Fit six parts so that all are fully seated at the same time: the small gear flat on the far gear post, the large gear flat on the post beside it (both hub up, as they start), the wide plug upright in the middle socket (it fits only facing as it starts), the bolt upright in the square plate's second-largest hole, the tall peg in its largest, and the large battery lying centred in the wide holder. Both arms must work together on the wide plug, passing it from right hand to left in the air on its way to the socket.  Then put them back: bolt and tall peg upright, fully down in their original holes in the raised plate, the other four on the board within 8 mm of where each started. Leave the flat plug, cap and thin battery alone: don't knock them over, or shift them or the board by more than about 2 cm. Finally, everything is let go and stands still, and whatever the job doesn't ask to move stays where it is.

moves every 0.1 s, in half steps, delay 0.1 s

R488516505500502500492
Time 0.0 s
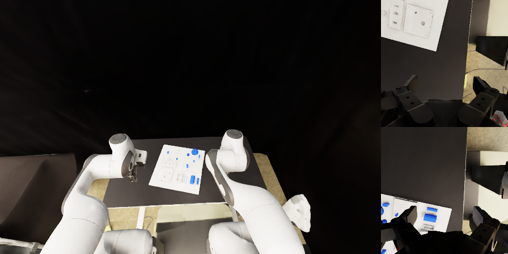C547 R544708357499600500503500400084e551624240 L420706352497600503506503400085e427625231

R475530508500504500492
R461548513500504500494
R459552515500506500500
R459552517500506500500
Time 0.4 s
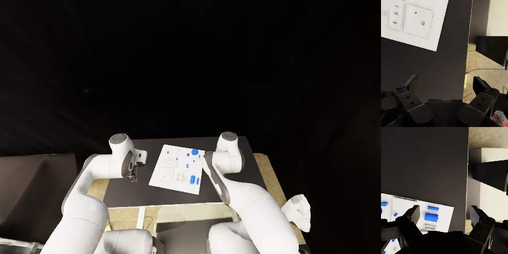C547 R537718360499600500499500400077e550622245 L420706352497600503506503400085e427625231

R461550515500506500500
R459550517
R459550515500506500500
R459552515500508500500
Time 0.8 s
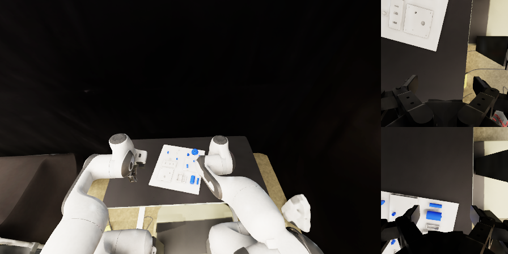C547 R530727362499600500496500400077e549620253 L420706352497600503506503400085e427625231

R459552515500506500500
R459552517500506500500
R459552517
R459550517500506500500
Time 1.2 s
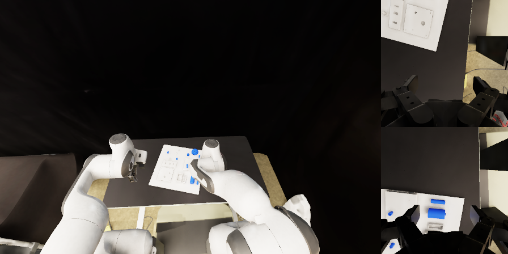C547 R520739365500600500492500400077e546617266 L420706352497600503506503400085e427625231

R459550515500508500500
R457550515500506500500
R457550517500504500500
R461552517500506500500
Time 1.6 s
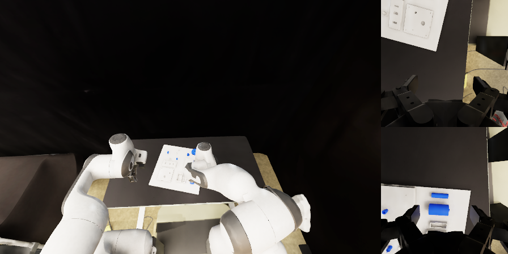C547 R513748368499600500488500401077e544617277 L420706352497600503506503400085e427625231

R465550515500506498500
R479532510
R483526509500502500500
R485524509500504500500
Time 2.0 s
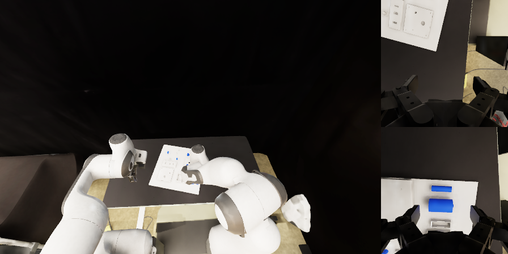C547 R507756370500600500485500401077e541618289 L420706352497600503506503400085e427625231

R481532507
R483528507
R492518505500504500500
R496516504
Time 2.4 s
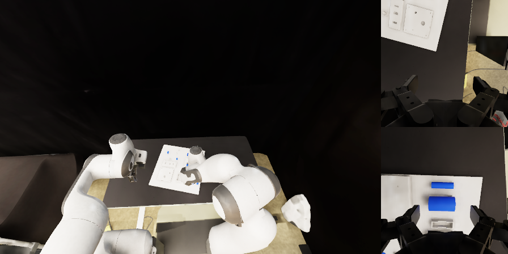C547 R504761371500600499483499401077e541619294 L420706352497600503506503400085e427625231

R496516504
R496516504
R496514504
R496516502
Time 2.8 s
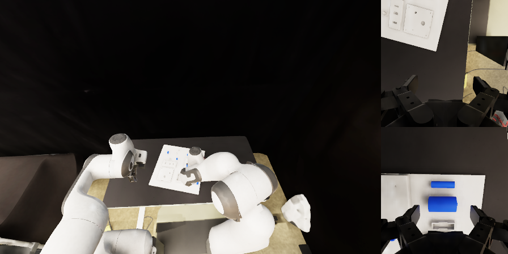C547 R503764371500600499483499402077e540620297 L420706352497600503506503400085e427625231

R496514502500502500500
R498508502
hold
hold
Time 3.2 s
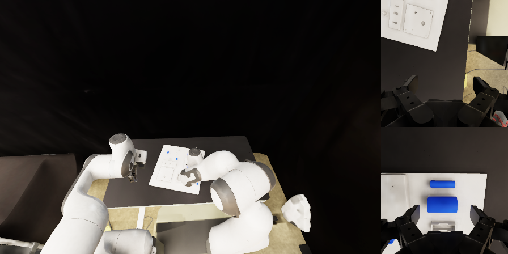C547 R503765371500600499482499402077e540621300 L420706352497600503506503400085e427625231

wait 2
R492512505
R485522509
R487520509
R496518506
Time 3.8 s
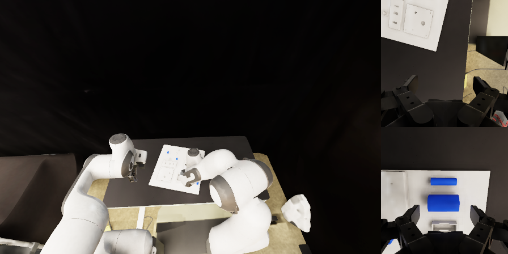C547 R501769372500600499482499402077e540622303 L420706352497600503506503400085e427625231

R502512502502498500500
R500518500
R500518498
R500514500
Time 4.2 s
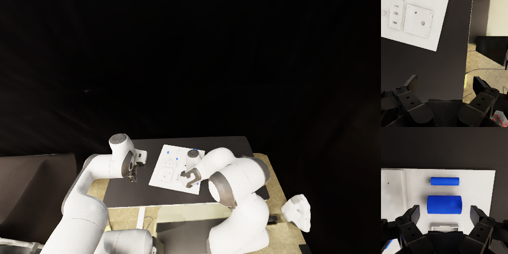C547 R501772373500600500483500402077e539624307 L420706352497600503506503400085e427625231

R500512502
R500514502
R500510502
hold
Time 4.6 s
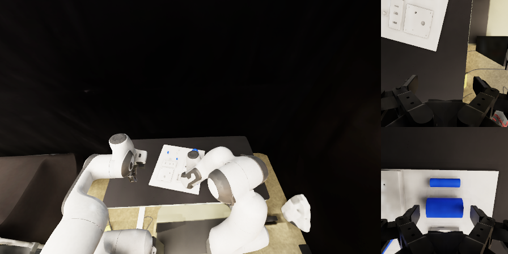C547 R501774373500600500483500402077e539624308 L420706352497600503506503400085e427625231

hold
hold
hold
hold
R500500500500500500460
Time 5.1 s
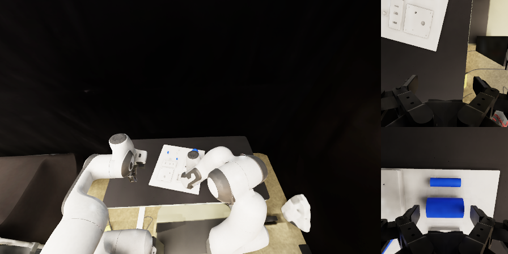C547 R501774373500600500483500402077e539625309 L420706352497600503506503400085e427625231

R500500500500500500460
R500500500500500500460
R500500500500500500460
R500478500500500500460
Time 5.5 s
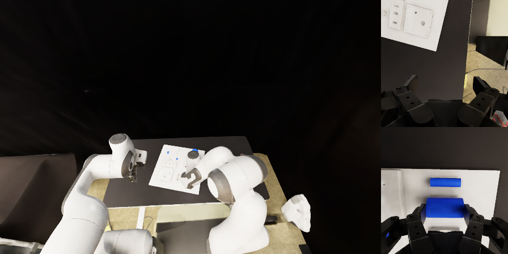C547 R501774373500600500483500402055e539624307 L420706352497600503506503400085e427625231

R498456500500500500460
R473448506500500500460
R451458508500500500460
R431482513
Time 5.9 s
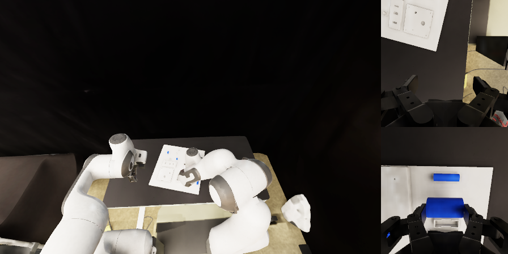C547 R496765374500600501483501402055e539622303 L420706352497600503506503400085e427625231

R435492515
R461498513
R467500509
R469500510
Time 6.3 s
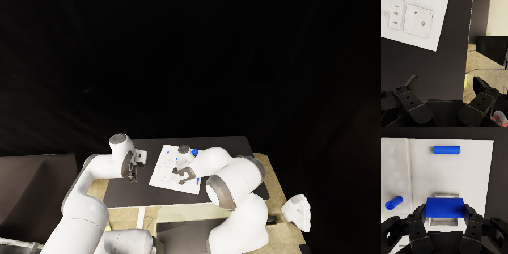C547 R487764376500600500482500402055e536624306 L420706352497600503506503400085e427625231

R459500509
R467502507
R486502505
R492506505
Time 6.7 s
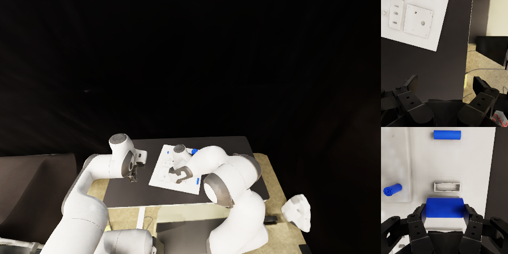C547 R480764377500600500482500402055e534625308 L420706352497600503506503400085e427625231

R490510503
R486512505
R486510505
R488508505500502500490
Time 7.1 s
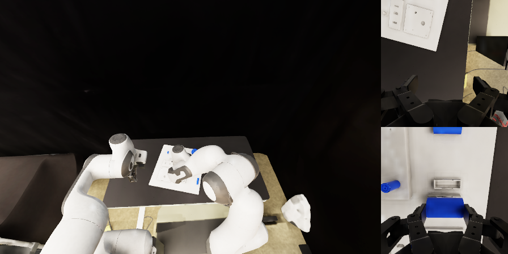C547 R478766378500600500482500402055e533626310 L420706352497600503506503400085e427625231

R488510505
R492510505
R496504504
hold
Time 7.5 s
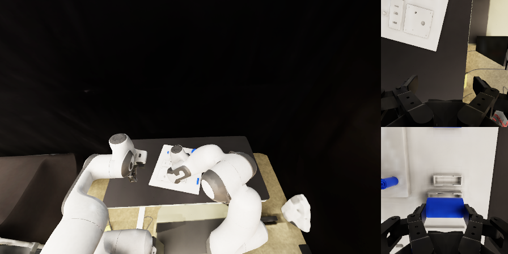C547 R477768378500600500481500402055e533627312 L420706352497600503506503400085e427625231

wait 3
R498504502
R498510502
R498512502
R498512502
R500508502
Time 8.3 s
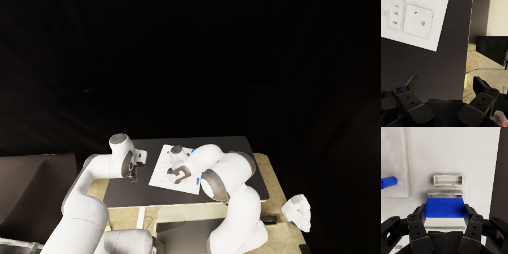C547 R477769378500600500482500402055e532628313 L420706352497600503506503400085e427625231

R500508502
R500514502
R498516502
R498516502
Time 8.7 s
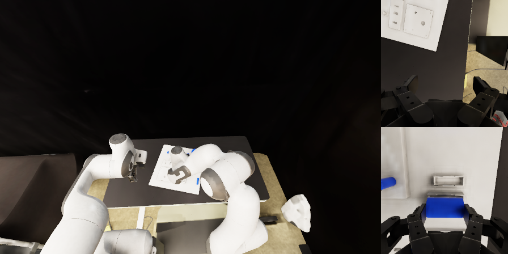C547 R477771378500600500482500402055e532629314 L420706352497600503506503400085e427625231

R498514502
R500514502
R500514502
R500508502
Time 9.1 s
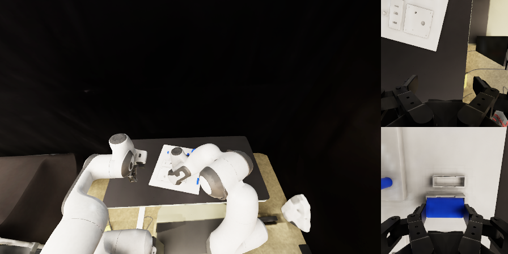C547 R477774378500600500482500402055e531630316 L420706352497600503506503400085e427625231

hold
hold
hold
R498502500500500500514
R498502500500500500513
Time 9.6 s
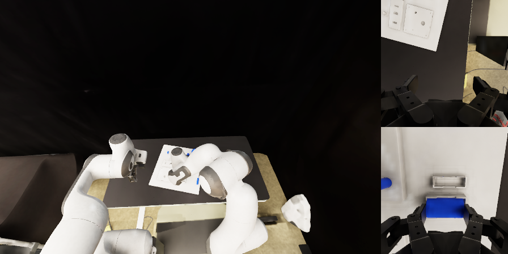C547 R476774378500600500482500402057e531630316 L420706352497600503506503400085e427625231

R500482502500496500513
R502462502500492500507
R513454513498478500500
R522462524498464500500
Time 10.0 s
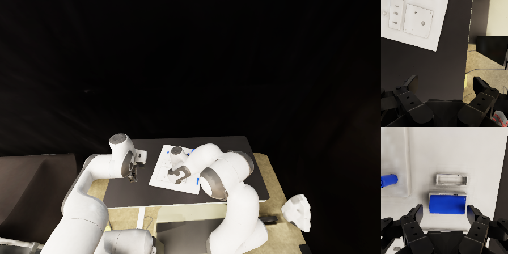C547 R477768380501600501490501400067e532629315 L420706352497600503506503400085e427625231

R529482536498462502500
R529490540498462502500
R525492538498462500500
R525492540498462500500
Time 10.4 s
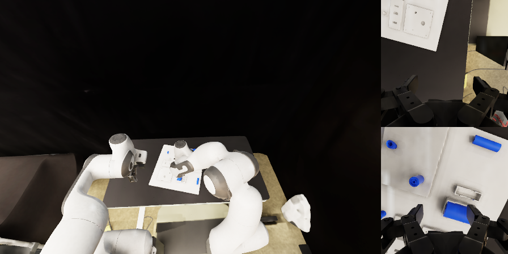C547 R483765388500600500519500402067e536628315 L420706352497600503506503400085e427625231

R529496540500460500500
R529498540500460500500
R516500521498478500500
R511504517498482500500
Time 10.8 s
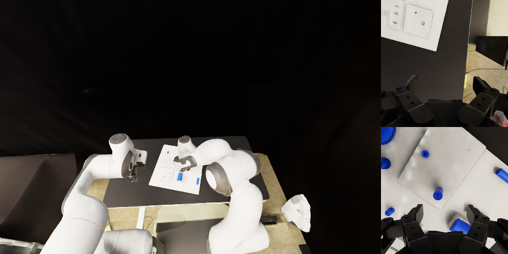C547 R489765396500600500544500410067e539630319 L420706352497600503506503400085e427625231

R511508519498474500500
R518510526500476502500
R513516515500488502500
R500516500
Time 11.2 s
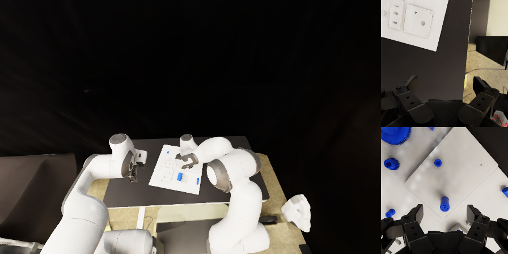C547 R491768400500600500555500417067e540632322 L420706352497600503506503400085e427625231

R494516494
R498514500
R504512502500498500500
R500514502
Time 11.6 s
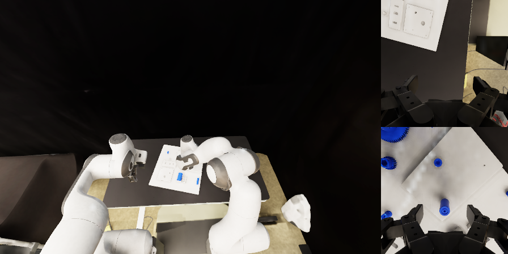C547 R491770400500600500556500417067e540633323 L420706352497600503506503400085e427625231

R498512500
R500506500
hold
hold
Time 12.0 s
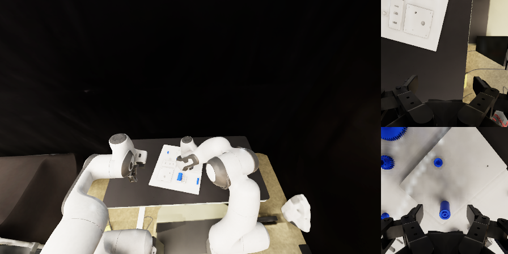C547 R491772400500600500556500417067e539634325 L420706352497600503506503400085e427625231

hold
R500498500500500500460
R500498500500500500460
R500500498500500500460
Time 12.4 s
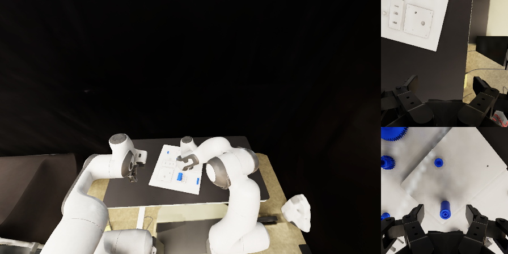C547 R491772400500600500556500417055e539634325 L420706352497600503506503400085e427625231

R500500498500500500460
R500500500500500500460
R500500502500500500463
R500500500500500500472
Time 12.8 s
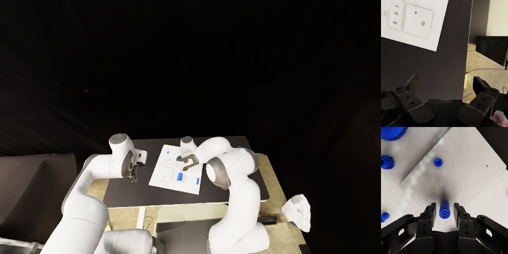C547 R491772400500600500556500417020e539634324 L420706352497600503506503400085e427625231

R500500500500500500481
R500488500500500500485
R500474500500500500485
R492460495500494500485
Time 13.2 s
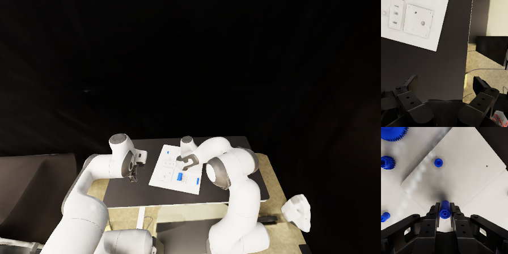C547 R491770400500600500556500417015e539633323 L420706352497600503506503400085e427625231

R485456491498488500490
R461474481498480500490
R444488475498472500490
R434498471500470500490
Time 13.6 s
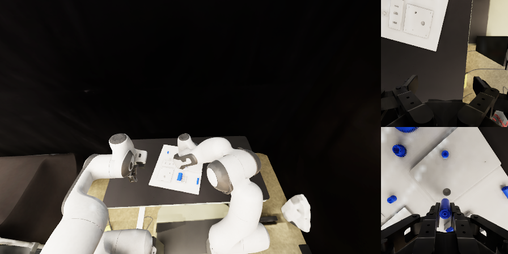C547 R484764396500600500568500427015e538631320 L420706352497600503506503400085e427625231

R438498473500472500490
R442498475500472500490
R442500475500470500490
R438502475500470500490
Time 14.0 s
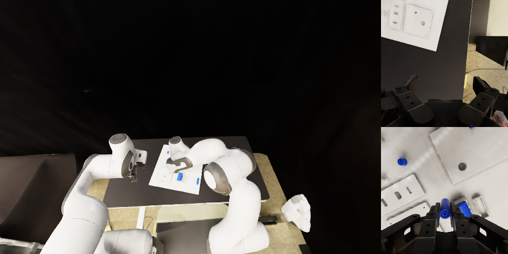C547 R471763390500600500582500443015e535632320 L420706352497600503506503400085e427625231

R440502475500472500490
R440500475498472500490
R442500477498472500490
R465500487500482500490
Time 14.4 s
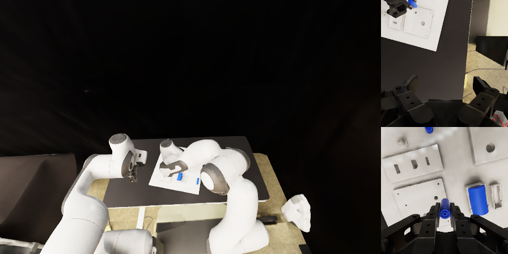C547 R458763384500600500593500462015e531633321 L420706352497600503506503400085e427625231

R473504492500486500490
R475506490500484500490
R463504487500484502490
R471502488500488500490
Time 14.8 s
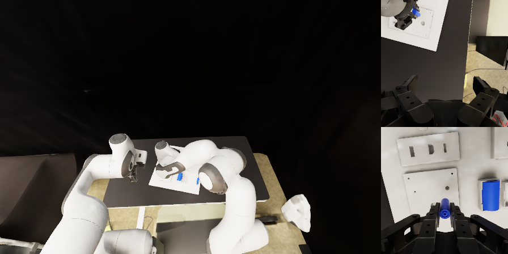C547 R451764381500600500596500473015e529635322 L420706352497600503506503400085e427625231

R488500497
R494508500500496500490
R490512499500494500490
R488512497500494500490
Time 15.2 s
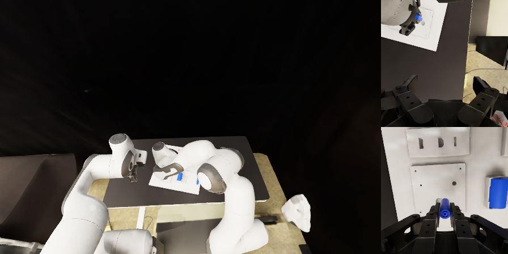C547 R449765380500600500597500477015e528636323 L420706352497600503506503400085e427625231

R488510499500494500490
R490510499500494500490
R490512499500494500490
R492508499
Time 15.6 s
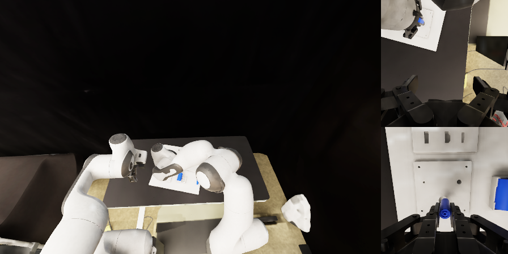C547 R447768379500600499598500481015e527637324 L420706352497600503506503400085e427625231

R498502502
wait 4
R500506502
R498512502
R498512502
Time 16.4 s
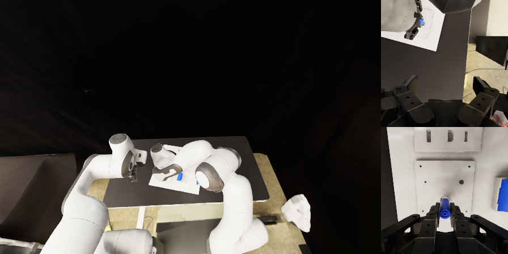C547 R447769380500600500598500482015e526638325 L420706352497600503506503400085e427625231

R498510500
R498504502
R498504500
R498506500
R500506502
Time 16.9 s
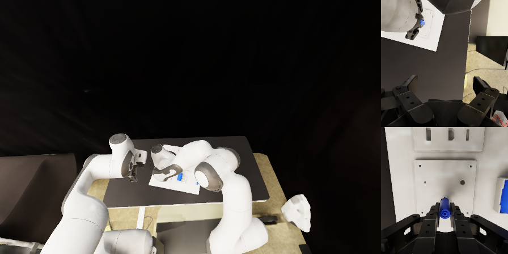C547 R447770380500600500598500482015e526639326 L420706352497600503506503400085e427625231

R500506502
R498506500
R498504500
hold
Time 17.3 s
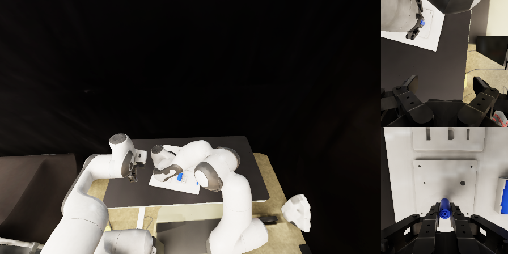C547 R447771380500600500598500482015e526639326 L420706352497600503506503400085e427625231

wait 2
R500504500
R500508500
R500508500
R500506500
hold
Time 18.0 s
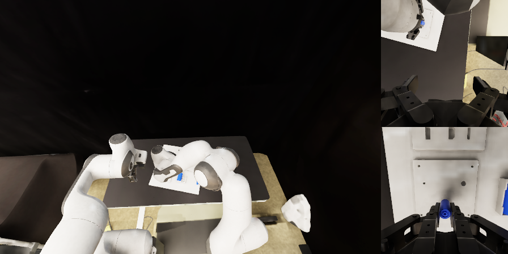C547 R447772380500600500598500481015e525640327 L420706352497600503506503400085e427625231

hold
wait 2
R500504500500500500515
R500504500500500500515
R500482500500500500515
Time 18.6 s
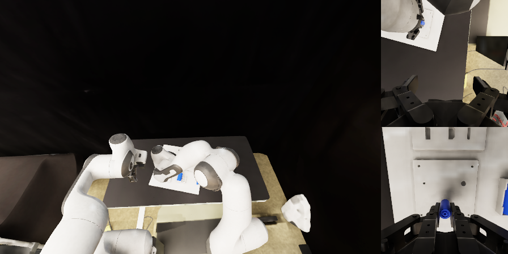C547 R447772380500600500598500481022e526639326 L420706352497600503506503400085e427625231

R498458500500500500508
R515444509
R535452513
R554478524
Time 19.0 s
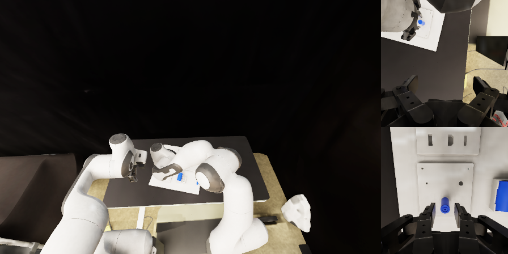C547 R449764382500600500598500481030e528636324 L420706352497600503506503400085e427625231

R560490527
R558494529
R558494527
R558496529
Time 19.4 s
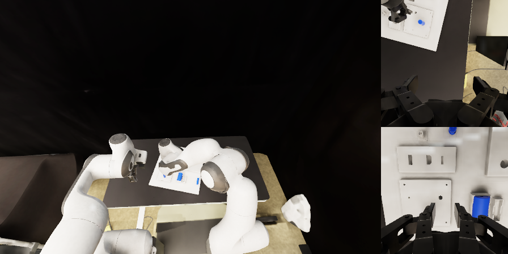C547 R464763390500600500598500481030e534634323 L420706352497600503506503400085e427625231

R558496529
R558496529
R558496527
R558496527
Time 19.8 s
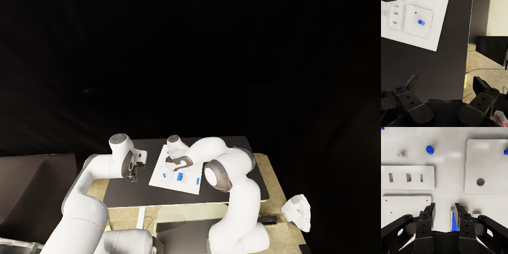C547 R474763396500600500598500481030e538633323 L420706352497600503506503400085e427625231

R558496529
R558496531
R558496529
R556496529
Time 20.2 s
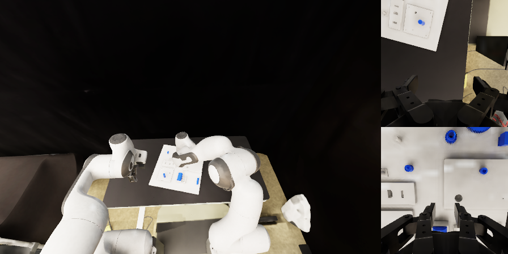C547 R487763402500600500598500481030e542633323 L420706352497600503506503400085e427625231

R556496531
R556502531
R552508528
R531508515
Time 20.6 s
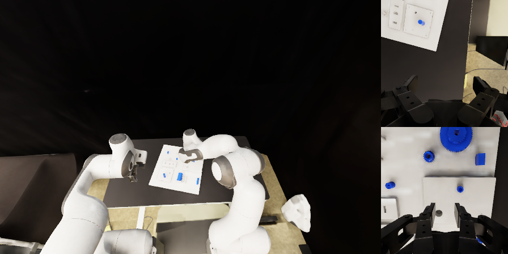C547 R499764409500600500598500481030e545634325 L420706352497600503506503400085e427625231

R519514512
R515518509
R523524514
R519518512
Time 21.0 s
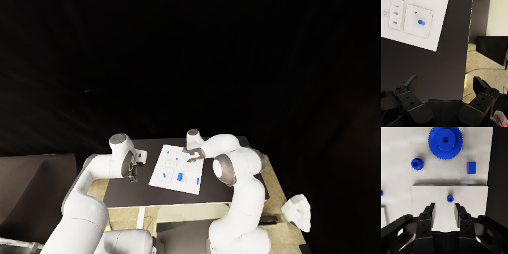C547 R503768411500600500598500481030e547635327 L420706352497600503506503400085e427625231

R506512502
R498512498
R498514500
R502514502
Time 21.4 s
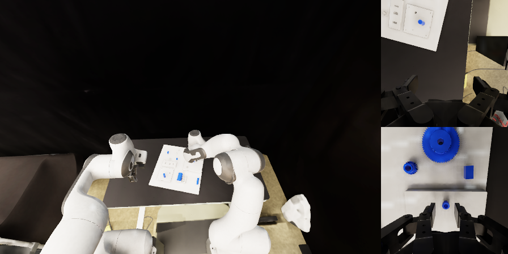C547 R504771412500600500598500481030e547637329 L420706352497600503506503400085e427625231

R502512502
R500512500
R498510500
hold
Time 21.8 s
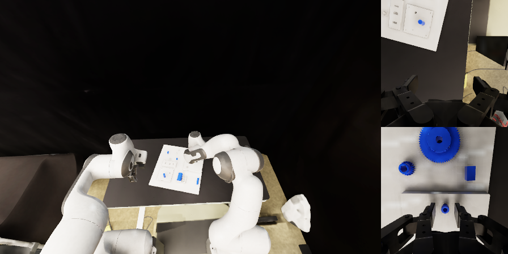C547 R504774412500600500598500481030e547639331 L420706352497600503506503400085e427625231

hold
hold
hold
hold
hold
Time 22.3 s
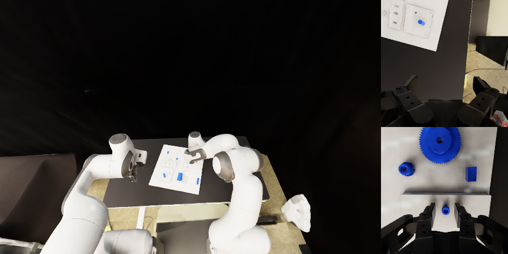C547 R504774412500600500598500482030e547639331 L420706352497600503506503400085e427625231

hold
hold
R500500500500500500470
R502500500500500500470
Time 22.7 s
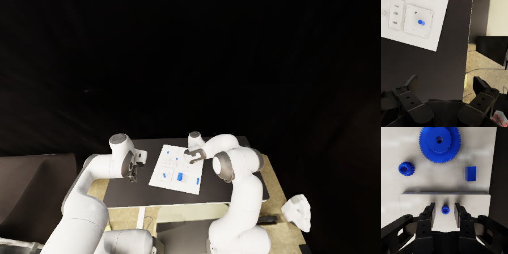C547 R504774412500600500598500481028e547639331 L420706352497600503506503400085e427625231

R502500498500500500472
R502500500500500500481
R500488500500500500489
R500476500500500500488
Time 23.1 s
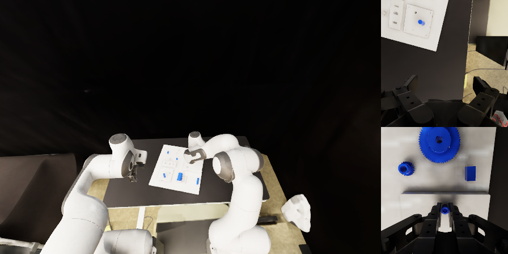C547 R504773412500600500598500481011e547638329 L420706352497600503506503400085e427625231

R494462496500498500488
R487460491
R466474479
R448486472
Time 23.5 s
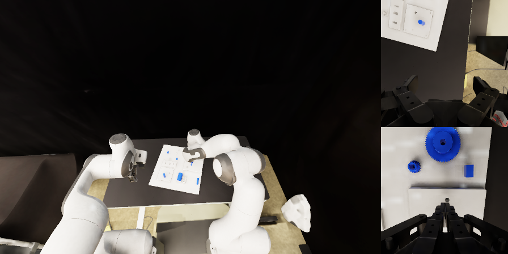C547 R501766410500600500598500482001e546635327 L420706352497600503506503400085e427625231

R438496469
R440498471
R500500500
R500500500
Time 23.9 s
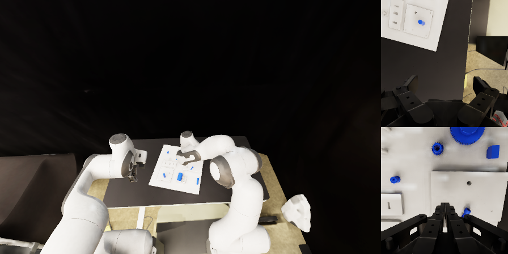C547 R492766406500600500598500482001e543634325 L420706352497600503506503400085e427625231

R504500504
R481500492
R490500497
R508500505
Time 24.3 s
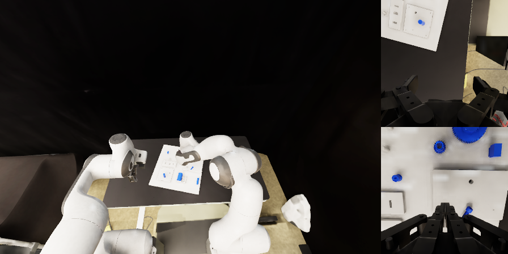C547 R491766405500600500598500482001e543634325 L420706352497600503506503400085e427625231

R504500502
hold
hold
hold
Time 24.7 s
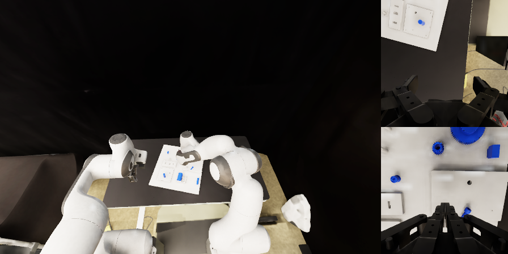C547 R491766405500600500598500482001e543634325 L420706352497600503506503400085e427625231

hold
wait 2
R512498501488508505529
R524496500477516512529
R530492504471518516527
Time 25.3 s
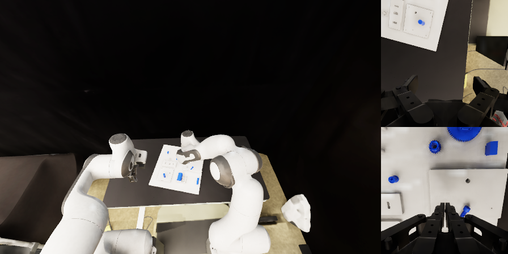C547 R495765405495599490596503474016e546635327 L420706352497600503506503400085e427625231

R528492504471518516519
R518494497469516514510
R520492502471516514500
R526492502471518514500
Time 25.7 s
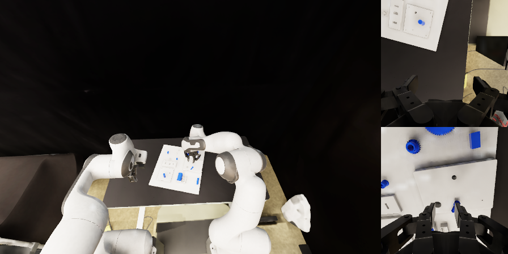C547 R500764405482594470592505460031e552640332 L420706352497600503506503400085e427625231

R524494500471518514500
R524496500473518514500
R522498502473518514500
R520502502471518514500
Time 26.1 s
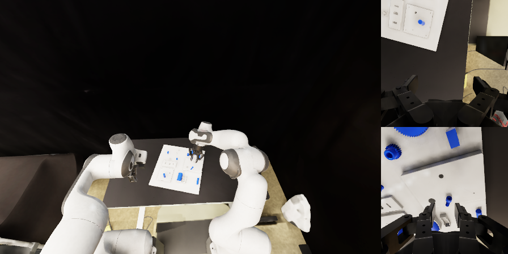C547 R505763405470585457585505448031e557645336 L420706352497600503506503400085e427625231

R516506503471518514500
R502518500473518512500
R494522494477516510500
R492516495485508507500
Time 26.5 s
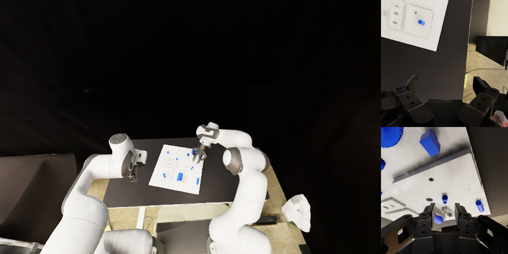C547 R506766404456572447577501437031e562652341 L420706352497600503506503400085e427625231

R494508496
R494504496
R493508491
R493512491
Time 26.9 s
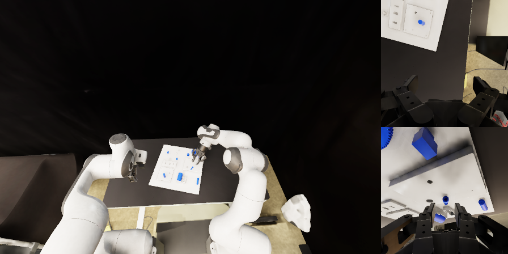C547 R505768403455570445577500436031e563655343 L420706352497600503506503400085e427625231

R495512492
R494512494
R494508496
R496504498
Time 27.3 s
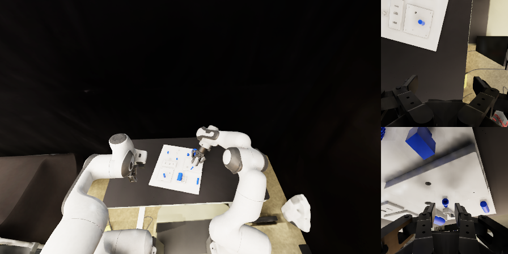C547 R504770402455570445577500436031e562655343 L420706352497600503506503400085e427625231

hold
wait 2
R498506496500498500500
R495510492500494500500
R494510494
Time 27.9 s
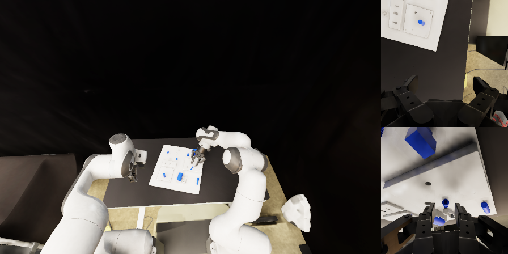C547 R504771401455570445578500437031e562656343 L420706352497600503506503400085e427625231

R494510496500496498500
R498510496500496498500
R498512494500494498500
R494510494
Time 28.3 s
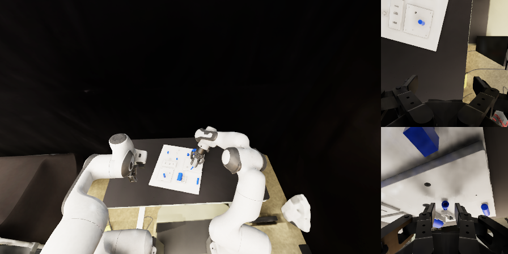C547 R503773400458571443580500440031e561656344 L420706352497600503506503400085e427625231

R496508496
R500504498
hold
hold
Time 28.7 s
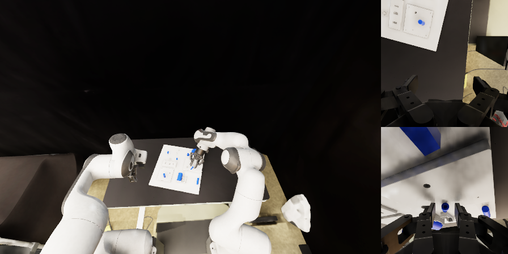C547 R502774399458571443580500440031e561657344 L420706352497600503506503400085e427625231

hold
R500500500500500500469
R500500500500500500469
R500500500500500500472
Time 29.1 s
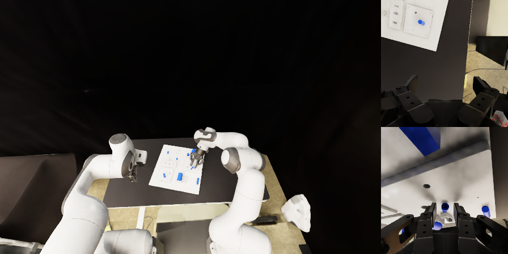C547 R502774399458571443580500440019e561657344 L420706352497600503506503400085e427625231

R500500500500500500481
R500500500500500500489
R500502500500500500489
R500480500500500500489
R500458500
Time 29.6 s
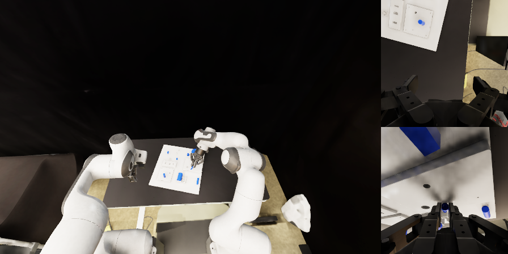C547 R502773399458571443580500440011e561655343 L420706352497600503506503400085e427625231

R500444500498506494490
R500450498499512488490
R490468495500520480490
R482474495498526474490
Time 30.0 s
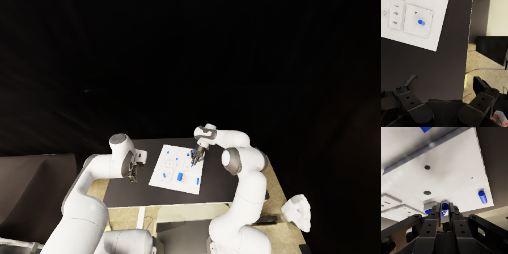C547 R502763400460574446574492434011e558649339 L420706352497600503506503400085e427625231

R473482492500526470490
R469486491500524470490
R469498491500526472490
R471502492500526472490
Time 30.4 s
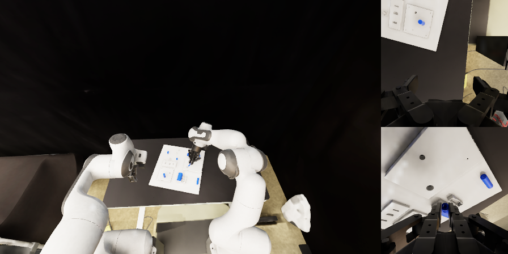C547 R496760398467582453557478421011e552642334 L420706352497600503506503400085e427625231

R470502494500526472490
R469500491500526470490
R466500493500526470490
R470502494500524470490
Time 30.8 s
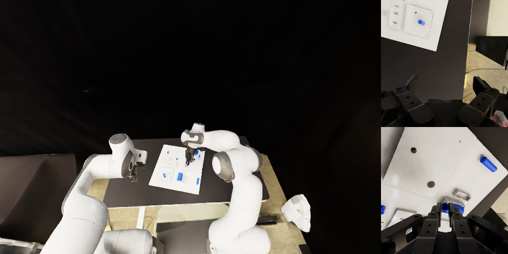C547 R489760397477588459534468412011e545639331 L420706352497600503506503400085e427625231

R470502494498524472490
R468502493498526472490
R468500493500526472490
R468500493500526470490
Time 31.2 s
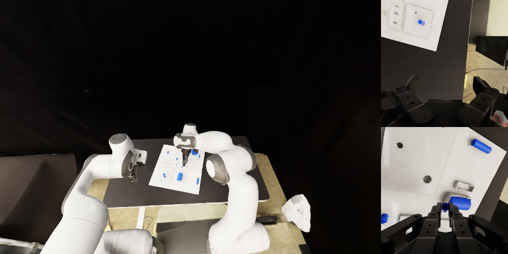C547 R482760395489592462506462408011e538639330 L420706352497600503506503400085e427625231

R470500494500526470490
R470500496498524470490
R468502495498526472490
R468502495498526472490
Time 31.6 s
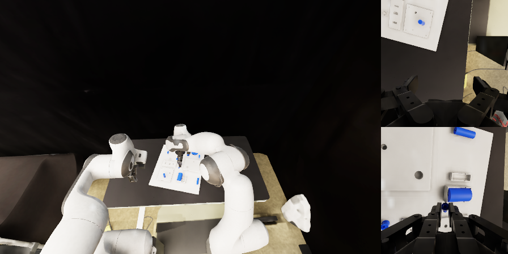C547 R476760394500593462483463409011e531641330 L420706352497600503506503400085e427625231

R468500495500524470490
R468498495498524470490
R466500495498526470490
R470500496498526472490
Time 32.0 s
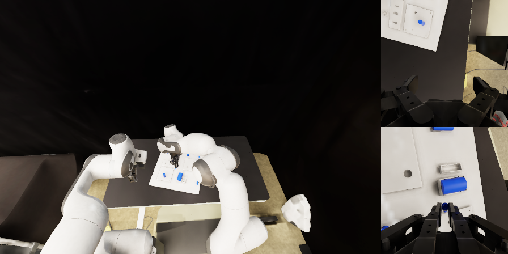C547 R469760392513591460459469415011e523645331 L420706352497600503506503400085e427625231

R470500498500526472490
R466498495500526470490
R466500495498524470490
R466502495498524470490
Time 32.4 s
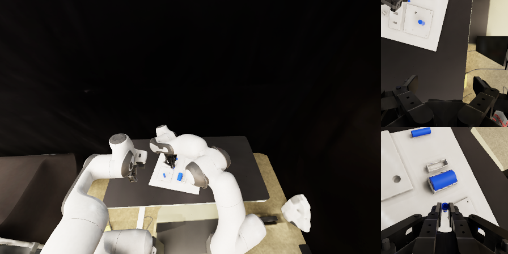C547 R462760390524587457438480424011e515653334 L420706352497600503506503400085e427625231

R468504497498526472490
R468502495498526472490
R472512496498526472490
R482520499500522474490
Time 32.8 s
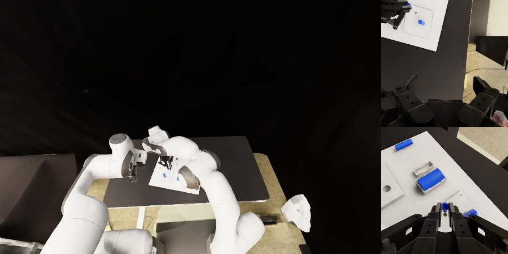C547 R457762389533580451421495438011e507665336 L420706352497600503506503400085e427625231

R490518501499514484490
R496512502498506494490
R500506502
R500512500
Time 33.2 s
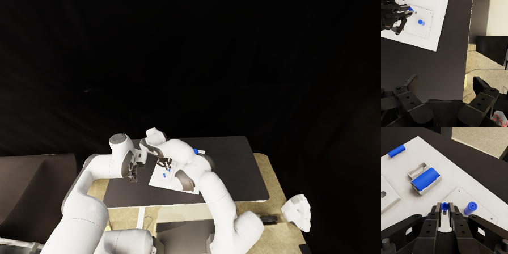C547 R456765389536578449418501443011e503674338 L420706352497600503506503400085e427625231

R498518498
R498516500
R498514500
R498508500
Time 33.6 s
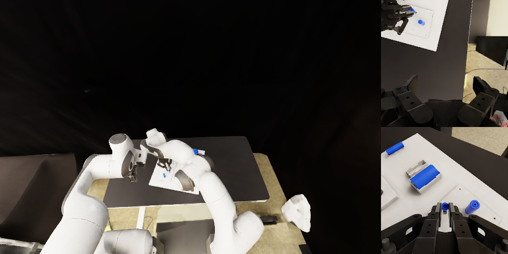C547 R456768389536578448418501443011e503675338 L420706352497600503506503400085e427625231

R498504500
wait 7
R500506500
R500512502
R500512502
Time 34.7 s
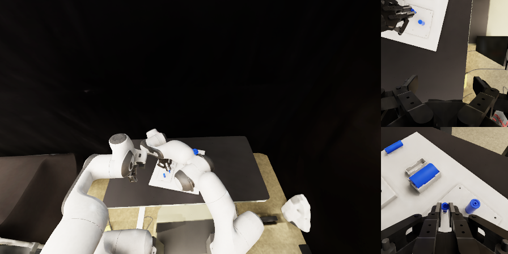C547 R455770389536577448418501443011e503676338 L420706352497600503506503400085e427625231

R500506502
R500502500
R500502500
R500506500
R500506502
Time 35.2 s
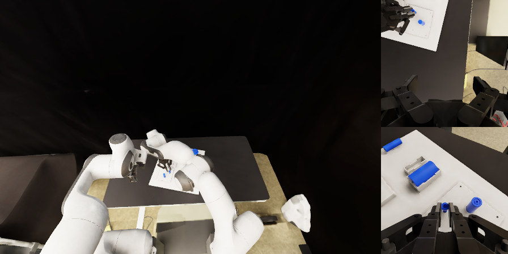C547 R455771389536578448417501444011e503677338 L420706352497600503506503400085e427625231

R500506502
hold
hold
hold
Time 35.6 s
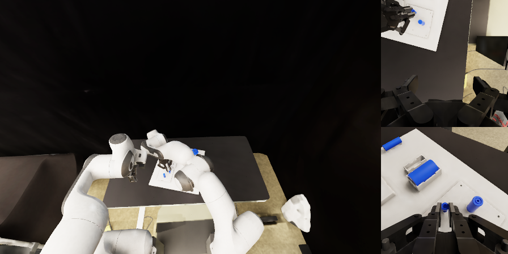C547 R456772389536578448418501443011e503678338 L420706352497600503506503400085e427625231

hold
R498506500
R498510500
R498510500
R498506502
R500502502
R498500500
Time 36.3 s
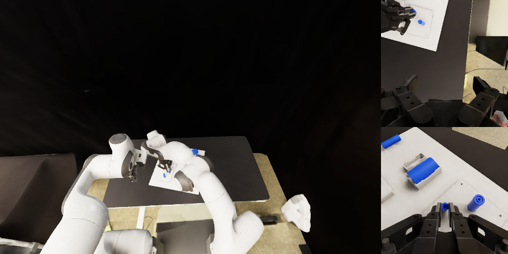C547 R456773389536578448418501443011e502678338 L420706352497600503506503400085e427625231

hold
hold
R498500500500500502522
R498502500500500502522
R500486502500496502522
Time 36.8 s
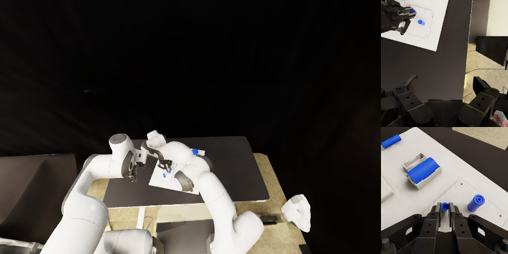C547 R455774389535578449418500443020e503677338 L420706352497600503506503400085e427625231

R506468500500492502514
R513468511500480506505
R519480516497468512500
R524498522497464512500
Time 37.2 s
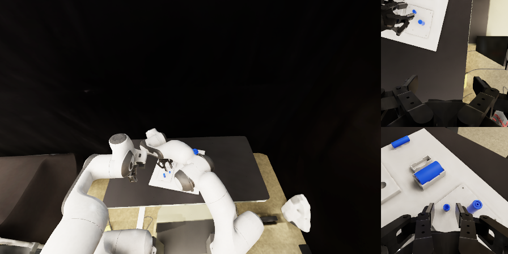C547 R457768392539579453427495432033e503673337 L420706352497600503506503400085e427625231

R524500522497466512500
R524494522497466512500
R524496522497466514500
R526500522497466514500
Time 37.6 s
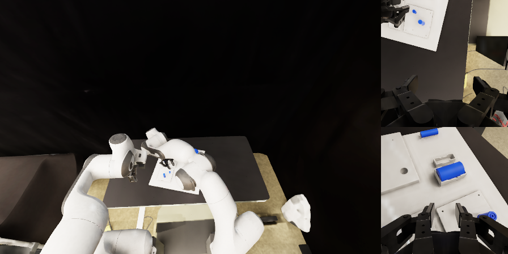C547 R461767396542582462448487416033e505669337 L420706352497600503506503400085e427625231

R526502522497466512500
R524500522499466512500
R522500522499466512500
R524500522497466512500
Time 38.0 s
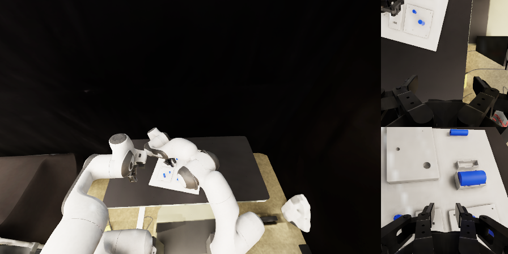C547 R466768401542586471472482406033e509663336 L420706352497600503506503400085e427625231

R526500522497466512500
R524502524497466514500
R524500520497466514500
R524500522497466514500
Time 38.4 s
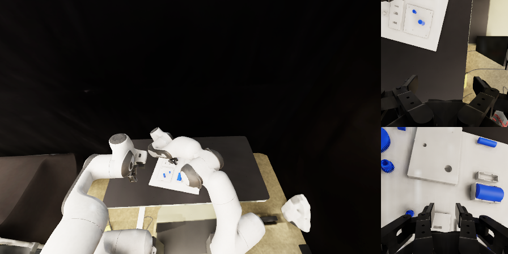C547 R470767406540589479499478402033e513658336 L420706352497600503506503400085e427625231

R524502522499464512500
R522502520499464512500
R522500520497466512500
R522500522497466514500
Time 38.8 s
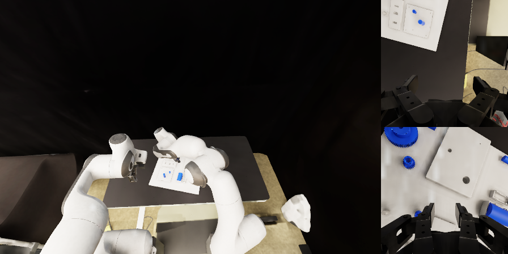C547 R475768411536593488526478406033e518653335 L420706352497600503506503400085e427625231

R524500524497466514500
R524502520497466514500
R522500520497466512500
R522500522499466512500
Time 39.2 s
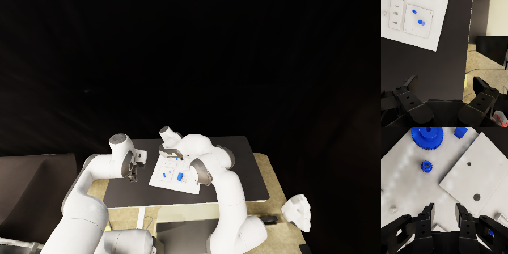C547 R479768416529596494552479417033e524650335 L420706352497600503506503400085e427625231

R522500522497466514500
R522502520497466514500
R522500522497466514500
R520502520497464514500
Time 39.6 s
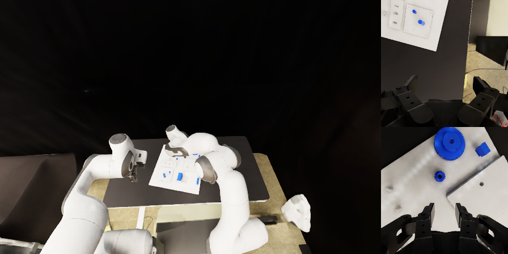C547 R484768421520598499573484433033e530648336 L420706352497600503506503400085e427625231

R518502520497464512500
R522502520497466512500
R520502520497466514500
R511502511497482510500
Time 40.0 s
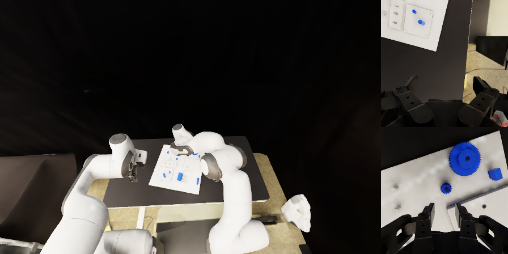C547 R489768426510599501589491456033e536647337 L420706352497600503506503400085e427625231

R509506509497484508500
R505506508498478506500
R509504513499480508500
R511502511500488506500
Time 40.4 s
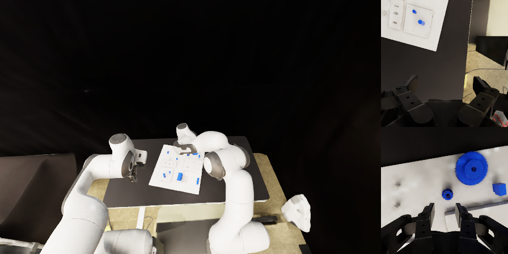C547 R490769428506600501594494467033e539648338 L420706352497600503506503400085e427625231

R504506504498488506500
R500510502498484506500
R505512508497484508500
R511510511497484508500
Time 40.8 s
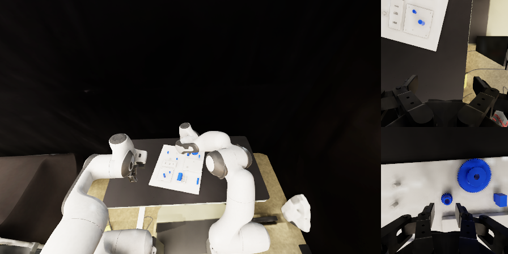C547 R491770430502600501597498477033e542649340 L420706352497600503506503400085e427625231

R504506504498490504500
hold
R496500498
hold
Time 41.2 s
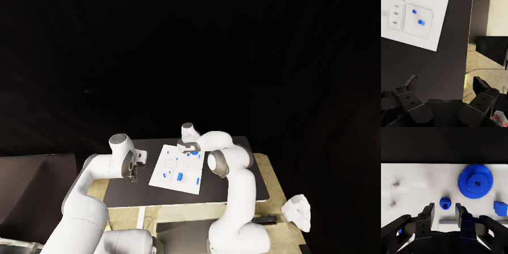C547 R491771430500600500598500481033e543650341 L420706352497600503506503400085e427625231

hold
hold
hold
hold
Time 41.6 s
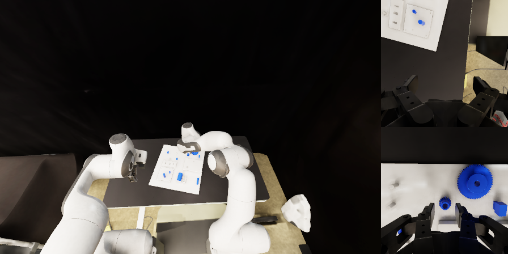C547 R492772430500600500598499482033e544651341 L420706352497600503506503400085e427625231

hold
R500506500
R500512500
R500516500
R500516502
R500514502
R498512502
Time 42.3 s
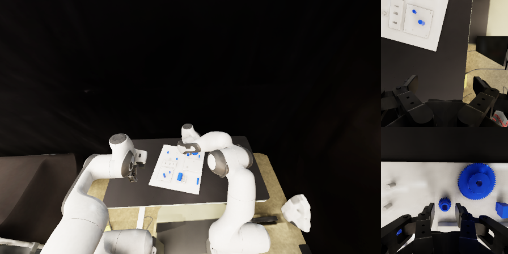C547 R492774430500600499598500482033e543652342 L420706352497600503506503400085e427625231

R498508502
R500504502
hold
hold
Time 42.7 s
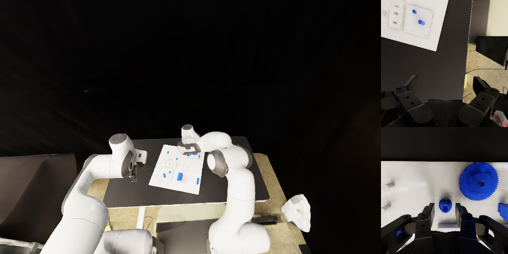C547 R492775430500600500598500481033e543652342 L420706352497600503506503400085e427625231

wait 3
R500500502500500502467
R500500502500500502467
R500500500500500502470
R498500500500500500479
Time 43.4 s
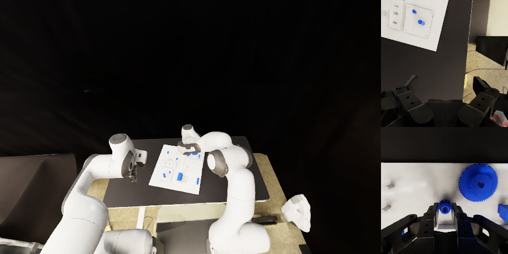C547 R492775430500600500598500481014e543652342 L420706352497600503506503400085e427625231

R492482501500500500485
R488466505500500500486
R473458516500500500486
R458464525
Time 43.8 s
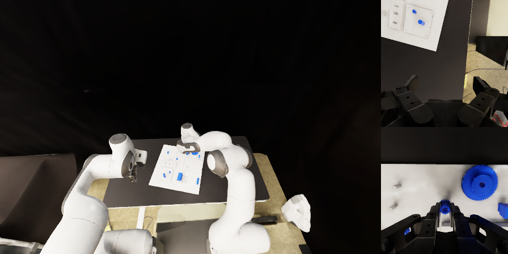C547 R489770432500600501598500481014e542652342 L420706352497600503506503400085e427625231

R445480530
R449490530
R472494522
R478494518
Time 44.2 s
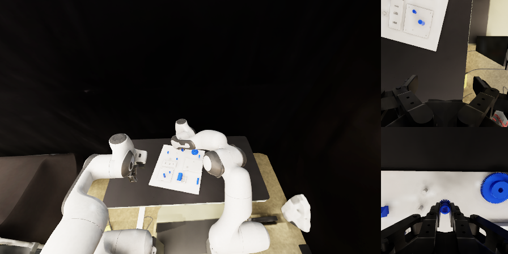C547 R479767437499600500598501482014e537656344 L420706352497600503506503400085e427625231

R479494516
R470496518
R477498514
R489498509
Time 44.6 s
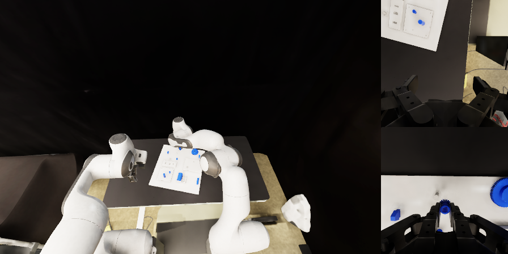C547 R474766440499600500598501482014e534660345 L420706352497600503506503400085e427625231

R496502506
R494508506
R489512507
R489510507
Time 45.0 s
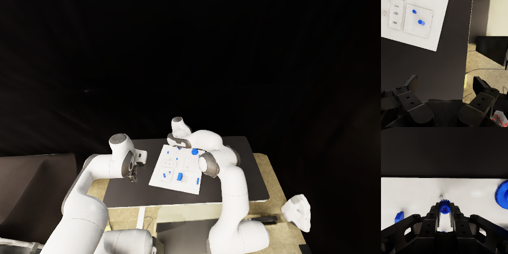C547 R472768441499600500598501482014e533662346 L420706352497600503506503400085e427625231

R491506507
R496506506
R500504504
hold
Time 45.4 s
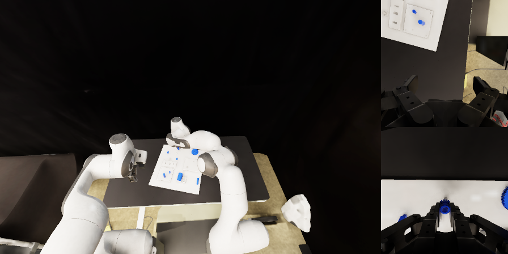C547 R471769442499600500598501482014e532664347 L420706352497600503506503400085e427625231

hold
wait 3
R500504502
R500508504
R500510504
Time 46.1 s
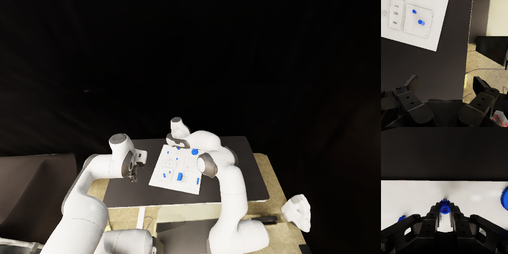C547 R471769442500600500598500482014e531665347 L420706352497600503506503400085e427625231

R500510502
R500508502
R498510502
R498514502
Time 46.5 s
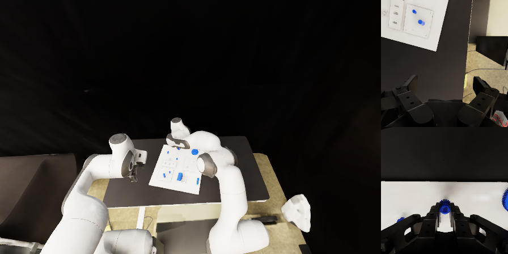C547 R471771442500600500598500482014e531666348 L420706352497600503506503400085e427625231

R498516502
R500514502
R500512502
R500514502
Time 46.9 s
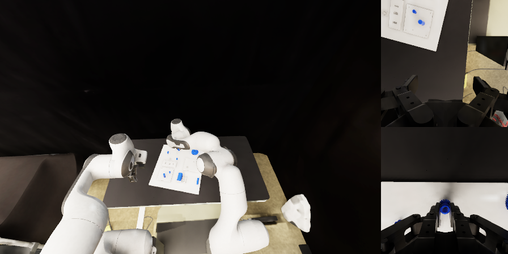C547 R472774442500600500598500482014e531667348 L420706352497600503506503400085e427625231

R498514502
R498510502
hold
hold
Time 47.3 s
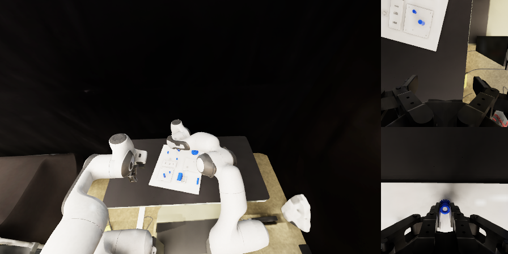C547 R471775442500600500598500482014e531668348 L420706352497600503506503400085e427625231

hold
R500502502500500500535
R500502502500500500535
R502484502500500500534
R504464500500500500526
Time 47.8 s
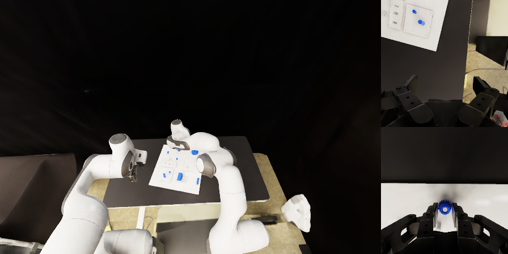C547 R471775443500600500598500481032e531667348 L420706352497600503506503400085e427625231

R527458494498500500518
R549470488498500500509
R563492487
R561498487
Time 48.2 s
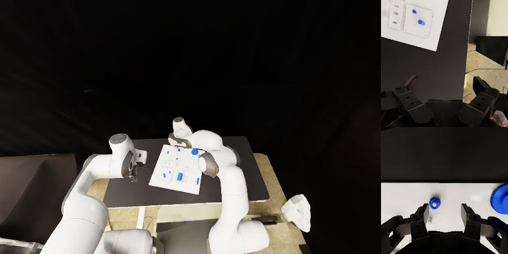C547 R480769442501600500598499481050e535661346 L420706352497600503506503400085e427625231

R555496484
R557494487
R559498489
R555502488
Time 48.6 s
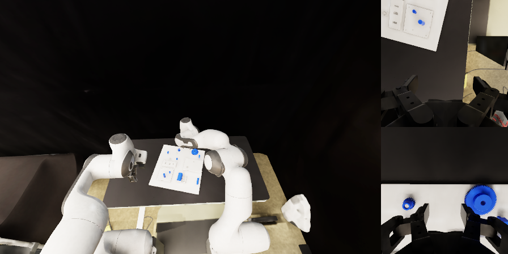C547 R493769440501600500598499481049e541656344 L420706352497600503506503400085e427625231

R531500490
R525498492
R525500492
R535502493
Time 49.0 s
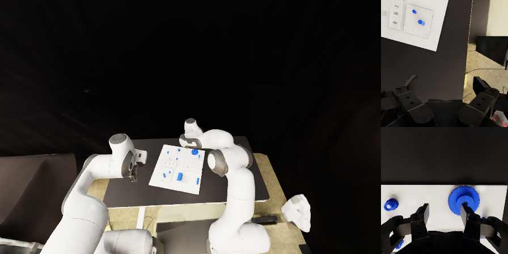C547 R499769439501600500598499481049e545653343 L420706352497600503506503400085e427625231

R529502494
R517502493
R509504493
R512506495
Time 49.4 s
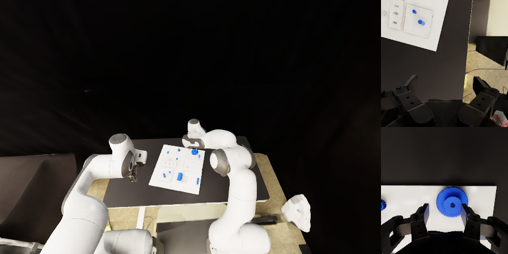C547 R504770438501600500598499481049e547652342 L420706352497600503506503400085e427625231

R514506497
R512506497
R510506497
R506502496
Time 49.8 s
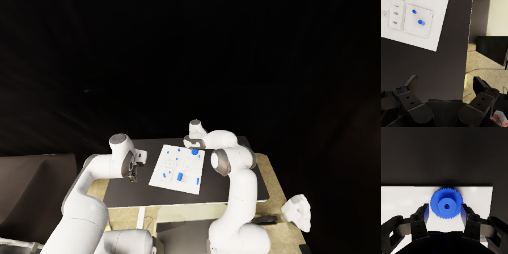C547 R506772438500600500598500481049e548652342 L420706352497600503506503400085e427625231

hold
hold
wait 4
R500506498
R500512498
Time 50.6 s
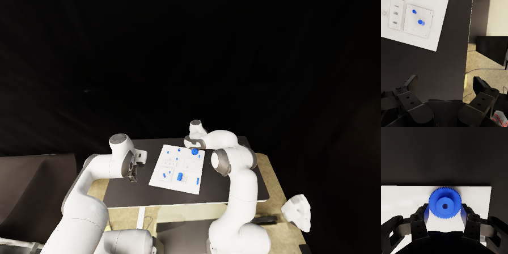C547 R507772438500600500598500481049e548652342 L420706352497600503506503400085e427625231

R500514500
R500516502
R502514502
R500514502
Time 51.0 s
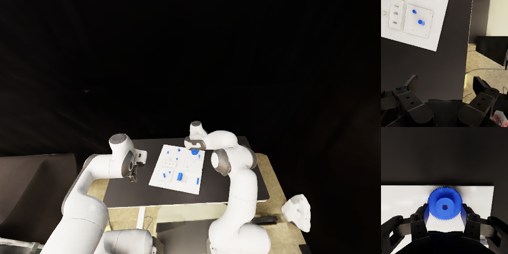C547 R507774437500600500598500481049e548653343 L420706352497600503506503400085e427625231

R500508502
R500504502
hold
hold
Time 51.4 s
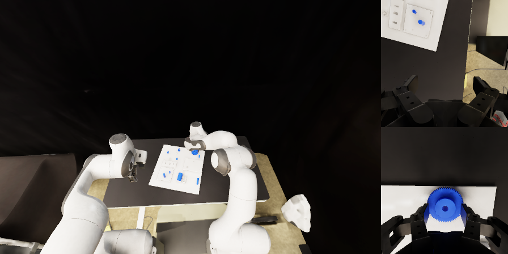C547 R507775437500600500598500481049e548653343 L420706352497600503506503400085e427625231

hold
R500500502500500500460
R500500502500500500460
R500500502500500500460
R500502500500500500463
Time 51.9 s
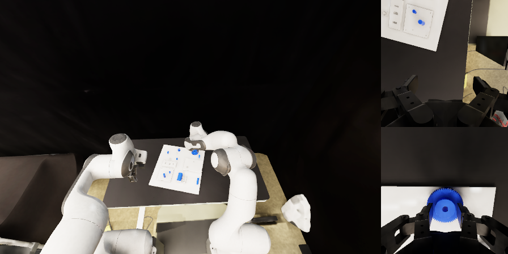C547 R507775437500600500598500481031e548653343 L420706352497600503506503400085e427625231

R492484499500500500469
R484468497500500500469
R460460495500500500469
R443466491
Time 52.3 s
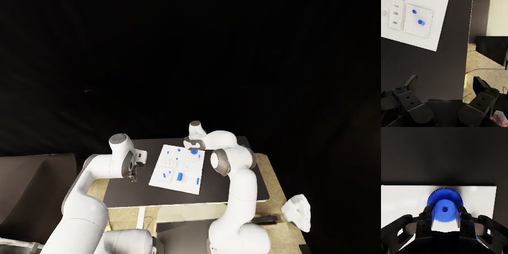C547 R503770437500600500598500482031e546652342 L420706352497600503506503400085e427625231

R431484490498502500490
R435490491
R438490495
R436488495500504500490
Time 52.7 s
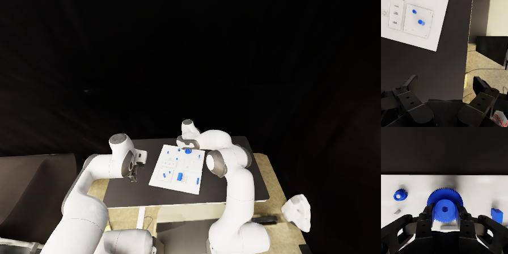C547 R487767435500600500598500480031e540653342 L420706352497600503506503400085e427625231

R434490493
R436492493
R464494497
R474496500
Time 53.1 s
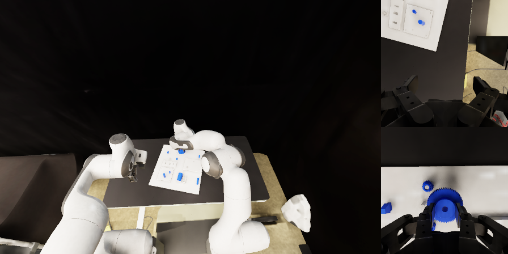C547 R476766434500600500598500479031e535654342 L420706352497600503506503400085e427625231

R474498500
R464498497
R468498495500502500490
R490498501
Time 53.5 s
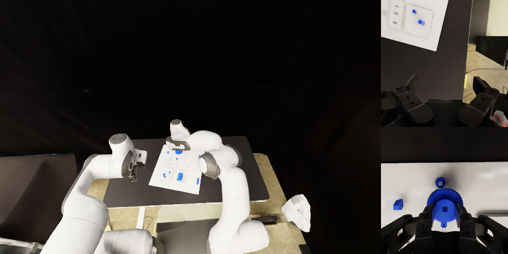C547 R470766433500600500598500479031e533656343 L420706352497600503506503400085e427625231

R496504502
R492508501
R486508499
R488506501
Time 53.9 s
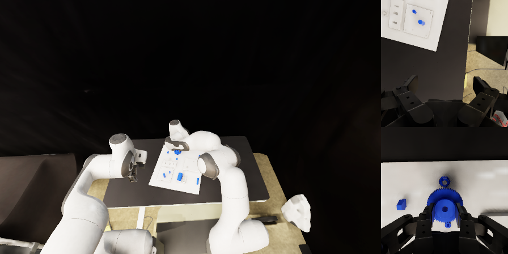C547 R469768433500600500598500479031e531657343 L420706352497600503506503400085e427625231

R490506501
R490508501
R492506501
R498500502
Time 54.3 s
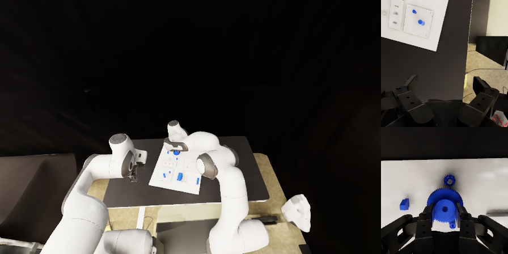C547 R467769433500600500598500479031e530658343 L420706352497600503506503400085e427625231

R502496502
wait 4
R500504500
R500508500
R500510502
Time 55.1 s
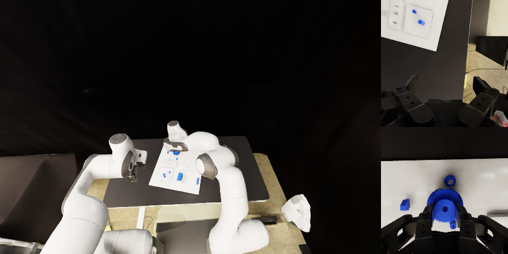C547 R467769433500600500598500479031e530659344 L420706352497600503506503400085e427625231

R500510502
R500508502
R500508502
R500512502500498502490
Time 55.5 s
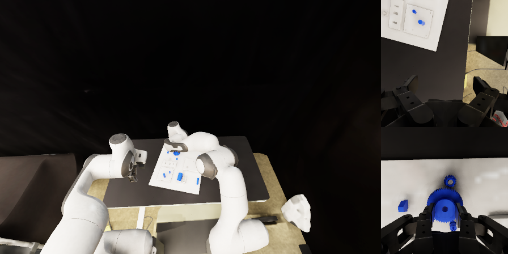C547 R467771433500600500598500479031e530660344 L420706352497600503506503400085e427625231

R500516502500494502490
R498516500500494500490
R498514500500494500490
R498514500500494500490
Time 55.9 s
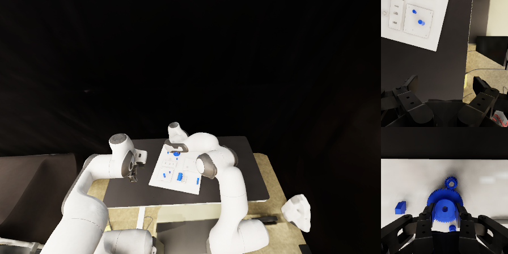C547 R467774433500600500598500483031e530661345 L420706352497600503506503400085e427625231

R498514500498494500490
R498510500
hold
R500500500
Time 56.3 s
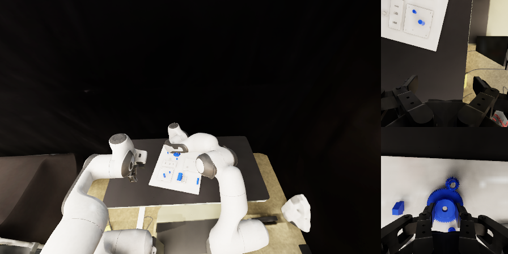C547 R467775433500600499599500485031e530662345 L420706352497600503506503400085e427625231

hold
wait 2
R500500500500500500514 L509506517498508496460
R500500500500500500513 L519514534495516492460
R502482498502498506513 L528522552493520485460
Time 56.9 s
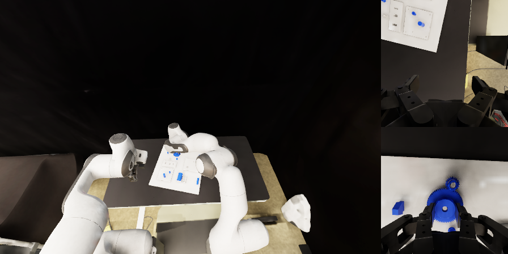C547 R467775433499600499599501485040e532660345 L422708356502600500498500400068e426622238

R506464498503496512507 L529524561491522485460
R531460490506496527500 L529520559491524485467
R552470480507498535500 L530518557491524485476
R564490473511500535500 L530520557491524483485
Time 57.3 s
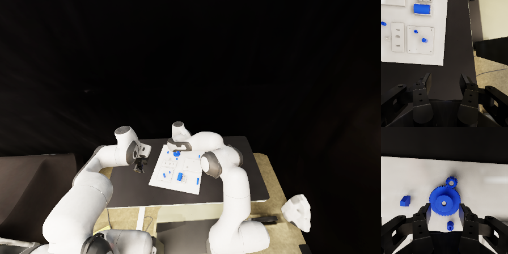C547 R472768432484599503598517488043e539654342 L428712366510599494483496402036e423618254

R560494473514502531500 L528520556491524483495
R550494474518504524500 L530520557491524485500
R556496474523506518500 L531520559493524485500
R560498475527508508500 L530520557493524485500
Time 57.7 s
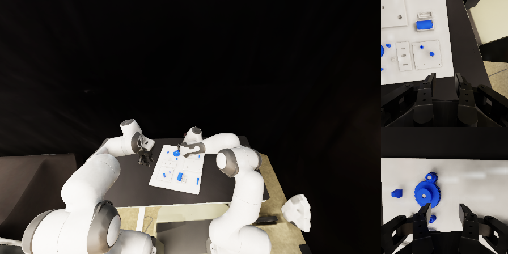C547 R484767428467593516593535488043e553646337 L434717377519597486464494407031e423617273

R558498475528508502500 L528520556491524485500
R558496475531506492500 L528520556489524485500
R560496477531508486500 L531518559491524485500
R558498479528508480500 L530520557491524485500
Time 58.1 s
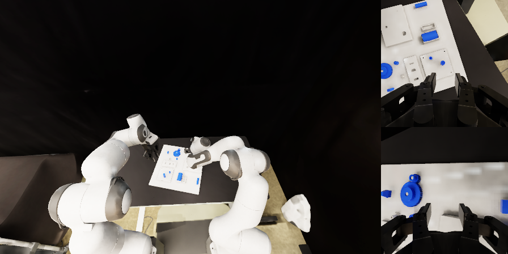C547 R499767423473588539594532492043e550639331 L441723390527593475445493417031e425620292

R533498487517504485500 L517510533495514490500
R535496489517506483500 L515512533495514490500
R530498496511504489500 L509504519498510494500
R535498491513506485500e436492475 L516512529494510494500
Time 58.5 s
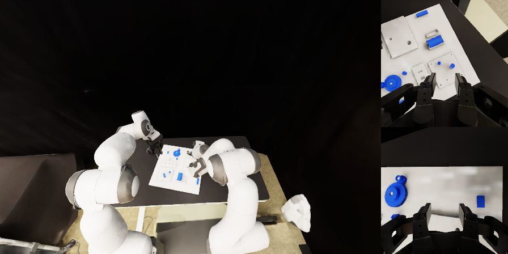C547 R504767421482586547597524492043e538636326 L444724396530591470438494422031e427625303

R525498490509504485500 L520516532495514492500
R520496496507504489500 L514512527495512492500
R521498492507504489500 L503504514
R534498497509504487500 L498496500
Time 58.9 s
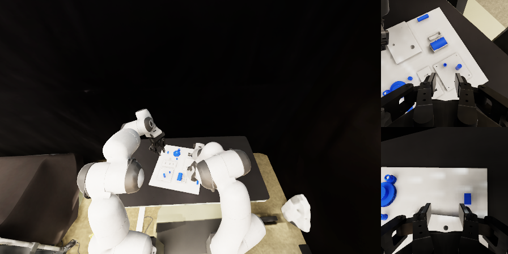C547 R508767420490585551598516492043e528635322 L446727400531588465432495426031e427628310

R525500494509504489500 L500494498
R509504493505502490500
R518502499505504488500
R520502498505504488500
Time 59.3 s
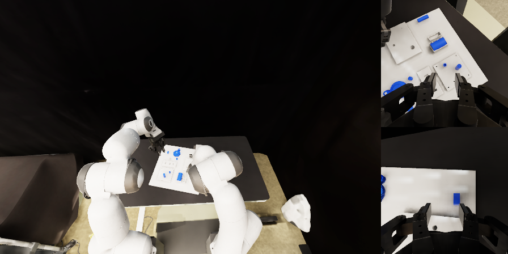C547 R512768419499583555599508490043e520637319 L446727400531588465432495427031e427628310

R513506493503504490500
R516504495503504490500
R518502497503504490500
R510502497502502494500
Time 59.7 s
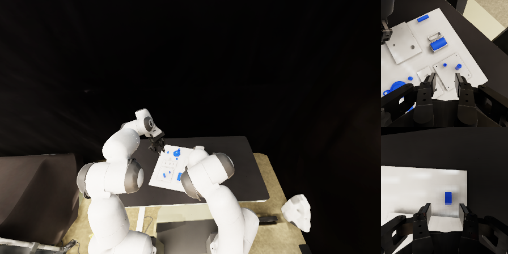C547 R515769418506582556599501488043e513639317 L446727400531588465432495427031e427628310

R506500498
R506496502
R506496502
R502496500
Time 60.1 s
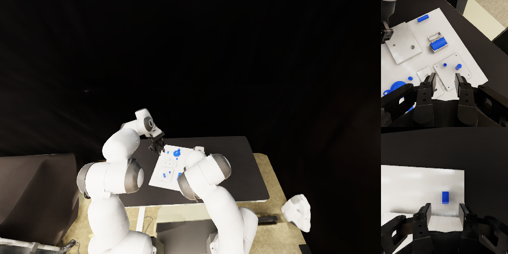C547 R515769418507582557599500488043e511640317 L446727400531588465432495426031e427628310

hold
hold
hold
R502510504500500500487
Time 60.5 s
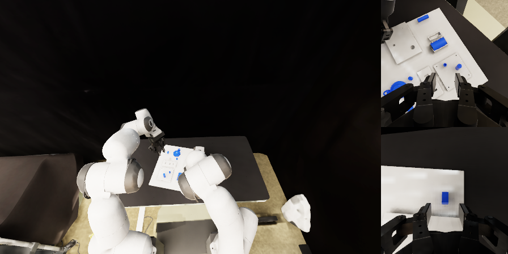C547 R515769417507582557599500488043e511640317 L446727400531588465432495426031e427628310

R502520506500500500487
R501526508502502500490
R499520510
R497514508
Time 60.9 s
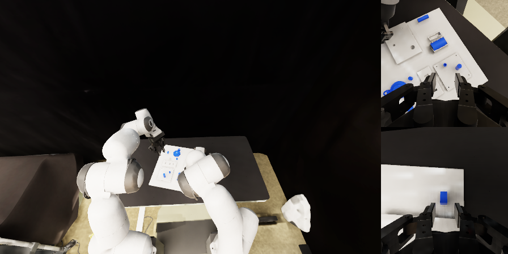C547 R516773418507582557599500487030e510642320 L446727400531588465432495426031e427628310

R501512510
R503514510
R499516510
R497510508
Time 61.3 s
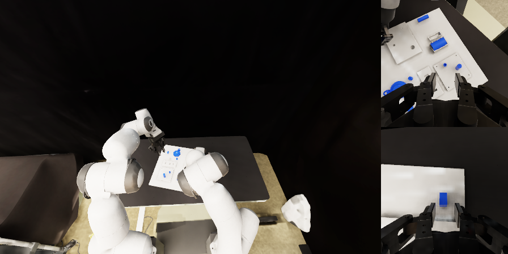C547 R516775420507582557599500487030e510644322 L446727400531588465432495426031e427628310

R498504504
hold
hold
hold
R498502500500500500470
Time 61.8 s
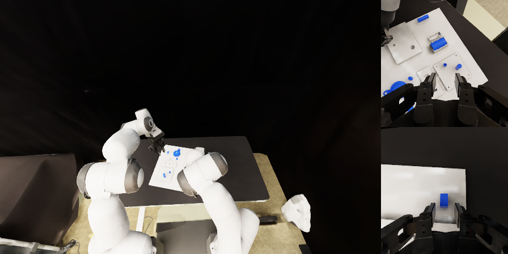C547 R516776421507582557599500487030e510645322 L446727400531588465432495426031e427628310

R498502500500500500470
R498502502500500500473
R500500502500500500481
R500480500500498500488
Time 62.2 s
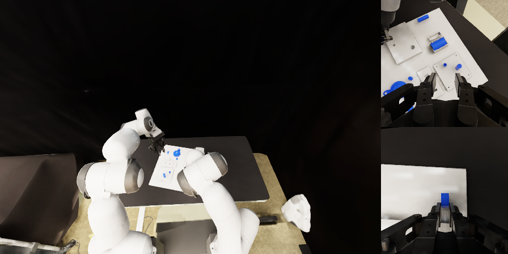C547 R516776421507581558599500487012e511643321 L446727400531588465432495426031e427628310

R500460498500498500488
R481446492498488500488
R459452485498478498490
R443466481498474500490
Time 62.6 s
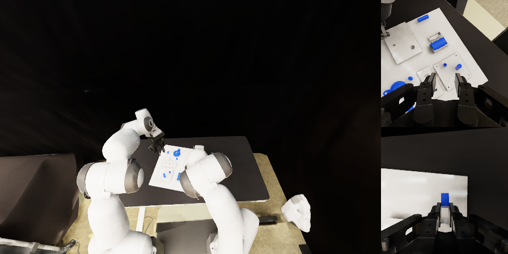C547 R511767420502582558600500496012e513639318 L446727400531588465432495426031e427629310

R443476479500476500490
R441480481500474500490 L509506513498504498500
R441480481500474500490 L516514527498508496500
R441482481500476500490 L525524544496512494500
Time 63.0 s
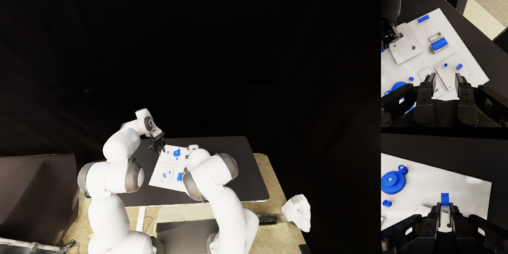C547 R499762416491582557599500515012e517635314 L448728403531588464430496428031e428631314

R439480481500476500490 L526526548495514492500
R437482479498474500490 L526526546493514491500
R439480481498474500490 L527528544495514492500
R445478486500476500490 L527536536495514492500
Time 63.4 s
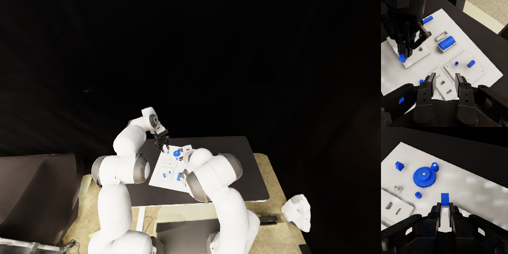C547 R485758412481582555594500534012e520632313 L454734412533584458423498436031e429641326

R443482483500476500490 L526538528495514492500
R463492487498486500490 L513522517496508496500
R474492494498488500490 L509520509
R472492494500486500490 L508518501500502500500
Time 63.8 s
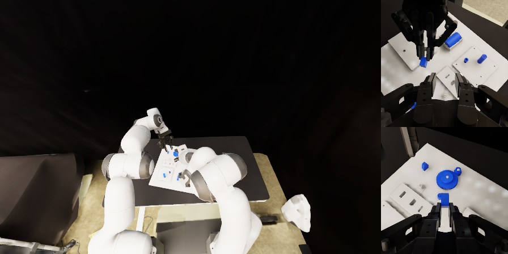C547 R477756410474582552589500545012e524631313 L457741416533582454419499441031e430650333

R463492489500486500490 L512530501
R475494492500492500490 L510530503
R478498494500492500490 L506518500
R484502495500492500490 L502510498
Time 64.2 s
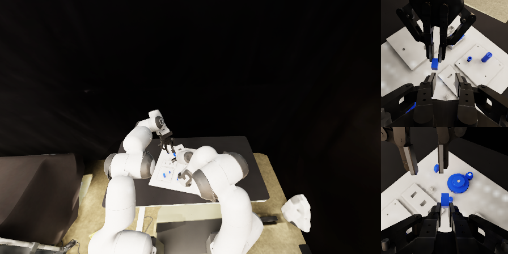C547 R470755408469581549585500552012e525631314 L460746416533582453419500442031e430652335

R490504497500494498490 L502512496
R486504497500494498490 L502516494
R482502497500494500490 L504514494
R486502497500494500490 L504514496
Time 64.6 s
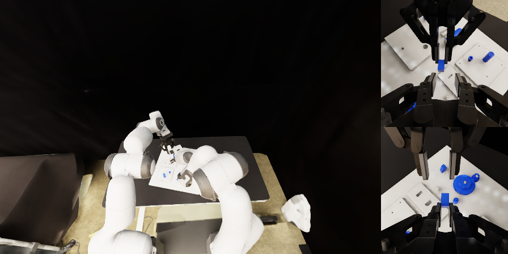C547 R467755407468581548583500556012e525631315 L460749416533582453419499442031e430652335

R494502500 L502510498
L500506498
hold
hold
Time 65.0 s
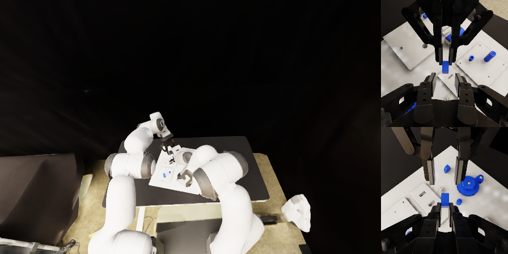C547 R466756407467581548582500557012e525632316 L460750415533582453419499442031e431652335

hold
L504504494
L507510489500500498500
L509512489
L505508492
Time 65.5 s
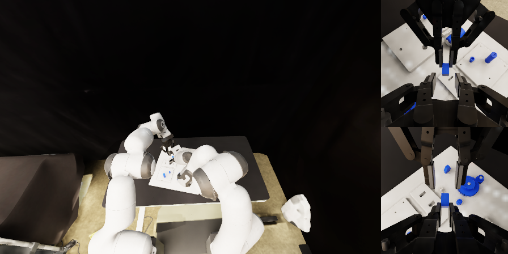C547 R466756407467581548582500557012e525632316 L462752414534582453419500442031e431652334

L504506496
L504508494
L507514493
L505512492
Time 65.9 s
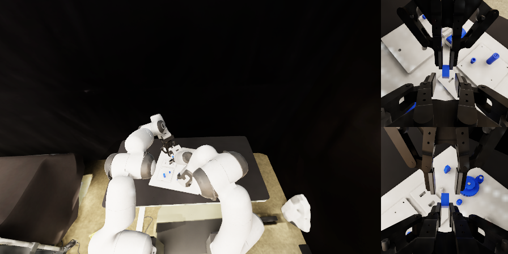C547 R466756407467581548582500557012e525632315 L462754413534582453419500442031e431651334

L502504496
hold
hold
hold
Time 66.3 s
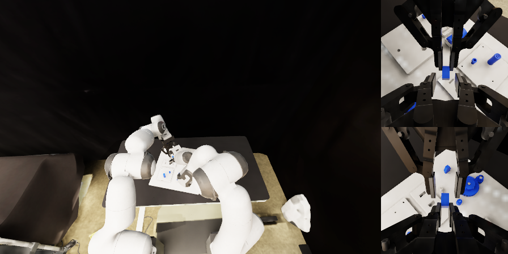C547 R466756407467581548582500557012e525632315 L463754412534582453419500442031e431651334

hold
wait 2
L500500500500502500469
L500500500500502500469
L500500500500500500473
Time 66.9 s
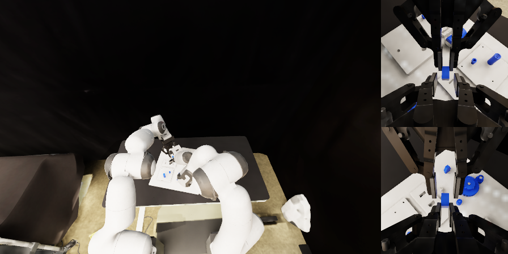C547 R466756407467581548582500557012e525632315 L463754412534582453418500442019e431651334

L500500500500500500482
L500500500500500500489
L500500500500500500488
R500500500500498500519 L500500500500500500488
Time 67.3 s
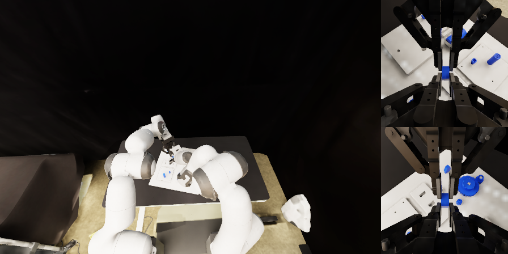C547 R466756407467581548582499557012e526631315 L463754412534582453418500442012e431651334

R500500500500498500519
R507484491500500500519
R514468481498500500511
R520462474494508498500
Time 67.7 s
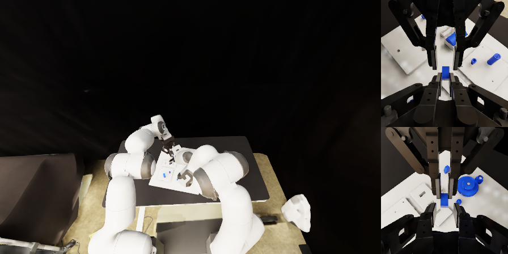C547 R467753405467582547582500558031e527630313 L463754412534582453418500442012e431651334

R524470478490514497500
R522486480486520495500 L494512500500518500490
R522494478484524495500 L488522499500534500490
R530496482483526493500 L488528501498540502490
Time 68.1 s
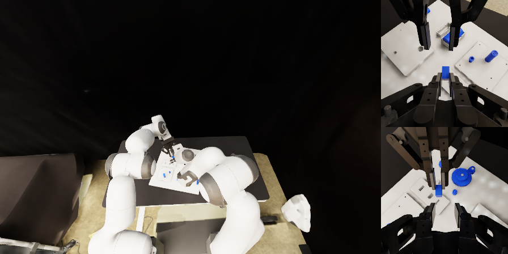C547 R472749401476587544589502545031e531625306 L461756411527582449412501453012e432653335

R528498482482524495500 L488526501500540500490
R531504484480524494500 L486520501500538500490
R531506486480526494500 L486520501500538500490
R527508486478526494500 L488524501500540502490
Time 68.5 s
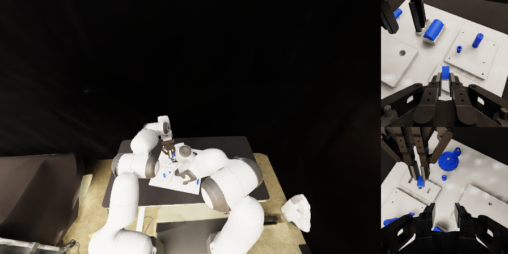C547 R479750398488593534596503527031e533623302 L458761411512582444402501481012e435661339

R525508488478526496500 L490526501500540502490
R527510486476528496500 L492524499500538500490
R529510486476528496500 L488524501500538500490
R525506490478524496500 L490526501500528500490
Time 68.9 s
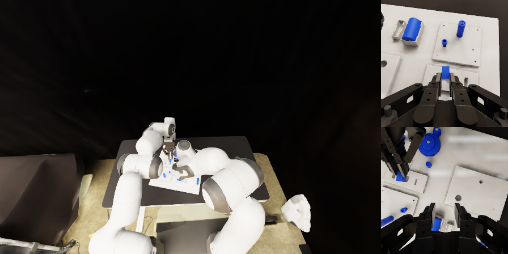C547 R485752395496598520600503506031e533623302 L456767411495582443401501510012e438666341

R519506493482520499500 L498526502500514500490
R515506493486518499500 L500522502500508500490
R508504495492510499500 L498512502
R508504495492508499500
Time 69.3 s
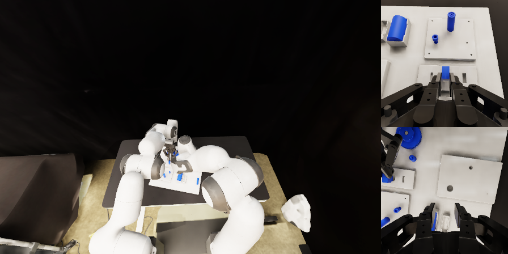C547 R488753394499599510600501493031e533623303 L455771411490582443402500518012e439668342

R510504495490512499500
R514504497488514499500
R512504497488512499500
R510504495490510501500
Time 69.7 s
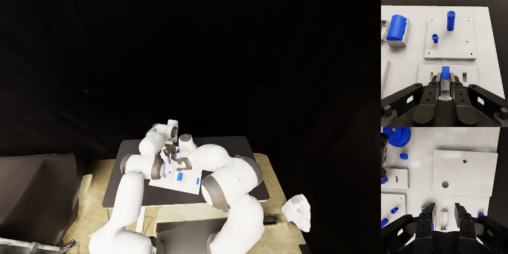C547 R491754392500600502599500484031e533624304 L456771411490582443402500518012e439668342

R504502498496504500500
hold
hold
hold
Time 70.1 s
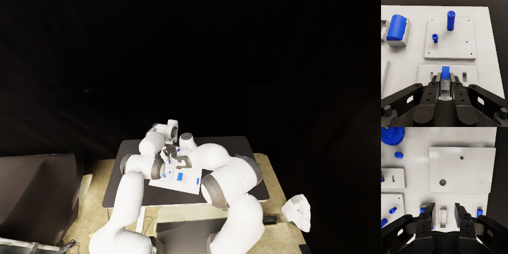C547 R491754392500600500598500482031e533624305 L456771411490582443402500518012e439668342

hold
hold
L500504502
L500508502
L500510502
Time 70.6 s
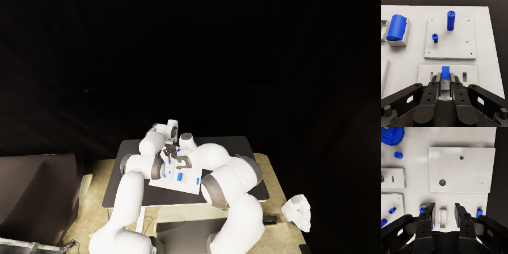C547 R491754392500600500598500482031e533624305 L456771411490582444402500518012e439668342

L500510500
L500508500
L500506500
L500506500
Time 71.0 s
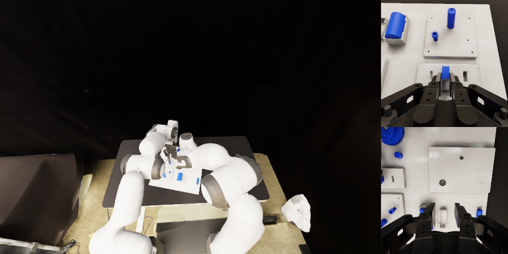C547 R491754392500600500598500482031e533624305 L456773411490582443402500518012e439669342

hold
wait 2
L500506502
L500512502
L500512502
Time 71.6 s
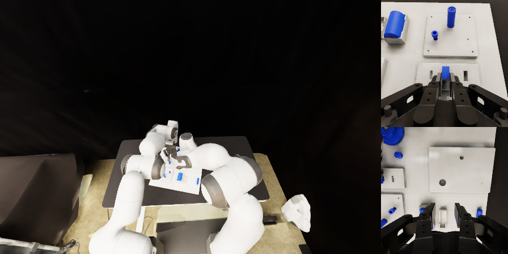C547 R491754392500600500598500482031e533624305 L456774411490582443402500518012e439669343

L500506500
hold
hold
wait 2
L500502500500500500521
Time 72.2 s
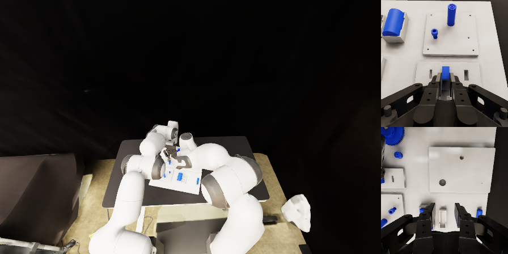C547 R491754392500600500598500482031e533624305 L456775411490582443402500518012e439670343

L500502500500500500521
L501484508500500500520
L503462516498500500512
L492440519500498500500
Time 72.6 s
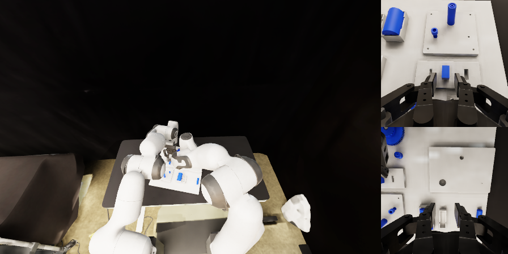C547 R491754392500600500598500482031e533624305 L456772413490582444402500518033e439669343

L483440517504494498500
L461452505506490498500
L450458496508490499500
R487500507 L443470489508490501500
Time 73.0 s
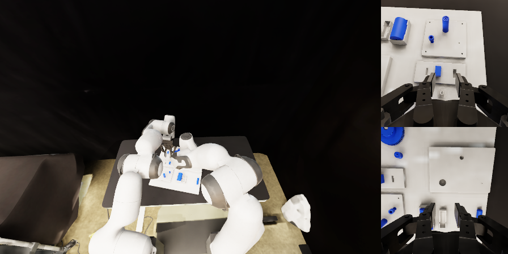C547 R491754392500600500598500482031e532625306 L447761415494585447401499511033e434662340

R475500512 L443474485508490499500
R454512520 L443478481508488499500
R446522524 L439480483508488499500
R442526527 L439482481508490499500
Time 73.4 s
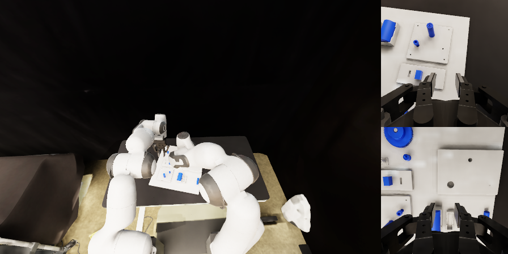C547 R483756395500600500598500482031e529627309 L436757413497587452400499503033e429652335

R444522528 L441484483508490499500
R444518526 L441484483508490499500
R444520526 L441482481508490499500
R444524526 L441482483508490499500
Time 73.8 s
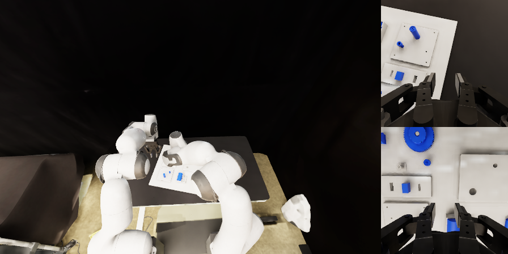C547 R472760401500600501598500482031e522633316 L423753410501590457400499496033e424645329

R444524528 L441482483508488499500
R444524526 L439482483508488499500
R446524524 L443482483508490499500
R469518516 L467488487506494498500
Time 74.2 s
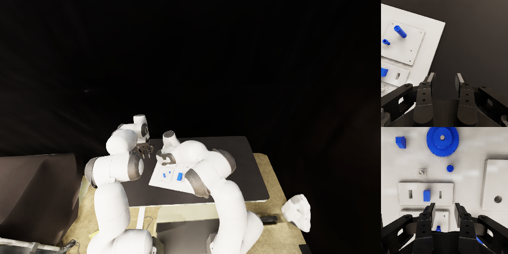C547 R460765406500600500598500482031e517639321 L410750407504593462401500487033e421639324

R477520512 L479492492504496500500
R481522511 L480494494504496500500
R475526512 L472492494
R479522508 L479490492502496498500
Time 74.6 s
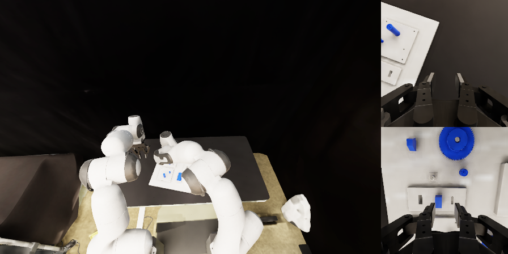C547 R456770408501600500598499482031e513644324 L404748405505594465401500484033e419637321

R490516505 L494494496
R498514502
R500518500
R498520502
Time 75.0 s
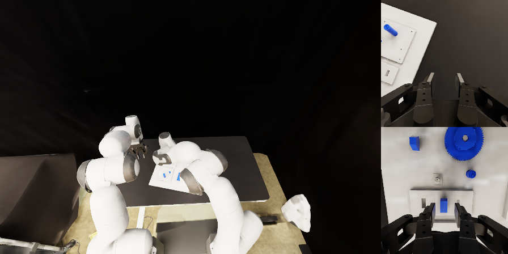C547 R455773408501600500598499482031e512647326 L404748405506594465401500484033e418636320

R496516502
R496516502
R498512502
R498508500
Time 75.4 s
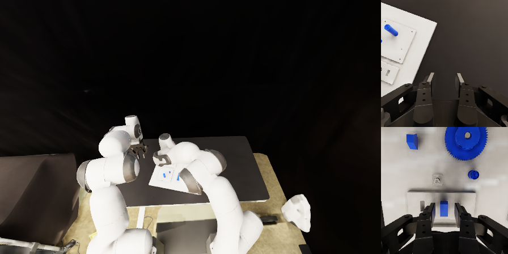C547 R455776408501600500598499482031e511648327 L404748405506594466401500483033e418636320

hold
hold
hold
R498502502500500502469
R498502500500500502469
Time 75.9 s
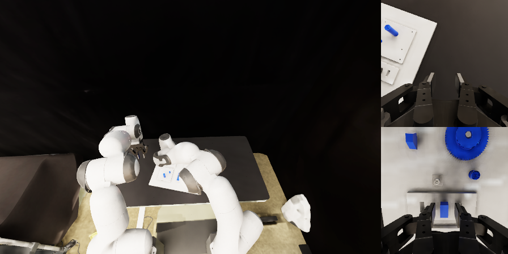C547 R455776408500600500598500482028e511648327 L404748405506594466401500483033e419636320

R498502500500500500472
R500500500500500500481
R500486500500500500488
R500474500500500500488
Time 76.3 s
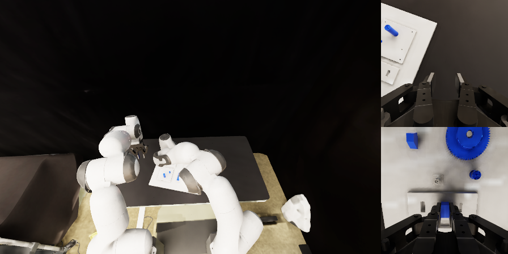C547 R455776408500600500598500482012e511648326 L404748405506594466401501483033e419636320

R518462505500500500488
R537462509
R561480513
R567492513500498500490
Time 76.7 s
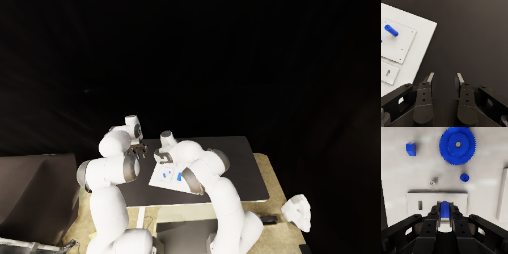C547 R461769411500600500598500482012e515644325 L404748405506594466401501483033e419636320

R567500513
R565498515
R565498515500498500490
R565498515
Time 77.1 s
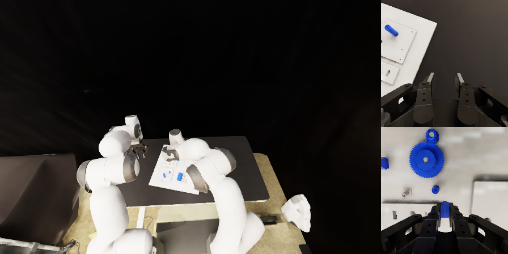C547 R475769414500600500599500483012e520641326 L404748405506594466401501483033e419636320

R565500513
R565498515500498500490
R565498515
R565498515500498500490
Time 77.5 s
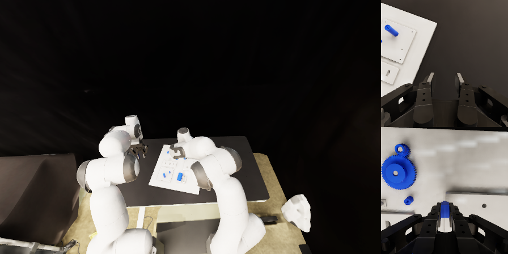C547 R489769418501600500599499484012e525640327 L404748405506594466401501483033e419636320

R565498515
R565498515500498502490
R565500515
R563502513500498500490
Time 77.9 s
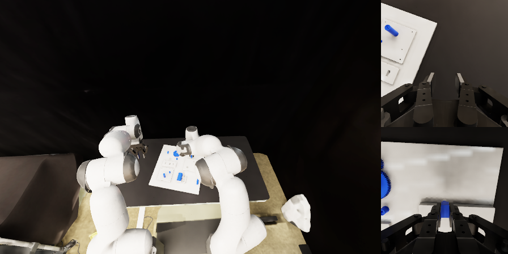C547 R503769421500600500599500485012e529639328 L404748405506594466401501483033e419636320

R537500509
R526504506
R526508506
R537510509
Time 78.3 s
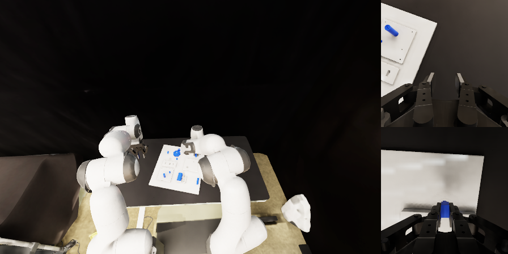C547 R511770423501600500599499486012e532639329 L404748405506594466401501483033e419636320

R531508509
R512510505500498502490
R502514502
R502518502
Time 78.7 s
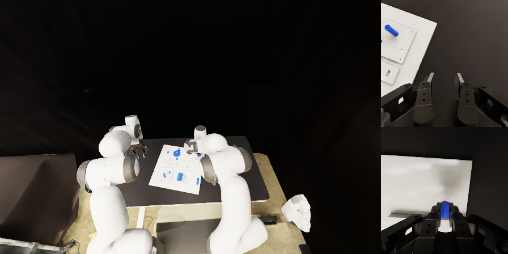C547 R515772424500600500599500487012e534640330 L404748405506594466401501483033e419636320

R506516502
R504512502
R504512502
R502510504
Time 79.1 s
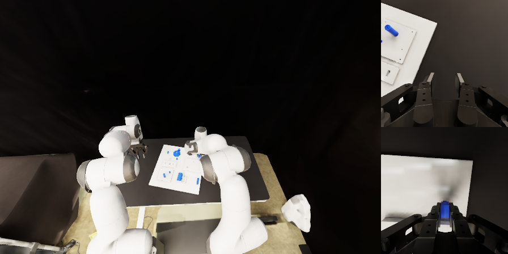C547 R516775424500600500599500487012e534642332 L404748405506594466401501483033e419636320

R500506502
hold
hold
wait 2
R500504500500500500537
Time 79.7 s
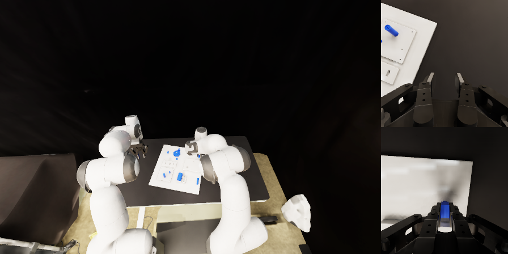C547 R516776424500600500599500487012e534642332 L404748405506594466401501483033e419636320

R500504500500500500537
R498482500500500500537
R498456502500500500528
R474448504500500500520
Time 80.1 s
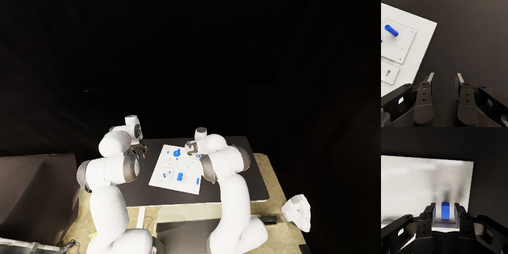C547 R516773425500600501599500487038e533642332 L404748405506594466401501483033e419636320

R449466506498502500511
R431492511
R433498513
R441496515500502498500
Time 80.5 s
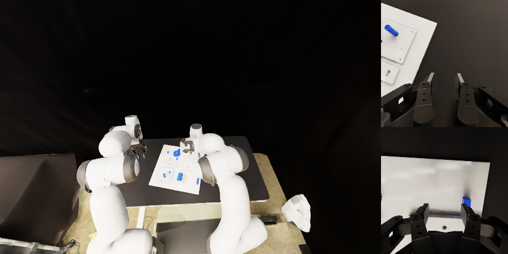C547 R503769427499600500599501486049e530642331 L404748405506594466401501483033e419636320

R439494513
R435496513500504498500
R437498513
R439498515
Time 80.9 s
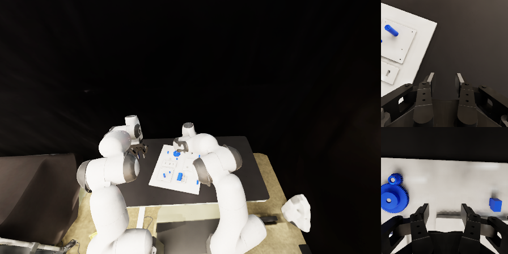C547 R489769429499600500599501484049e525646333 L404748405506594466401501483033e419636320

R439496515500502498500
R437498515
R439498511498504498500
R465498507
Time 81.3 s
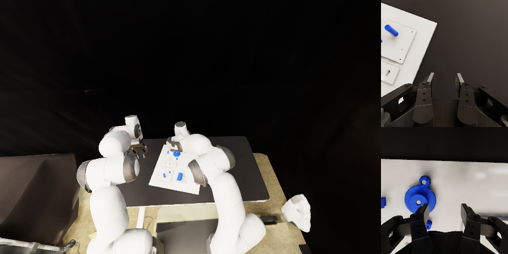C547 R476769432500600500599500483049e520651335 L404748405506594466401501483033e419636320

R473502508
R473504508
R465508507
R471504506
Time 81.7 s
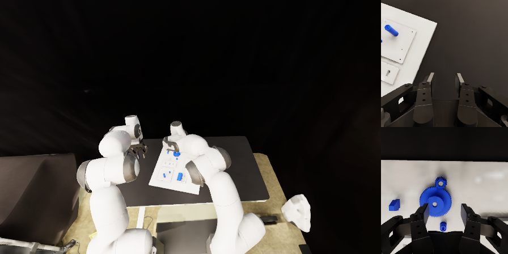C547 R468771433500600500598500482049e517656336 L404748405506594466401501483033e419636320

R490506503
R500510502
R500514500
R498512504
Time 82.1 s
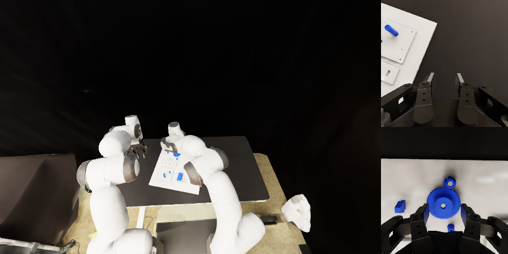C547 R468774433500600499598500482049e515658337 L404748405506594466401501483033e419636320

R496508504502502500500
R498508502
R498508500
hold
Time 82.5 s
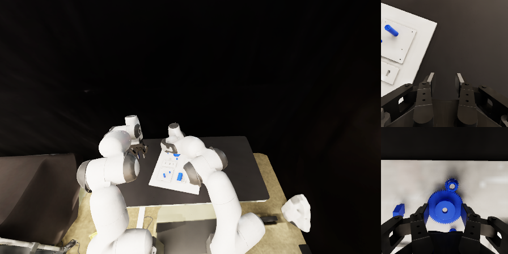C547 R467776434500600500598500482049e515660338 L404748405506594466401501483033e419636320

hold
R500494500
hold
hold
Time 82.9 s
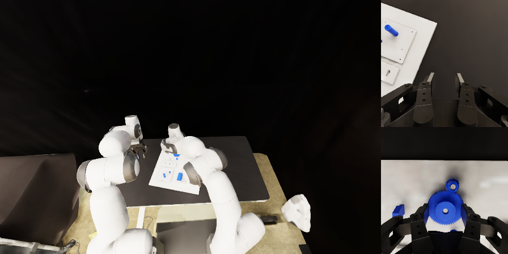C547 R467776434499600500598501482049e515660338 L404748405506594466401501483033e419636320

hold
hold
hold
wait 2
R500502500500500500460
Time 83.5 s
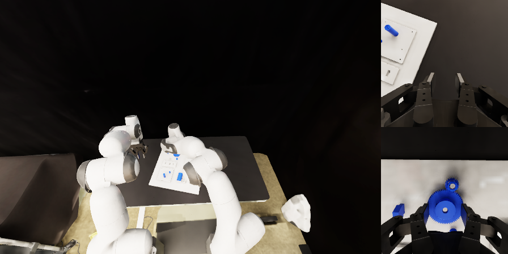C547 R467776434500600500598500482049e515660338 L404748405506594466401501483033e419636320

R502502500500500500460
R502500500500500500460
R500500502500500500462
R500488500500500500469
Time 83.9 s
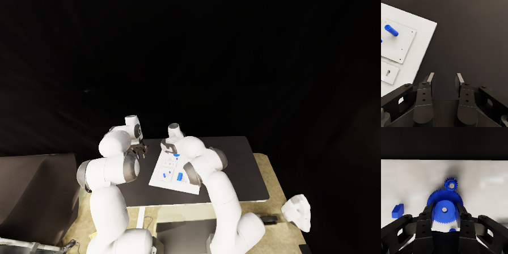C547 R467776434500600500598500481031e515659338 L404748405506594466401501483033e419636320

R500476500500500500469
R500464500500500500469
R500462498
R524470500
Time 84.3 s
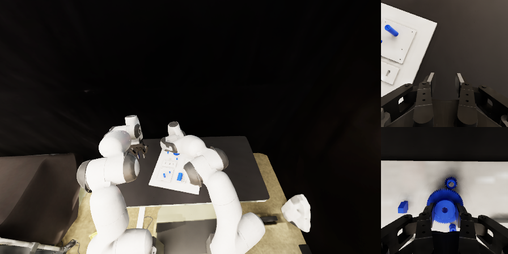C547 R467769434500600501598500482031e516656337 L404748405506594466401501483033e419636320

R548476502
R568486505
R568492507
R564500505
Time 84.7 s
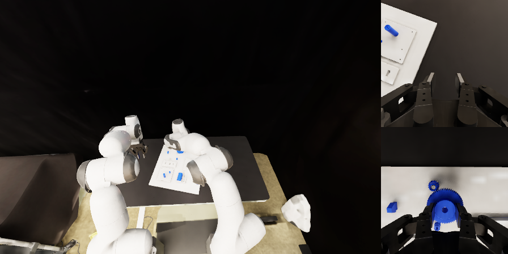C547 R479766435500600500598500481031e521652335 L404748405506594466401501483033e419636320

R562502505
R564500505
R564500505
R562502505
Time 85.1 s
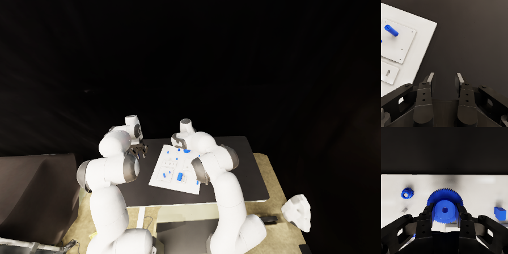C547 R493766436500600500598500481031e526649336 L404748405506594466401501483033e419636320

R560506505
R536506503
R526512502
R520516502
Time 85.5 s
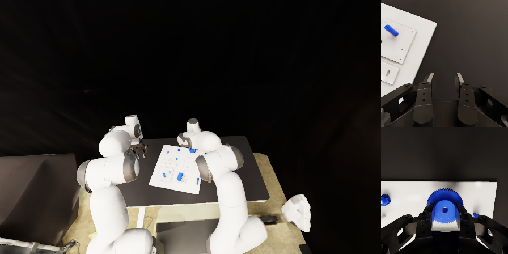C547 R502767437500600500598500481031e529648336 L404748405506594466401501483033e419636320

R528522504
R526516506
R508514503
R498514500
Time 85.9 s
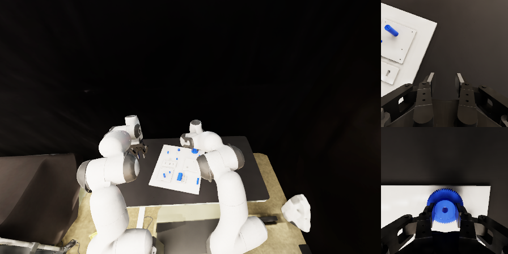C547 R507771438500600500598500481031e530649337 L404748405506594466401501483033e419636320

R498518500
R502518502
R502514502
R500514502
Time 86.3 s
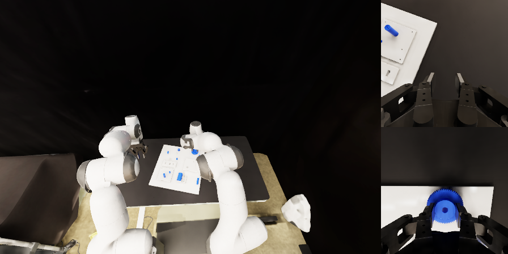C547 R507774437500600500598500481031e530650338 L404748405506594466401501483033e419636320

R500512502
R500508502
hold
hold
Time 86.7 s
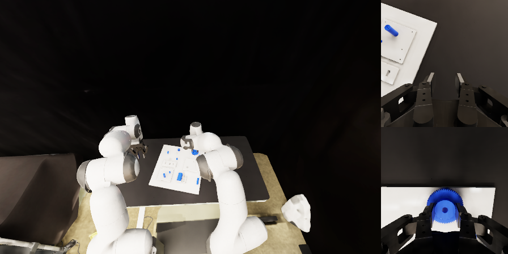C547 R507776437500600500598500481031e530651339 L404748405506594466401501483033e419636320

hold
hold
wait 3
R498502502500500500514
R498502502500500500512
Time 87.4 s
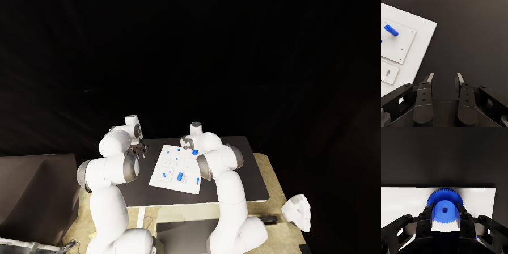C547 R507776438500600500598500482034e530651339 L404748405506594466401501483033e419636320

R496484502500500500512
R492464499500500500507
R468458503
R446472502
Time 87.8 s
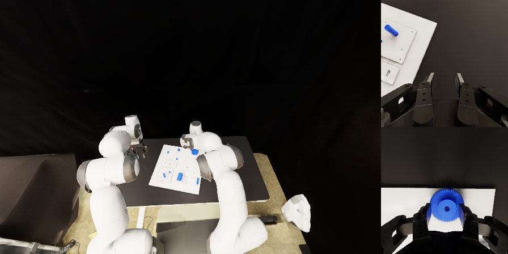C547 R505771438499600501598501482043e529651338 L404748405506594466401501483033e419636320

R433494507
R439500509
R445496512
R441492509
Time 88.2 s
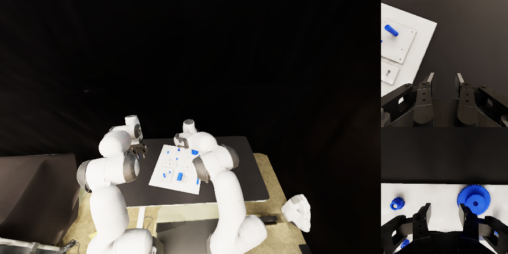C547 R491770440499600501598501482044e525654339 L404748405506594466401501483033e419636320

R437496509
R441498509
R467500507
R476500504
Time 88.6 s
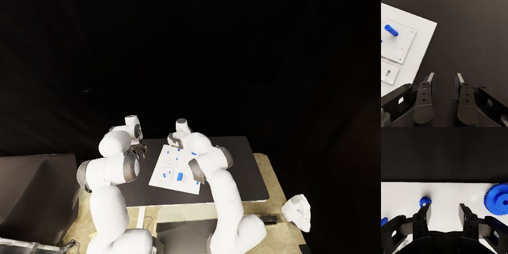C547 R479771442499600501598501482044e520659340 L404748405506594466401501483033e419636320

R476500504
R465500505
R472502504
R488506503
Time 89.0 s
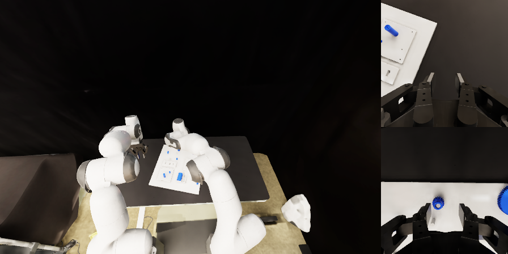C547 R473772442499600501598501482044e518662341 L404748405506594466401501483033e419636320

R498508502
R498510500
R494510502
R494510502
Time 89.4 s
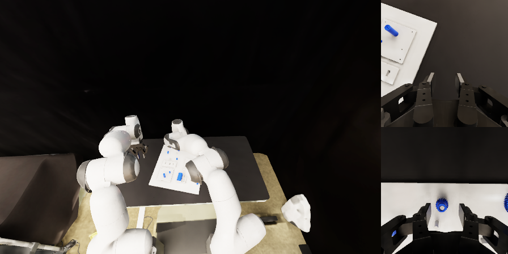C547 R472775442499600500598501482044e517665342 L404748405506594466401501483033e419636320

R496510502
R498504502
hold
R500494500
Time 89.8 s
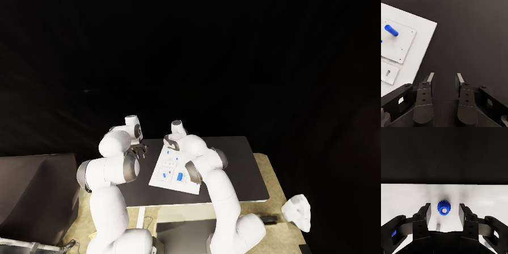C547 R472776443499600500598501482044e517666342 L404748405506594466401501483033e419636320

R500496498
R500496498
R500496498
hold
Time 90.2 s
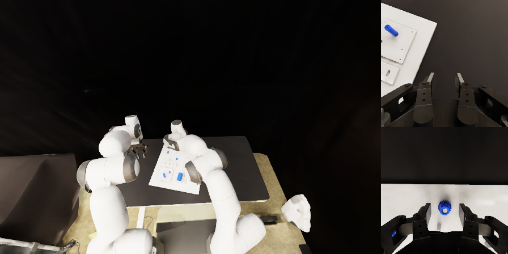C547 R471776443500600500598500482044e517666342 L404748405506594466401501483033e419636320

hold
hold
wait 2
R500500500500500500460
R500500500500500500460
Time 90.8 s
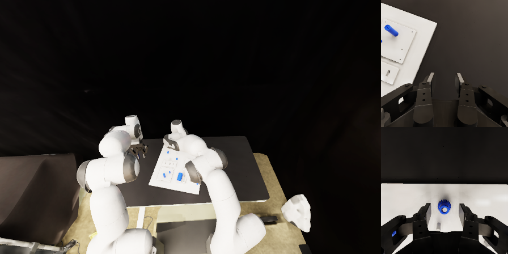C547 R472776443500600500598500482041e517666342 L404748405506594466401501483033e419636320

R500500500500500500460
R500500500500500500468
R500500500500500500477
R500500500498500500485
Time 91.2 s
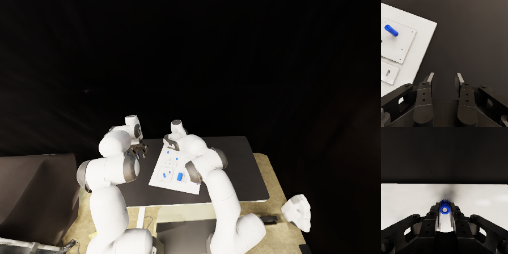C547 R472776442500600500598500482014e517665342 L404748405506594466401501483033e419636320

R500488500498500500486
R500476502500500500486
R500468502
R500466498
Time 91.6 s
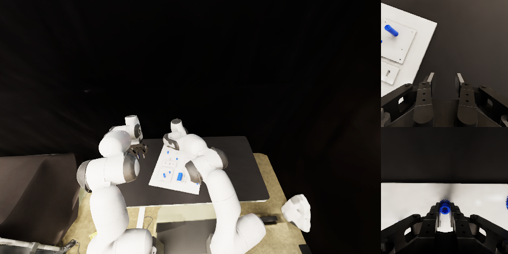C547 R471772443500600500598500482014e517663341 L404748405506594466401501483033e419636320

R517468487
R536472477
R553482468
R557494466
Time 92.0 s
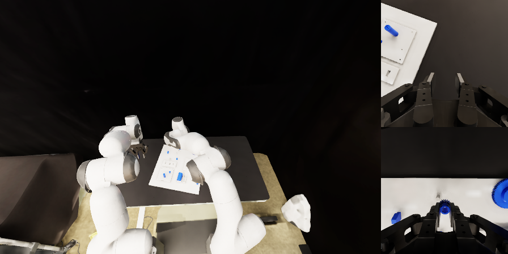C547 R478766439500600500598500481014e520656338 L404748405506594466401501483033e419636320

R555506464
R551508466
R530504480
R521512486
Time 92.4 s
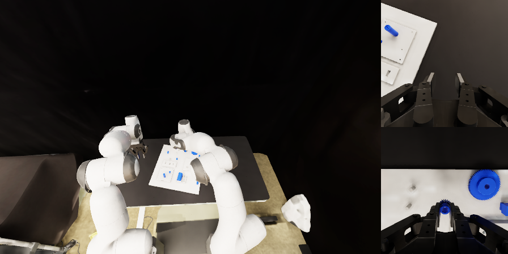C547 R488767433500600500598500481014e524649335 L404748405506594466401501483033e419636320

R517520487
R523524484
R519514489
R506510494
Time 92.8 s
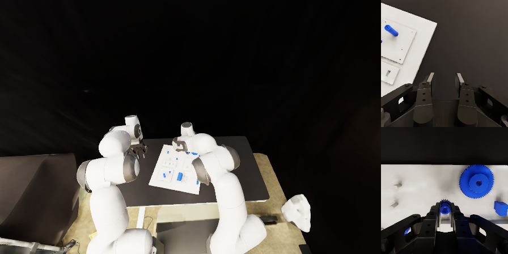C547 R492771431500600500598500481014e525648334 L404748405506594466401501483033e419636320

R498514498
R498518500
R498518502
R500514502
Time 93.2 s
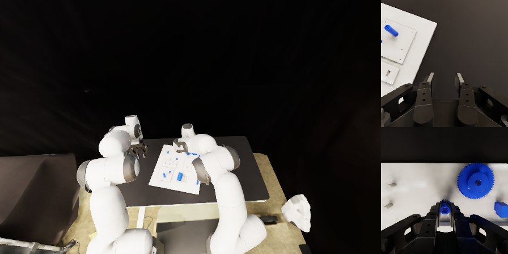C547 R492774430500600500598500481014e525648335 L404748405506594466401501483033e419636320

R500514500
R500512500
R498506500
hold
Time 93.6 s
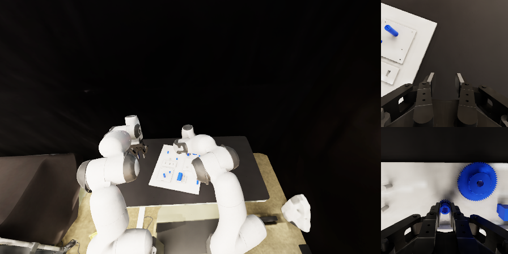C547 R493776430501600500598500481014e525649336 L404748405506594466401501483033e419636320

hold
hold
hold
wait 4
R500502502500500500516
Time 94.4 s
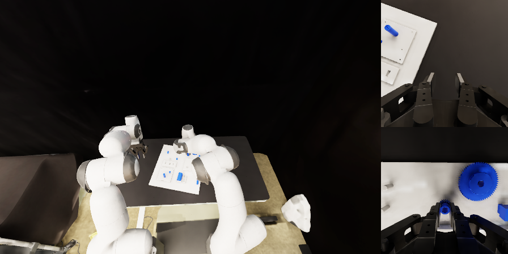C547 R492776430500600500598500482014e525649336 L404748405506594466401501483033e419636320

R500502502500500500516
R498482500500500500516
R498460496500500500509
R482454476
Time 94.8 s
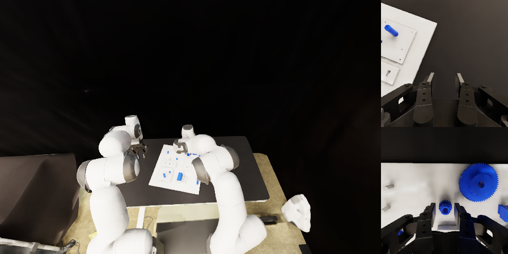C547 R492773430500600501598501482030e525648334 L404748405506594466401501483033e419636320

R469466455
R456490444
R460496447
R466496451
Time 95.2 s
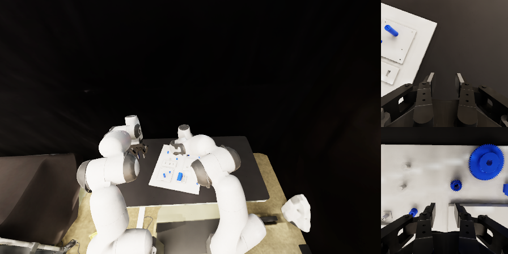C547 R484769421500600500598500482030e524643329 L404748405506594466401501483033e419636320

R464496451
R460496449
R460498449
R464498449
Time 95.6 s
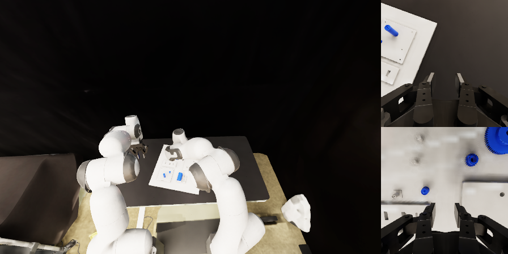C547 R475768410500600500598500482030e521640324 L404748405506594466401501483033e419636320

R464498451
R462498449
R462498449
R462498449
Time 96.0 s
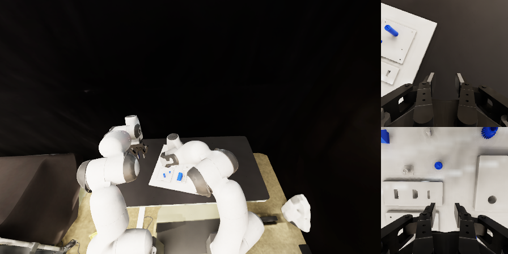C547 R466768400500600500598500482030e519637320 L404748405506594466401501483033e419636320

R466500453
R480500472
R484502477
R486504479
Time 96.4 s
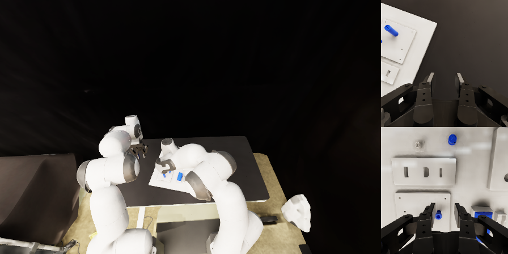C547 R461769393500600500598500482030e517636317 L404748405506594466401501483033e419636320

R480506470
R484504477
R495508492
R500512498
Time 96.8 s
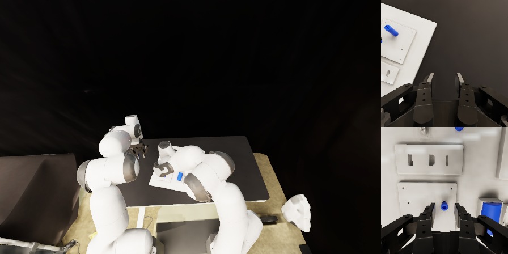C547 R457770388500600500598500482030e516636316 L404748405506594466401501483033e419636320

R500516498
R500514498
R500512498
R498512498
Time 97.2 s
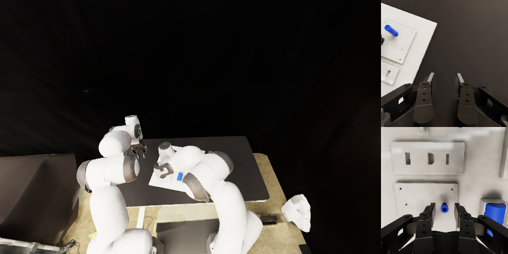C547 R457773388500600500598500482030e515637317 L404748405506594466401501483033e419636320

R498510498
R500504500
hold
hold
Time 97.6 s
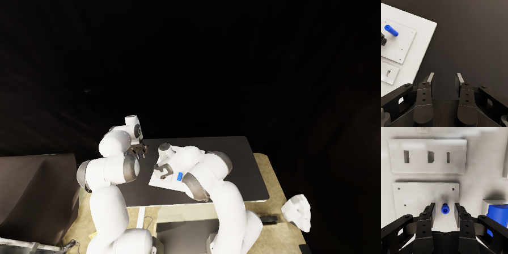C547 R457775388500600500598500482030e514638318 L404748405506594466401501483033e419636320

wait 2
R502498498500500500470
R502500498500500500470
R500500498500500500473
R500500500500500500481
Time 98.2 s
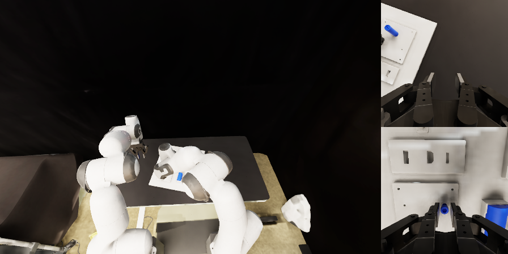C547 R457775388500600500598500482012e515638317 L404748405506594466401501483033e419636320

R500486500500500500488
R500474500500500500488
R512460505500500500488
R525458512
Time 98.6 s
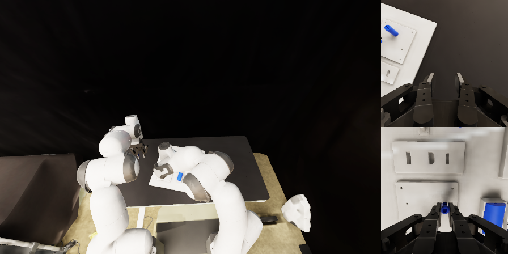C547 R457770388500600500598500481012e517636316 L404748405506594466401501483033e419636320

R546472522
R556486527
R558496527
R554498526
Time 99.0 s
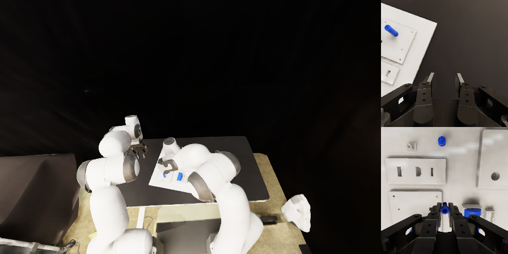C547 R468766393500600500598500481012e521633315 L404748405506594466401501483033e419636320

R552496526
R556498527
R556498527
R556498527
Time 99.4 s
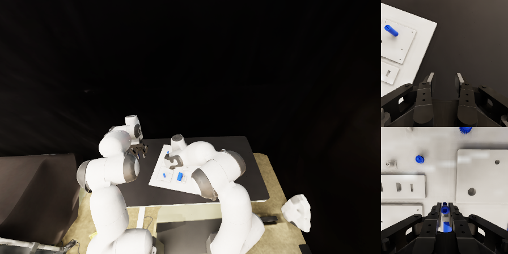C547 R480765399500600500598500481012e525632317 L404748405506594466401501483033e419636320

R554498526
R556500529
R554500528
R552500526
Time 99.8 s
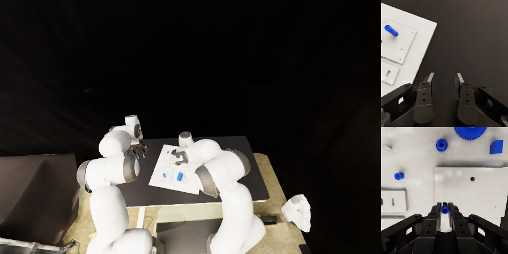C547 R492765405500600500598500481012e529632318 L404748405506594466401501483033e419636320

R529500516
R523502514
R521504514
R531504517
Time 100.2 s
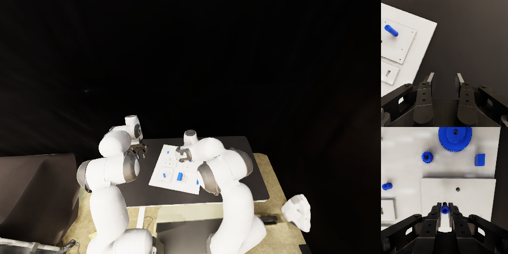C547 R498765409500600500598500482012e531632319 L404748405506594466401501483033e419636320

R527504514
R507502507
R502508502
R504512504
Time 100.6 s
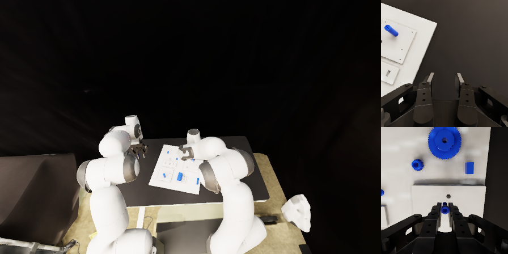C547 R502765410500600500598500482012e532633321 L404748405506594466401501483033e419636320

R509514507
R509512509
R507510507
R506510504
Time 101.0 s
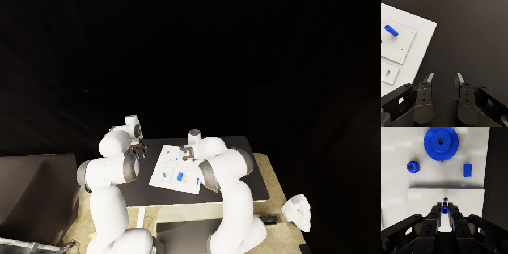C547 R504768411500600500598500481012e532634322 L404748405506594466401501483033e419636320

R504508504
R500504502
hold
hold
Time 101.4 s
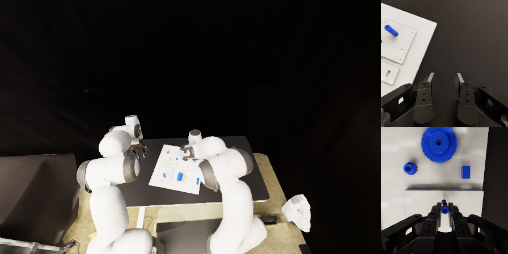C547 R505769412500600500598500481012e532634323 L404748405506594466401501483033e419636320

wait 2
R498506502
R500512502
R500514502
R500510502
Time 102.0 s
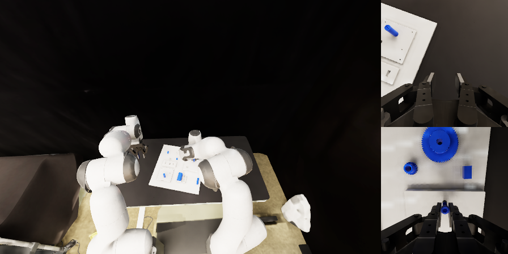C547 R505770412500600500598500482012e531635323 L404748405506594466401501483033e419636320

R500504502
R500502502
R500504500
R500506500
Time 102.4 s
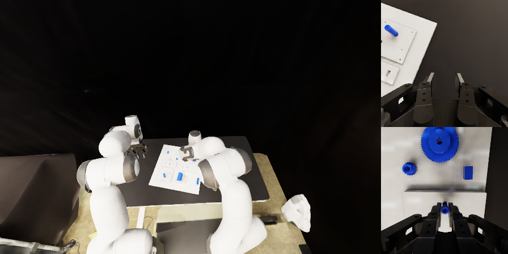C547 R505771412500600500598500482012e531636324 L404748405506594466401501483033e419636320

R500506500
R500504500
hold
hold
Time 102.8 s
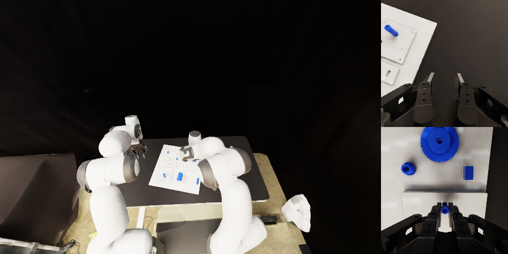C547 R505772412500600500598500482012e531636325 L404748405506594466401501483033e419636320

hold
R500506500
R500512502
R498518502
R500512502
R500504500
R500502500
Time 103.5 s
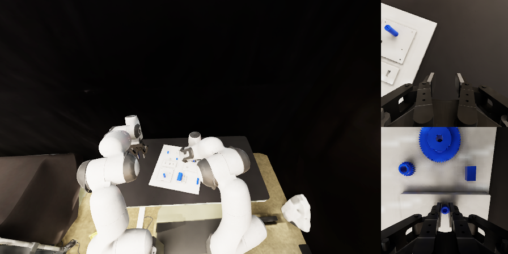C547 R505774412500600500598500482012e531637326 L404748405506594466401501483033e419636320

hold
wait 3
R500502500500500500523
R500502500500500500523
R500482500500500500523
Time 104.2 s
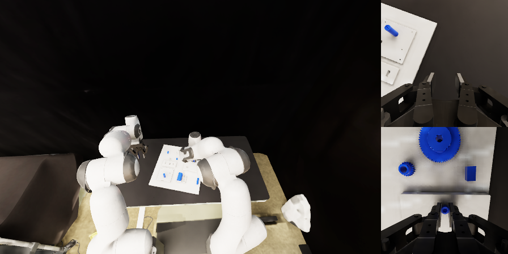C547 R505775412500600500598500482020e531636325 L404748405506594466401501483033e419636320

R498460500500500500515
R479450486498500500506
R460458473
R445480465
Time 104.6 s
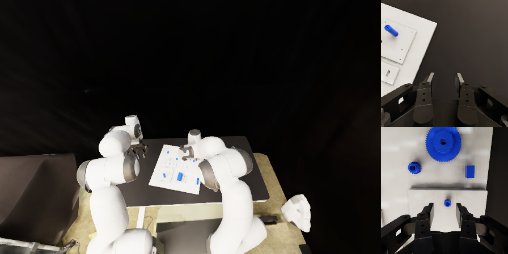C547 R500767410499600500598501482035e531634322 L404748405506594466401501483033e419636320

R445488465
R450492468
R448492468
R446494468
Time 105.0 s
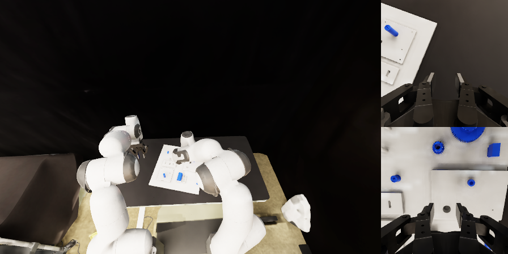C547 R488765403499600500598501482035e528632318 L404748405506594466401501483033e419636320

R446494468
R448492468
R446492468
R446494468
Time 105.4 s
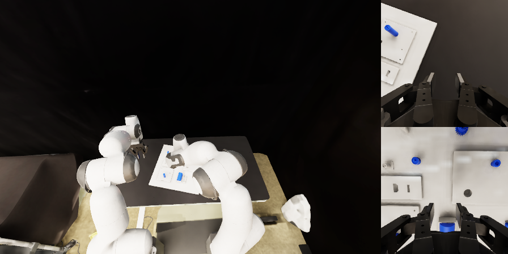C547 R474765395499600500598501482035e524632315 L404748405506594466401501483033e419636320

R446494468
R448494470
R446494470
R446494470
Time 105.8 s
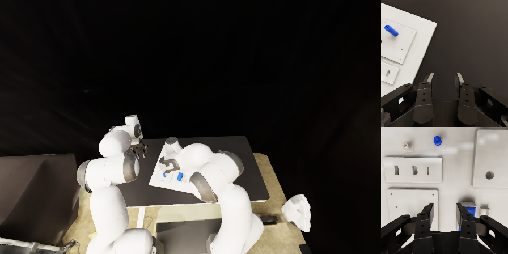C547 R464764389499600500598501482035e521632313 L404748405506594466401501483033e419636320

R444494469
R446496470
R448498472
R471500486
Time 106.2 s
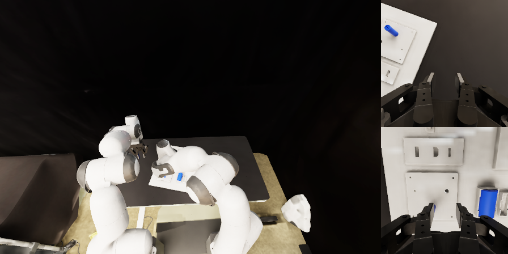C547 R452763383499600500598501482035e518633312 L404748405506594466401501483033e419636320

R479510490
R483516491
R475518486
R481510492
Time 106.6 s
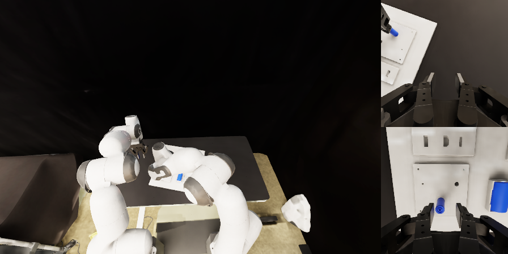C547 R447766380499600499598501482035e515634313 L404748405506594466401501483033e419636320

R496508502
R504512504
R502516502
R500514502
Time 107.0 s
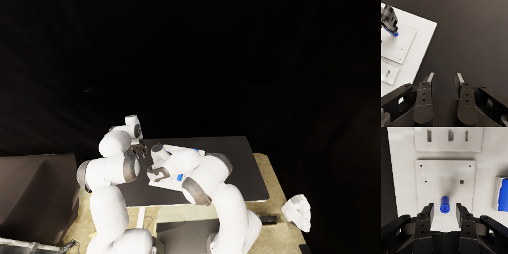C547 R447769380499600499598500482035e514636313 L404748405506594466401501483033e419636320

R500512502
R500512502
R502512502
R502504502
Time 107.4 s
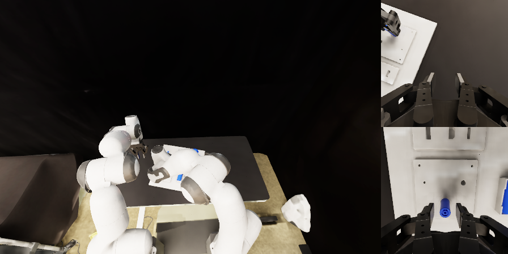C547 R447772380499600499598501482035e513637315 L404748405506594466401501483033e419636320

hold
R500496502
hold
hold
hold
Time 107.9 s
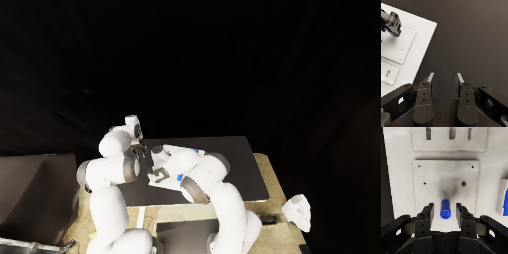C547 R447772380500600500598500482035e513637315 L404748405506594466401501483033e419636320

hold
hold
R502500500500500498465
R502500500500500498465
R500500500500500500468
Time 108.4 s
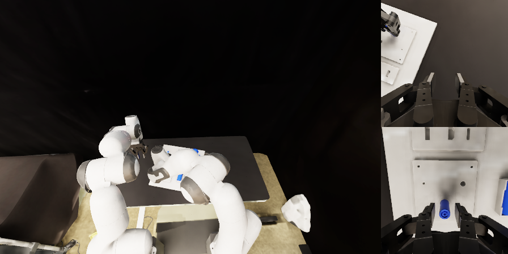C547 R447772380501600500598499482023e512637315 L404748405506594466401501483033e419636320

R498500500500500500477
R500488500500500500485
R500474500500500500485
R516460505500510500485
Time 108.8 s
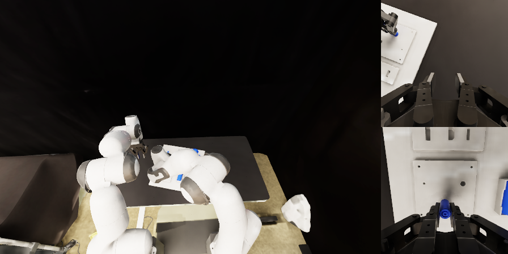C547 R447770380500600500598500482015e514636314 L404748405506594466401501483033e419636320

R531456511500520500490
R553474518500526500490
R558486523500528500490
R560498525500528500490
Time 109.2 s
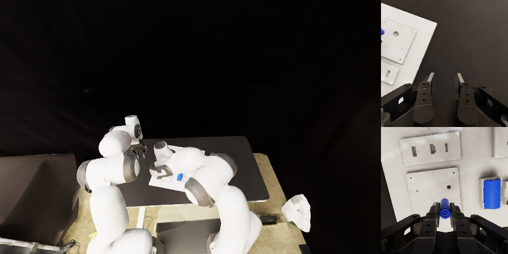C547 R456763384501600500593499464015e518632311 L404748405506594466401501483033e419636320

R556498527500526502490
R556496525500526502490
R558496525500528500490
R560498523500528500490
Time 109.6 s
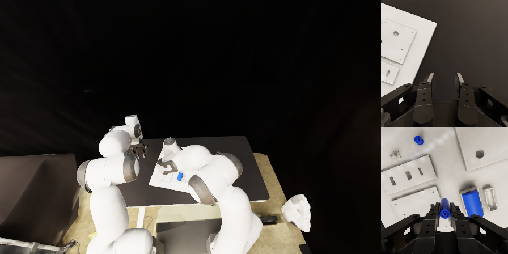C547 R469762390500600500584500445015e522631311 L404748405506594466401501483033e419636320

R558498523500526500490
R558498525500526502490
R554498524500526500490
R531500513500516500490
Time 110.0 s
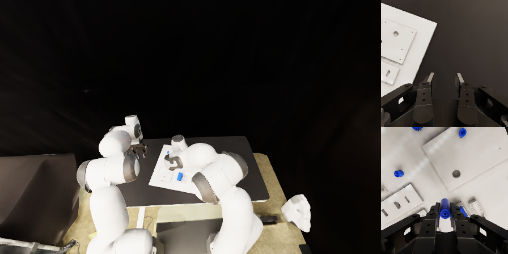C547 R481762395500600500571500429015e525630312 L404748405506594466401501483033e419636320

R525502508500512500490
R525502510500514500490
R533502515502514500490
R527502512502512500490
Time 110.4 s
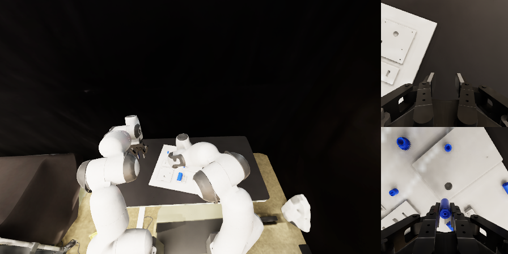C547 R487762398500600500564500423015e526629312 L404748405506594466401501483033e419636320

R508502503500506502490
R506506500500504502490
R508508503500504500490
R512512505500506500490
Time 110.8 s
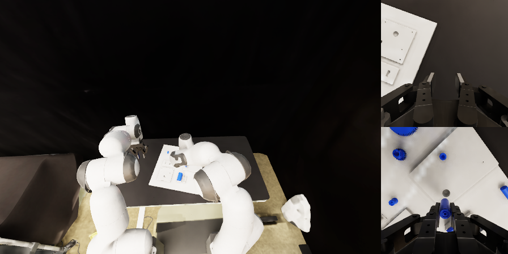C547 R489764399500600500560500420015e527630313 L404748405506594466401501483033e419636320

R509512507
R507512507500506500490
R508512505
R504508502
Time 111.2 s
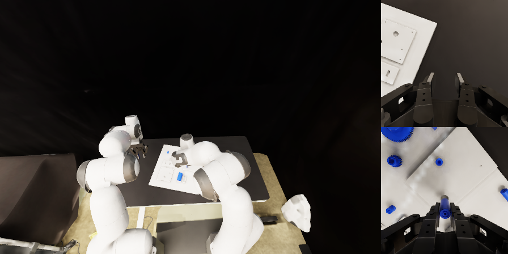C547 R491766399500600500557500418015e526630314 L404748405506594466401501483033e419636320

hold
hold
hold
R500504502
R498510502
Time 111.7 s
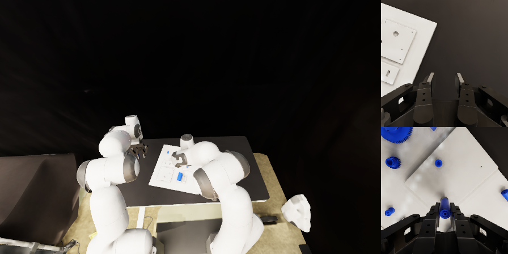C547 R491766400500600500557500418015e526631315 L404748405506594466401501483033e419636320

R498512502
R498510502
R498506502
R500504502
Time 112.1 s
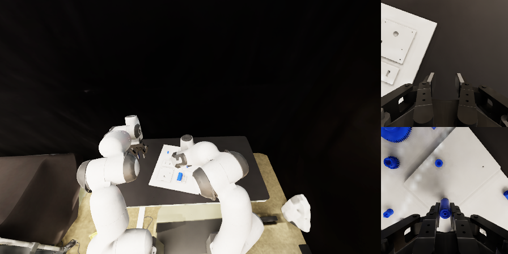C547 R491768400500600500557500418015e525632316 L404748405506594466401501483033e419636320

R500506502
R500506500
R498506500
R498506500
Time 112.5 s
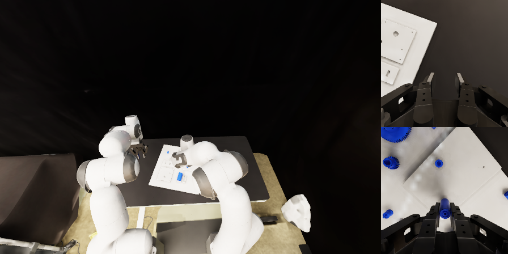C547 R491769400500600500557500418015e525632316 L404748405506594466401501483033e419636320

hold
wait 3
R500506500
R500512502
R500516502
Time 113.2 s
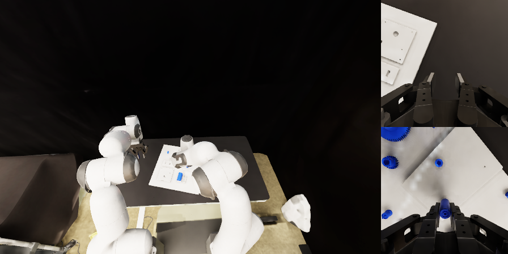C547 R491770400500600500557500418015e525632317 L404748405506594466401501483033e419636320

R498512500
R498504500
R500502500
hold
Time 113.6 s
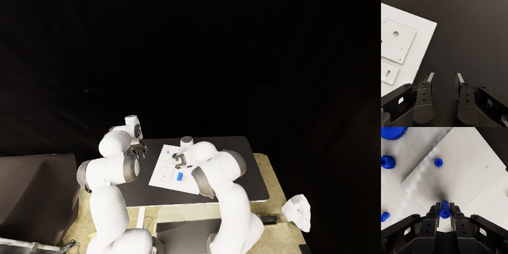C547 R491772400500600500557500418015e524633318 L404748405506594466401501483033e419636320

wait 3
R500502500500502500540
R500502500500502500540
R500482500500500500540
R500460500500500500540
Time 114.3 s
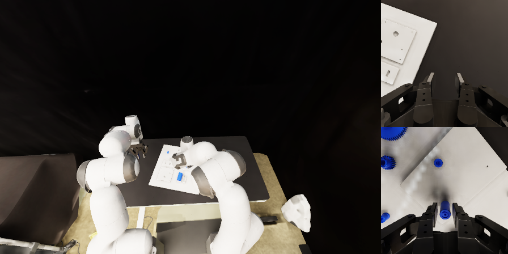C547 R491772400499600500557500418033e525632316 L404748405506594466401501483033e419636320

R493448489500512500540
R490456477498524498535
R481480462498530498527
R475490458500534498518
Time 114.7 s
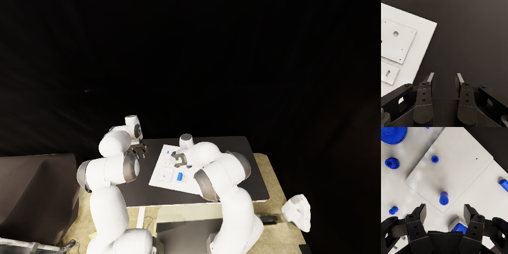C547 R487763395499600500541500409070e526629311 L404748405506594466401501483033e419636320

R477494456500536498510
R475496456500536498500
R475498460500536498500
R475502460502536500500
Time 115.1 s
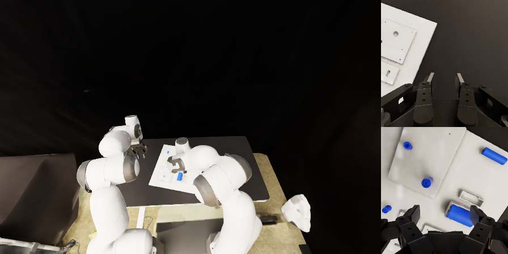C547 R481763387500600500515500401076e525627307 L404748405506594466401501483033e419636320

R477508460502536500500
R479512458500536498500
R488508477500520498500
R493514489500518500500
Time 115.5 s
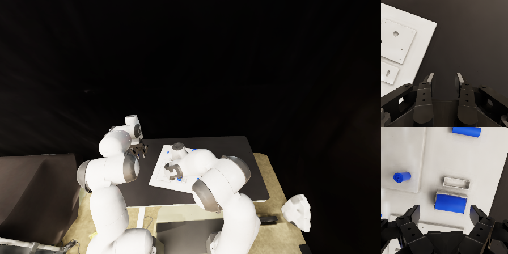C547 R477765380500600500496500400076e524627305 L404748405506594466401501483033e419636320

R498522494500524500500
R495530488500522498500
R491516491500512500500
R498508498
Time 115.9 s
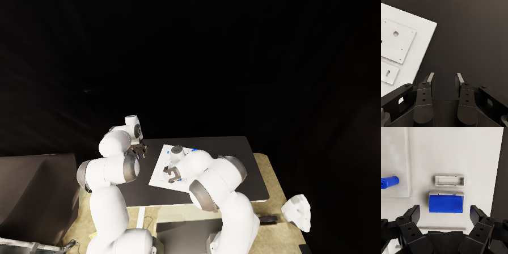C547 R476770378500600500482500402076e521628306 L404748405506594466401501483033e419636320

R506508502
R502514500
R498518498
R498514500
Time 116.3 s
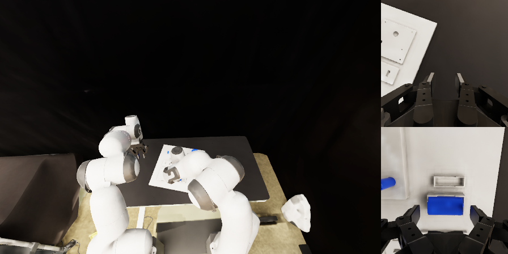C547 R477772378500600500482500402076e520629307 L404748405506594466401501483033e419636320

R500512502
R500508502
R500504500
hold
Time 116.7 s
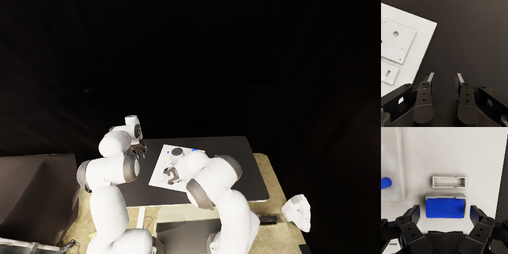C547 R477774379500600500482500402076e519630308 L404748405506594466401501483033e419636320

hold
hold
R500498500500502500460
R500498500500502500460
R500500498500500498460
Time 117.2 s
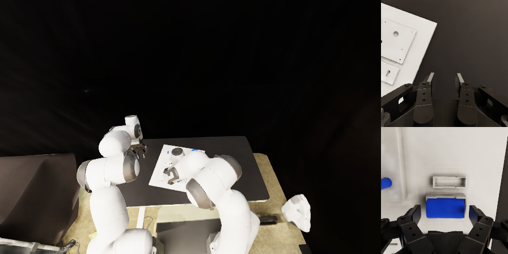C547 R477774379500600500481500402065e519630308 L404748405506594466401501483033e419636320

R500500498500500498460
R500486500500500500460
R500474500500500500460
R500464500500500500460
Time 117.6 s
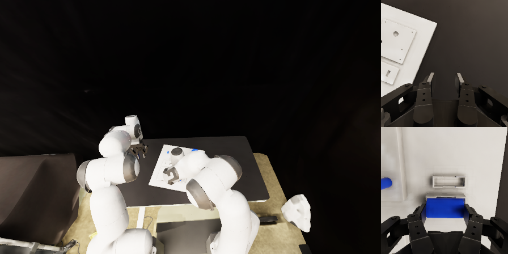C547 R477772379500600500482500402054e520629307 L404748405506594466401501483033e419636320

R500462498500500500460
R525470494
R545474490
R565484485
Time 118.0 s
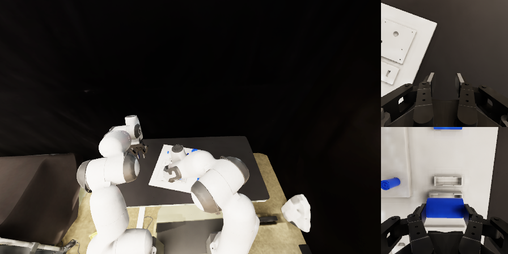C547 R481765378500600500481500402054e525626303 L404748405506594466401501483033e419636320

R566492483
R566502483
R561506485
R539504491
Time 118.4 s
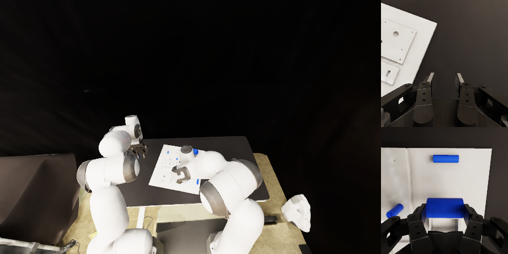C547 R494765374500600500481500402055e532622300 L404748405506594466401501483033e419636320

R527512494
R522520496
R531526494
R522518498
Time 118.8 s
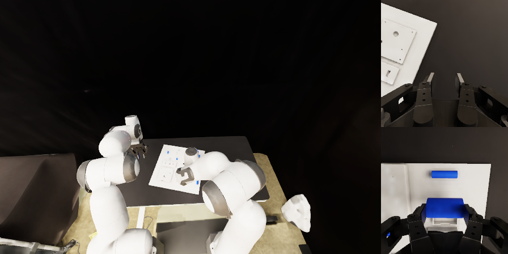C547 R500768373500600500481500402055e533622300 L404748405506594466401501483033e419636320

R506514500
R498516500
R498520502
R498518502
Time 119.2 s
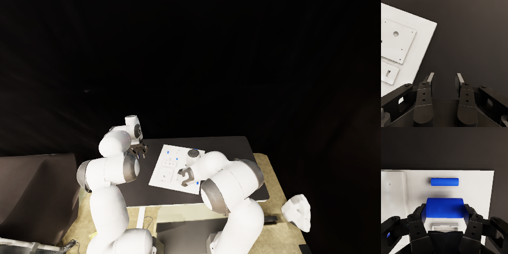C547 R501771373500600500481500402055e532623302 L404748405506594466401501483033e419636320

R498514502
R500514502
R500514502
R498510502
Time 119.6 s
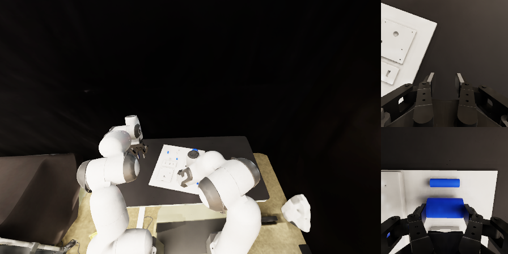C547 R501774373500600500481500402055e530624303 L404748405506594466401501483033e419636320

R498504502
hold
hold
hold
R500502500500498500530
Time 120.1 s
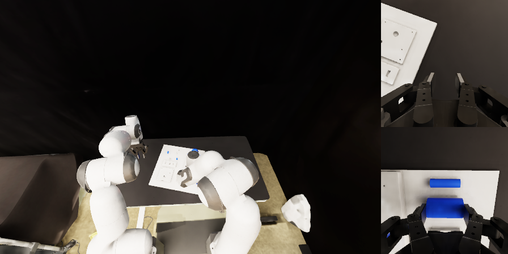C547 R501774373500600500482500402055e530625304 L404748405506594466401501483033e419636320

R500502500500498500530
R500480500500500500530
R500458500500500500524
R500432498500500500515
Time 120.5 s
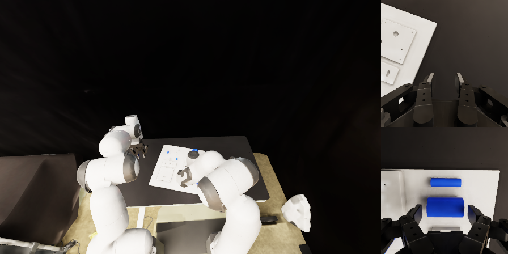C547 R501771373499600500482500402078e532623302 L404748405506594466401501483033e419636320

R502428494500500498507
R503432488
R501434484
R500434480
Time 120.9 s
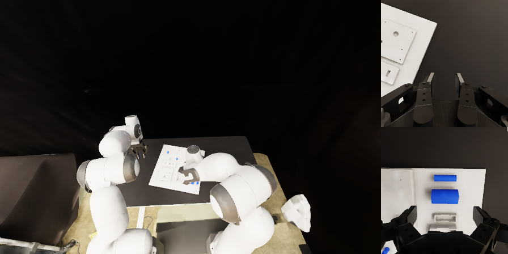C547 R501756372500600501482501402085e542619292 L404748405506594466401501483033e419636320

R498434476
R498442472
R498448472
R501472484
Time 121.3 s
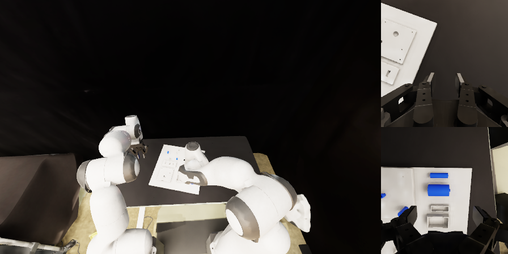C547 R500744368500600501482500402085e550617284 L404748405506594466401501483033e419636320

R504492494
R504506500
R502504500
hold
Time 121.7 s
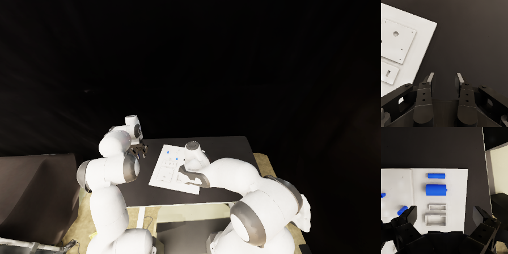C547 R500743367500600500482500402085e552617281 L404748405506594466401501483033e419636320

hold
hold
hold
hold
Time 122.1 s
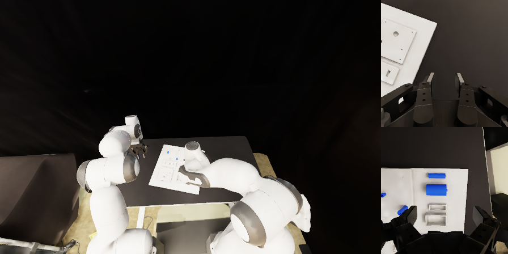C547 R500743367500600500482501402085e552617281 L404748405506594466401501483033e419636320

hold
hold
hold
hold
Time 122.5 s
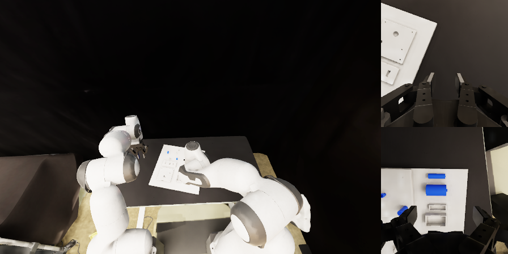C547 R500743367500600500482501402085e552617281 L404748405506594466401501483033e419636320

hold
hold
hold
hold
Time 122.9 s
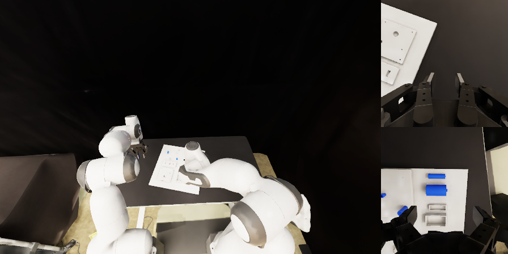C547 R500743367500600500482501402085e552617281 L404748405506594466401501483033e419636320

done
